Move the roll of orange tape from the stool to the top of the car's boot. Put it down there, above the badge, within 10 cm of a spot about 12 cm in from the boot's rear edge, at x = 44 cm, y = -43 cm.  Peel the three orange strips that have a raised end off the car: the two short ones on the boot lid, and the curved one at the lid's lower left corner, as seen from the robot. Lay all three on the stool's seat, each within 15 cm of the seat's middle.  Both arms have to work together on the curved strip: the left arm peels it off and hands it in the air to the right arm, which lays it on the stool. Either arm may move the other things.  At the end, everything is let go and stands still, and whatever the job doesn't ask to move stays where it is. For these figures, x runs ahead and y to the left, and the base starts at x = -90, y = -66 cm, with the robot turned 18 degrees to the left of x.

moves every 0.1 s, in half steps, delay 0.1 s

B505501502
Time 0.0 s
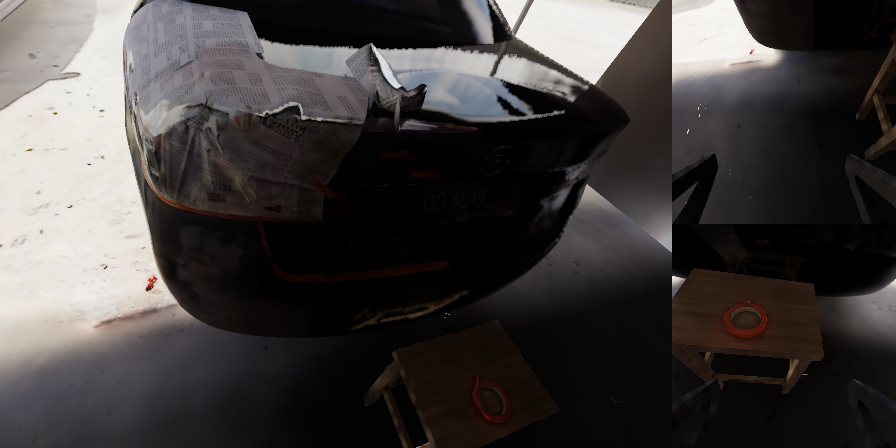C547 R678677260478551583594487533099e723656151 L547681211459555573591518537099e585656100

L501498503 B510502500
R504498501 L503498503 B514503500
R504498501 L503496503 B518504499
R504498499 L503496503 B520504499
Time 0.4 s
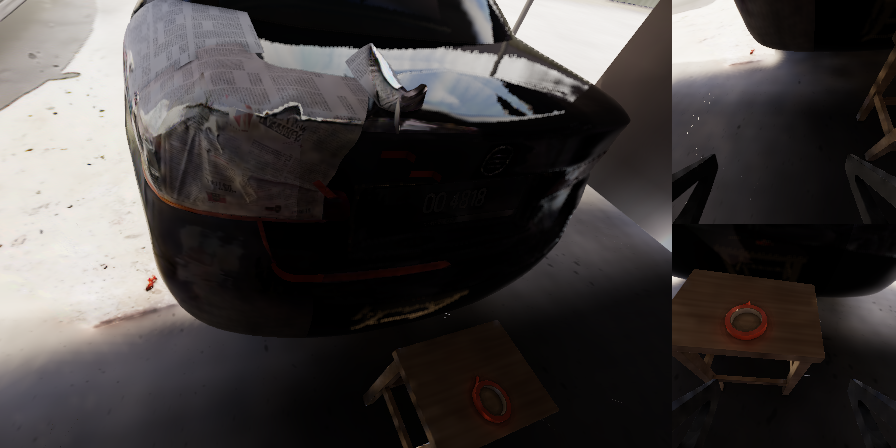C547 R677677262478551583594487533099e722656152 L546681212459555573591518538099e584656101

B520505499
B520505499
B520505499
B520505499
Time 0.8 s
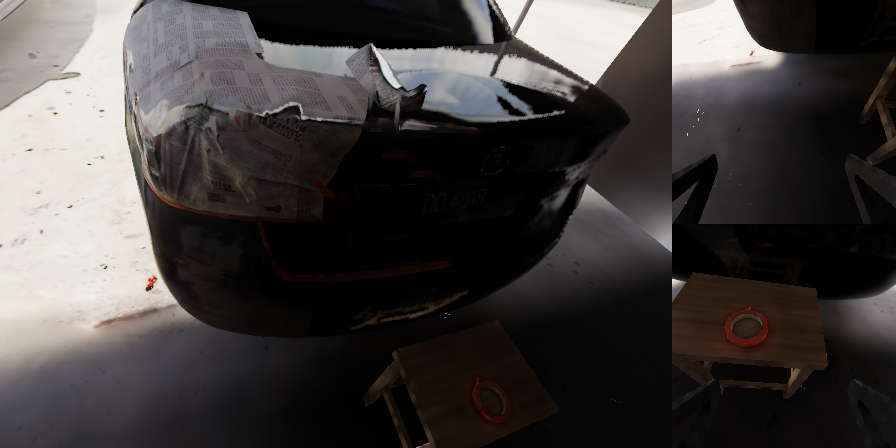C547 R675677266478551583594487533099e720656156 L544681216459555573591518538099e582656106

B520504499
B520504499
B520504499
B520505499
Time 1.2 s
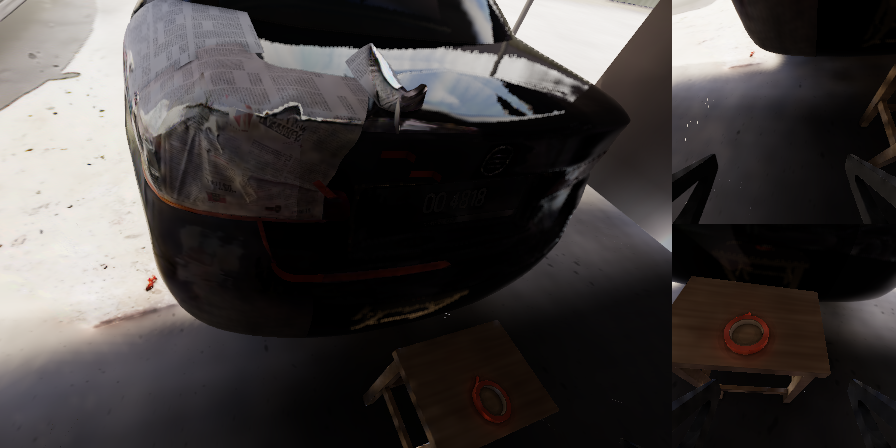C547 R672677270478551583594487533099e718656160 L541681221459555573591518537099e579656110

B520505499
B520505499
B520505499
B520505499
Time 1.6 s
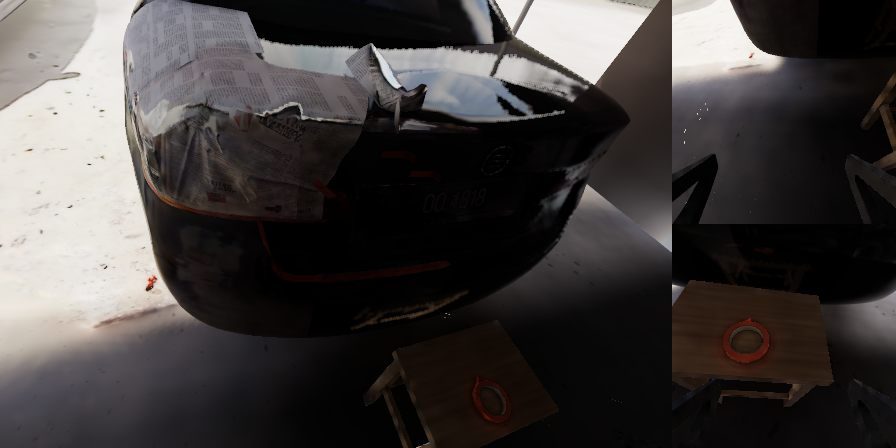C547 R670677274478551583594487532099e715656164 L539681225459555573591518537099e577656114

B520505499
B520505499
B520505499
B520504499
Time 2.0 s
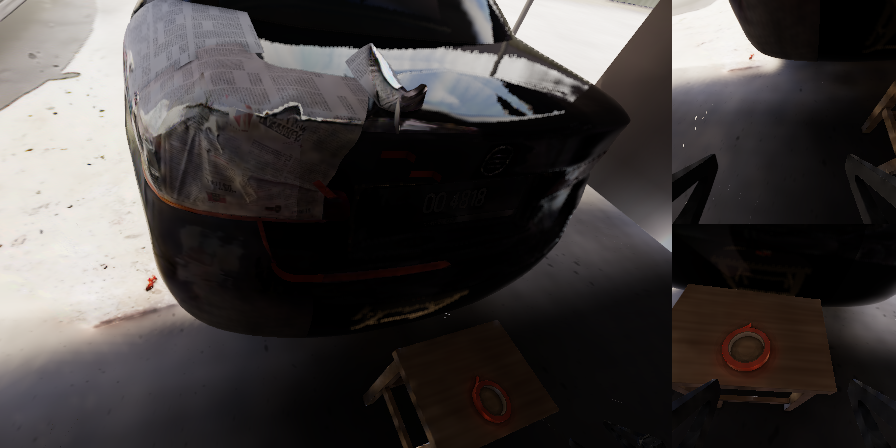C547 R668677278478551583594487532099e713656168 L537681229460555573591518537099e574656119

B520504499
B520504499
B520505499
B520505498
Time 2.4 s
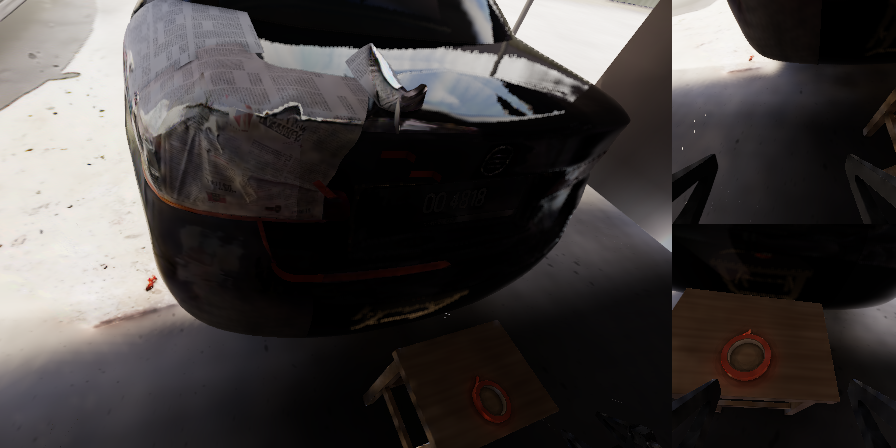C547 R666677282479551583594487532099e711656173 L535681234460555573591518537099e572656123

B520505498
B520505499
B520505499
B520505499
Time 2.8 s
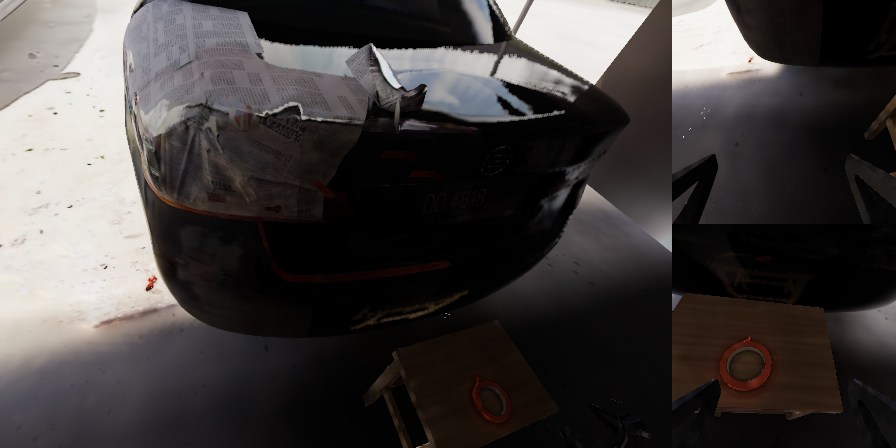C547 R664677287479551583594487532099e708656177 L532681238460555573591518537099e569656127

B520505499
B520505499
B519504499
B519504498
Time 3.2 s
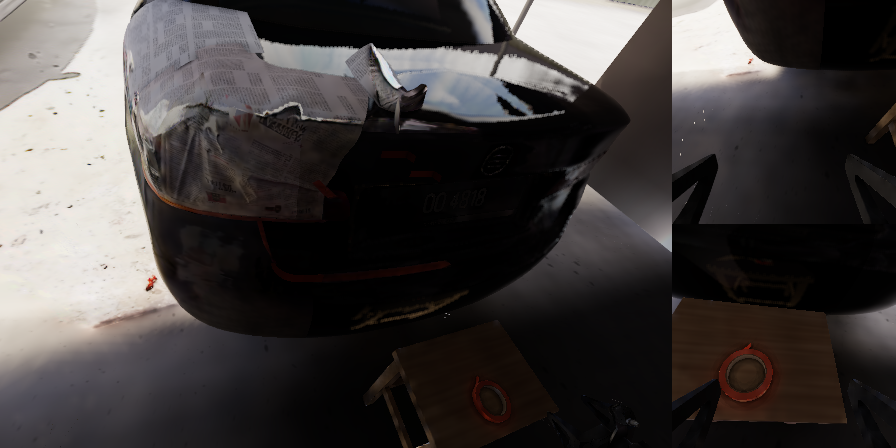C547 R661677291479551584594487532099e706656181 L530681243460555573591518537099e567656132

B519504499
B520505499
B520505499
B520505499
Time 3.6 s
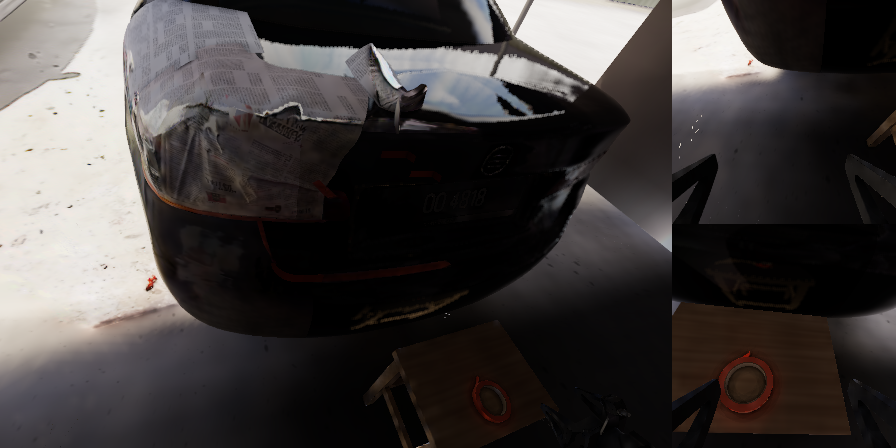C547 R660677295479551584594487532099e704656185 L528681247460555574591518536099e565656136

B520505499
B520505498
B520505498
B520505499
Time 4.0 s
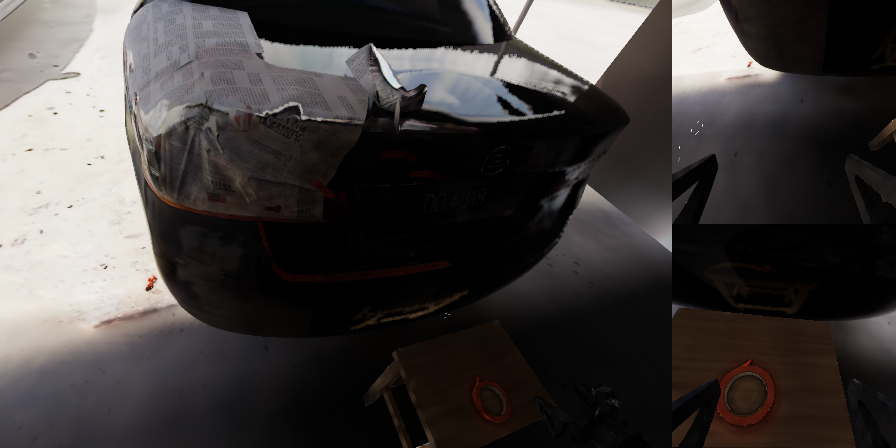C547 R657677299479551584594487531099e701656189 L526681252460555574592518536099e562656140

B520505499
B520504499
B520504499
B520504499
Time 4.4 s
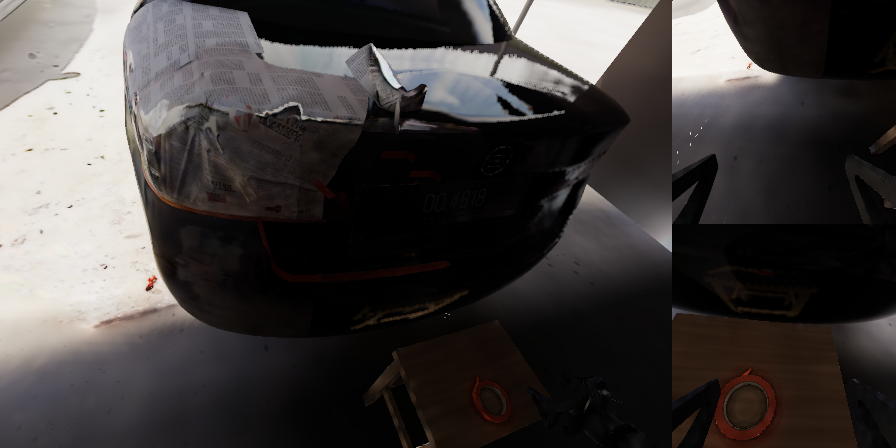C547 R655677303479551584594487531099e699656193 L524681256461555574592518536099e560656145

B520505498
B520505499
B520505499
B520505499
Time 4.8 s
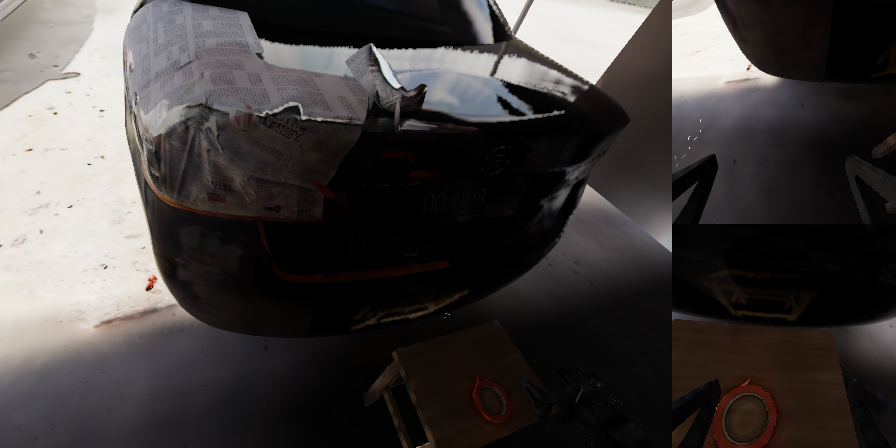C547 R653677307480551584594487531099e697656197 L521681260461555574592518536099e557656149

B520505499
B520505498
B520505498
B520505499
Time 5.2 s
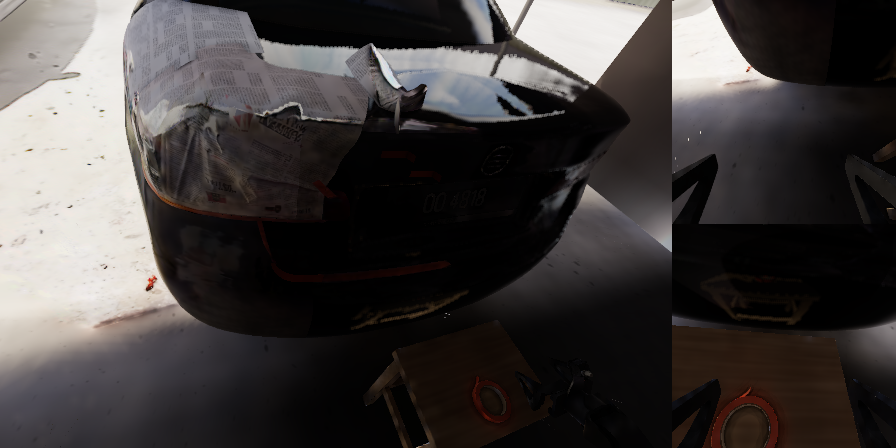C547 R651677312480551584594487531099e694656201 L519681265461555574592518536099e555656153

B520504499
B519504499
B519504499
B519505499
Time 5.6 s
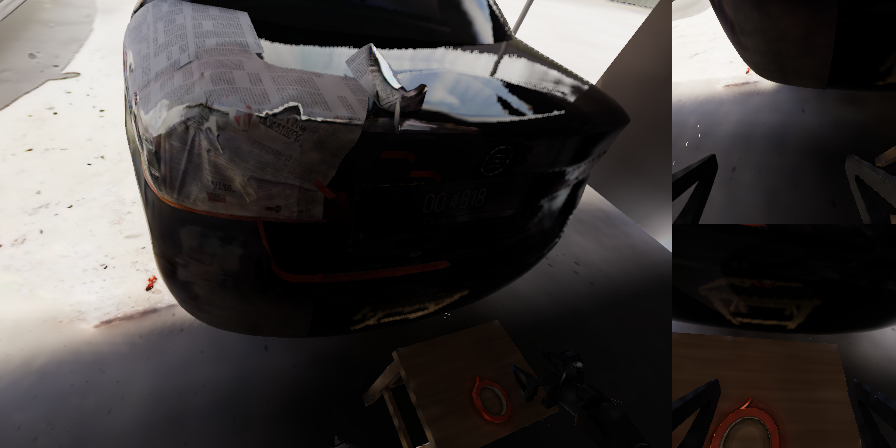C547 R649677316480551584594487531099e692656205 L517681269461555574592518535099e552656158

B520505499
B520505499
B520505499
B520505499
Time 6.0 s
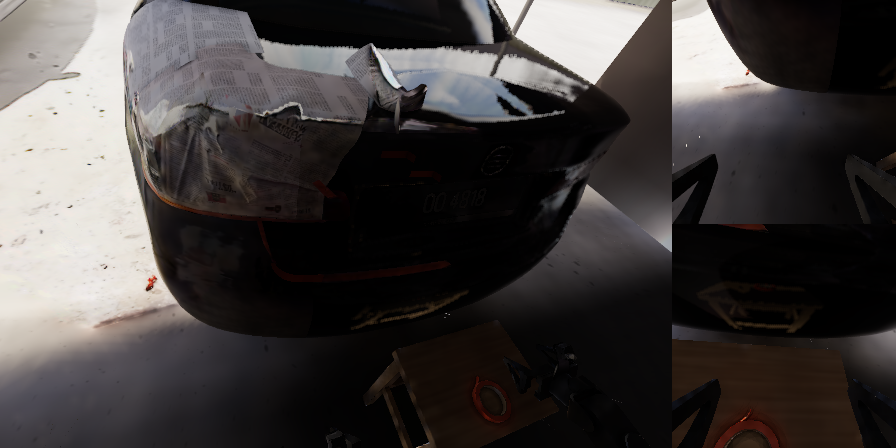C547 R647677320480551584594487530099e690656209 L515681274461555574592518535099e550656162

B520505498
B520505498
B520504499
B520504499
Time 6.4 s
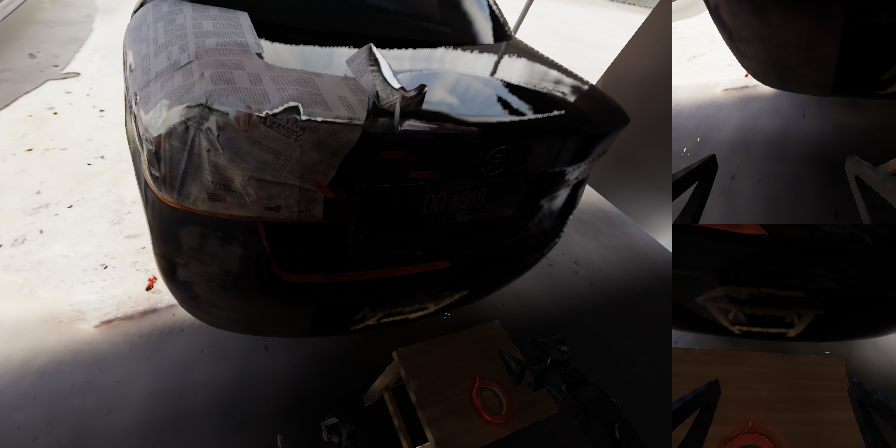C547 R645677324480551584594487530099e687656213 L513681278461555574592518535099e548656166

B520504499
B520505499
B520505499
B520505499
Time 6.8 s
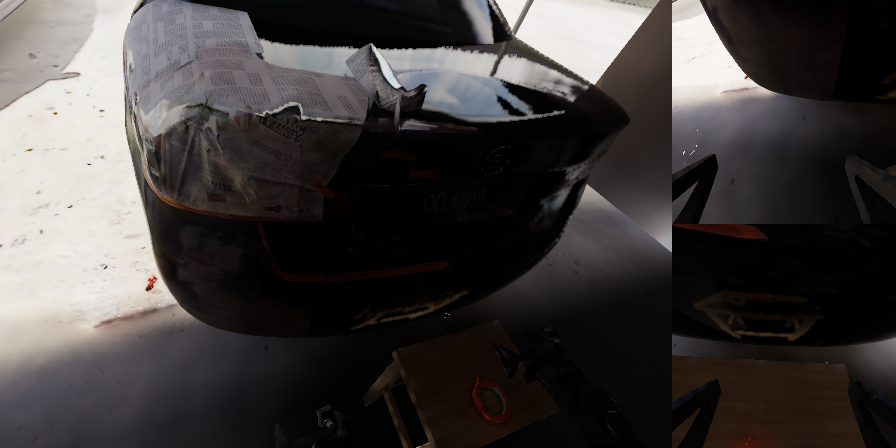C547 R643677328480551584594487530099e685656217 L511681283461555574592518535099e545656171

B520505499
B520505498
B520505498
B520505499
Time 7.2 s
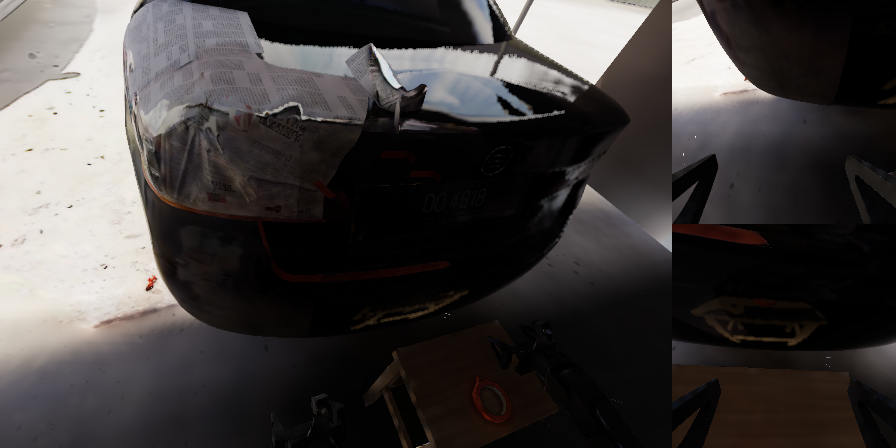C547 R641677332481551584595487530099e683656221 L509681287462555574592518535099e543656175

B520505499
B519505499
B519504499
B519504499
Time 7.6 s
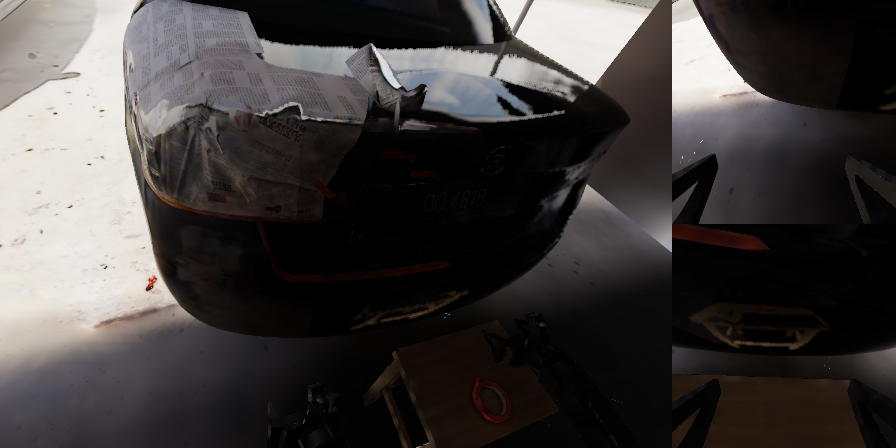C547 R639677337481551584595487530099e681656225 L506681292462555574592518534099e541656180

B520504499
B520505498
B520505499
B520505499
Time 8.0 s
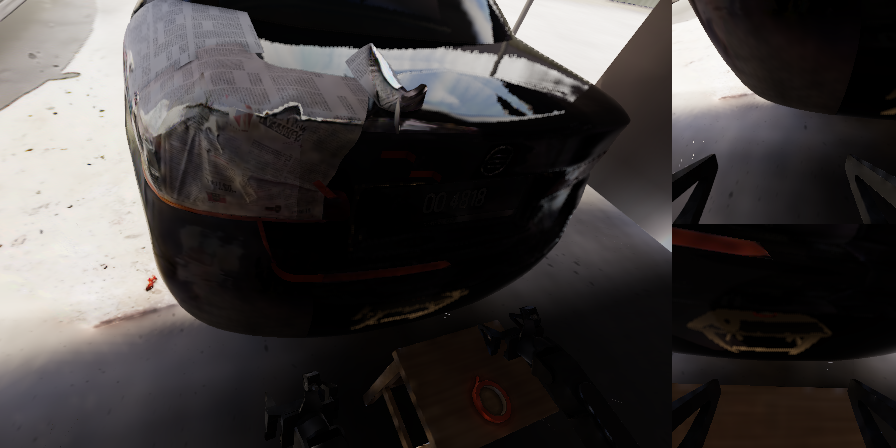C547 R637677341481551584595487529099e679656230 L504681296462555574592518534099e538656184

B520505499
B520505499
B520505498
B520505498
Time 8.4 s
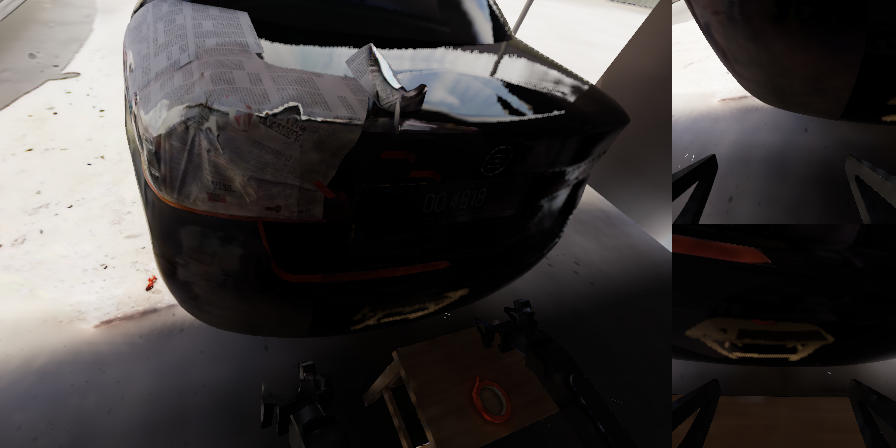C547 R635677345481551584595487529099e676656234 L502681300462555574592518534099e536656188

B520505499
B520504499
B515503499
B510502499
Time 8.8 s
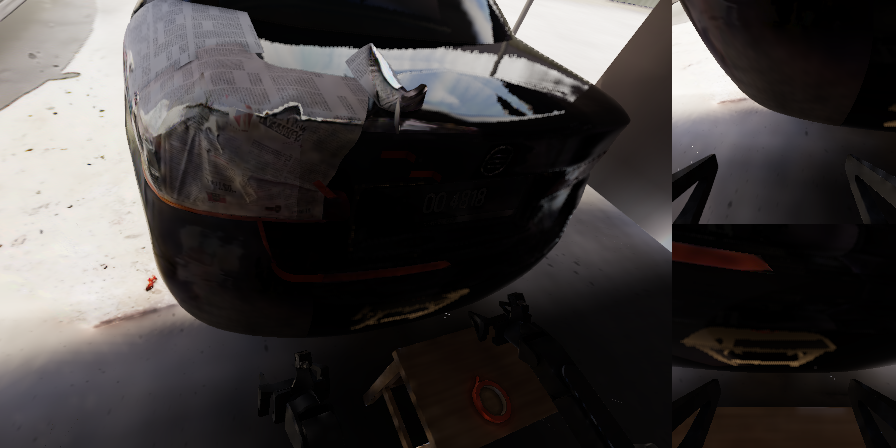C547 R633677349481551584595487529099e674656237 L500681305462555575592518534099e534656192

B505502500
hold
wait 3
R500510479497500501500
R501520458
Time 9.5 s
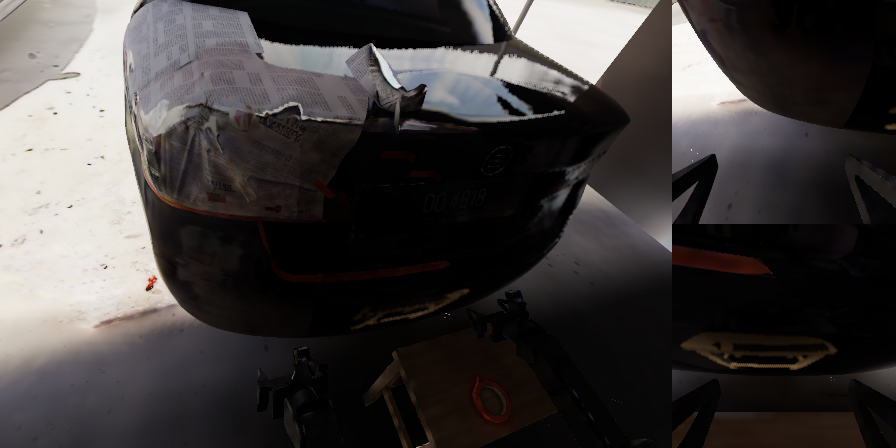C547 R632677350481551584595487529099e674656238 L500681306462555575592518534099e533656194

R502530440493500502486
R496532432491500503486
R492522439494500505493
R495524437496500505491
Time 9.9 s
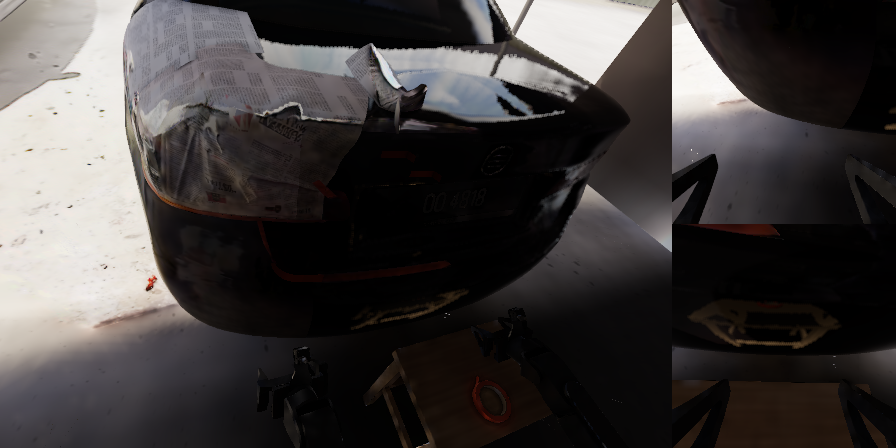C547 R634684339481555582595488530084e675657229 L500681306462555575592518534099e533656194

R497528436494500505490
R495528436492500506495
R495526436494500506490
R495524436494500505490
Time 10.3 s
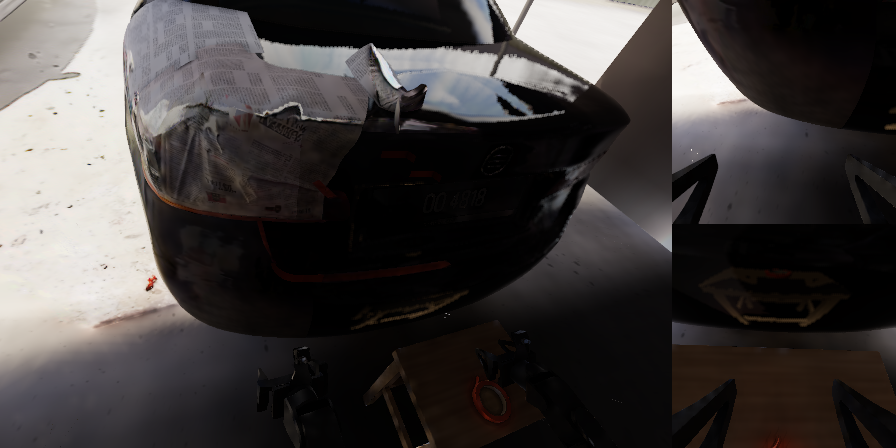C547 R634690326480558579595491530072e677656218 L500681306462555575592518534099e533656194

R496528434492500504495
R493528435494500506490
R493528435494500506490
R491530434492500504500
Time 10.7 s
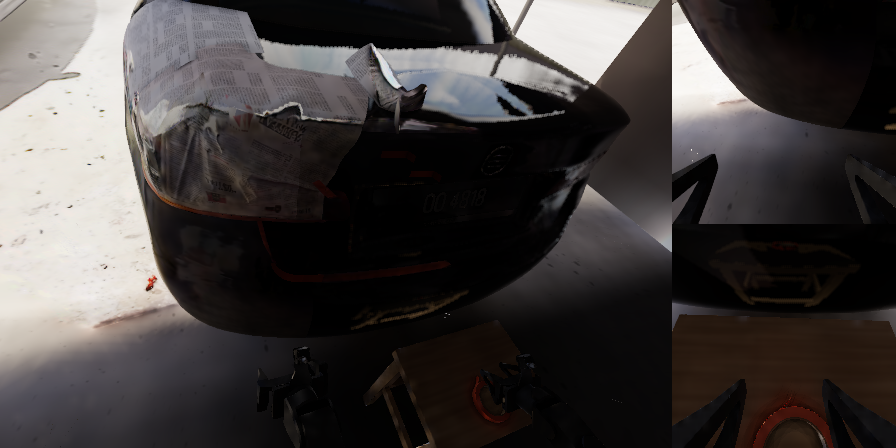C547 R635696313479561577595494530056e678655207 L500681306462555575592518534099e533656194

R491532443492500504493
R490530457494500505493
R492530466
R493532468
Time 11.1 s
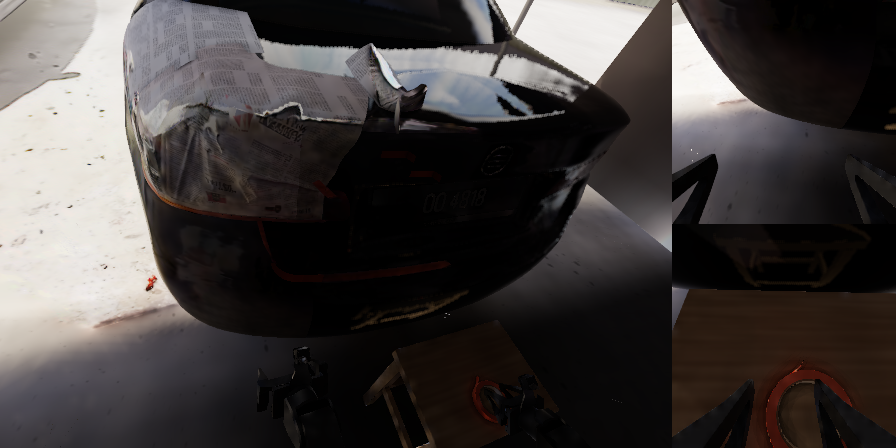C547 R635700304478562575595497530046e678653199 L500681306462555575592518534099e533656194

R494536467493500502500
R495528475493500502500
R496524486
R495526490
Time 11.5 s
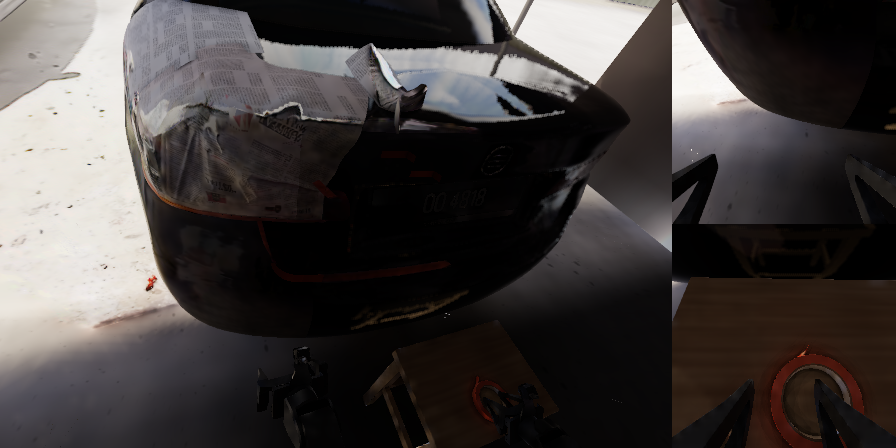C547 R635704300478563575595498530046e678652197 L500681306462555575592518534099e533656194

R495530490
R495528490e503500509
R492526491e503502509
R492526493
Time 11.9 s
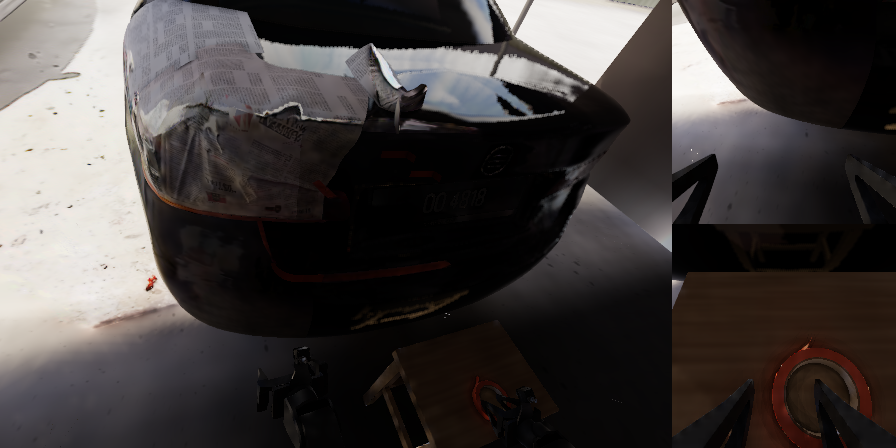C547 R634707299477563574595499530046e678652197 L500681306462555575592518534099e533656194

R501520496
R503514499
R500508500
R500508500
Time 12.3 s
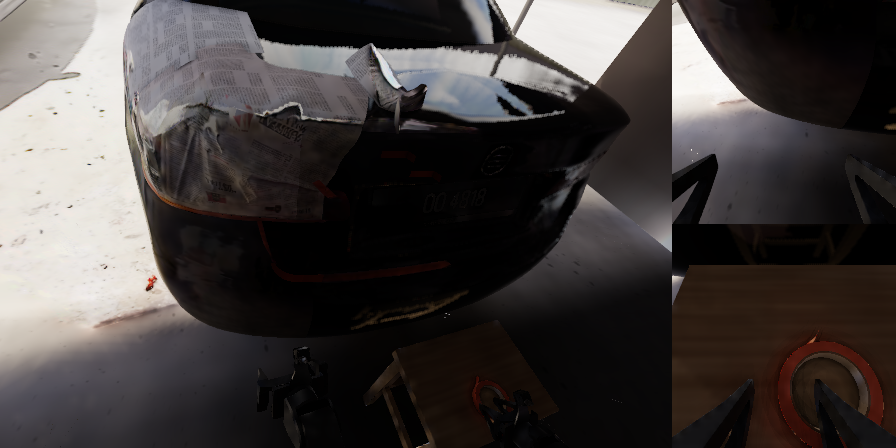C547 R634709298477563574595499530046e678652197 L500681306462555575592518534099e533656194

R500508500
R502508501
R501506503
R501502504
R499498504
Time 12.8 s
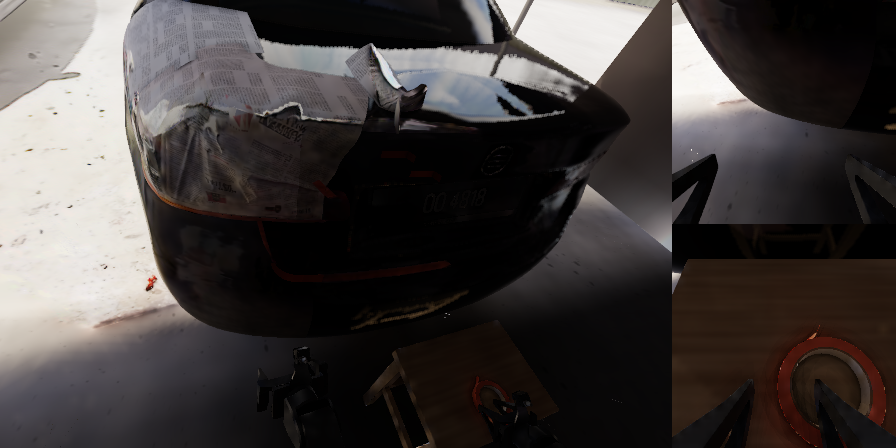C547 R634710297477564573595499530046e678652198 L500681306462555575592518534099e533656194

hold
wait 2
R499510504
R498522506
R498532506
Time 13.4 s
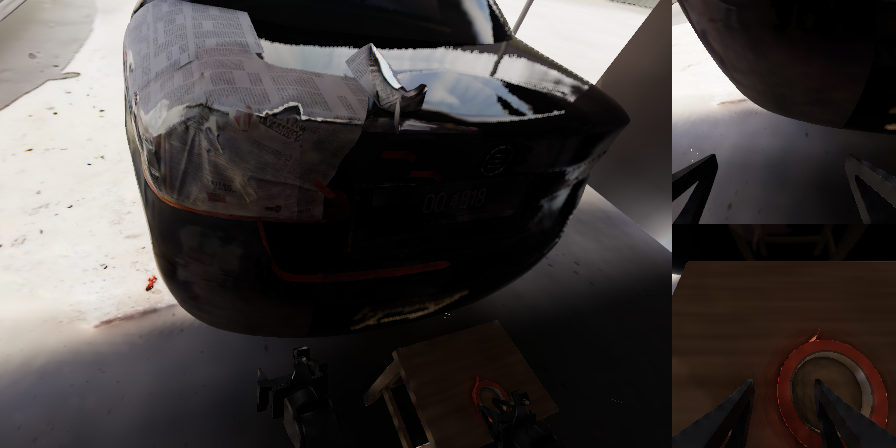C547 R634711298477563574595499530046e678652199 L500681306462555575592518534099e533656194

R497534503
R497532501496498499500
R497530501
R500518500
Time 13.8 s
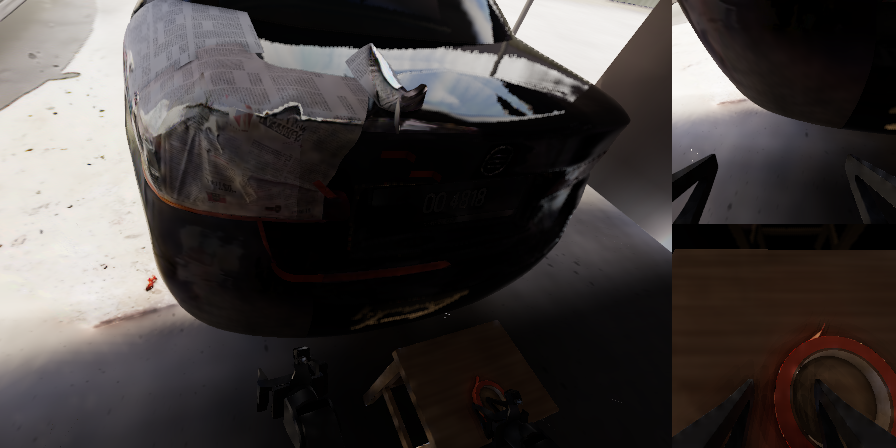C547 R633717300477564573595499530046e677654202 L500681306462555575592518534099e533656194

R501510498
R499502497500500500460
R499502497498500499460
R495504494497500501470
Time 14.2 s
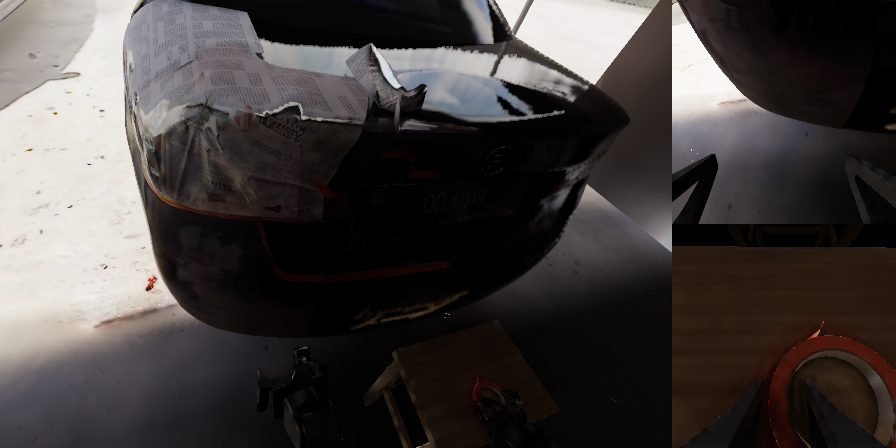C547 R634718301478564574595499530024e677654203 L500681306462555575592518534099e533656194

R496506492497500501483
R496506492497500501483
R498506493497500501483
R500482494
R500458494
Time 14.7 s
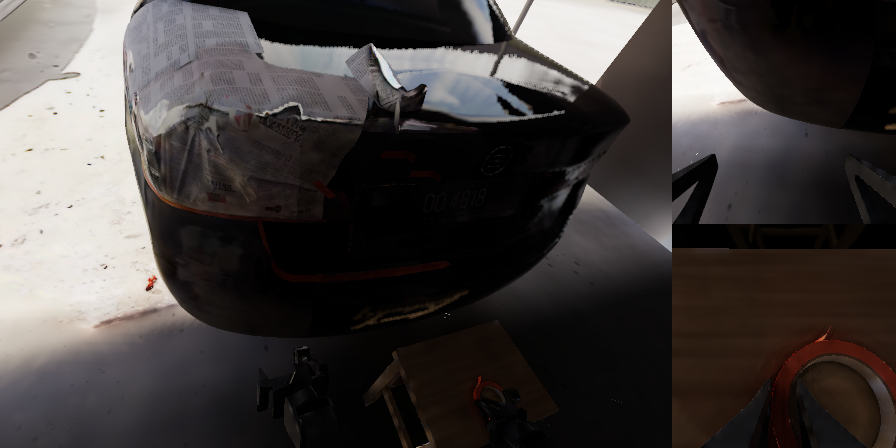C547 R634717301478564573595499530018e677654203 L500681307462555575592518534099e533656194

R497414503
R496378513508500500490
R491350537514500502490
R486346546513500504490
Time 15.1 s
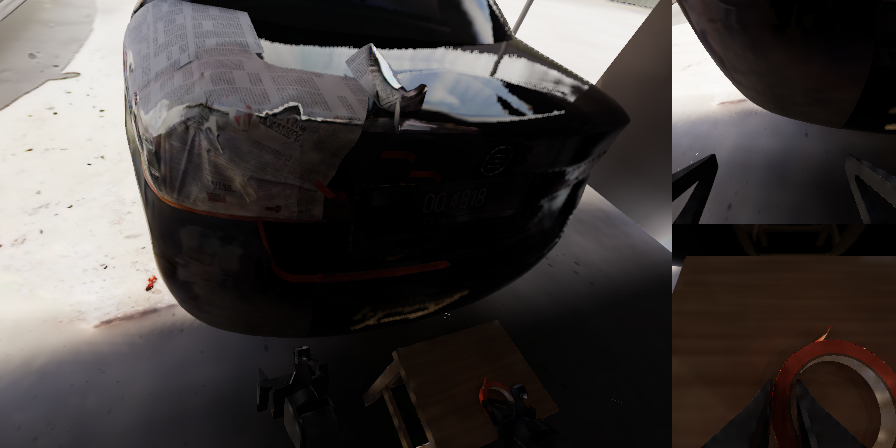C547 R633706299477569569595500531018e678653200 L500681307462555575592518534099e533656194

R484350556515502505490
R486354565516502503490
R480350576518502503490
R480352576518500503490
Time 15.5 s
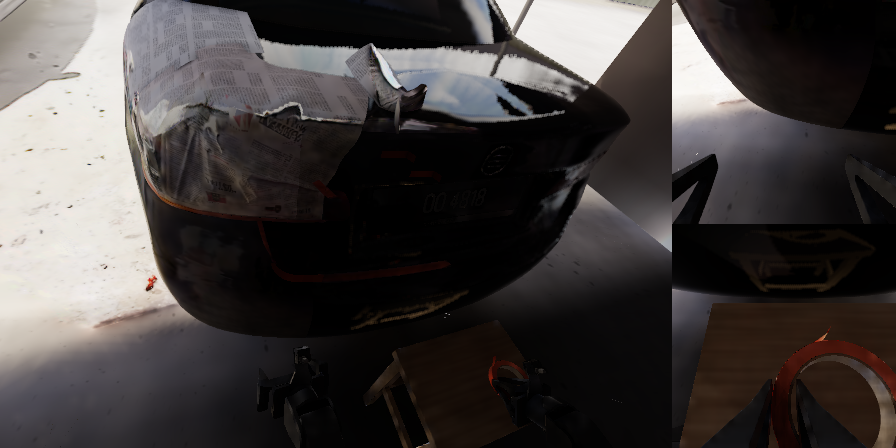C547 R630684307477568570595501531018e677654204 L500681307462555575592518534099e533656194

R482358572516500503490
R484360570516502503490
R485360569516502503490
R485362567516502503490
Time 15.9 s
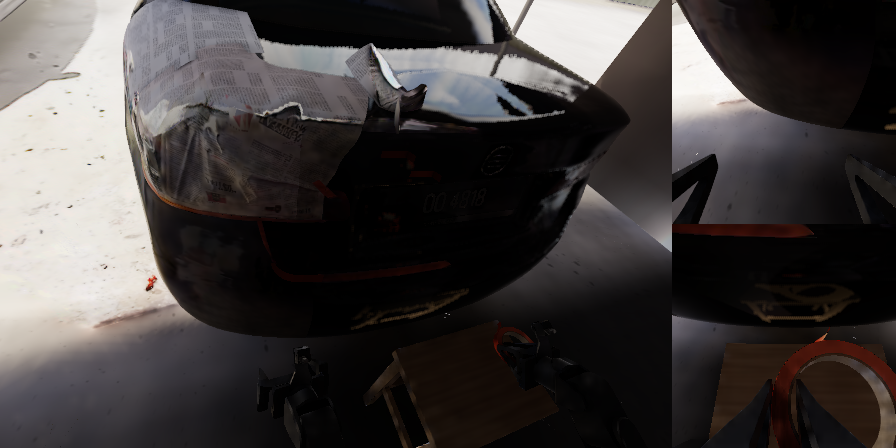C547 R625663319476566571595501531018e672657220 L500681307462555575592518534099e533656194

R486362565516502503490
R487364563516502503490
R485364560514502502490
R485368560514504502490
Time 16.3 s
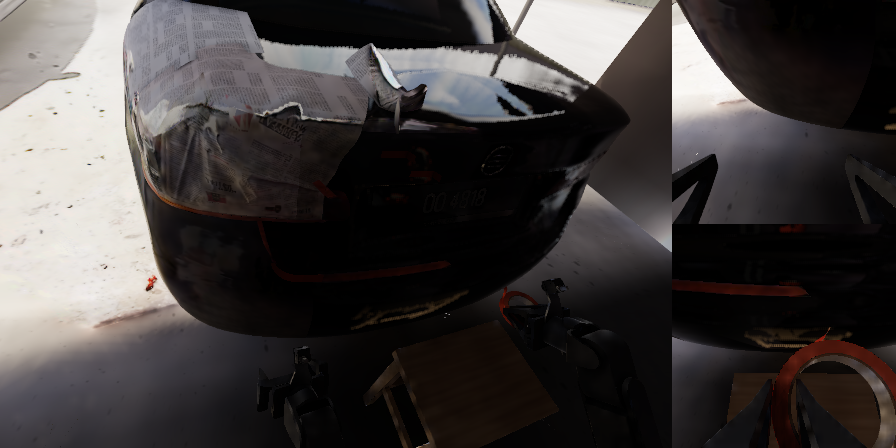C547 R621641331476564573595501531018e665657241 L500681307462555575592518534099e533656194

R483366560516504503490
R482376557510502501490
R482382557510502501490e472448615
R481394559510502503490
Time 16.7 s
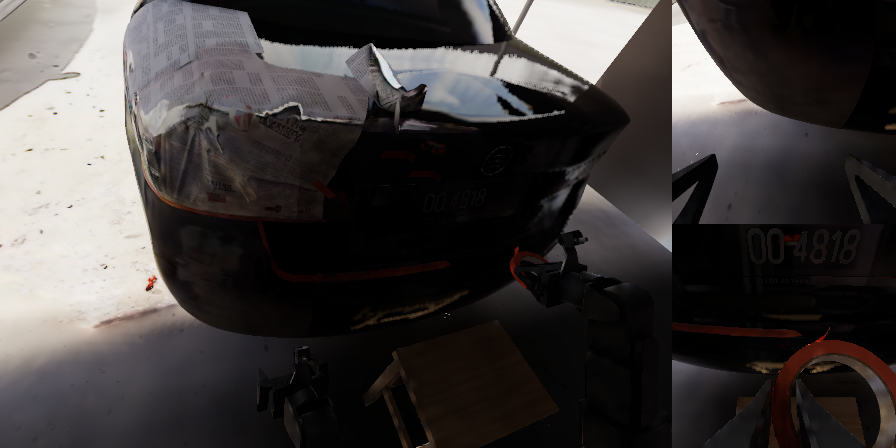C547 R618618343476560576595500530018e658651263 L500681307462555575592518534099e533655194

R491430535
R495450536
R500468521e512464527
R502462513
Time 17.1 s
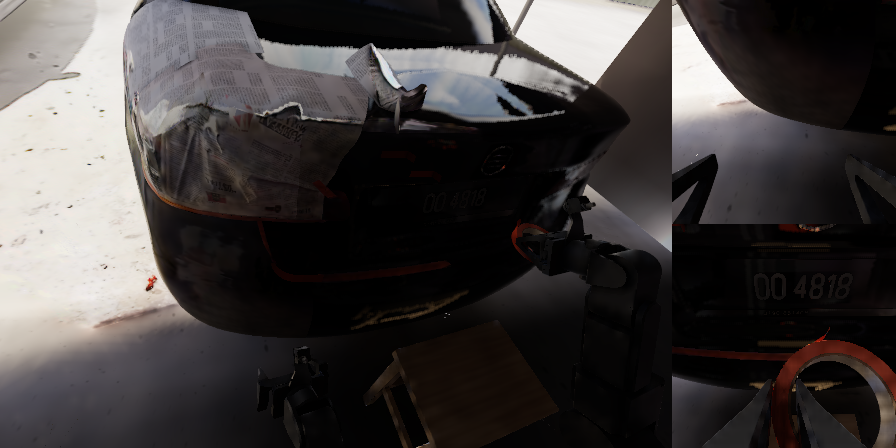C547 R615607350476558578595500530018e655643275 L500680307462554575592518534099e533655194

R504464501
R504466499 L502494501
R495430522 L504494501
R488394544506500502490e668306653 L504494499
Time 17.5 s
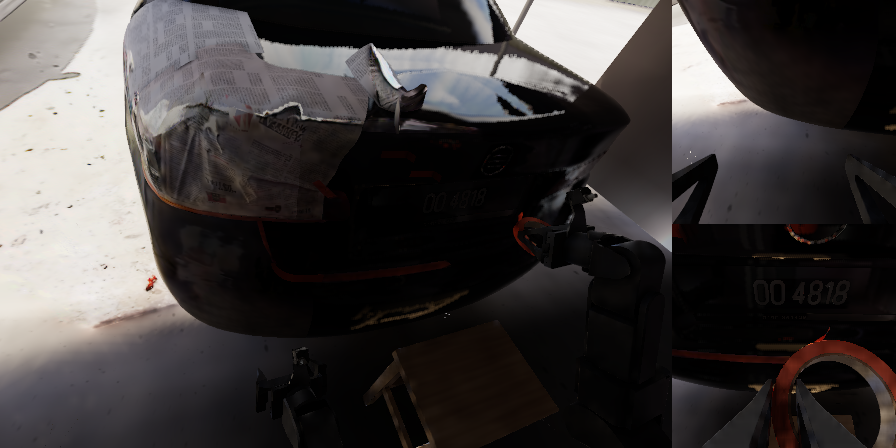C547 R614604352476559577595499530018e659636280 L499681307462554575592518534099e533653194

R483360560508500502490e674266679 L507492498
R523356574515508478490e623278643 L508480507
R505378569510506488490 L507490504
R461410557 L507494504
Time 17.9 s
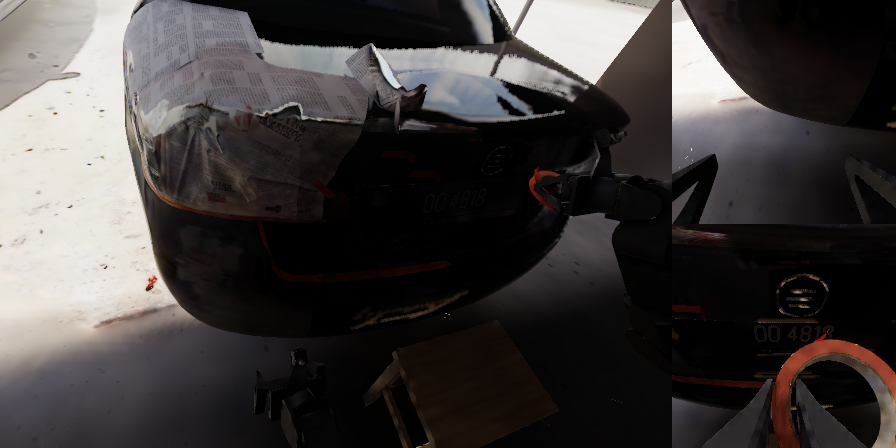C547 R614579364477555580596499528018e678603303 L499682306462556574592518534099e533651194

R458416562501498503490e461410544 L507494504
R471410579505502504490e469402540 L507494504
R477416587506504500490 L506494502
R477458581 L506496502
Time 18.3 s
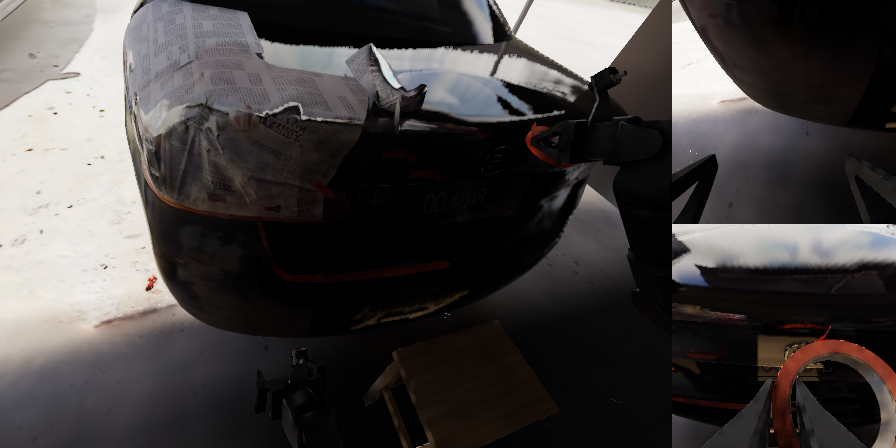C547 R607563378476553581595498530018e671587311 L499682306462555574592518534099e533651194

R470478570 L504498501
R476486564
R479488567e469450511
R477490566e465450510
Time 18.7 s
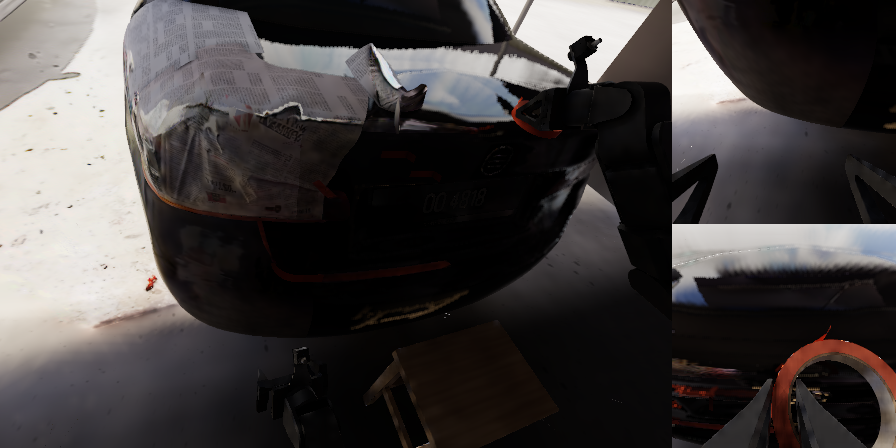C547 R602559393476554581596499530018e663578314 L499681306463555574593517534099e533651194

R480498565
R474504563
R474504561
R481500553
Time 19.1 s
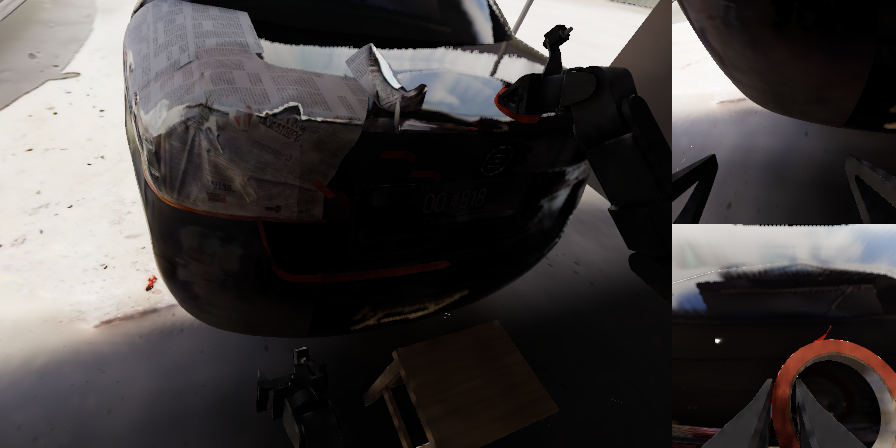C547 R598560406476553581595498530018e656570315 L500681306463555574593517534099e533651194

R489498536
R490502526
R487504521
R486502517
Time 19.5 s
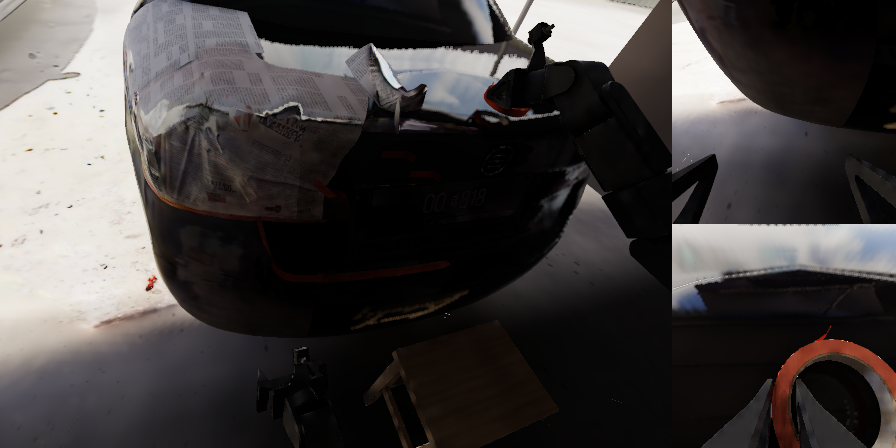C547 R597562414477554581596499529018e650563315 L500681306463555574593517534099e533651194

R486498512
R487490507
R489492501
R486494498
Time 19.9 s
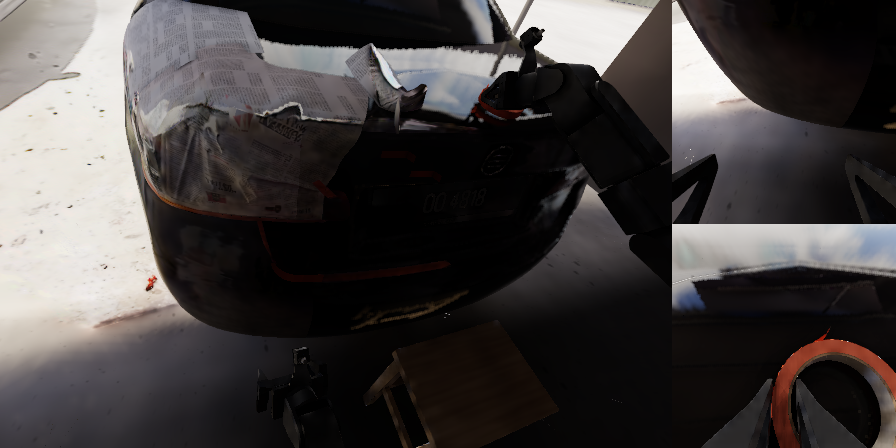C547 R596565417477555580596499528018e647560315 L499681306463555574593517534099e533651194

R486500498
R486506498
R486504498
R487506496
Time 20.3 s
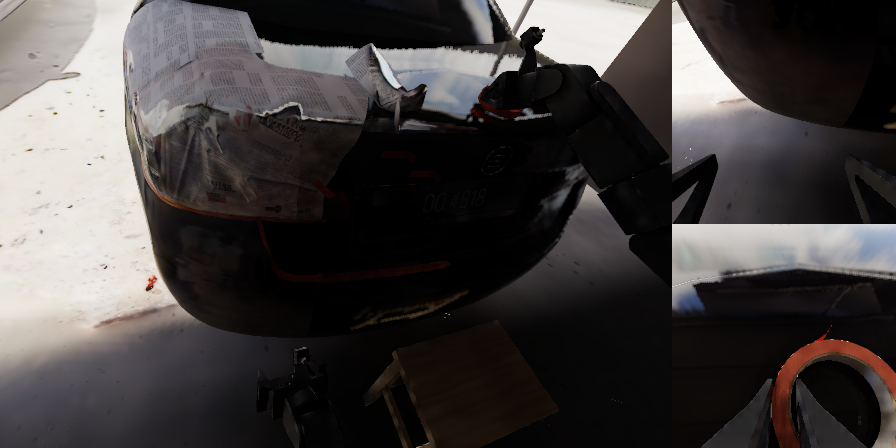C547 R596565417477554581596499528018e647560315 L499681306462555574593517534099e533651194

R487502496
R487498496
R487498496
R487498496
R487498496
R487498496
R489498496
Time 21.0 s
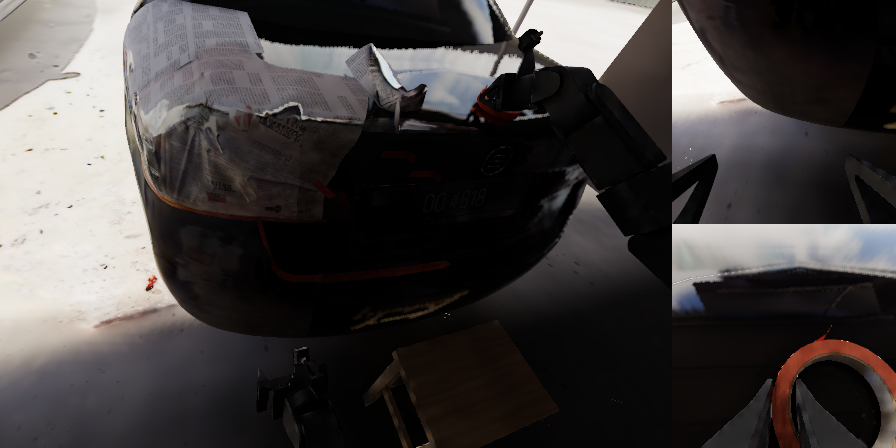C547 R596565417477554581596499528018e647561315 L500681306462555574593517534099e533651194

R490500497
R490500497
R492500498
R495500496
R496498499
R496498499
R498498499500500500523
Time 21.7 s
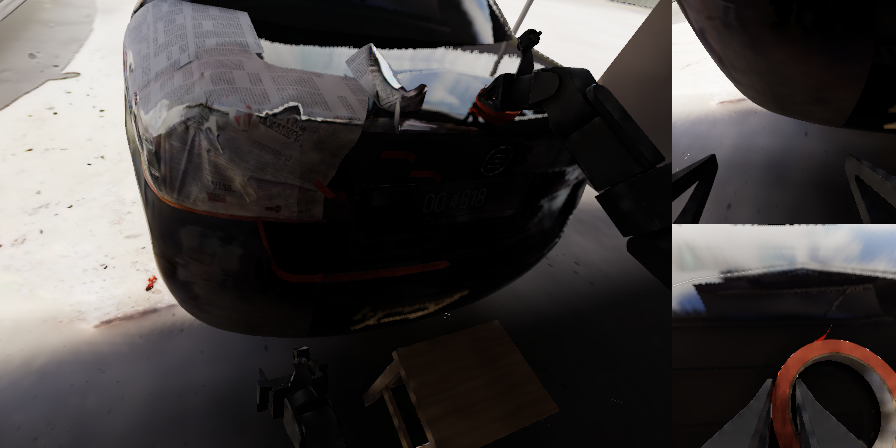C547 R595565417477553581596499528018e646561315 L500681307463555575593517534099e533651195

R500498500500500500523
R500498500500500500520
R508494502
R510494503
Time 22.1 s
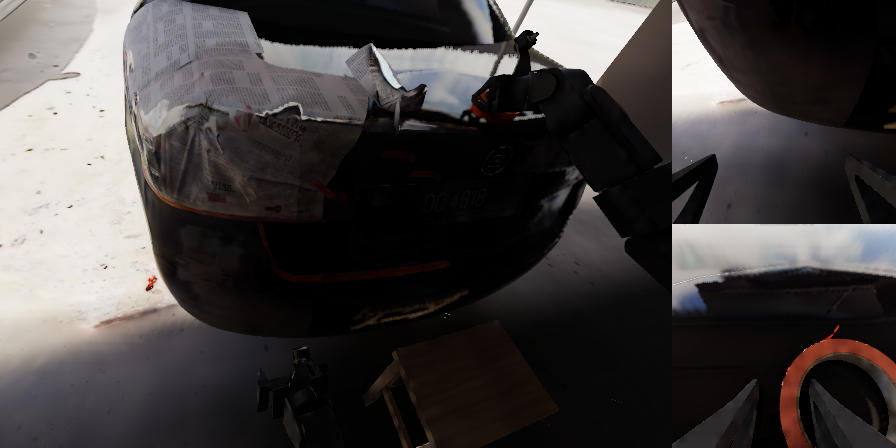C547 R594566417476554581596499529039e646561315 L500681306463555574593517534099e533651195

R510494503
R510494503
R508472494
R509450486
R515440465
R527440448
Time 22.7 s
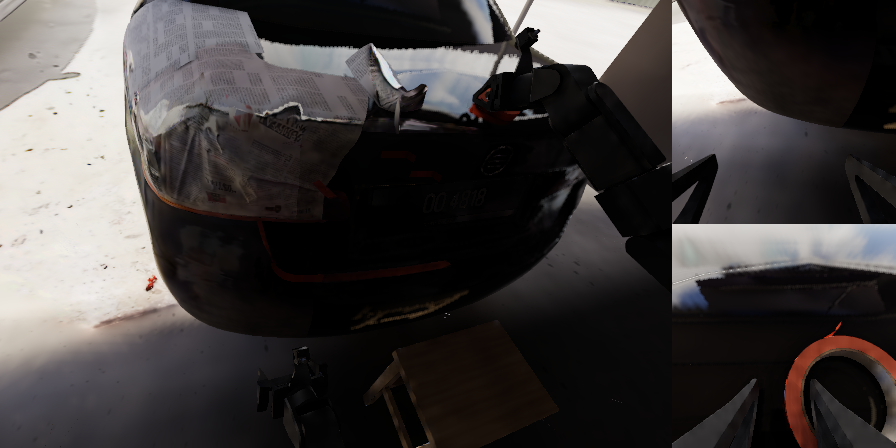C547 R593563414476556579596500529040e647562315 L500681306463555574593517534099e533651194

R522448448508498500500
R519478445506498500500
R519486435506498500500
R523490434509498499500
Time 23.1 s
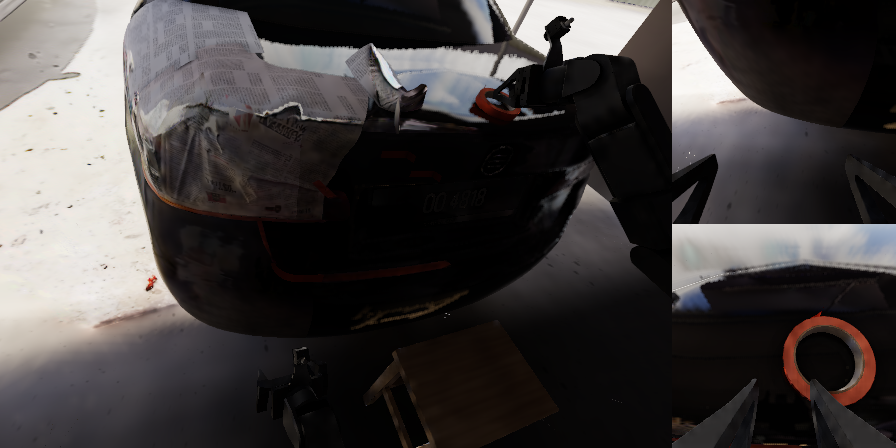C547 R597558403475556579596501529040e656569315 L499681306462555574593517534099e533651194

R520496435512496502500
R513504433517494505500
R508514433516494503500
R498530447523492507496
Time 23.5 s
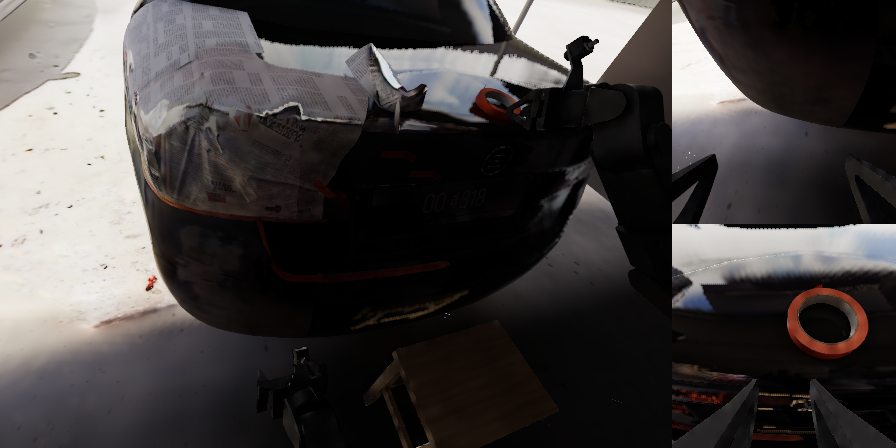C547 R600561390472551582595501531040e664581313 L499681306462555574593517534099e533651194

R487532460531490514500
R494534473517492507500
R493538481517494507500
R490526486531492514500
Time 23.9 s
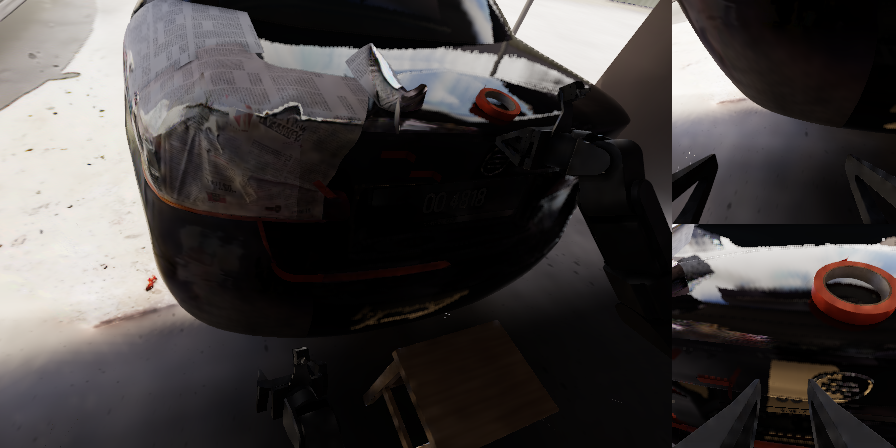C547 R596570383464536586592503538036e668596308 L499681306462555574593517534099e533651194

R483558476527490513493
R482578478523490514493
R477560478527488515494
R479554479527490515500
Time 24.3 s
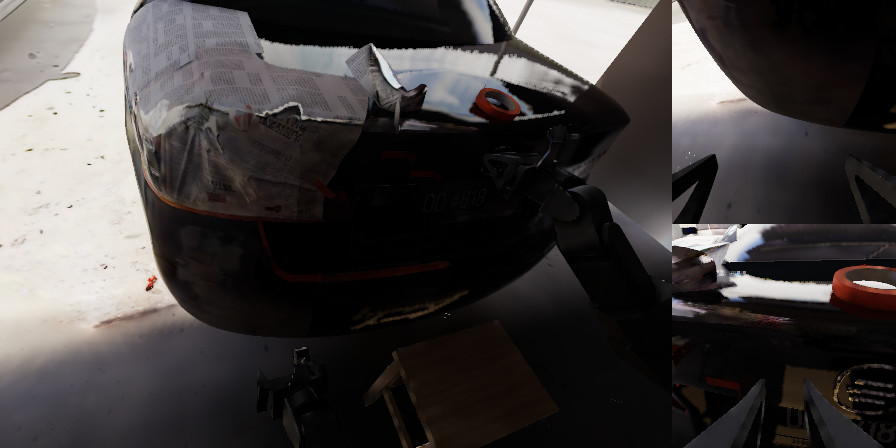C547 R592580379454511588589503546028e671610301 L499681306462555574593517534099e533651194

R475558480527490515495
R471566478525488514500
R473574485521490513495
R481578494518494510500
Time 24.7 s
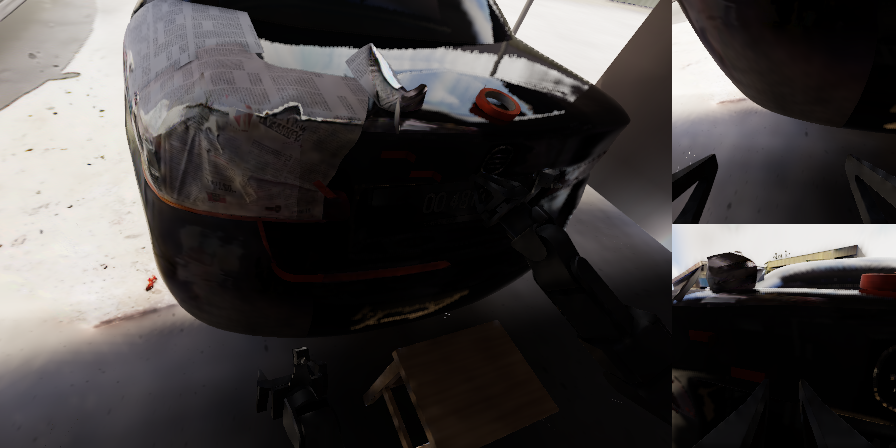C547 R586589373446484582583502555022e672621293 L499681306462555574593517534099e533651194

R487558500509496505500
R482542509508498502500
R476528511513496504500
R469536513510496503500
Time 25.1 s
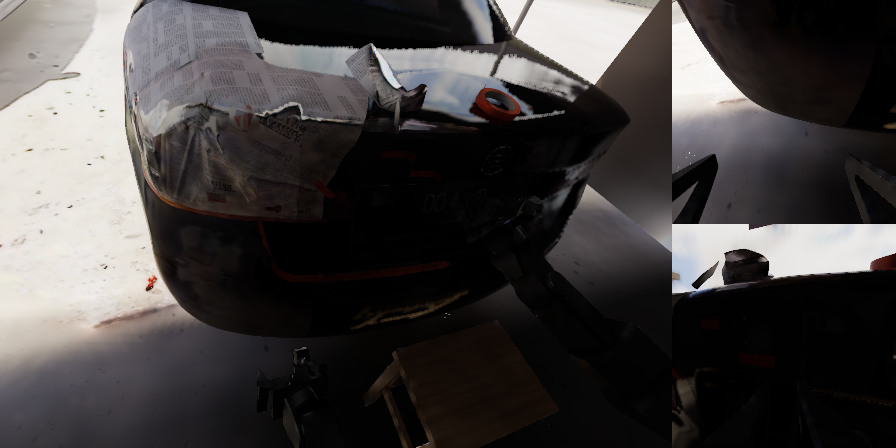C547 R584597372444471577581501559020e671626289 L499681306462555574593517534099e533651194

R477530514506498500500
R484518518
R488502519e479494506
R486488519504500499500e478492510
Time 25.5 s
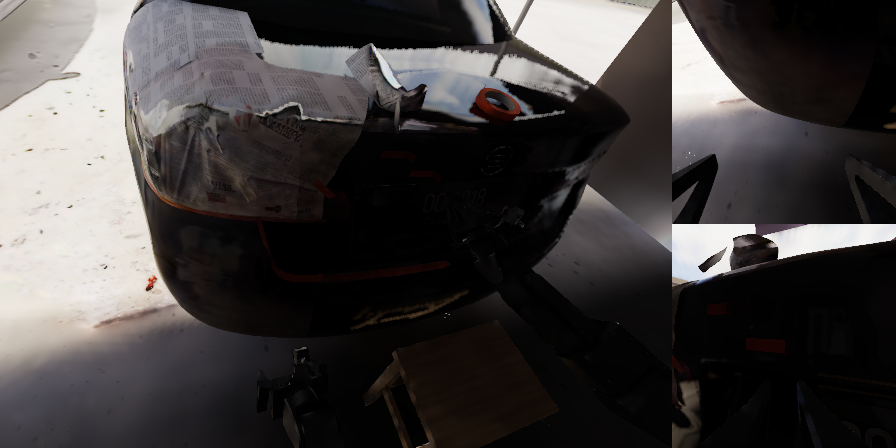C547 R580603373442468575579500561020e667627289 L499681306462555574593517534099e533651194

R488486519
R493490523
R493490521
R493492515
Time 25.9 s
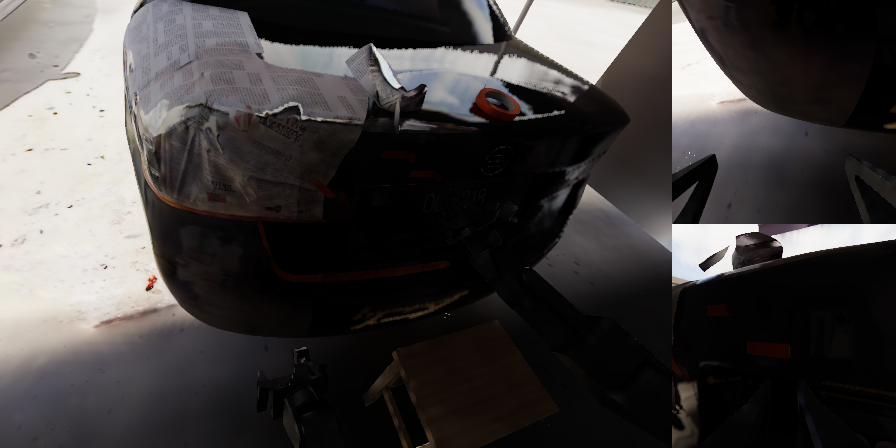C547 R577602375442467574579500562020e664626290 L499681306462555574593517534099e533651194

R495492509
R498494508
R498492508
R498492508
R498492508
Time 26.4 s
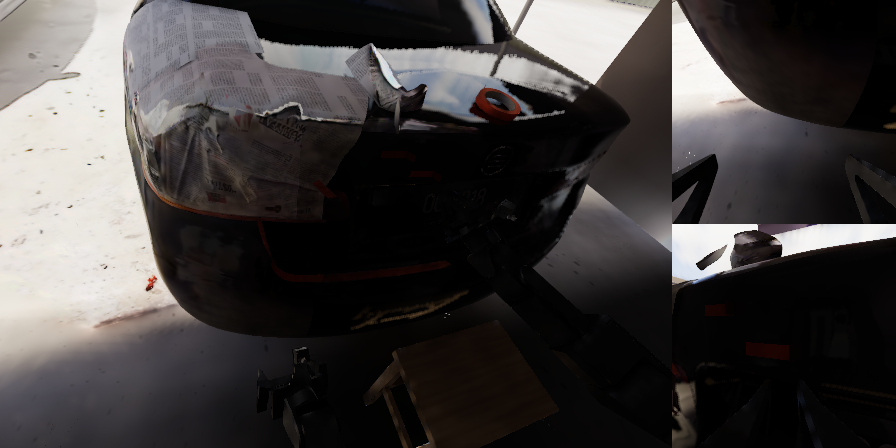C547 R577602376442467574579500562020e664625291 L499681306462555574593517534099e533651194

R499494504
R499496502
hold
hold
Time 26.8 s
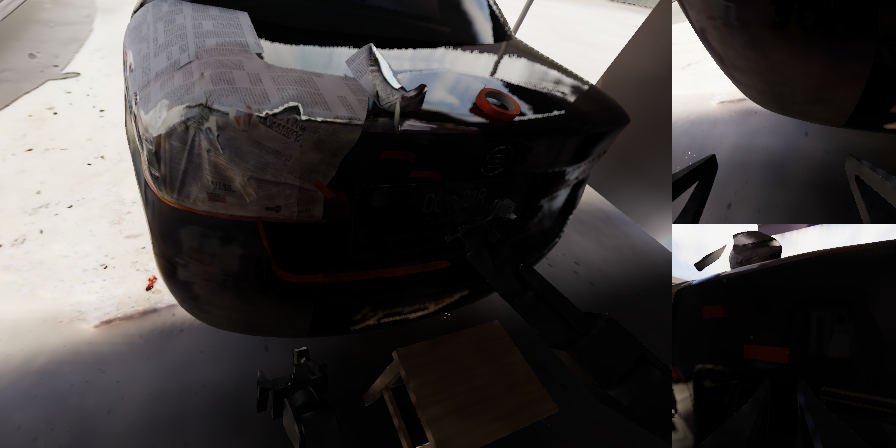C547 R576601377442467574579499561020e663625291 L499681306462555574593517534099e533651194

R500496500
R500496500
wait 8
R495492509
R491488516
R489486522
R489490522
R491494522
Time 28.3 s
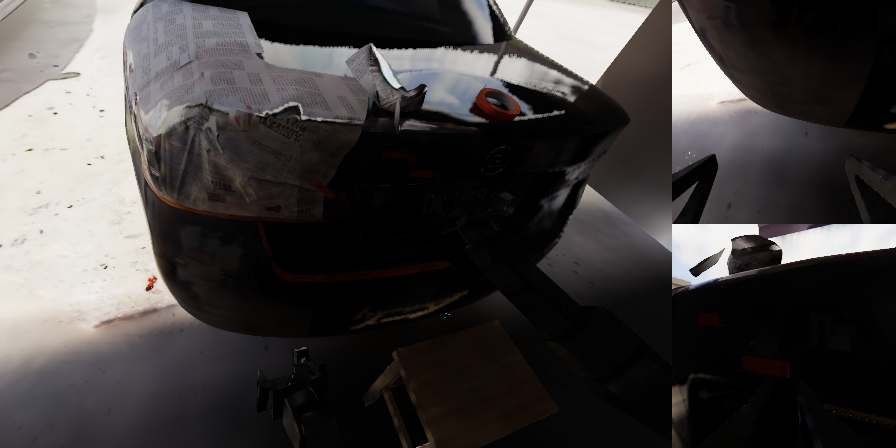C547 R574598379442466574579499561020e661623294 L499681306462555574593517534099e533651194

R491494522
R496498513
R498502506
R500508500497500501480
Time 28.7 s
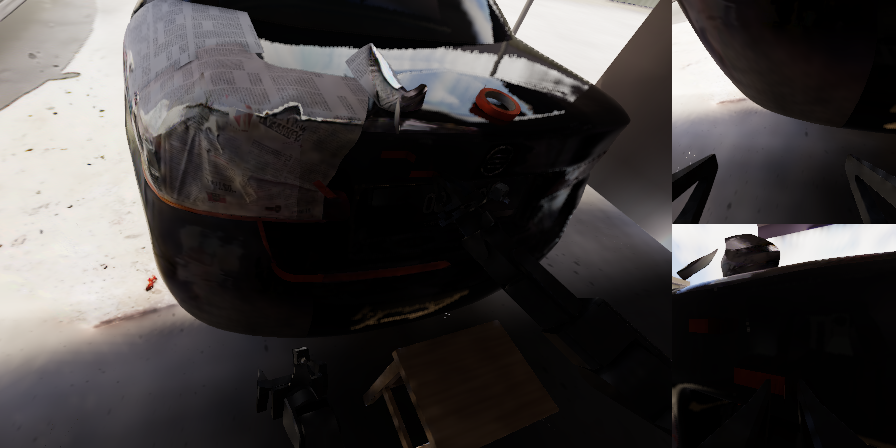C547 R573596383442466574579498561020e658620296 L499681306462555574593517534099e533651194

R500508500497500501480
R500508500498500499494
R500508500
R500508500
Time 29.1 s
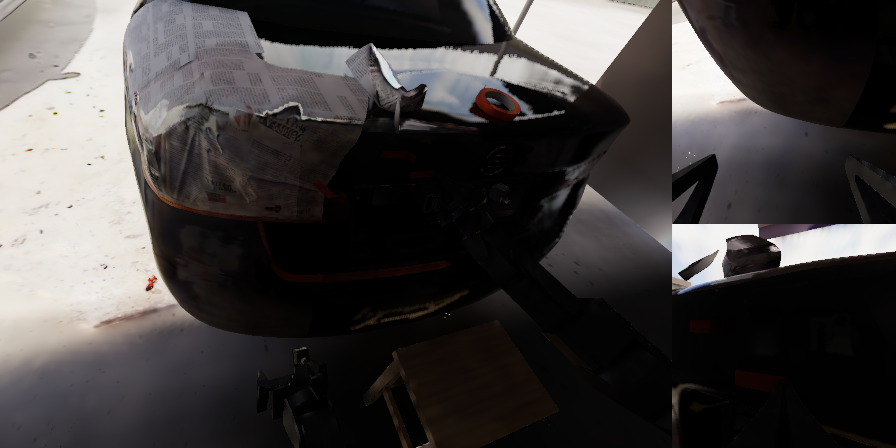C547 R573596382442465574579498561001e658620296 L499681306462555574593517534099e533651194

R500506500
R501504496498506499500
R503502490498512499500
R501500484500514500500
R502500480500512500500
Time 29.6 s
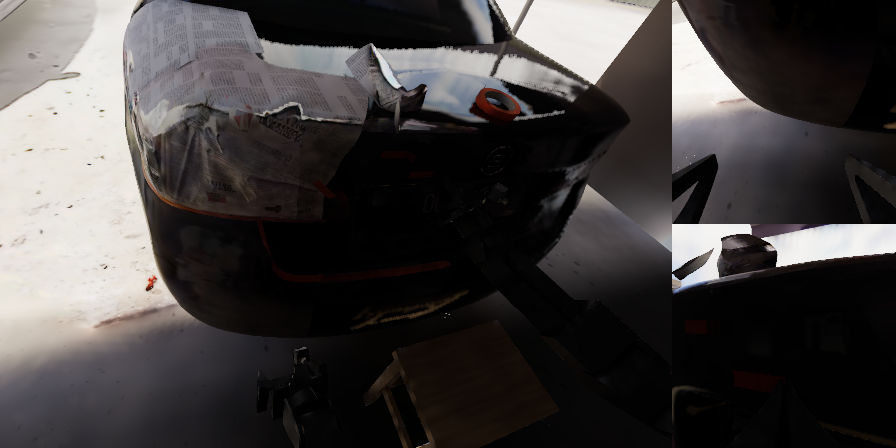C547 R573596382447466577582499557001e657621295 L499681306462555574593517534099e533651194

R502500480500512500500
R501500477502512501500
R504506461502508501500
R507510444502506501500
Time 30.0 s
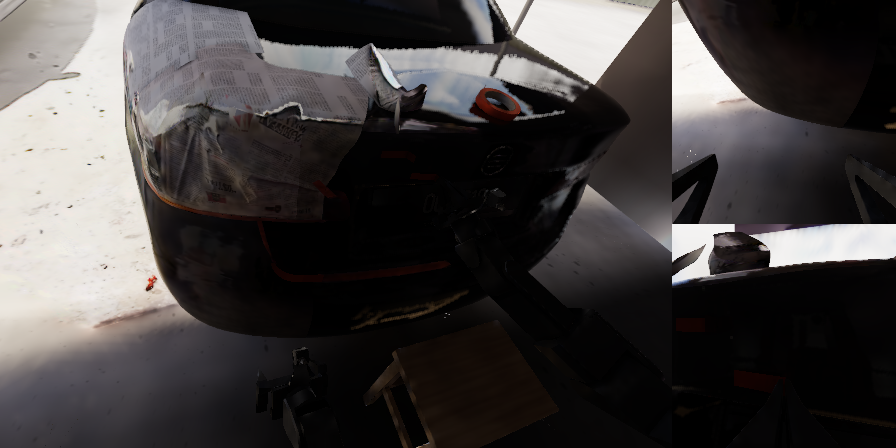C547 R574597380455466583588499548001e655625292 L499681306462555574592517534099e533651194

R515520431498500499500
R519526428496496501500
R524514436500496500500
R537526455492496498500
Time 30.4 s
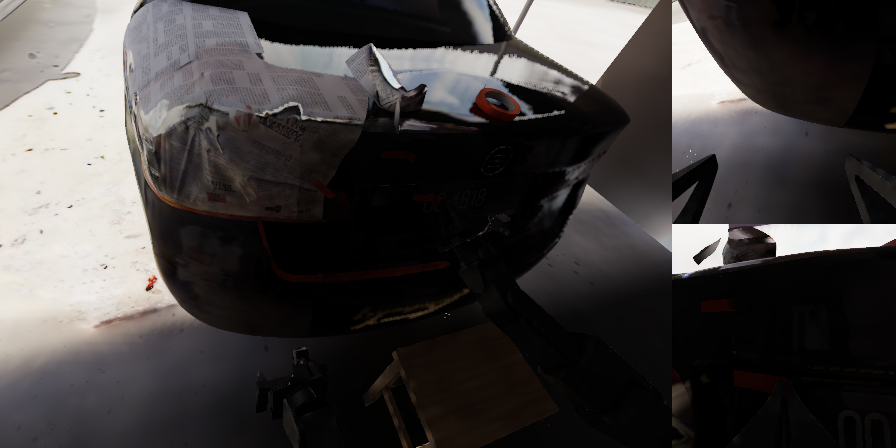C547 R576604369456470585588502547001e658632284 L499681306462555574592517534099e533651194

R543534463487496496500
R544538468486496498500
R543542472484496497500e544520459
R547542477482496496500e544516461
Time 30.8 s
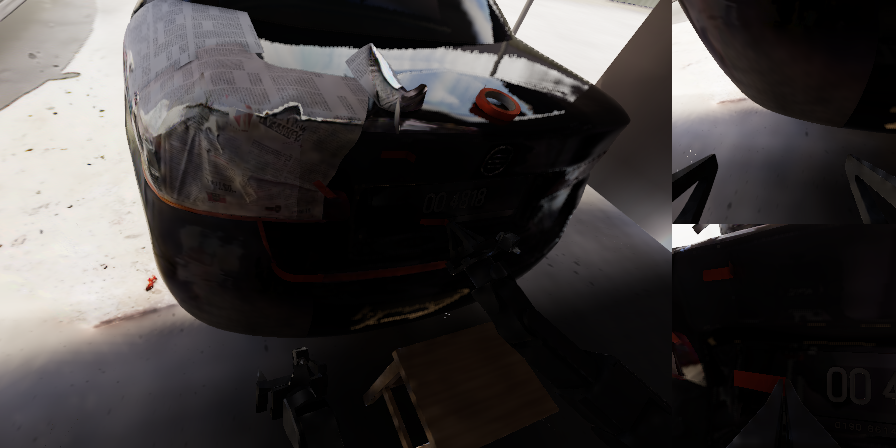C547 R582614362453481586587504548001e666637278 L499681306462555574592517534099e533651194

R550538480484498499500
R552540481482498496500
R548542480480498496500
R545538478484498497500
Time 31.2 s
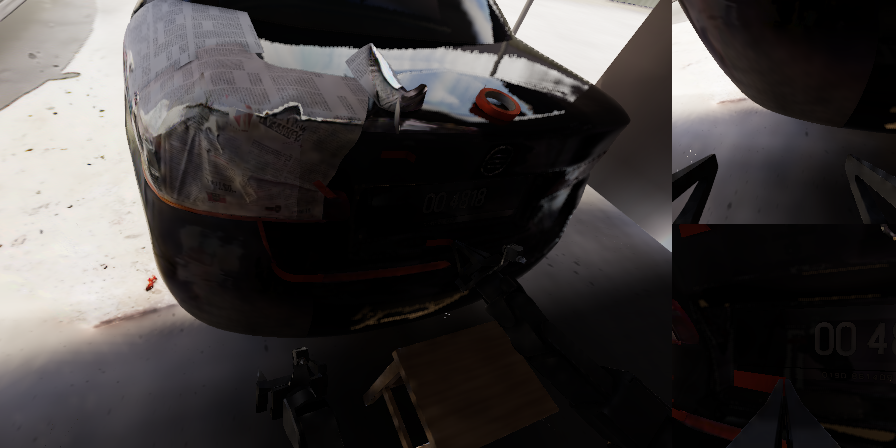C547 R590626359451497587587510549001e674639271 L499681306462555574592517534099e533651194

R545540478484496497500 L499492510503500497494
R546544479480496496500 L496484518507500492494
R550542482482498496500 L494478525507500490500
R548540482482496496500 L487474527509496492492
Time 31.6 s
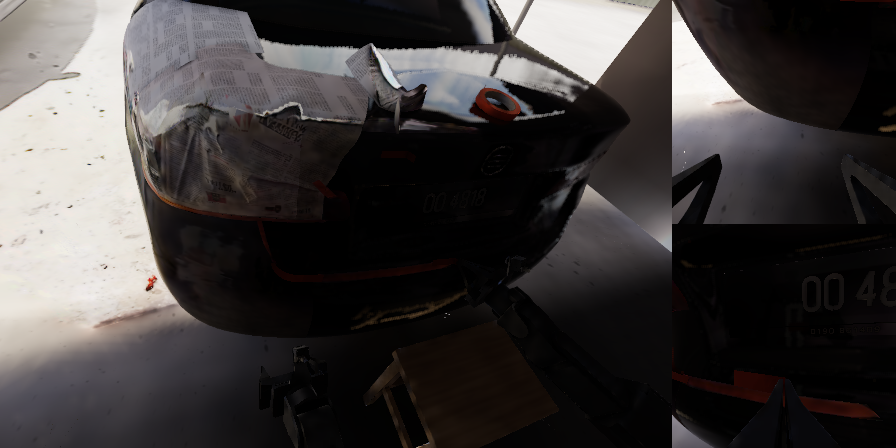C547 R598638356449512585586516549001e681640266 L500680308465555576593514533093e533651195

R546542479480496496500 L487478527509496490492
R548540482483498495500 L492482527509498486500
R546542481482496496500 L493480529509498486492
R544544480480496496500 L490478531510496488492
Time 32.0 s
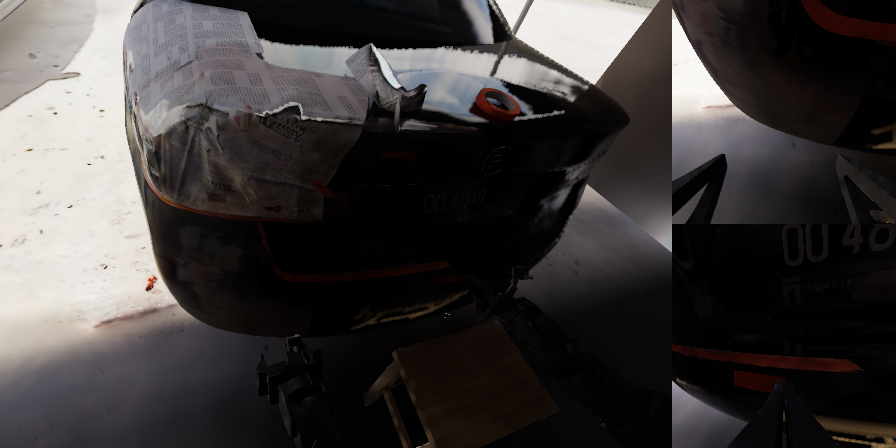C547 R605649352447526581585521548001e688639262 L498676313468552579594505535083e532651199

R551546485481498494500 L493480529510498488500
R549548484481498494500 L495482530509498486493
R553556485479498493500e530492478 L491482529509496486493
R553558485479498493500e528492479 L493478529510498488500
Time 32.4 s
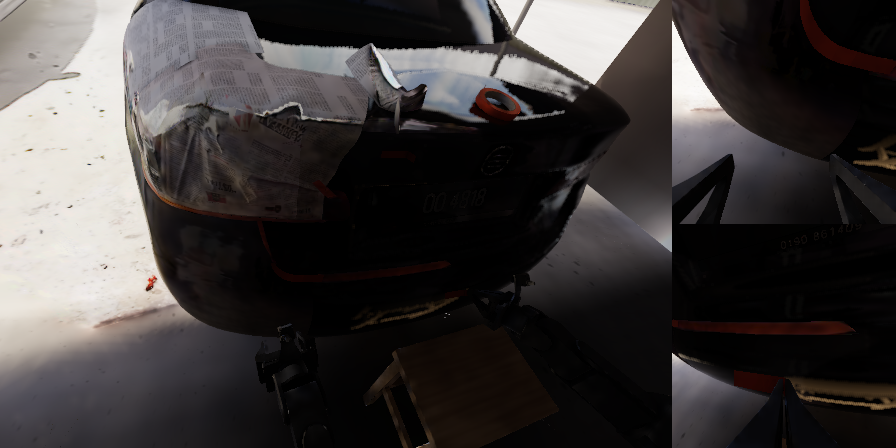C547 R612659348445539574584527548001e694638260 L496672318471550582593496536072e531650204

R557560486479500493500 L495480530510498488492
R557558486479498493500 L493482529509498486492
R556558488480500491500 L493480529509498486500
R557560486478500491500 L493478529508498488492
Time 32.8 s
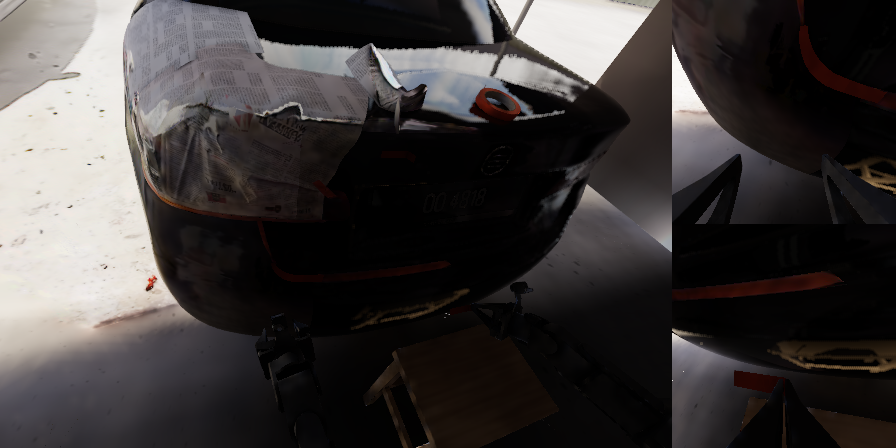C547 R620671345445551566583532545001e698637257 L495668324474546585592486536062e531649209

R554560483477498493500 L493480529509498486492
R557558486480498491500 L495482530509498486500
R559560485478498491500 L493480529511498487492
R557560485477498493500 L495480530511498487492
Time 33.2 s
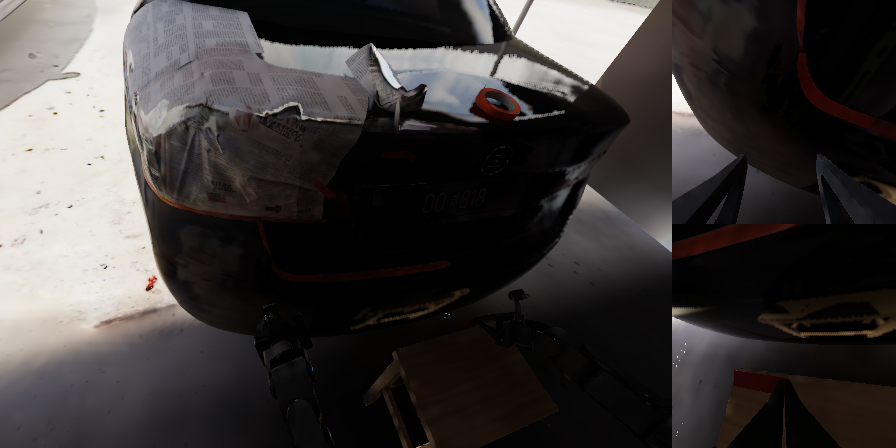C547 R627683341445563555583536542001e702635257 L494664329477543587591477535051e530648214

R555560484479500493500 L493482529508498488500
R557560486480500491500 L494480532509498486493
R554562483478498491500 L494480532509498486492
R552558487480498491500 L495480530511498487500
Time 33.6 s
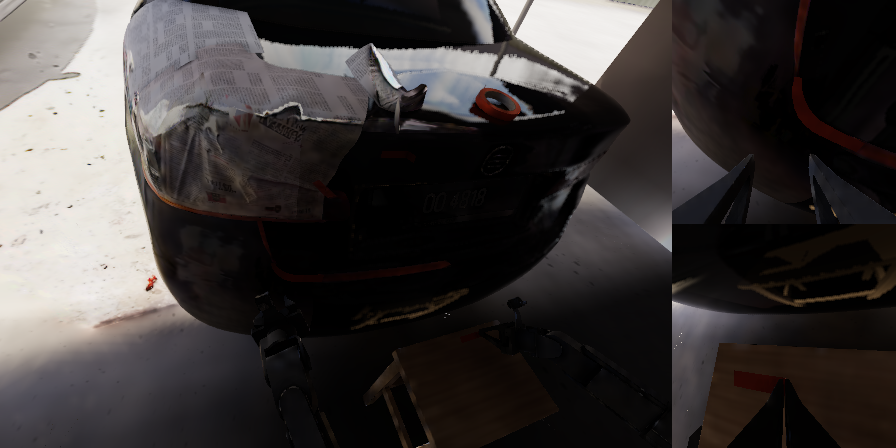C547 R636695337446572543584540537001e703633257 L492661335480540590588467534040e529646219

R544556493483498493500 L494484540511498487494
R537548501489500494500 L492488546509498486494
R529536503493502496500e489500507 L495492536506498489500
R517532499495500496500 L497498529502498492500
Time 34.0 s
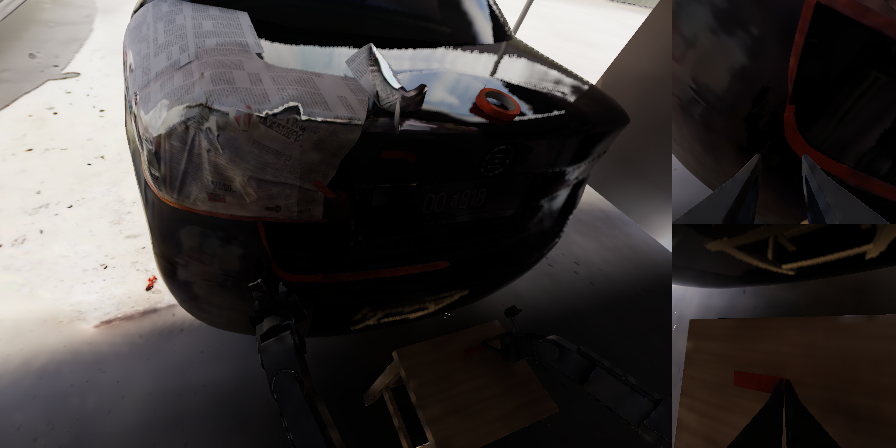C547 R643706335448578534584541534001e703633259 L490657342482535592585459533031e528644225

R504528501 L498506525502500494500
R503526505498500499500 L500506527
R505518506 L497500522
R503516503 L498502518
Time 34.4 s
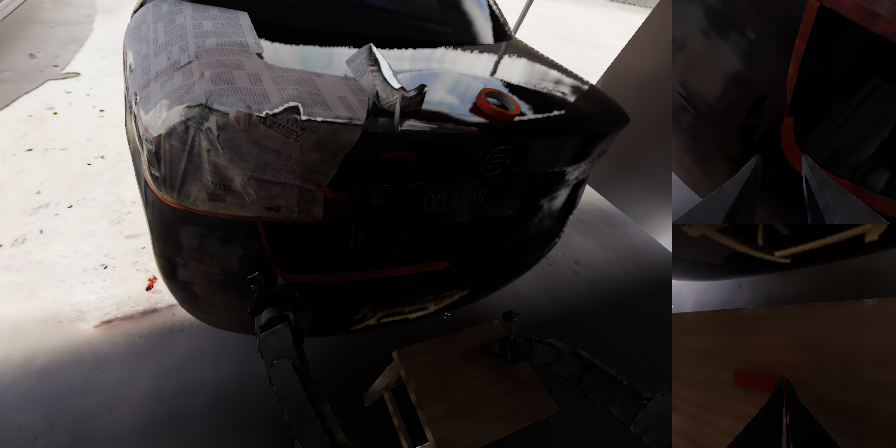C547 R645712334448579532585542532001e701634260 L490658346482534592584457532031e527642229

R499514502 L501504517
R497512503 L500504515501500498500
R497510503 L500502515
R497510503 L500504515
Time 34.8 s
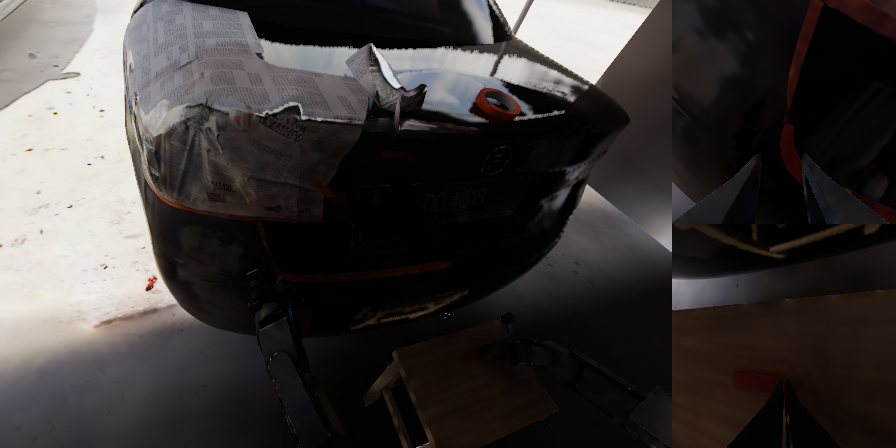C547 R645716334448579532585542532001e699634262 L489659349482534592584456533031e526640232

R497510503 L500502515
R497502503 L499498510
R497498503 L501496504
R497494503 L501496503
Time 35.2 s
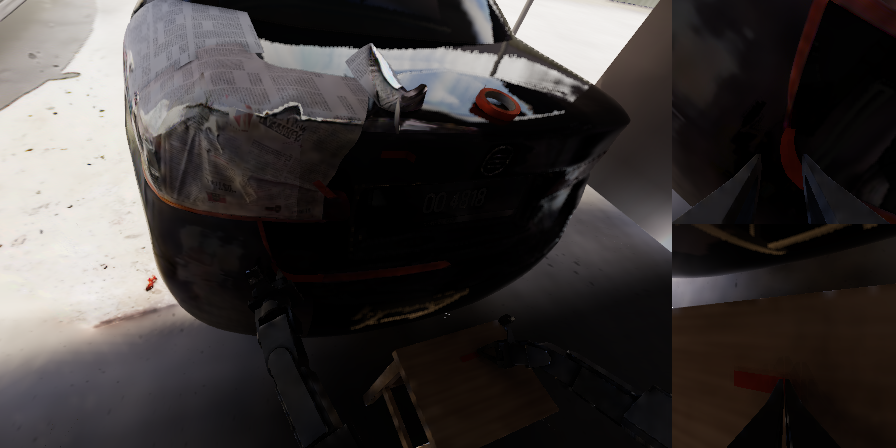C547 R645718334448580532585542532001e698634262 L489660350482534592583455533031e525639234

R497496503 L501496503
R497494503 L501496503
R497496503 L503496503
R497494503 L501496503
R497496501
R499496502
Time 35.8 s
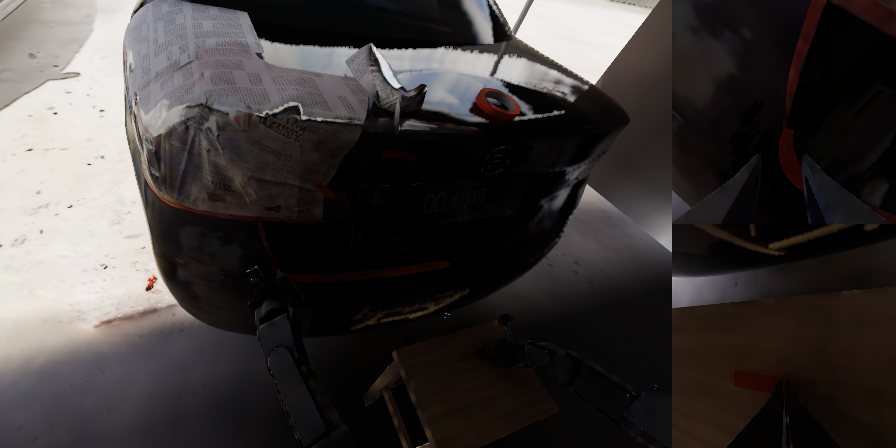C547 R645717335449580532585542533001e698634263 L489659351482534592583455532031e525639234

R499496502
R499496502
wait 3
R500498500498500499520
R500498500498500499520
R499496502500500500514
hold
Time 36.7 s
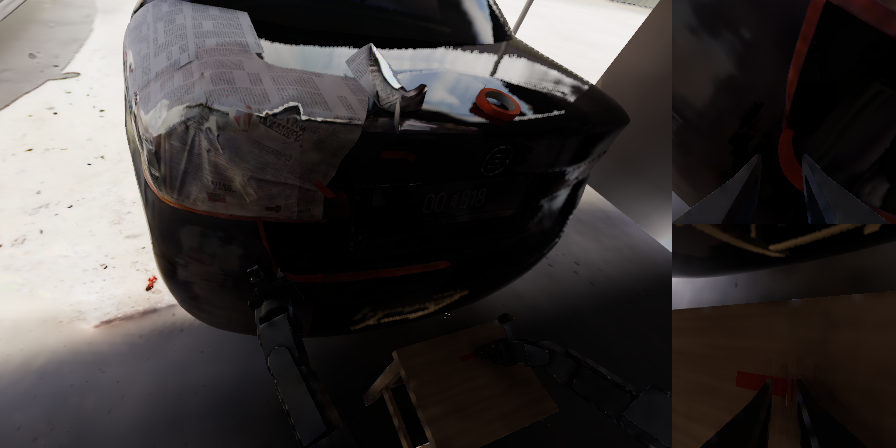C547 R645717335449580532585542533019e698634263 L489659351482534592583455532031e525639234

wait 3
R511480491
R521462486
R524428483508498502500
R534406486512500502500
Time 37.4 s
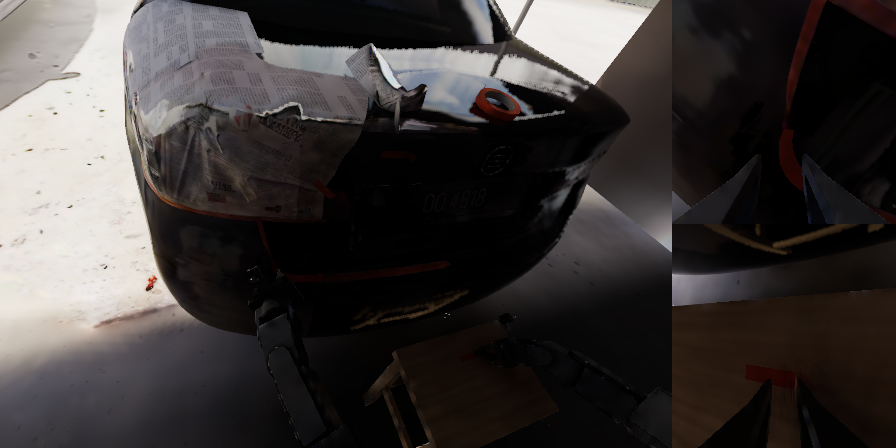C547 R645714333449580531585542533019e700633261 L489659351482534592583455532031e525639234

R488392505523500507500
R441390521532500510500
R413392523534498513500
R409396518533498515500
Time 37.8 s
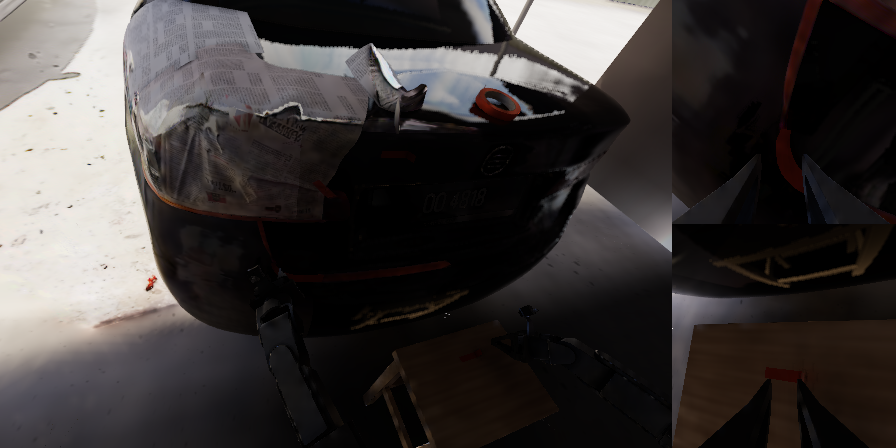C547 R644696335448574544585538537019e708631254 L490659351483534593583455532031e526639234

R415404517532498512500
R421404517532498510500
R422400522532500510500e464526495
R419396523532500512500e456526499
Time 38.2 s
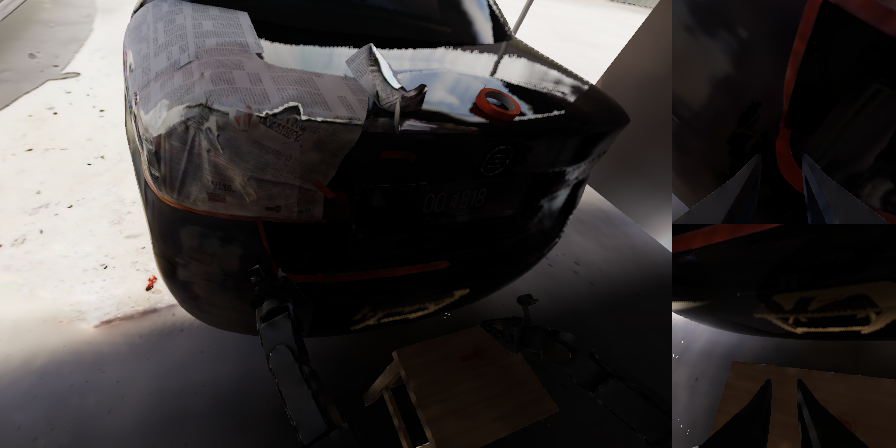C547 R629679340445560559583533545019e704635253 L489659351483534593583455532031e526639234

R418390529534502517500
R423390531536502513500
R426396527532500510500
R421396524532498510500
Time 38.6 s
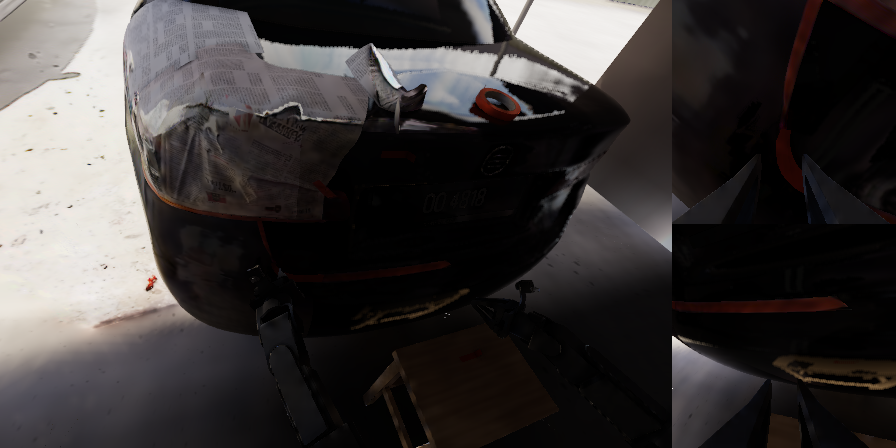C547 R615661346443540572582527550019e695639255 L489659351483534593583455532031e525639234

R420398521532500510500
R422400522531500510500
R420400521530500511500
R424400522532500510500
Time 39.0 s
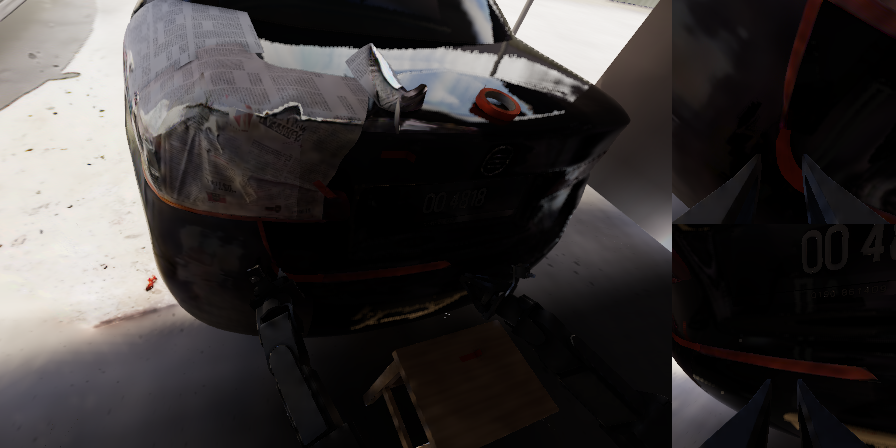C547 R600642352442520579581520555019e684641261 L489659351483534593583455532031e525639234

R424406520531500510500
R428412523529500509500
R430418528529502509500
R432420529529502507500e425488537
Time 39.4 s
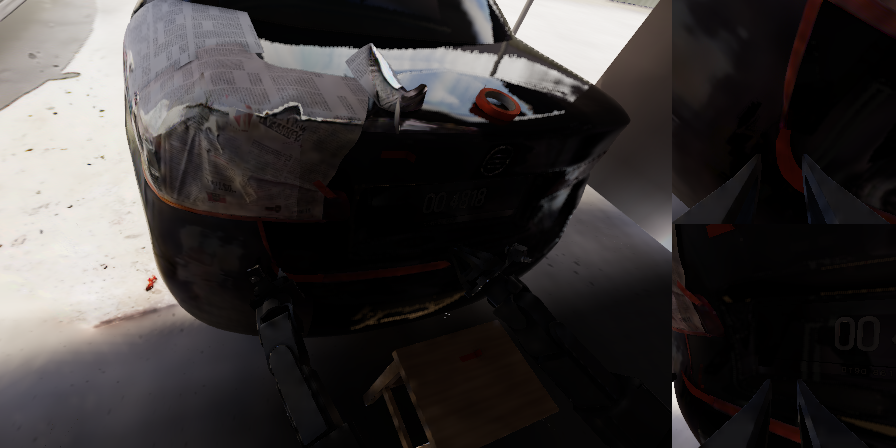C547 R585622356442496581580512558019e671641270 L489659351483534593583455532031e526639234

R430424528527502506500e423484537
R432424529525504508500
R436424538524504505500
R433424540522502505500
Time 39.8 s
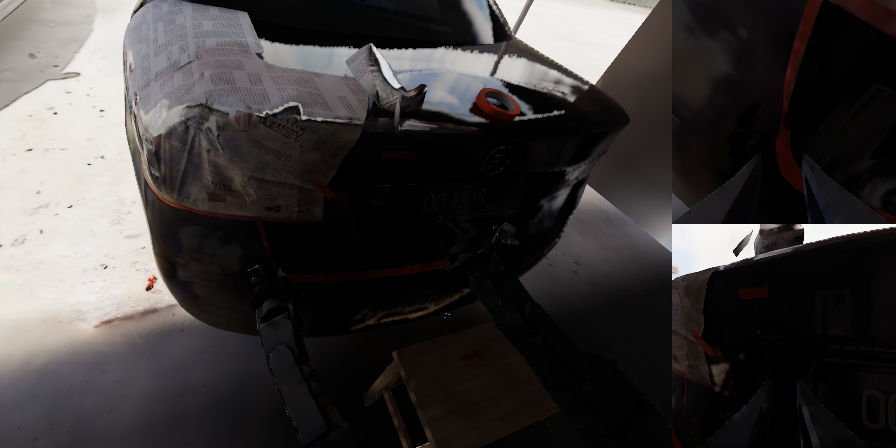C547 R571604361444475579581503559019e657637278 L489659351483534593583455532031e526639234

R441436549512502502500
R447446555504500499500
R465462550
R477476541
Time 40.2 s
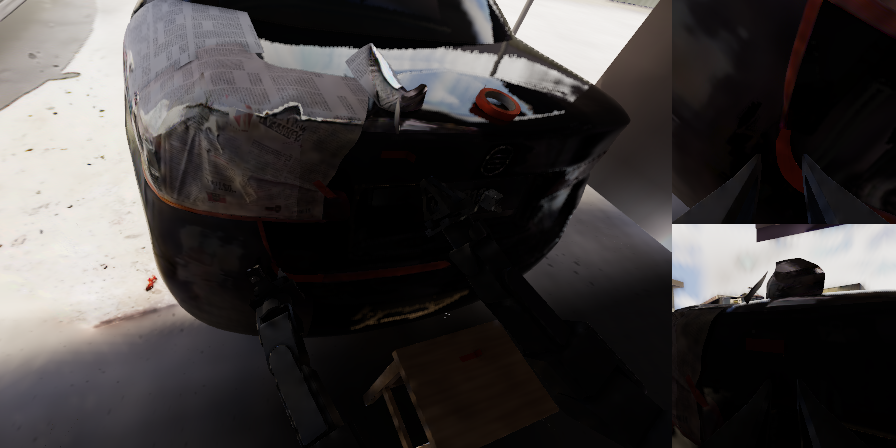C547 R560589370445466576581499558019e646628288 L489659351483534593583455532031e525639234

R489496522
R498506512
R503508505
R503506505
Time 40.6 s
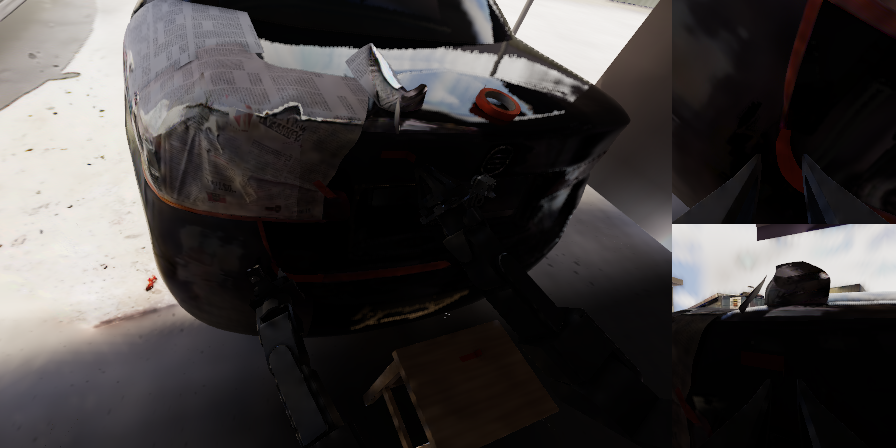C547 R557587373445466576581498558019e643624291 L489659351483534593583455532031e525639234

R503504505
R503504505
hold
hold
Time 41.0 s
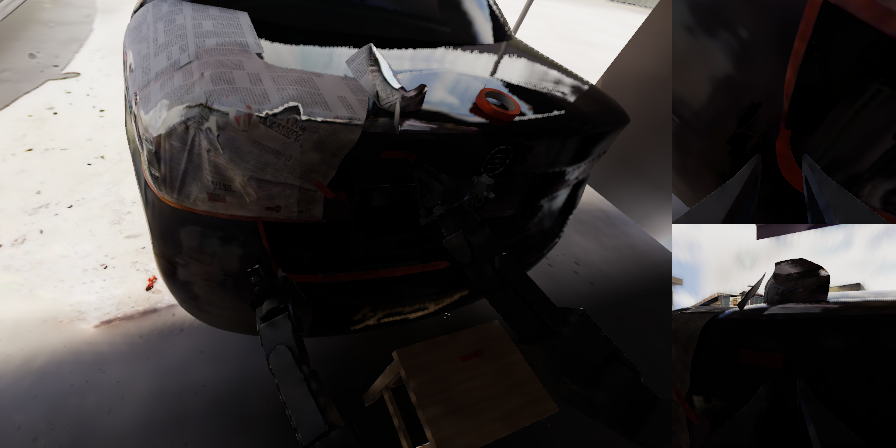C547 R557588374445467576581498558019e643624292 L489659351483534593583455532031e525638234

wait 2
R494496506 L498502512
R488492513 L497506524
R483486520 L497506535
R483482520 L496506534
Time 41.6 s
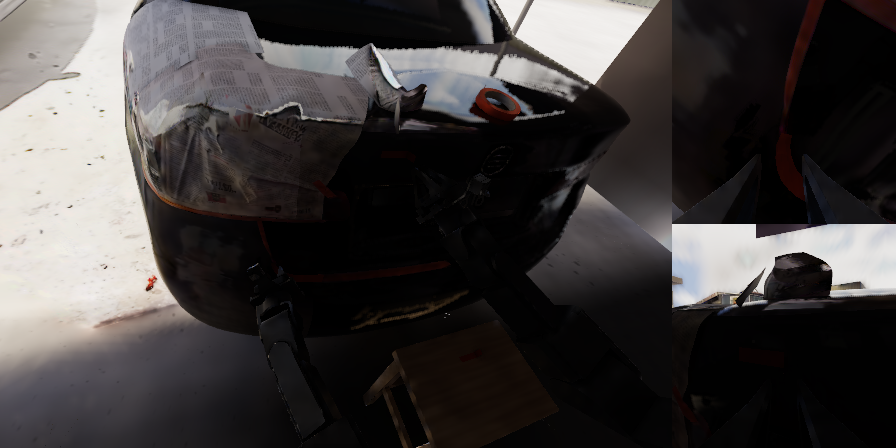C547 R556588375445467576581499558019e641623292 L489660354482533593583454532031e525637237

R487488521 L493512529
R487490521499502502500 L490516524
R493494515 L489512509
R498494506e501486509 L490504499
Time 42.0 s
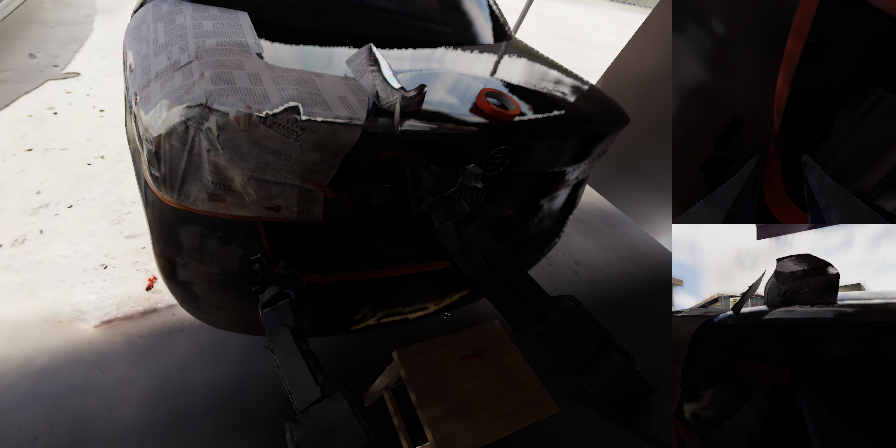C547 R553586378445466576581499558019e638619295 L489662360483533593583454531031e522631243

R505496504500500500481e508490509 L491500495497500501468
R502492501503500497481 L491500495497500501468
R509494505503502497494 L491498495499498502484
R507494504 L491498495499498502486
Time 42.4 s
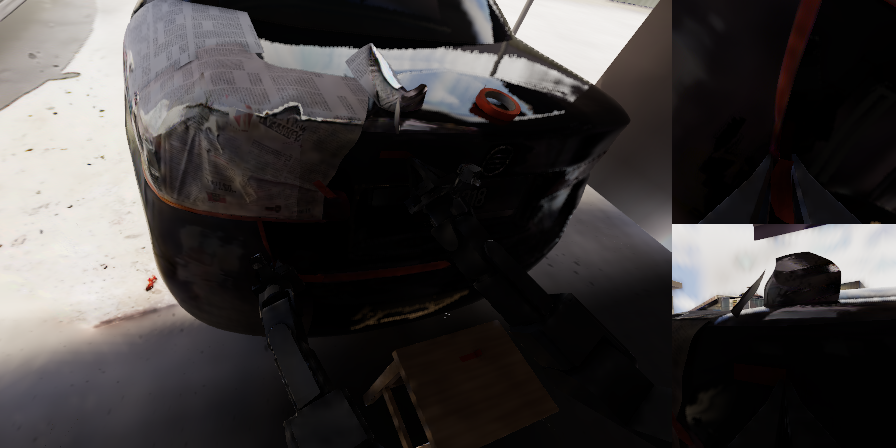C547 R552586379445466577581501558001e637618295 L489662361483534593583454532014e522631244

R507494504 L492496498499500502486
R505494504 L492498498500500500486
R503496497503506499500 L505494483
R501496490502512501500 L522490471
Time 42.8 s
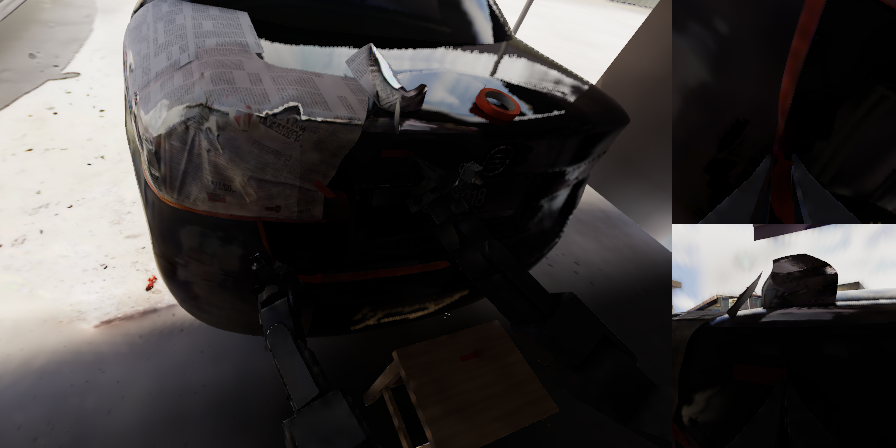C547 R553585379446466577582500558001e638618295 L489662360483534592583454532014e522631243

R499498483499514502500 L537480463
R498498479499514504500 L549482465
R499498477499512504500 L553478466
R496498473499512502500e490504493 L549478465
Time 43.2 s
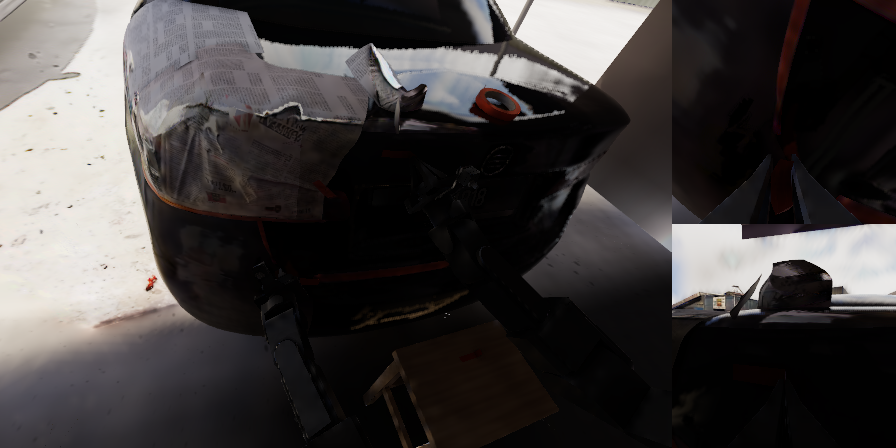C547 R553585378454466582587498549001e635620294 L493660352483536592584457533014e527639235

R499504456499508502500e504514487 L543474463505498497490
R497510438499502502500 L539468464507498498490
R512526430497498501500 L537468470507500498490
R522540431494496500500 L536476474
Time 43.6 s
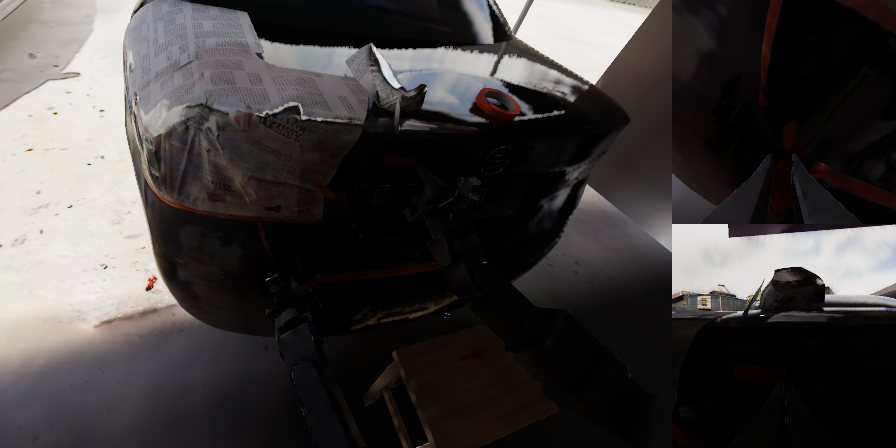C547 R554587370460467585590499543001e635623291 L500658345483536592584456533014e534645227

R531532441 L530478478
R536536453491496501500 L532482479
R538542460485496501500 L535486475501500498490
R544544466485496500500e554526475 L537486476e517510474
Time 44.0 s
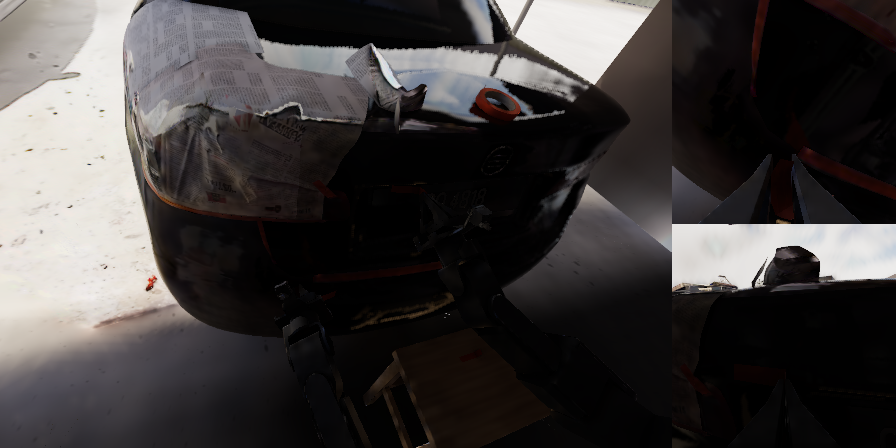C547 R560595361458473587590501544001e643631284 L504655340483535592584456532014e538648222

R545550470484496499500e556522476 L543486478500504500490e513508473
R546548473484496499500 L557486480497510503490
R542550473481496500500 L548484480495508503490
R544550474481496500500 L553486485492510506490
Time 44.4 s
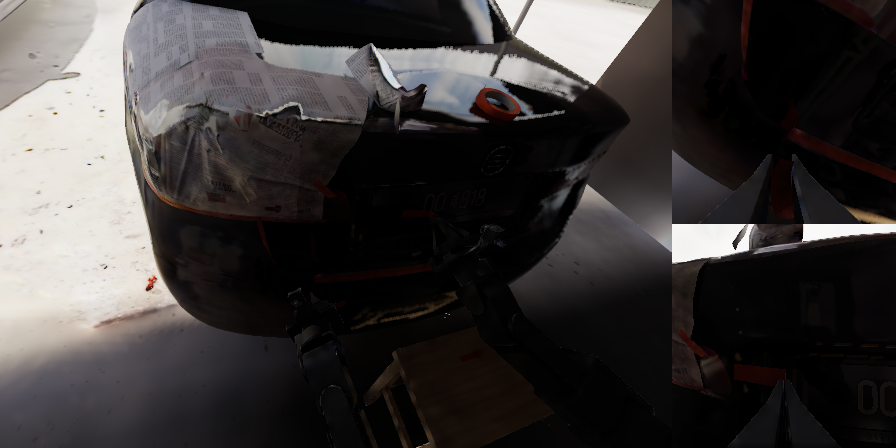C547 R568607357456485588589504545001e653636280 L511655335484538591585459532014e540650218

R548548475481496500500 L562488490491514508490
R551546478481498500500 L565490493492516506490e497500491
R550548476481496500500 L563494493489516507490e494498492
R548548475481496500500 L559494491487516508490
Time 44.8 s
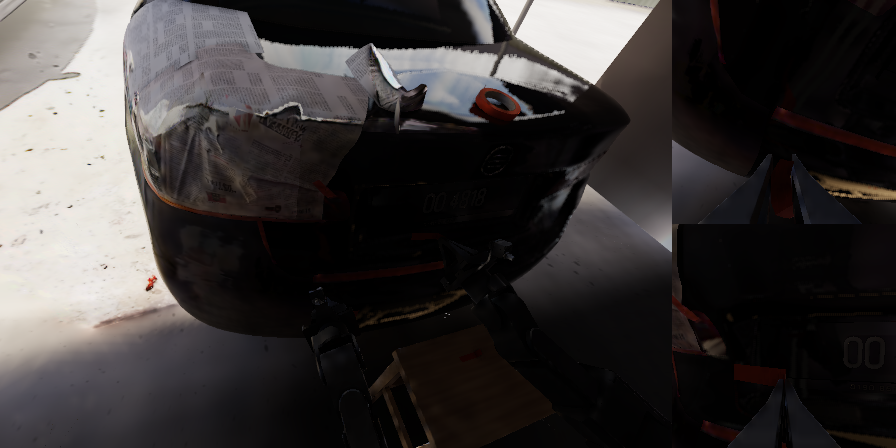C547 R577618353453498588588509547001e662639275 L521654332490546588590466528014e541651216

R551548478481498500500 L543492489489512509490
R549548478481498500500 L547492490491514510490
R550548476482498498500 L552494489489514509490
R547548477482498498500 L550496488487514508490
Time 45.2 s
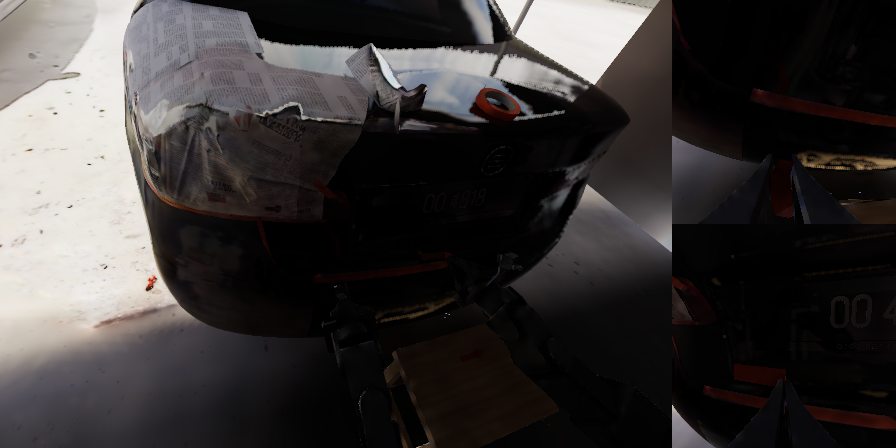C547 R586629350451511587587514547001e671641269 L530654330495554584595476522014e540650216

R549548478481498500500e542508459 L551492491489514509490e488494505
R547548477481496500500e540508458 L551492491489514509490e486494506
R549550478481498500500 L549492492489516509490
R551550478482498498500 L546490494489514509490
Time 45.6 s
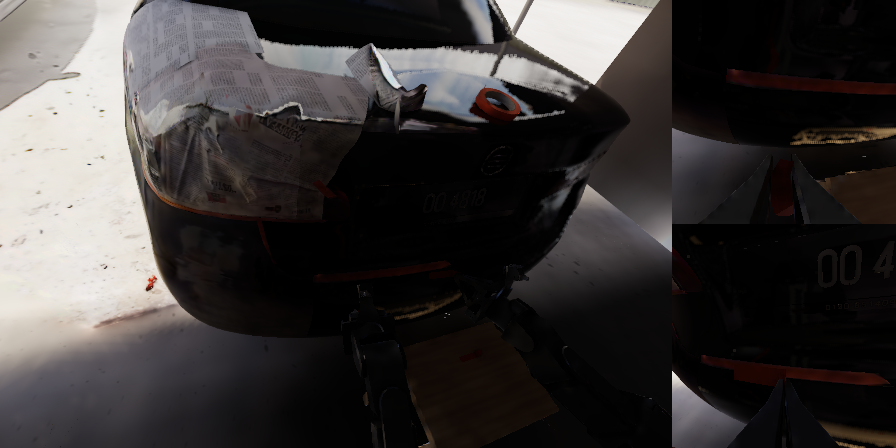C547 R594640346449524583586519547001e679642263 L539655328499563578598484515014e538650216

R551550478482498498500 L548490494489514509490
R549548478482498498500 L551484497491516508490
R549550478482498498500 L552480500493516508490
R549550478482498498500 L555480499491516508490
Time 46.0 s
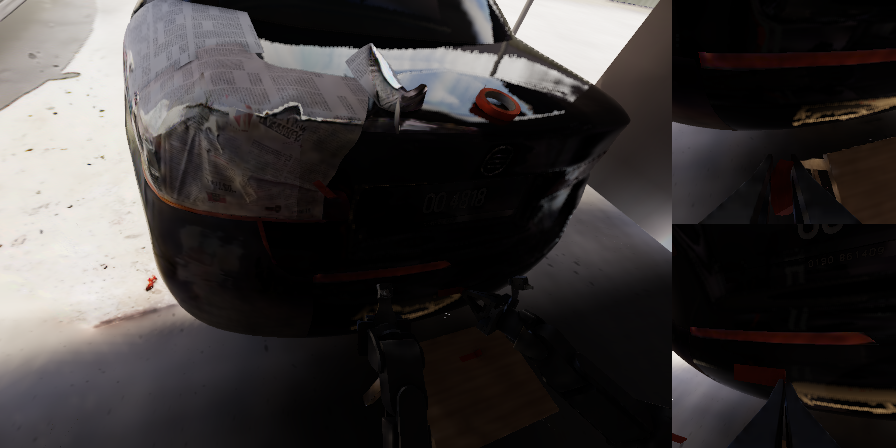C547 R603651342448535578585523547001e688642258 L547657325501571570599492507014e538649218

R549552478480498496500 L553482498491514508490
R551556478480500496500 L547480504494512505490
R553558479480500498500 L545482504495510503490e497490522
R555564480478500495500 L541482504497508501490e495490522
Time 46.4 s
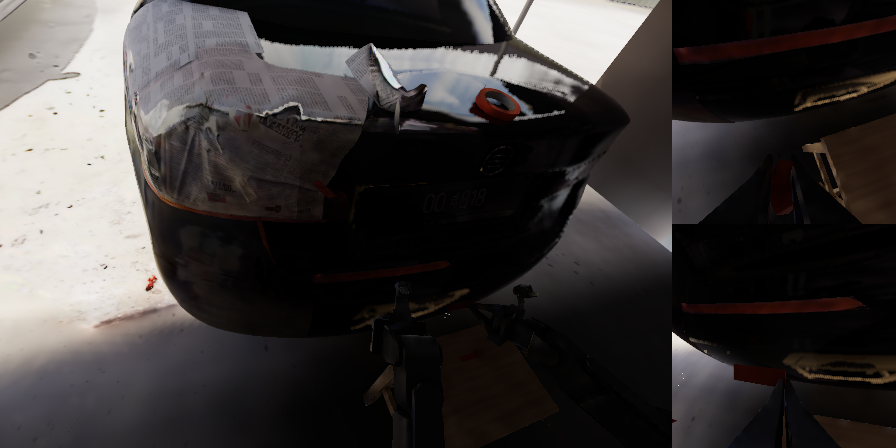C547 R611660338446545571584528546001e695640254 L554656323501577564600499500014e538649220

R558566483479500493500 L528486505501508503490
R556566482478500495500 L507488504
R557566480478500495500 L503490503
R557566478477500495500 L503490503
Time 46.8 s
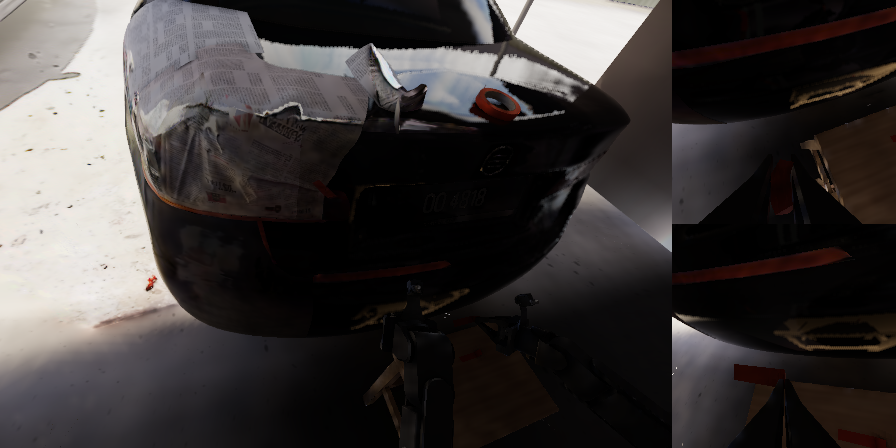C547 R620671335446555563584532544001e701637252 L558656323502578563600500496014e537648222

R557566478477500495500 L505490504
R557562480478500495500e519492481 L505490504
R559566479478500495500e516492482 L503490503e487492507
R559568479478502495500 L503490503e486492506
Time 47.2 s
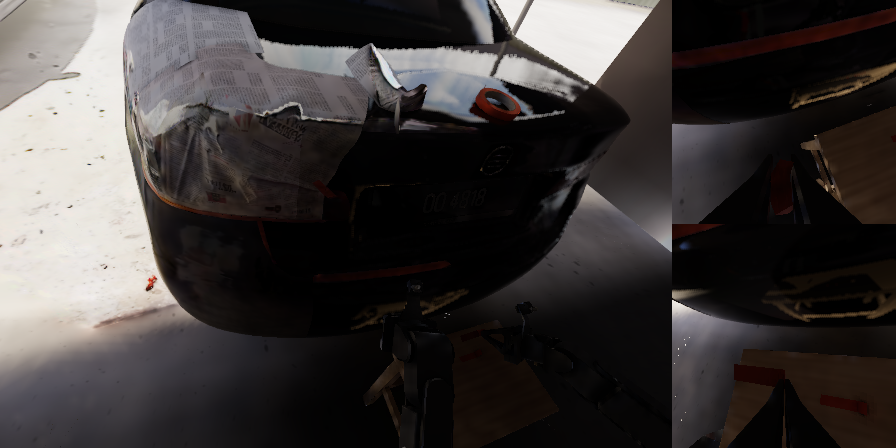C547 R628682331446565553583536542001e705635250 L558655323502577563600500496014e537648223

R561568479477500493500 L499494502
R560566477478500495500
R557566478478502495500
R556568476477502493500
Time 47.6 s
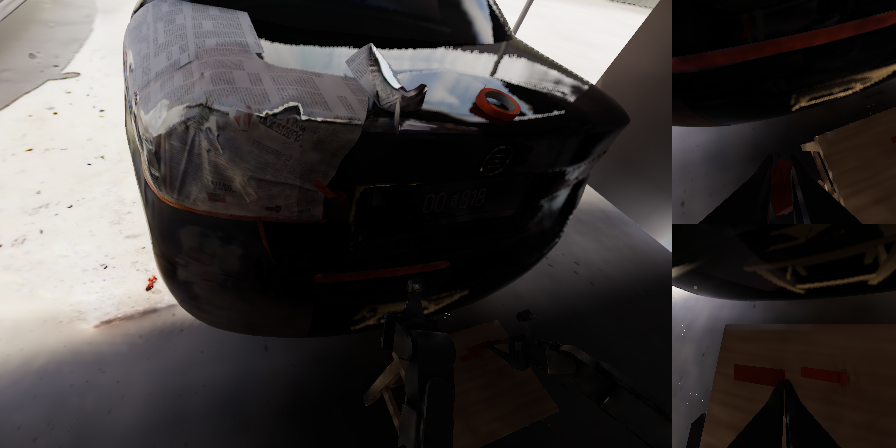C547 R637693328446573543583539539001e708633249 L558655324502577564600501496014e536647223

R549570478481500494500
R539564483486500498500
R527550488489502496500
R516538497492504498500
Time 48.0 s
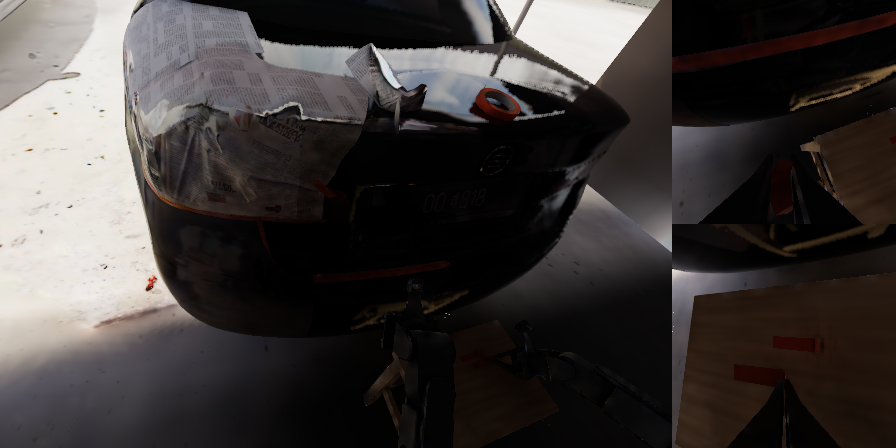C547 R646706324448579534584541535001e709632250 L558655324503577564600500496014e535647223

R503532499 Le486492504
R504536495 Le486492504
R495532490496500501500 L497496501
R492526491
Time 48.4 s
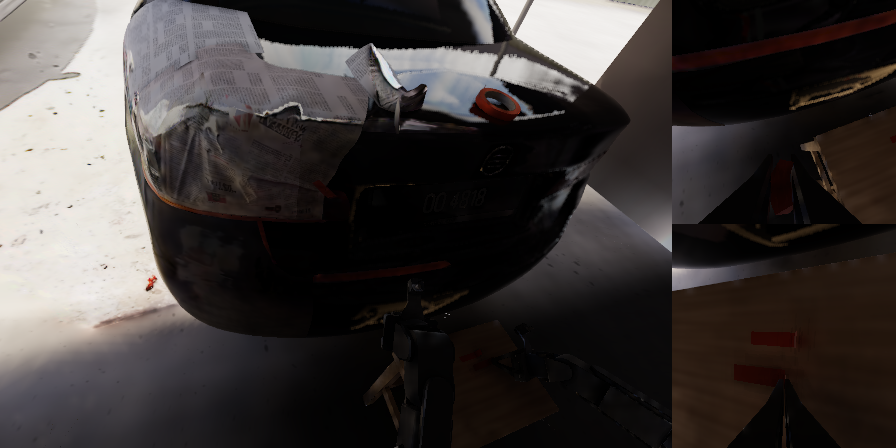C547 R649711324449580533585540533001e708632252 L558655324503577564600500496014e534646223

R493520496
R493520496
R492520493
R489520494
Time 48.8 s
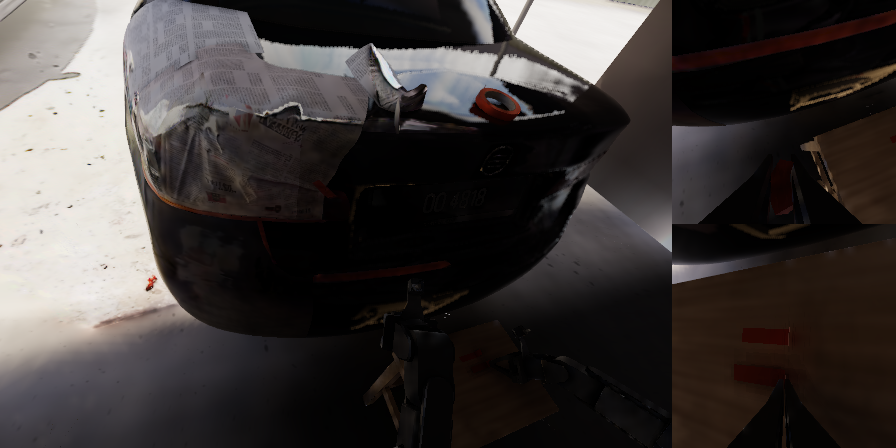C547 R649714324449580532585541533001e706633253 L558655324502577564600500496014e534646223

R491518495
R491512495
R490506493
R489504494
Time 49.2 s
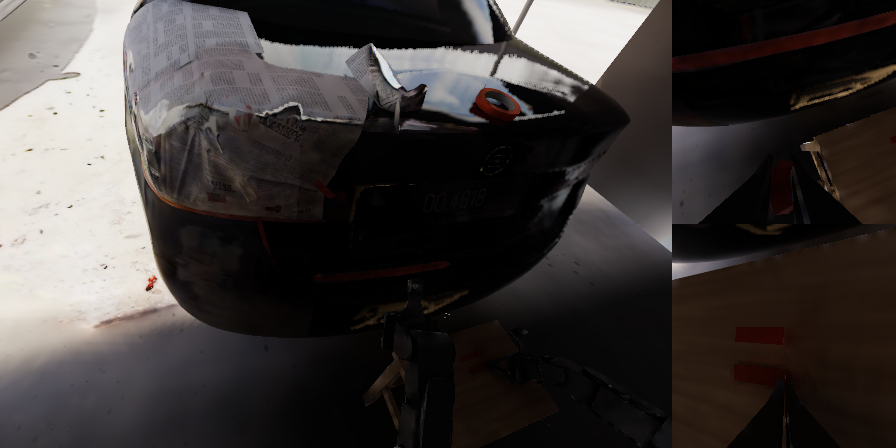C547 R650717324449580532585541533001e705634253 L558655324502577564600500496014e534646224

R487504494
R489504494
R487504494
R491502495
R496500499
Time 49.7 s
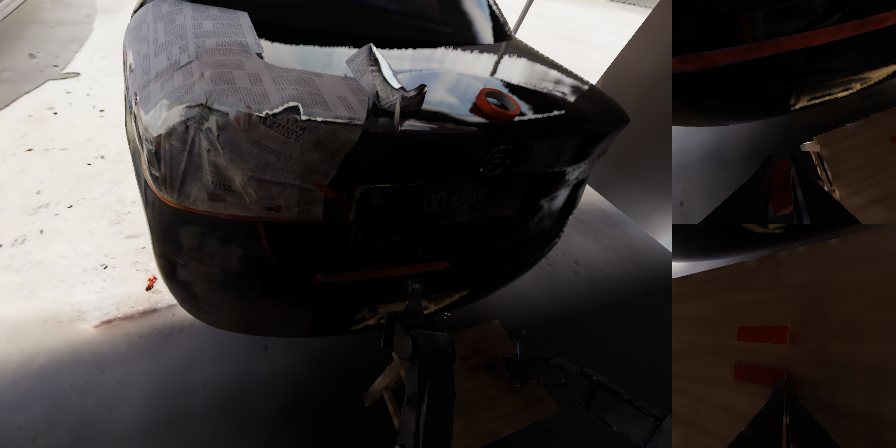C547 R648717324449580532585541533001e704634253 L558655324502577564600500496014e534646224

hold
hold
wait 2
R498498499499500502520
R498498499499500502520
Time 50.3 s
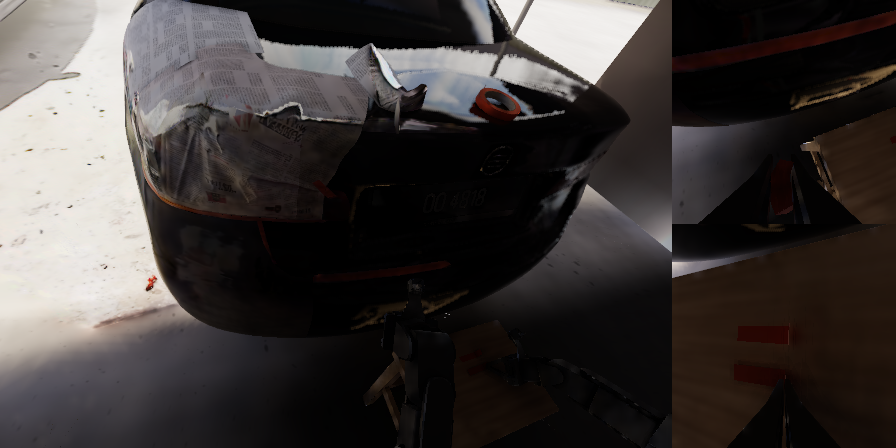C547 R648717324449580532585541533003e704634253 L558655324502577564600500496014e534646224

R500498500498500499514
R500496500
R497494501
R500496500
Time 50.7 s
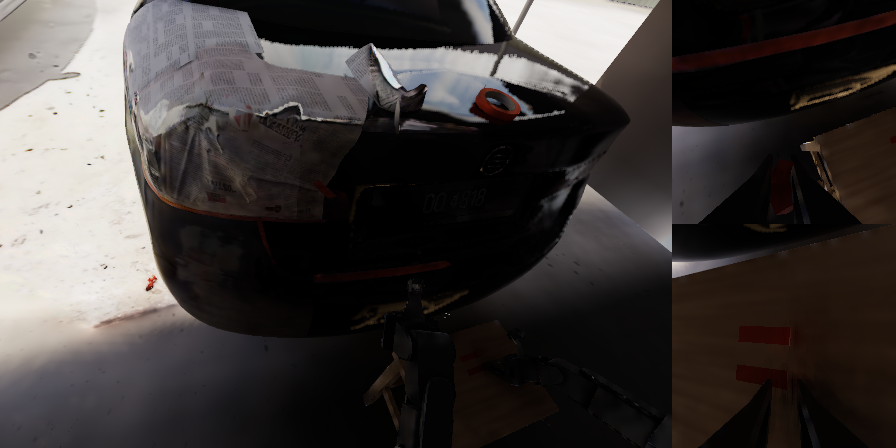C547 R648717324449580532585541533019e705634253 L558655324502577564600500496014e534646224

R500496500
R513478492
R524460484
R520432475510498501500
R524420470520498498500
R479432472529492501500
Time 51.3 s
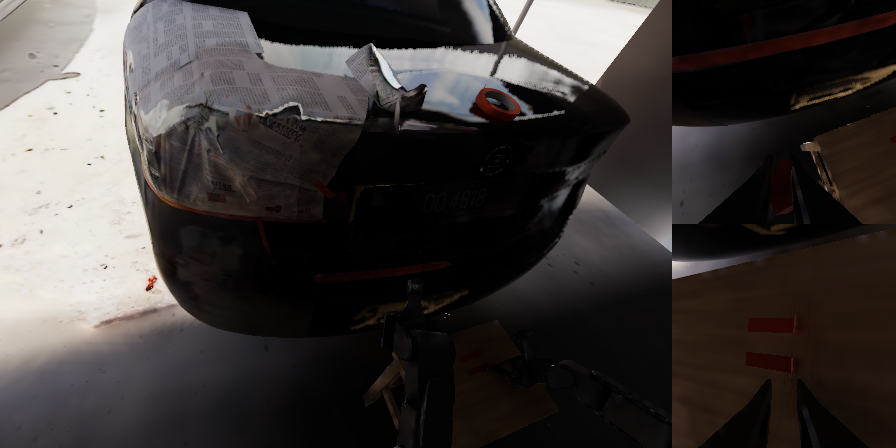C547 R651711320450580533585540534019e709632249 L558655324502577564600500496014e534646224

R441450481535488501500
R423462480534490500505
R417468472533490502505
R415472465530490503500
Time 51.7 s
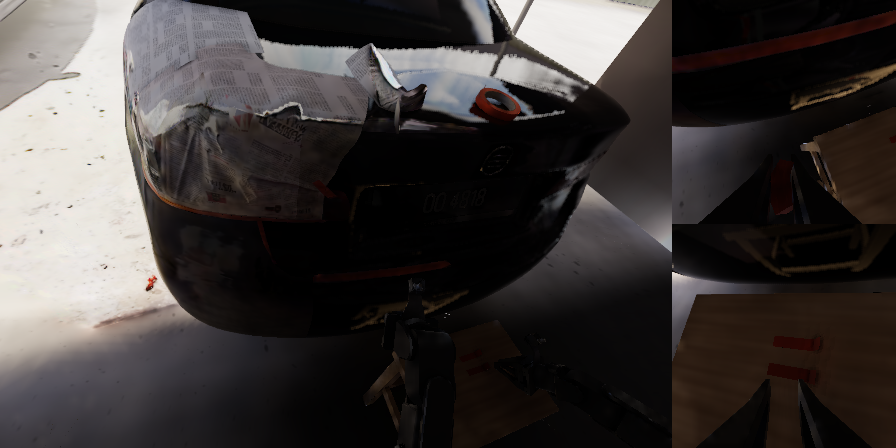C547 R643701320450570551585526546022e712632242 L558655324503577564600500496014e534646224

R424474470529490501500
R423470472531490501500
R427472473532492499500e465528470
R424474468531492501505e463528470
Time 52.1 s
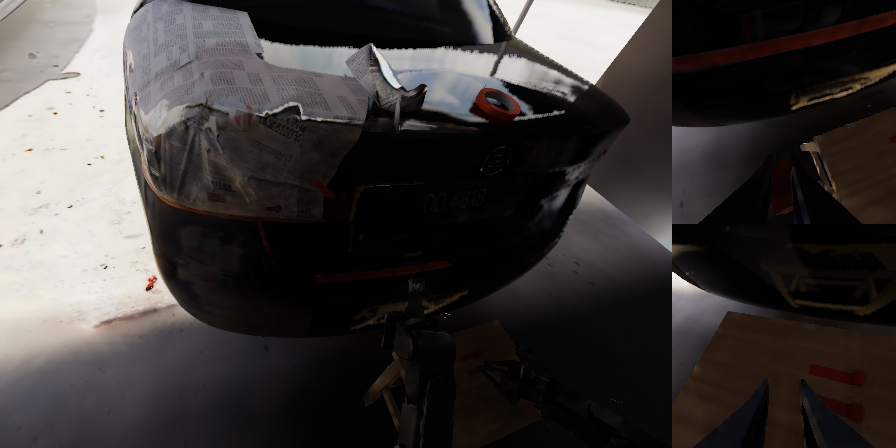C547 R629696317448556564582511557023e706637238 L558655324503577564600500496014e534646224

R424474468530492503505
R429476472530490499500
R432474475530492499500
R428474475532492499500
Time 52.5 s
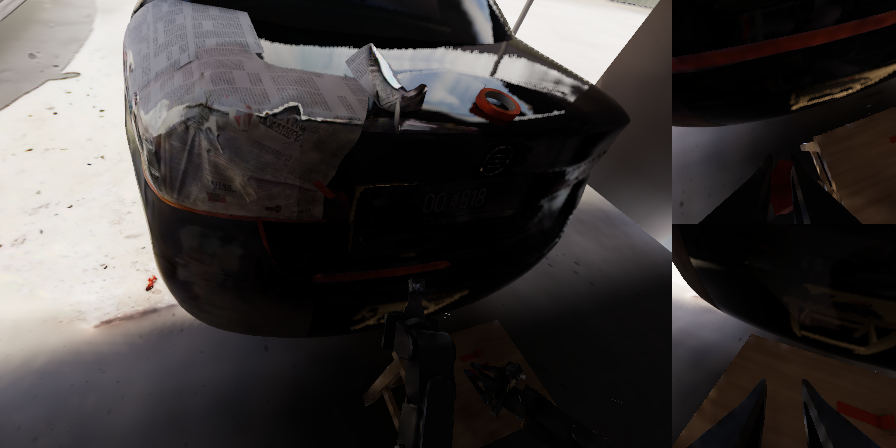C547 R615691313445540573578495562027e699643235 L558655324503577564600500496014e534646224

R428476475531492501500
R432484477530492499505
R436486484531494495505
R435484486530494497505
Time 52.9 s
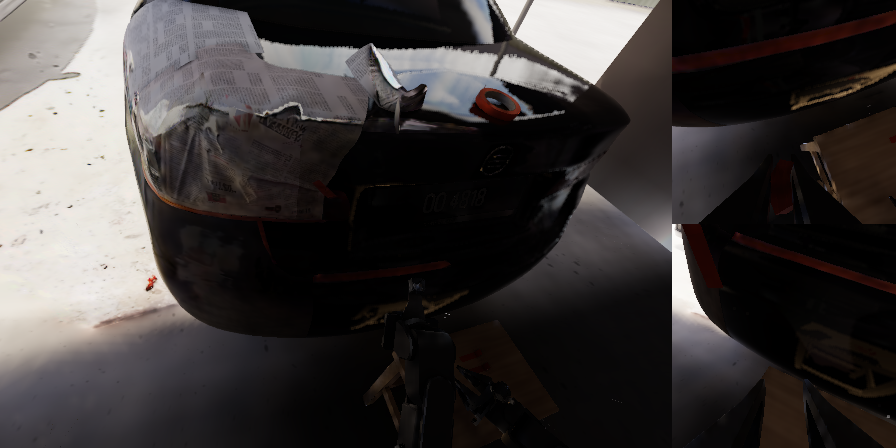C547 R601685309440520578575478563030e690647234 L558655324503577564600500496014e534646224

R434484483530494499500
R436488482528494496500
R436490482529494494500
R461496490516496497500
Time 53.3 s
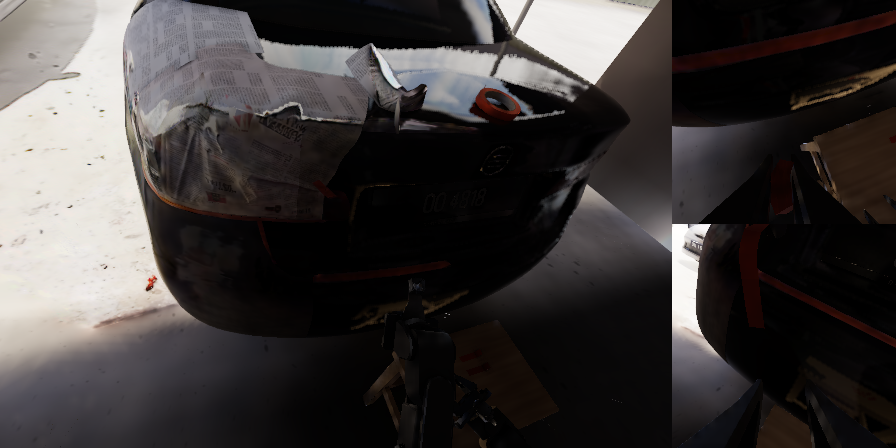C547 R588680306437501578571462559033e680651234 L558655324503577564600500496014e534646224

R466502500509496497500
R468496507514498496500
R463494510513498498500e462506507
R463492503511496499500
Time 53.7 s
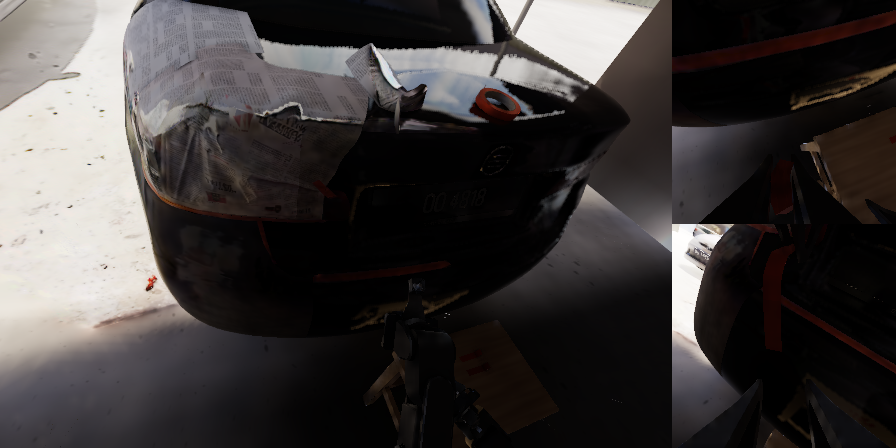C547 R580678306435494576569454556033e674652237 L558655324503577564600500496014e534646224

R482502503
R494504513
R493502515503500499500
R489498513
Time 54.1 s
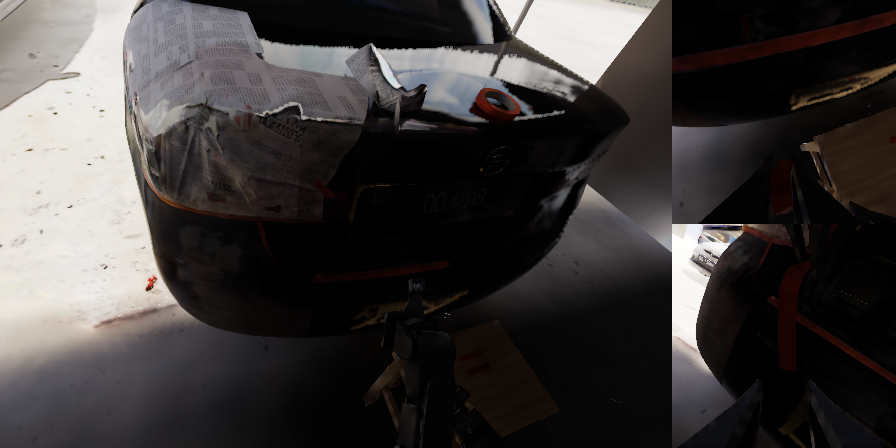C547 R575677306433491574568453556033e669653238 L558655324503577564600500496014e534646224

R489500513
R490500512
R492500512
R495500509
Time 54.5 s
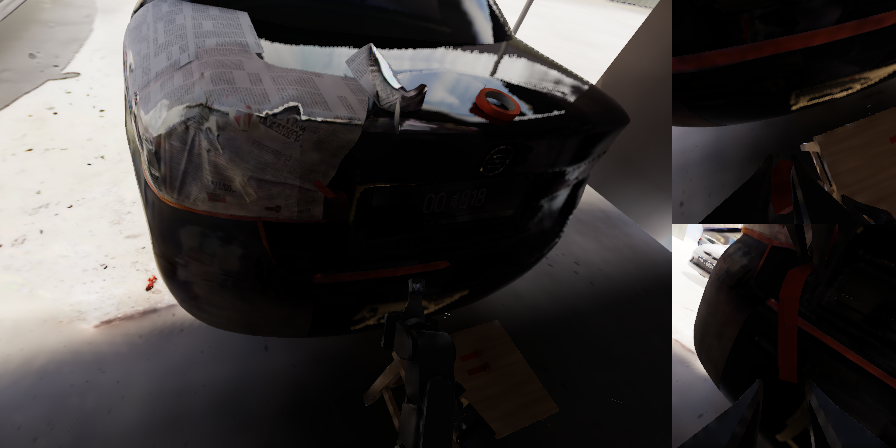C547 R573677308433490574568452555033e667653240 L558655324503577564600500496014e534646224

R498502506
R501502503
R503502503
hold
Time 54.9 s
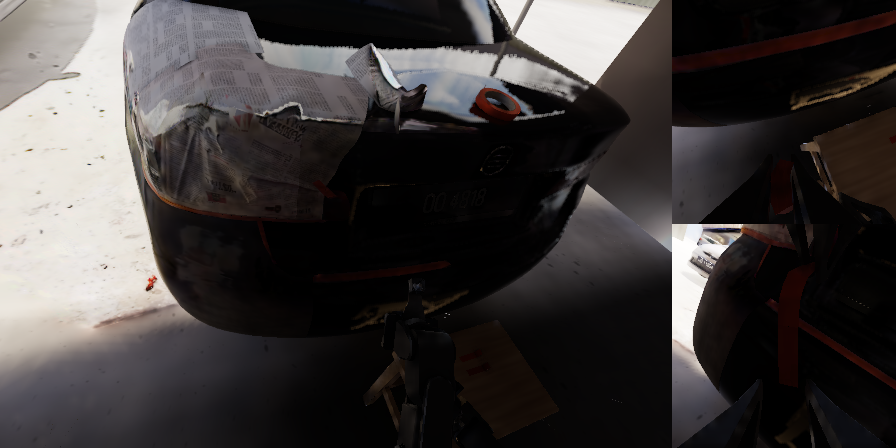C547 R573677309434490574569452555033e666653240 L558655324503577564600500496014e534646224

hold
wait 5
R488492511504500501500
R481488521508498502500
R484490518506498502500
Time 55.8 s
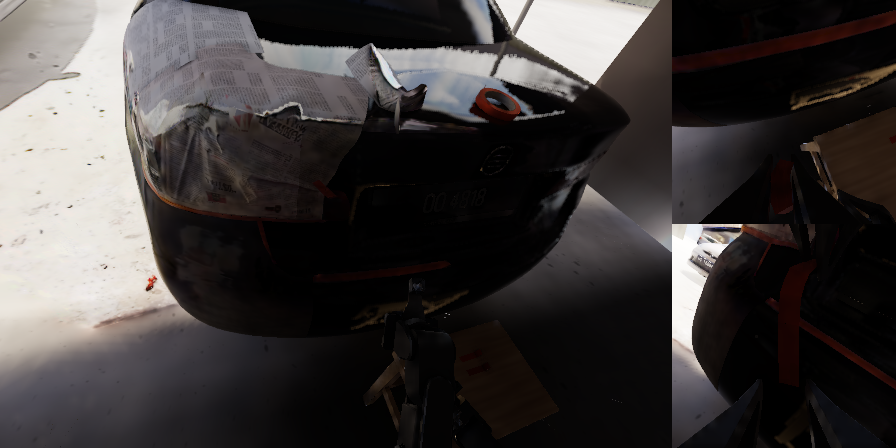C547 R572677310433489574568451555033e665653241 L558655324503577564600500496014e534646224

R490494518
R492500512502500501500
R489494515
R489494513
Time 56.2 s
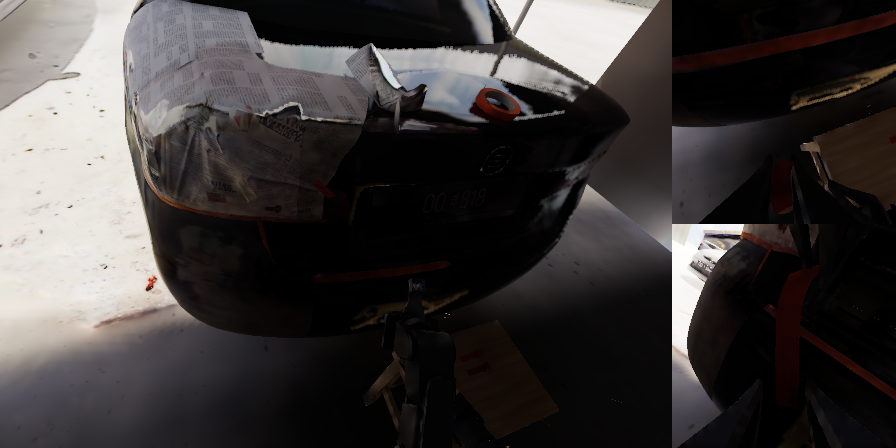C547 R569676313433486573568450554033e662652244 L558655324503577564600500496014e534646224

R494496513
R494498513
R492496512
R492494512
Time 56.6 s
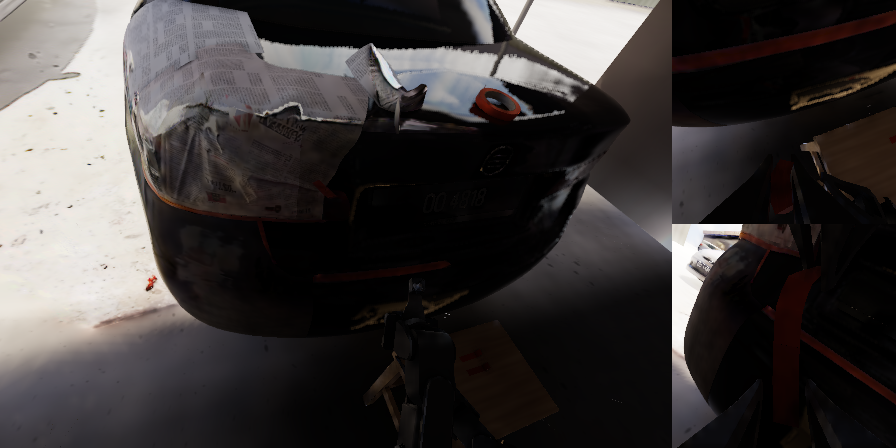C547 R567675316433486573568450553033e660652246 L558655324503577564600500496014e534646224

R496498507
R501500504
R502500501499500502467
R502498501499500502467
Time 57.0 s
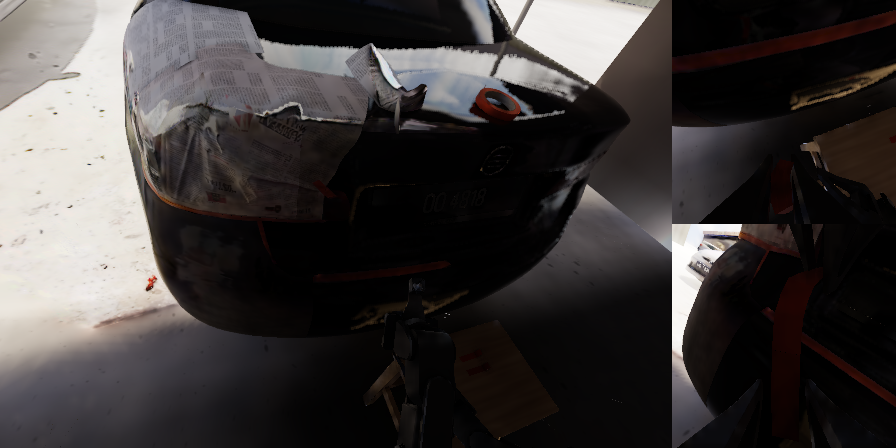C547 R566674317433485573568450553026e659652247 L558655324503577564600500496014e534646224

R501500503498500499482
R501498503500500500484
R502498501499500502484
R502498501500500500484
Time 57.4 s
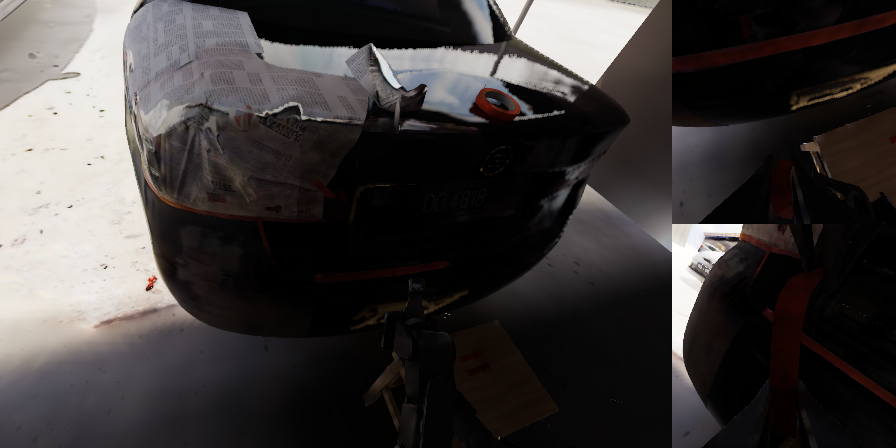C547 R566674317433485572568450554017e659652247 L558655324503577564600500496014e534646224

hold
hold
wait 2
L500498500500500500526
L498498499500500500526
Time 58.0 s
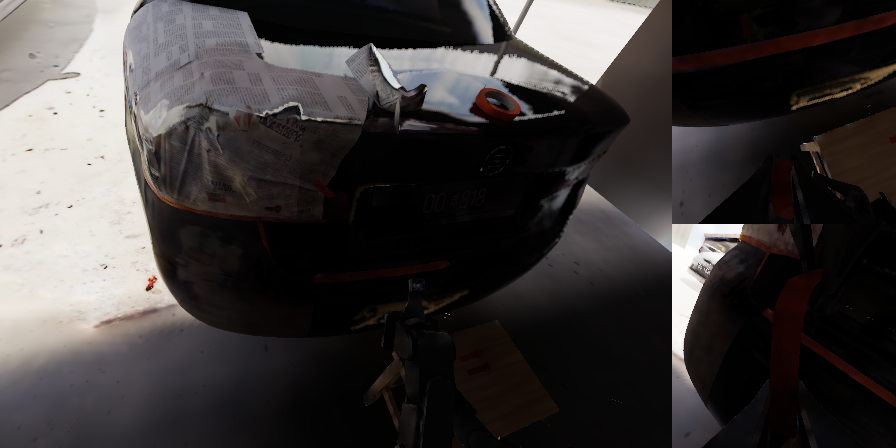C547 R566674317432485572568451554017e659652247 L558655324503577564600500496016e534646224

L500498500500500500521
hold
hold
hold
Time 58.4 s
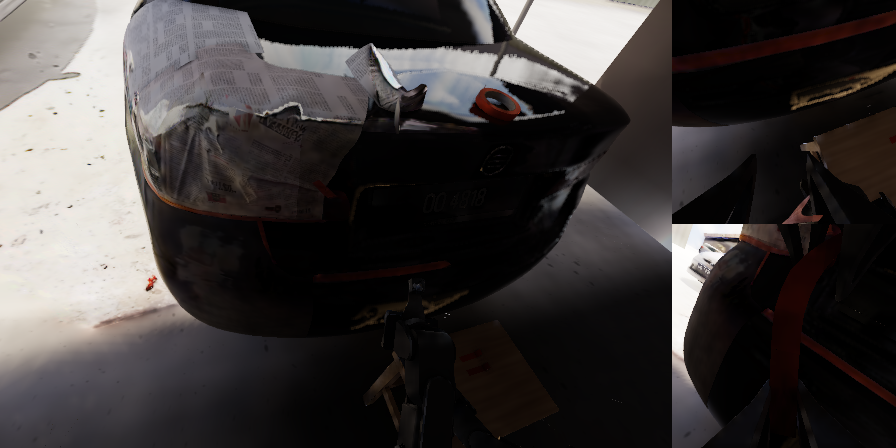C547 R566674317432485572568451554017e659652247 L558655324503577564600500496038e534646224

hold
L499486489504500499500
L498472479511500497500
R514504496492500498490 L495458469520500498500
R530512491485500495490 L490462457519498500500
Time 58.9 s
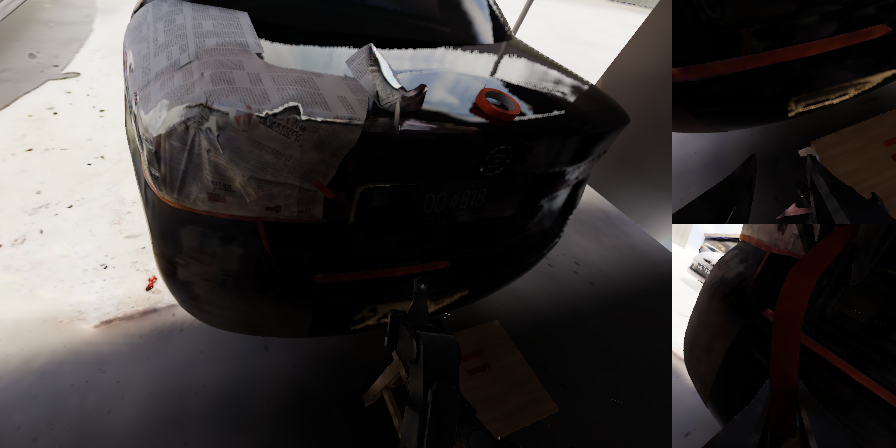C547 R566675317432487573568451554017e660652247 L559650323504573568600500495038e534647222

R555512484479502493490 L488460457519498500500
R571524474472502489490 L489452461521498500500
R549510478483500495490 L488468473513498500500
R547502483485502495490 L486476479509498499500
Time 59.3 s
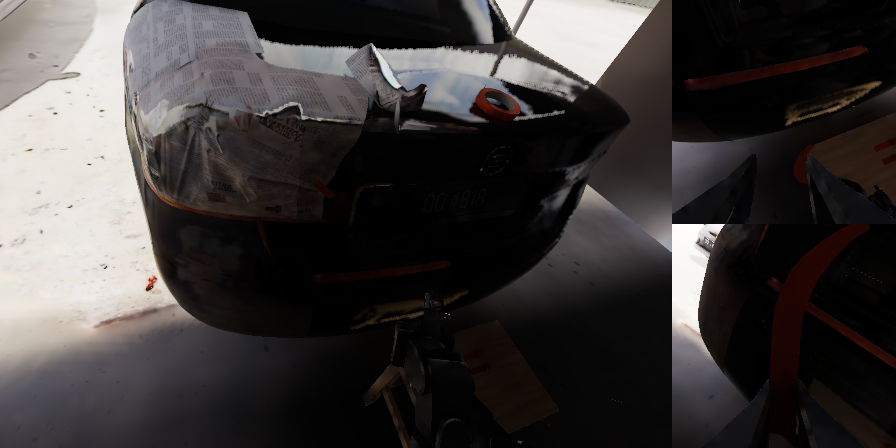C547 R575681314433504574565455561017e669651244 L560643316505564577600499494038e533649214

R554510481475502492490 L485476481510496501500
R546502481484500497490 L487484481508496500500
R558512483483502493490 L490496486
R559518481473502492490 L487500494
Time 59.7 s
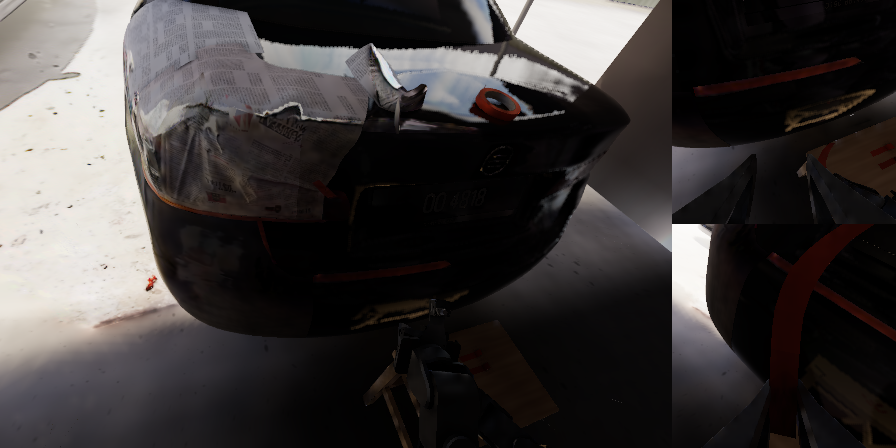C547 R584684312434518573563460567017e679650242 L560639313505559581600499494038e533650211

R544504480483500495490 L487500496
R555508486483502493490 L487500496
R557514480473502492490 L487500496
R548506481483502493490 L491500495
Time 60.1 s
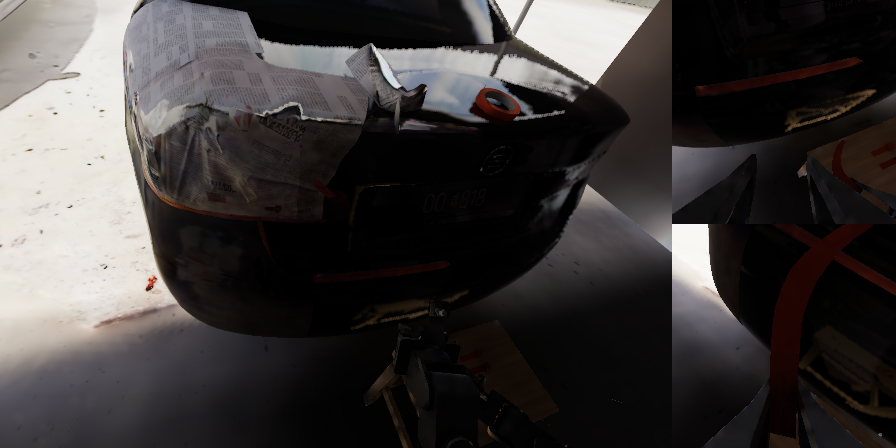C547 R593688309437535569562469572017e687648240 L559639313505559581600499495038e533650211

R553508485485502493490 L497500497
R555516478473502492490
R546508481483500493490
R553508485484500491490
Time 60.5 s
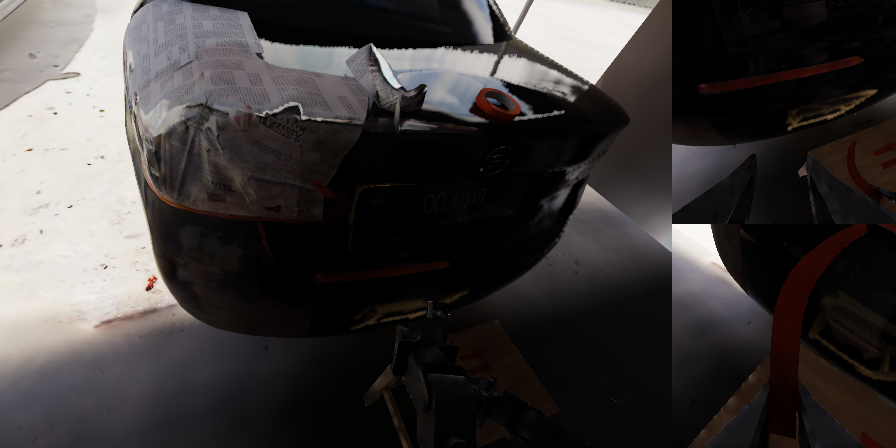C547 R603693306441550563561476576017e695644239 L558639313504559581600499495038e532650210

R555516478474502490490
R545508483485502493490
R551512485483502493490
R556518476471500491490
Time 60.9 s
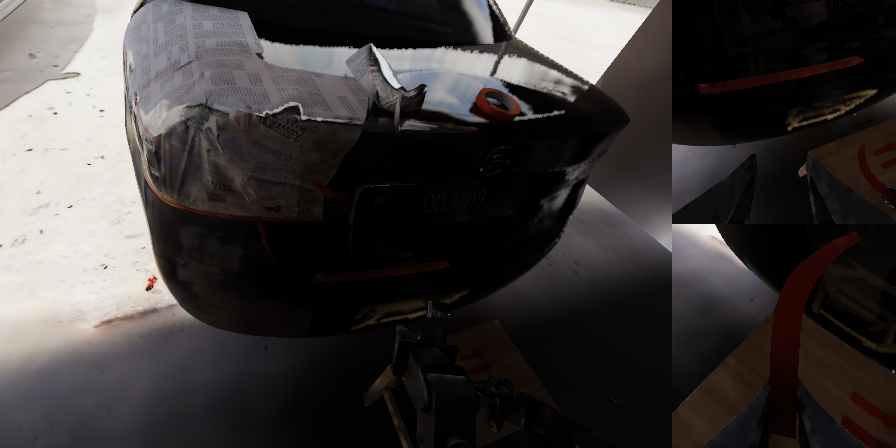C547 R612697303445562556561483578017e701641238 L558639313504559581600499495038e532650210

R549508484483500493490
R554512490484502491490e528480490
R552524474474502490490
R541518482483502493490
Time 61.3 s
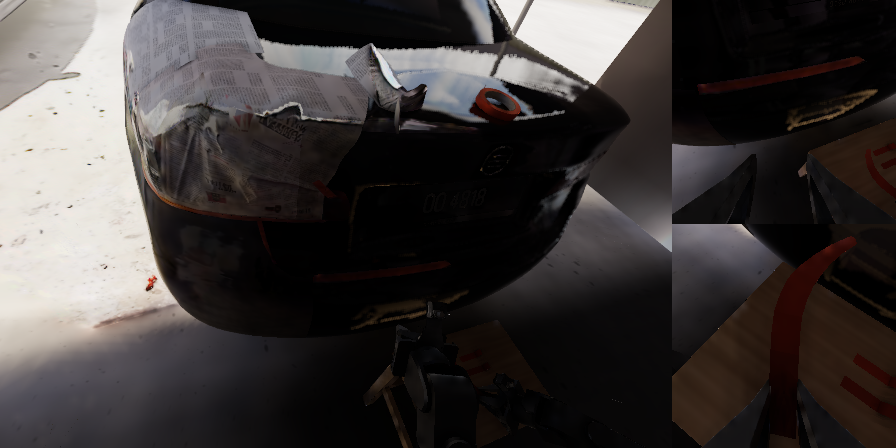C547 R622701300450574545560493580017e706637239 L558639313504559581600499495038e532650210

R542532486488500492490
R538544487485502493490
R535542490487502494490
R527538494493502496490
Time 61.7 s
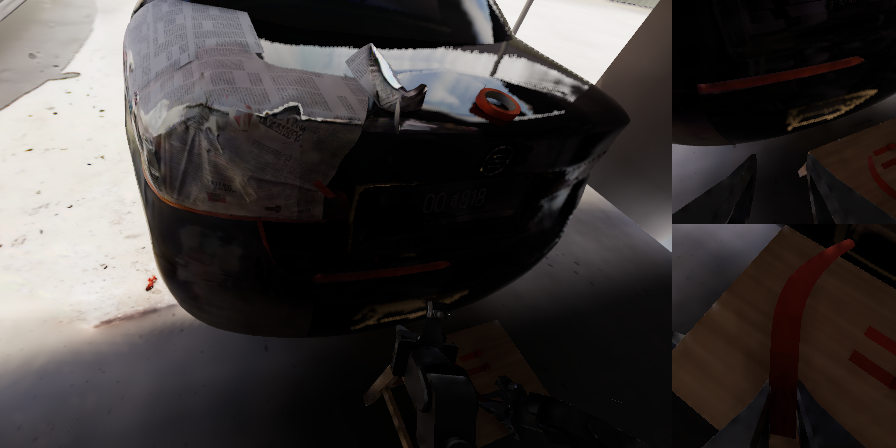C547 R627706297452580537560498580017e708636238 L558639313504559581600499495038e532650210

R520536498
R515536498495502496490
R509528497
R501522496
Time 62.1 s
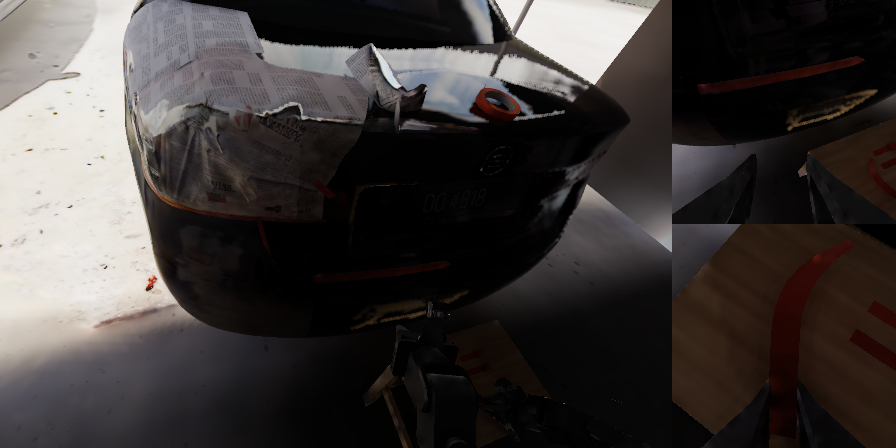C547 R632712298455582536561499579017e708636239 L558639313504559581600499495038e532650210

R496522492
R494520494
R495518494
R497518495
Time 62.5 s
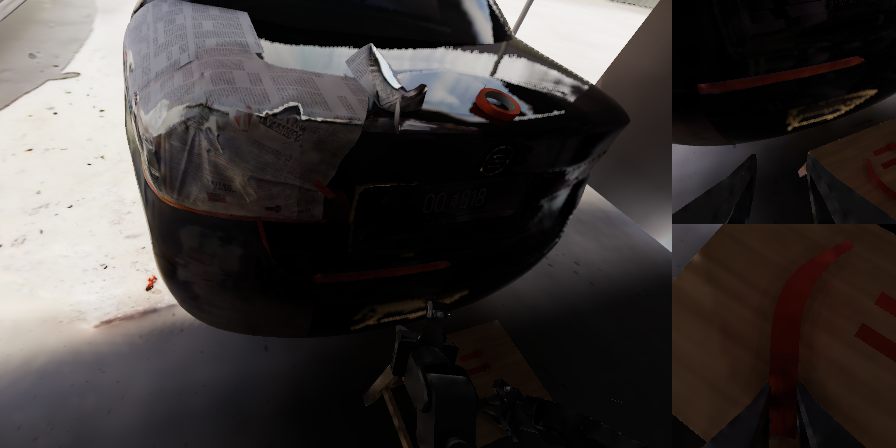C547 R632716297455582536562500579017e707637240 L558639313504559581600499495038e532650210

R495518494
R495512494
R495506496
R495504494
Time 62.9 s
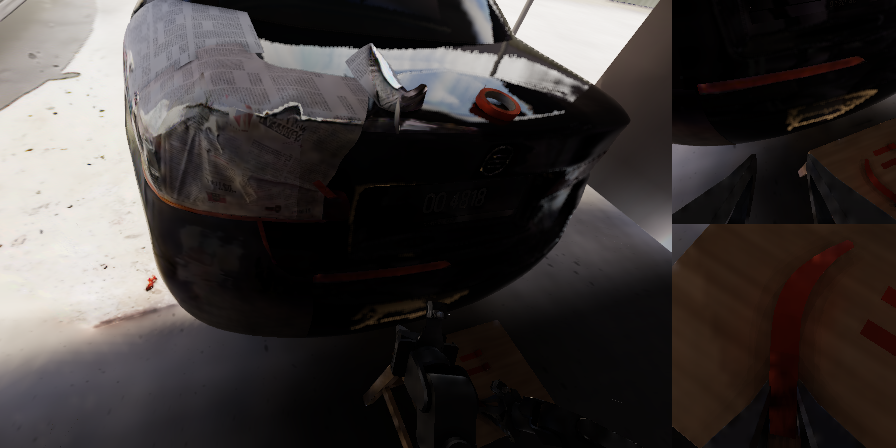C547 R632718297455582535562500579017e706637240 L558639313504559581600499495038e532650210

R495502494
R495502494
R495502494
R497502497
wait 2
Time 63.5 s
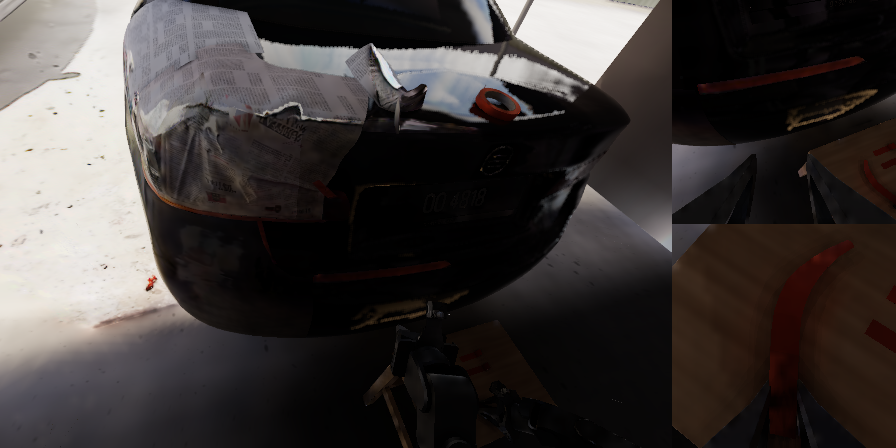C547 R632719297455582535561500579017e705638240 L558639313504559581600499495038e532650210

hold
hold
R500498500500498500524
R498498499500500500524
R502498501501500498519
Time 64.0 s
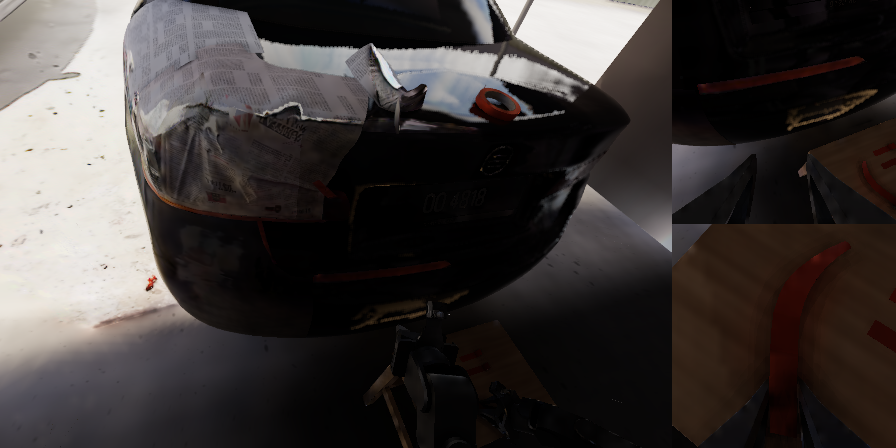C547 R631719297455582535561500579029e705638240 L558639313504559581600499495038e532650210

hold
hold
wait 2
R500478500
R500458500
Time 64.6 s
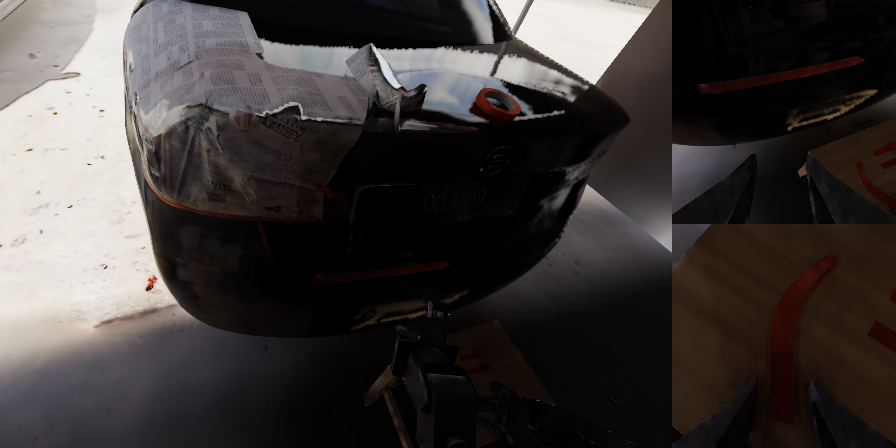C547 R632719297455583534561500579039e706637240 L558639313504559581600499495038e532650210

R497422501
R509400499
R528390496
R536388492
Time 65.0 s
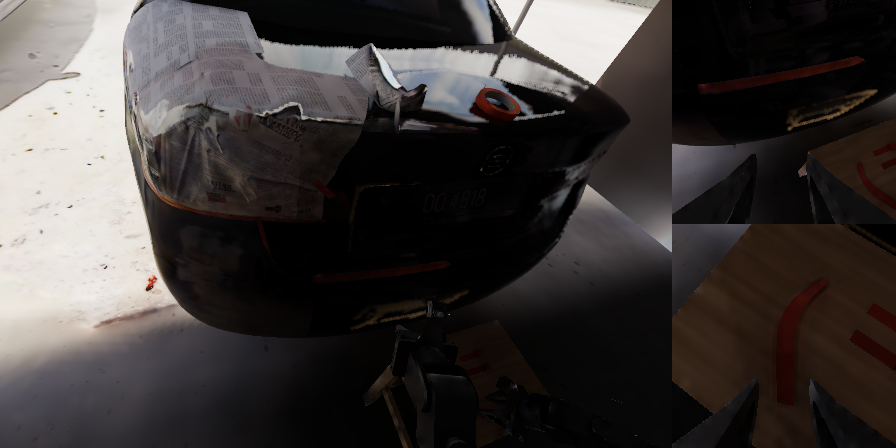C547 R632706296456583534561500580039e711634239 L558639313504559581600499495038e532650210

R543396489
R544404487
R533426489
R523444493
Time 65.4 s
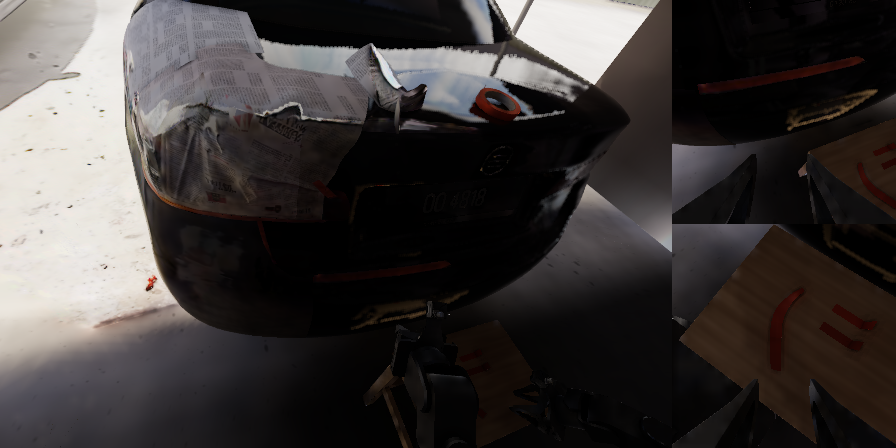C547 R640689295455583535561500580039e721624236 L558639313504559581600499495038e532650210

R510468495
R506482495
R504490495
R504490495
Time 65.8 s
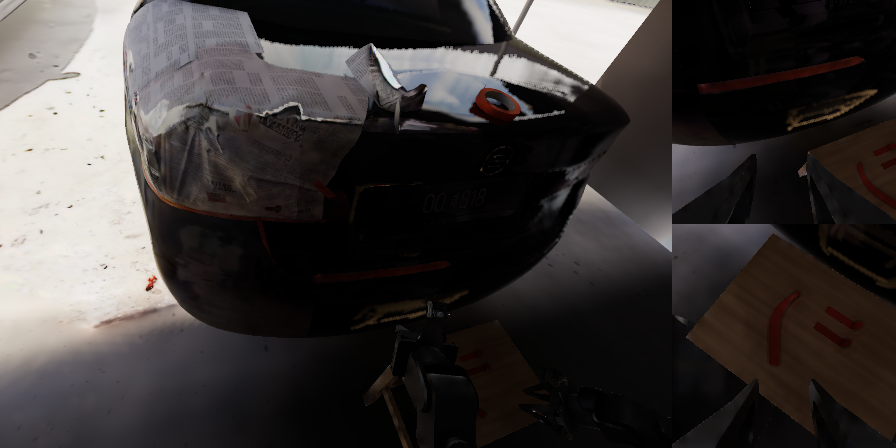C547 R642685294455582535560499580039e724621235 L558639313504559581600499495038e532650210

R503492497
R503492497
R504494499
R503494499
R501496498
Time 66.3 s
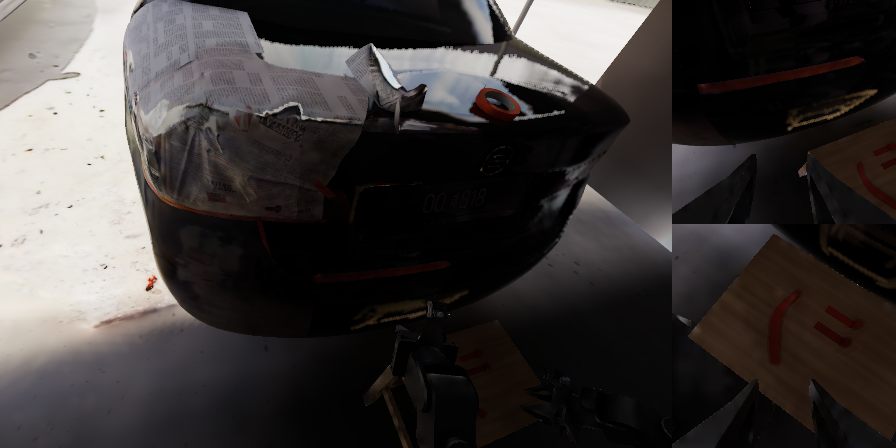C547 R642684294455582535560499580039e725620235 L558639313504559581600499495038e532650210

hold
hold
hold
hold
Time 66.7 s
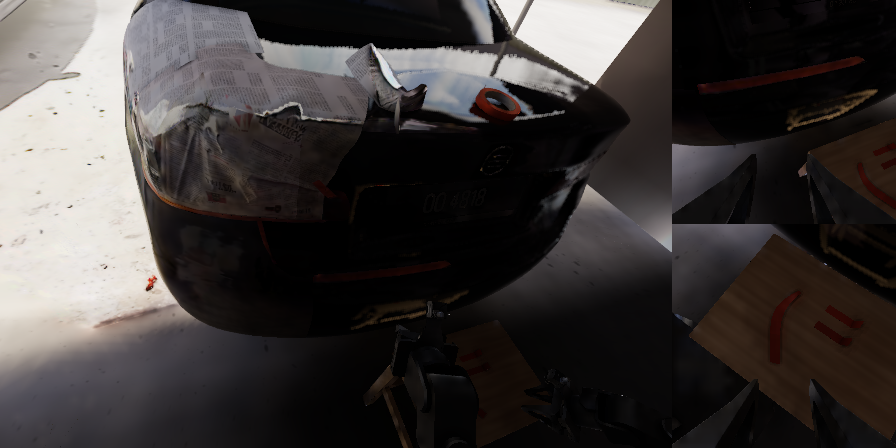C547 R642684294455582535560499580039e725620235 L558639313504559581600499495038e532650210

hold
hold
hold
hold
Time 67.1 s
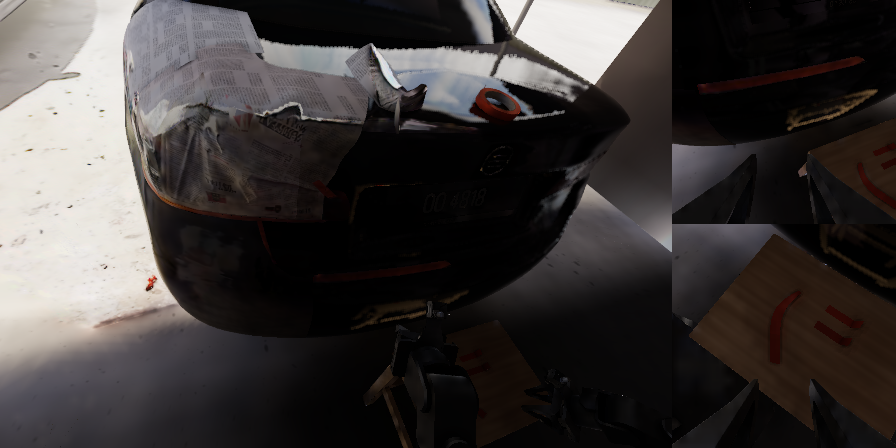C547 R642684294455582535560499580039e725620235 L558639313504559581600499495038e532650210

hold
hold
hold
hold
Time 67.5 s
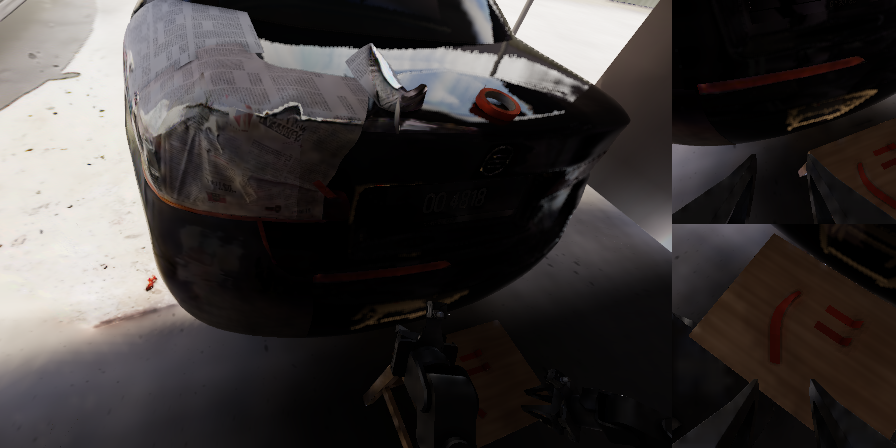C547 R642684294455582535560499580039e725620235 L558639313504559581600499495038e532650210

hold
hold
hold
hold
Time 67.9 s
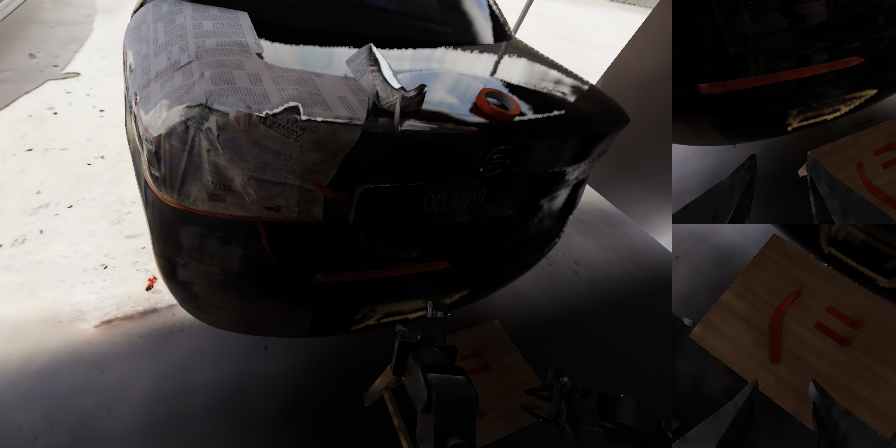C547 R642684294455582535560499580039e725620235 L558639313504559581600499495038e532650210

done
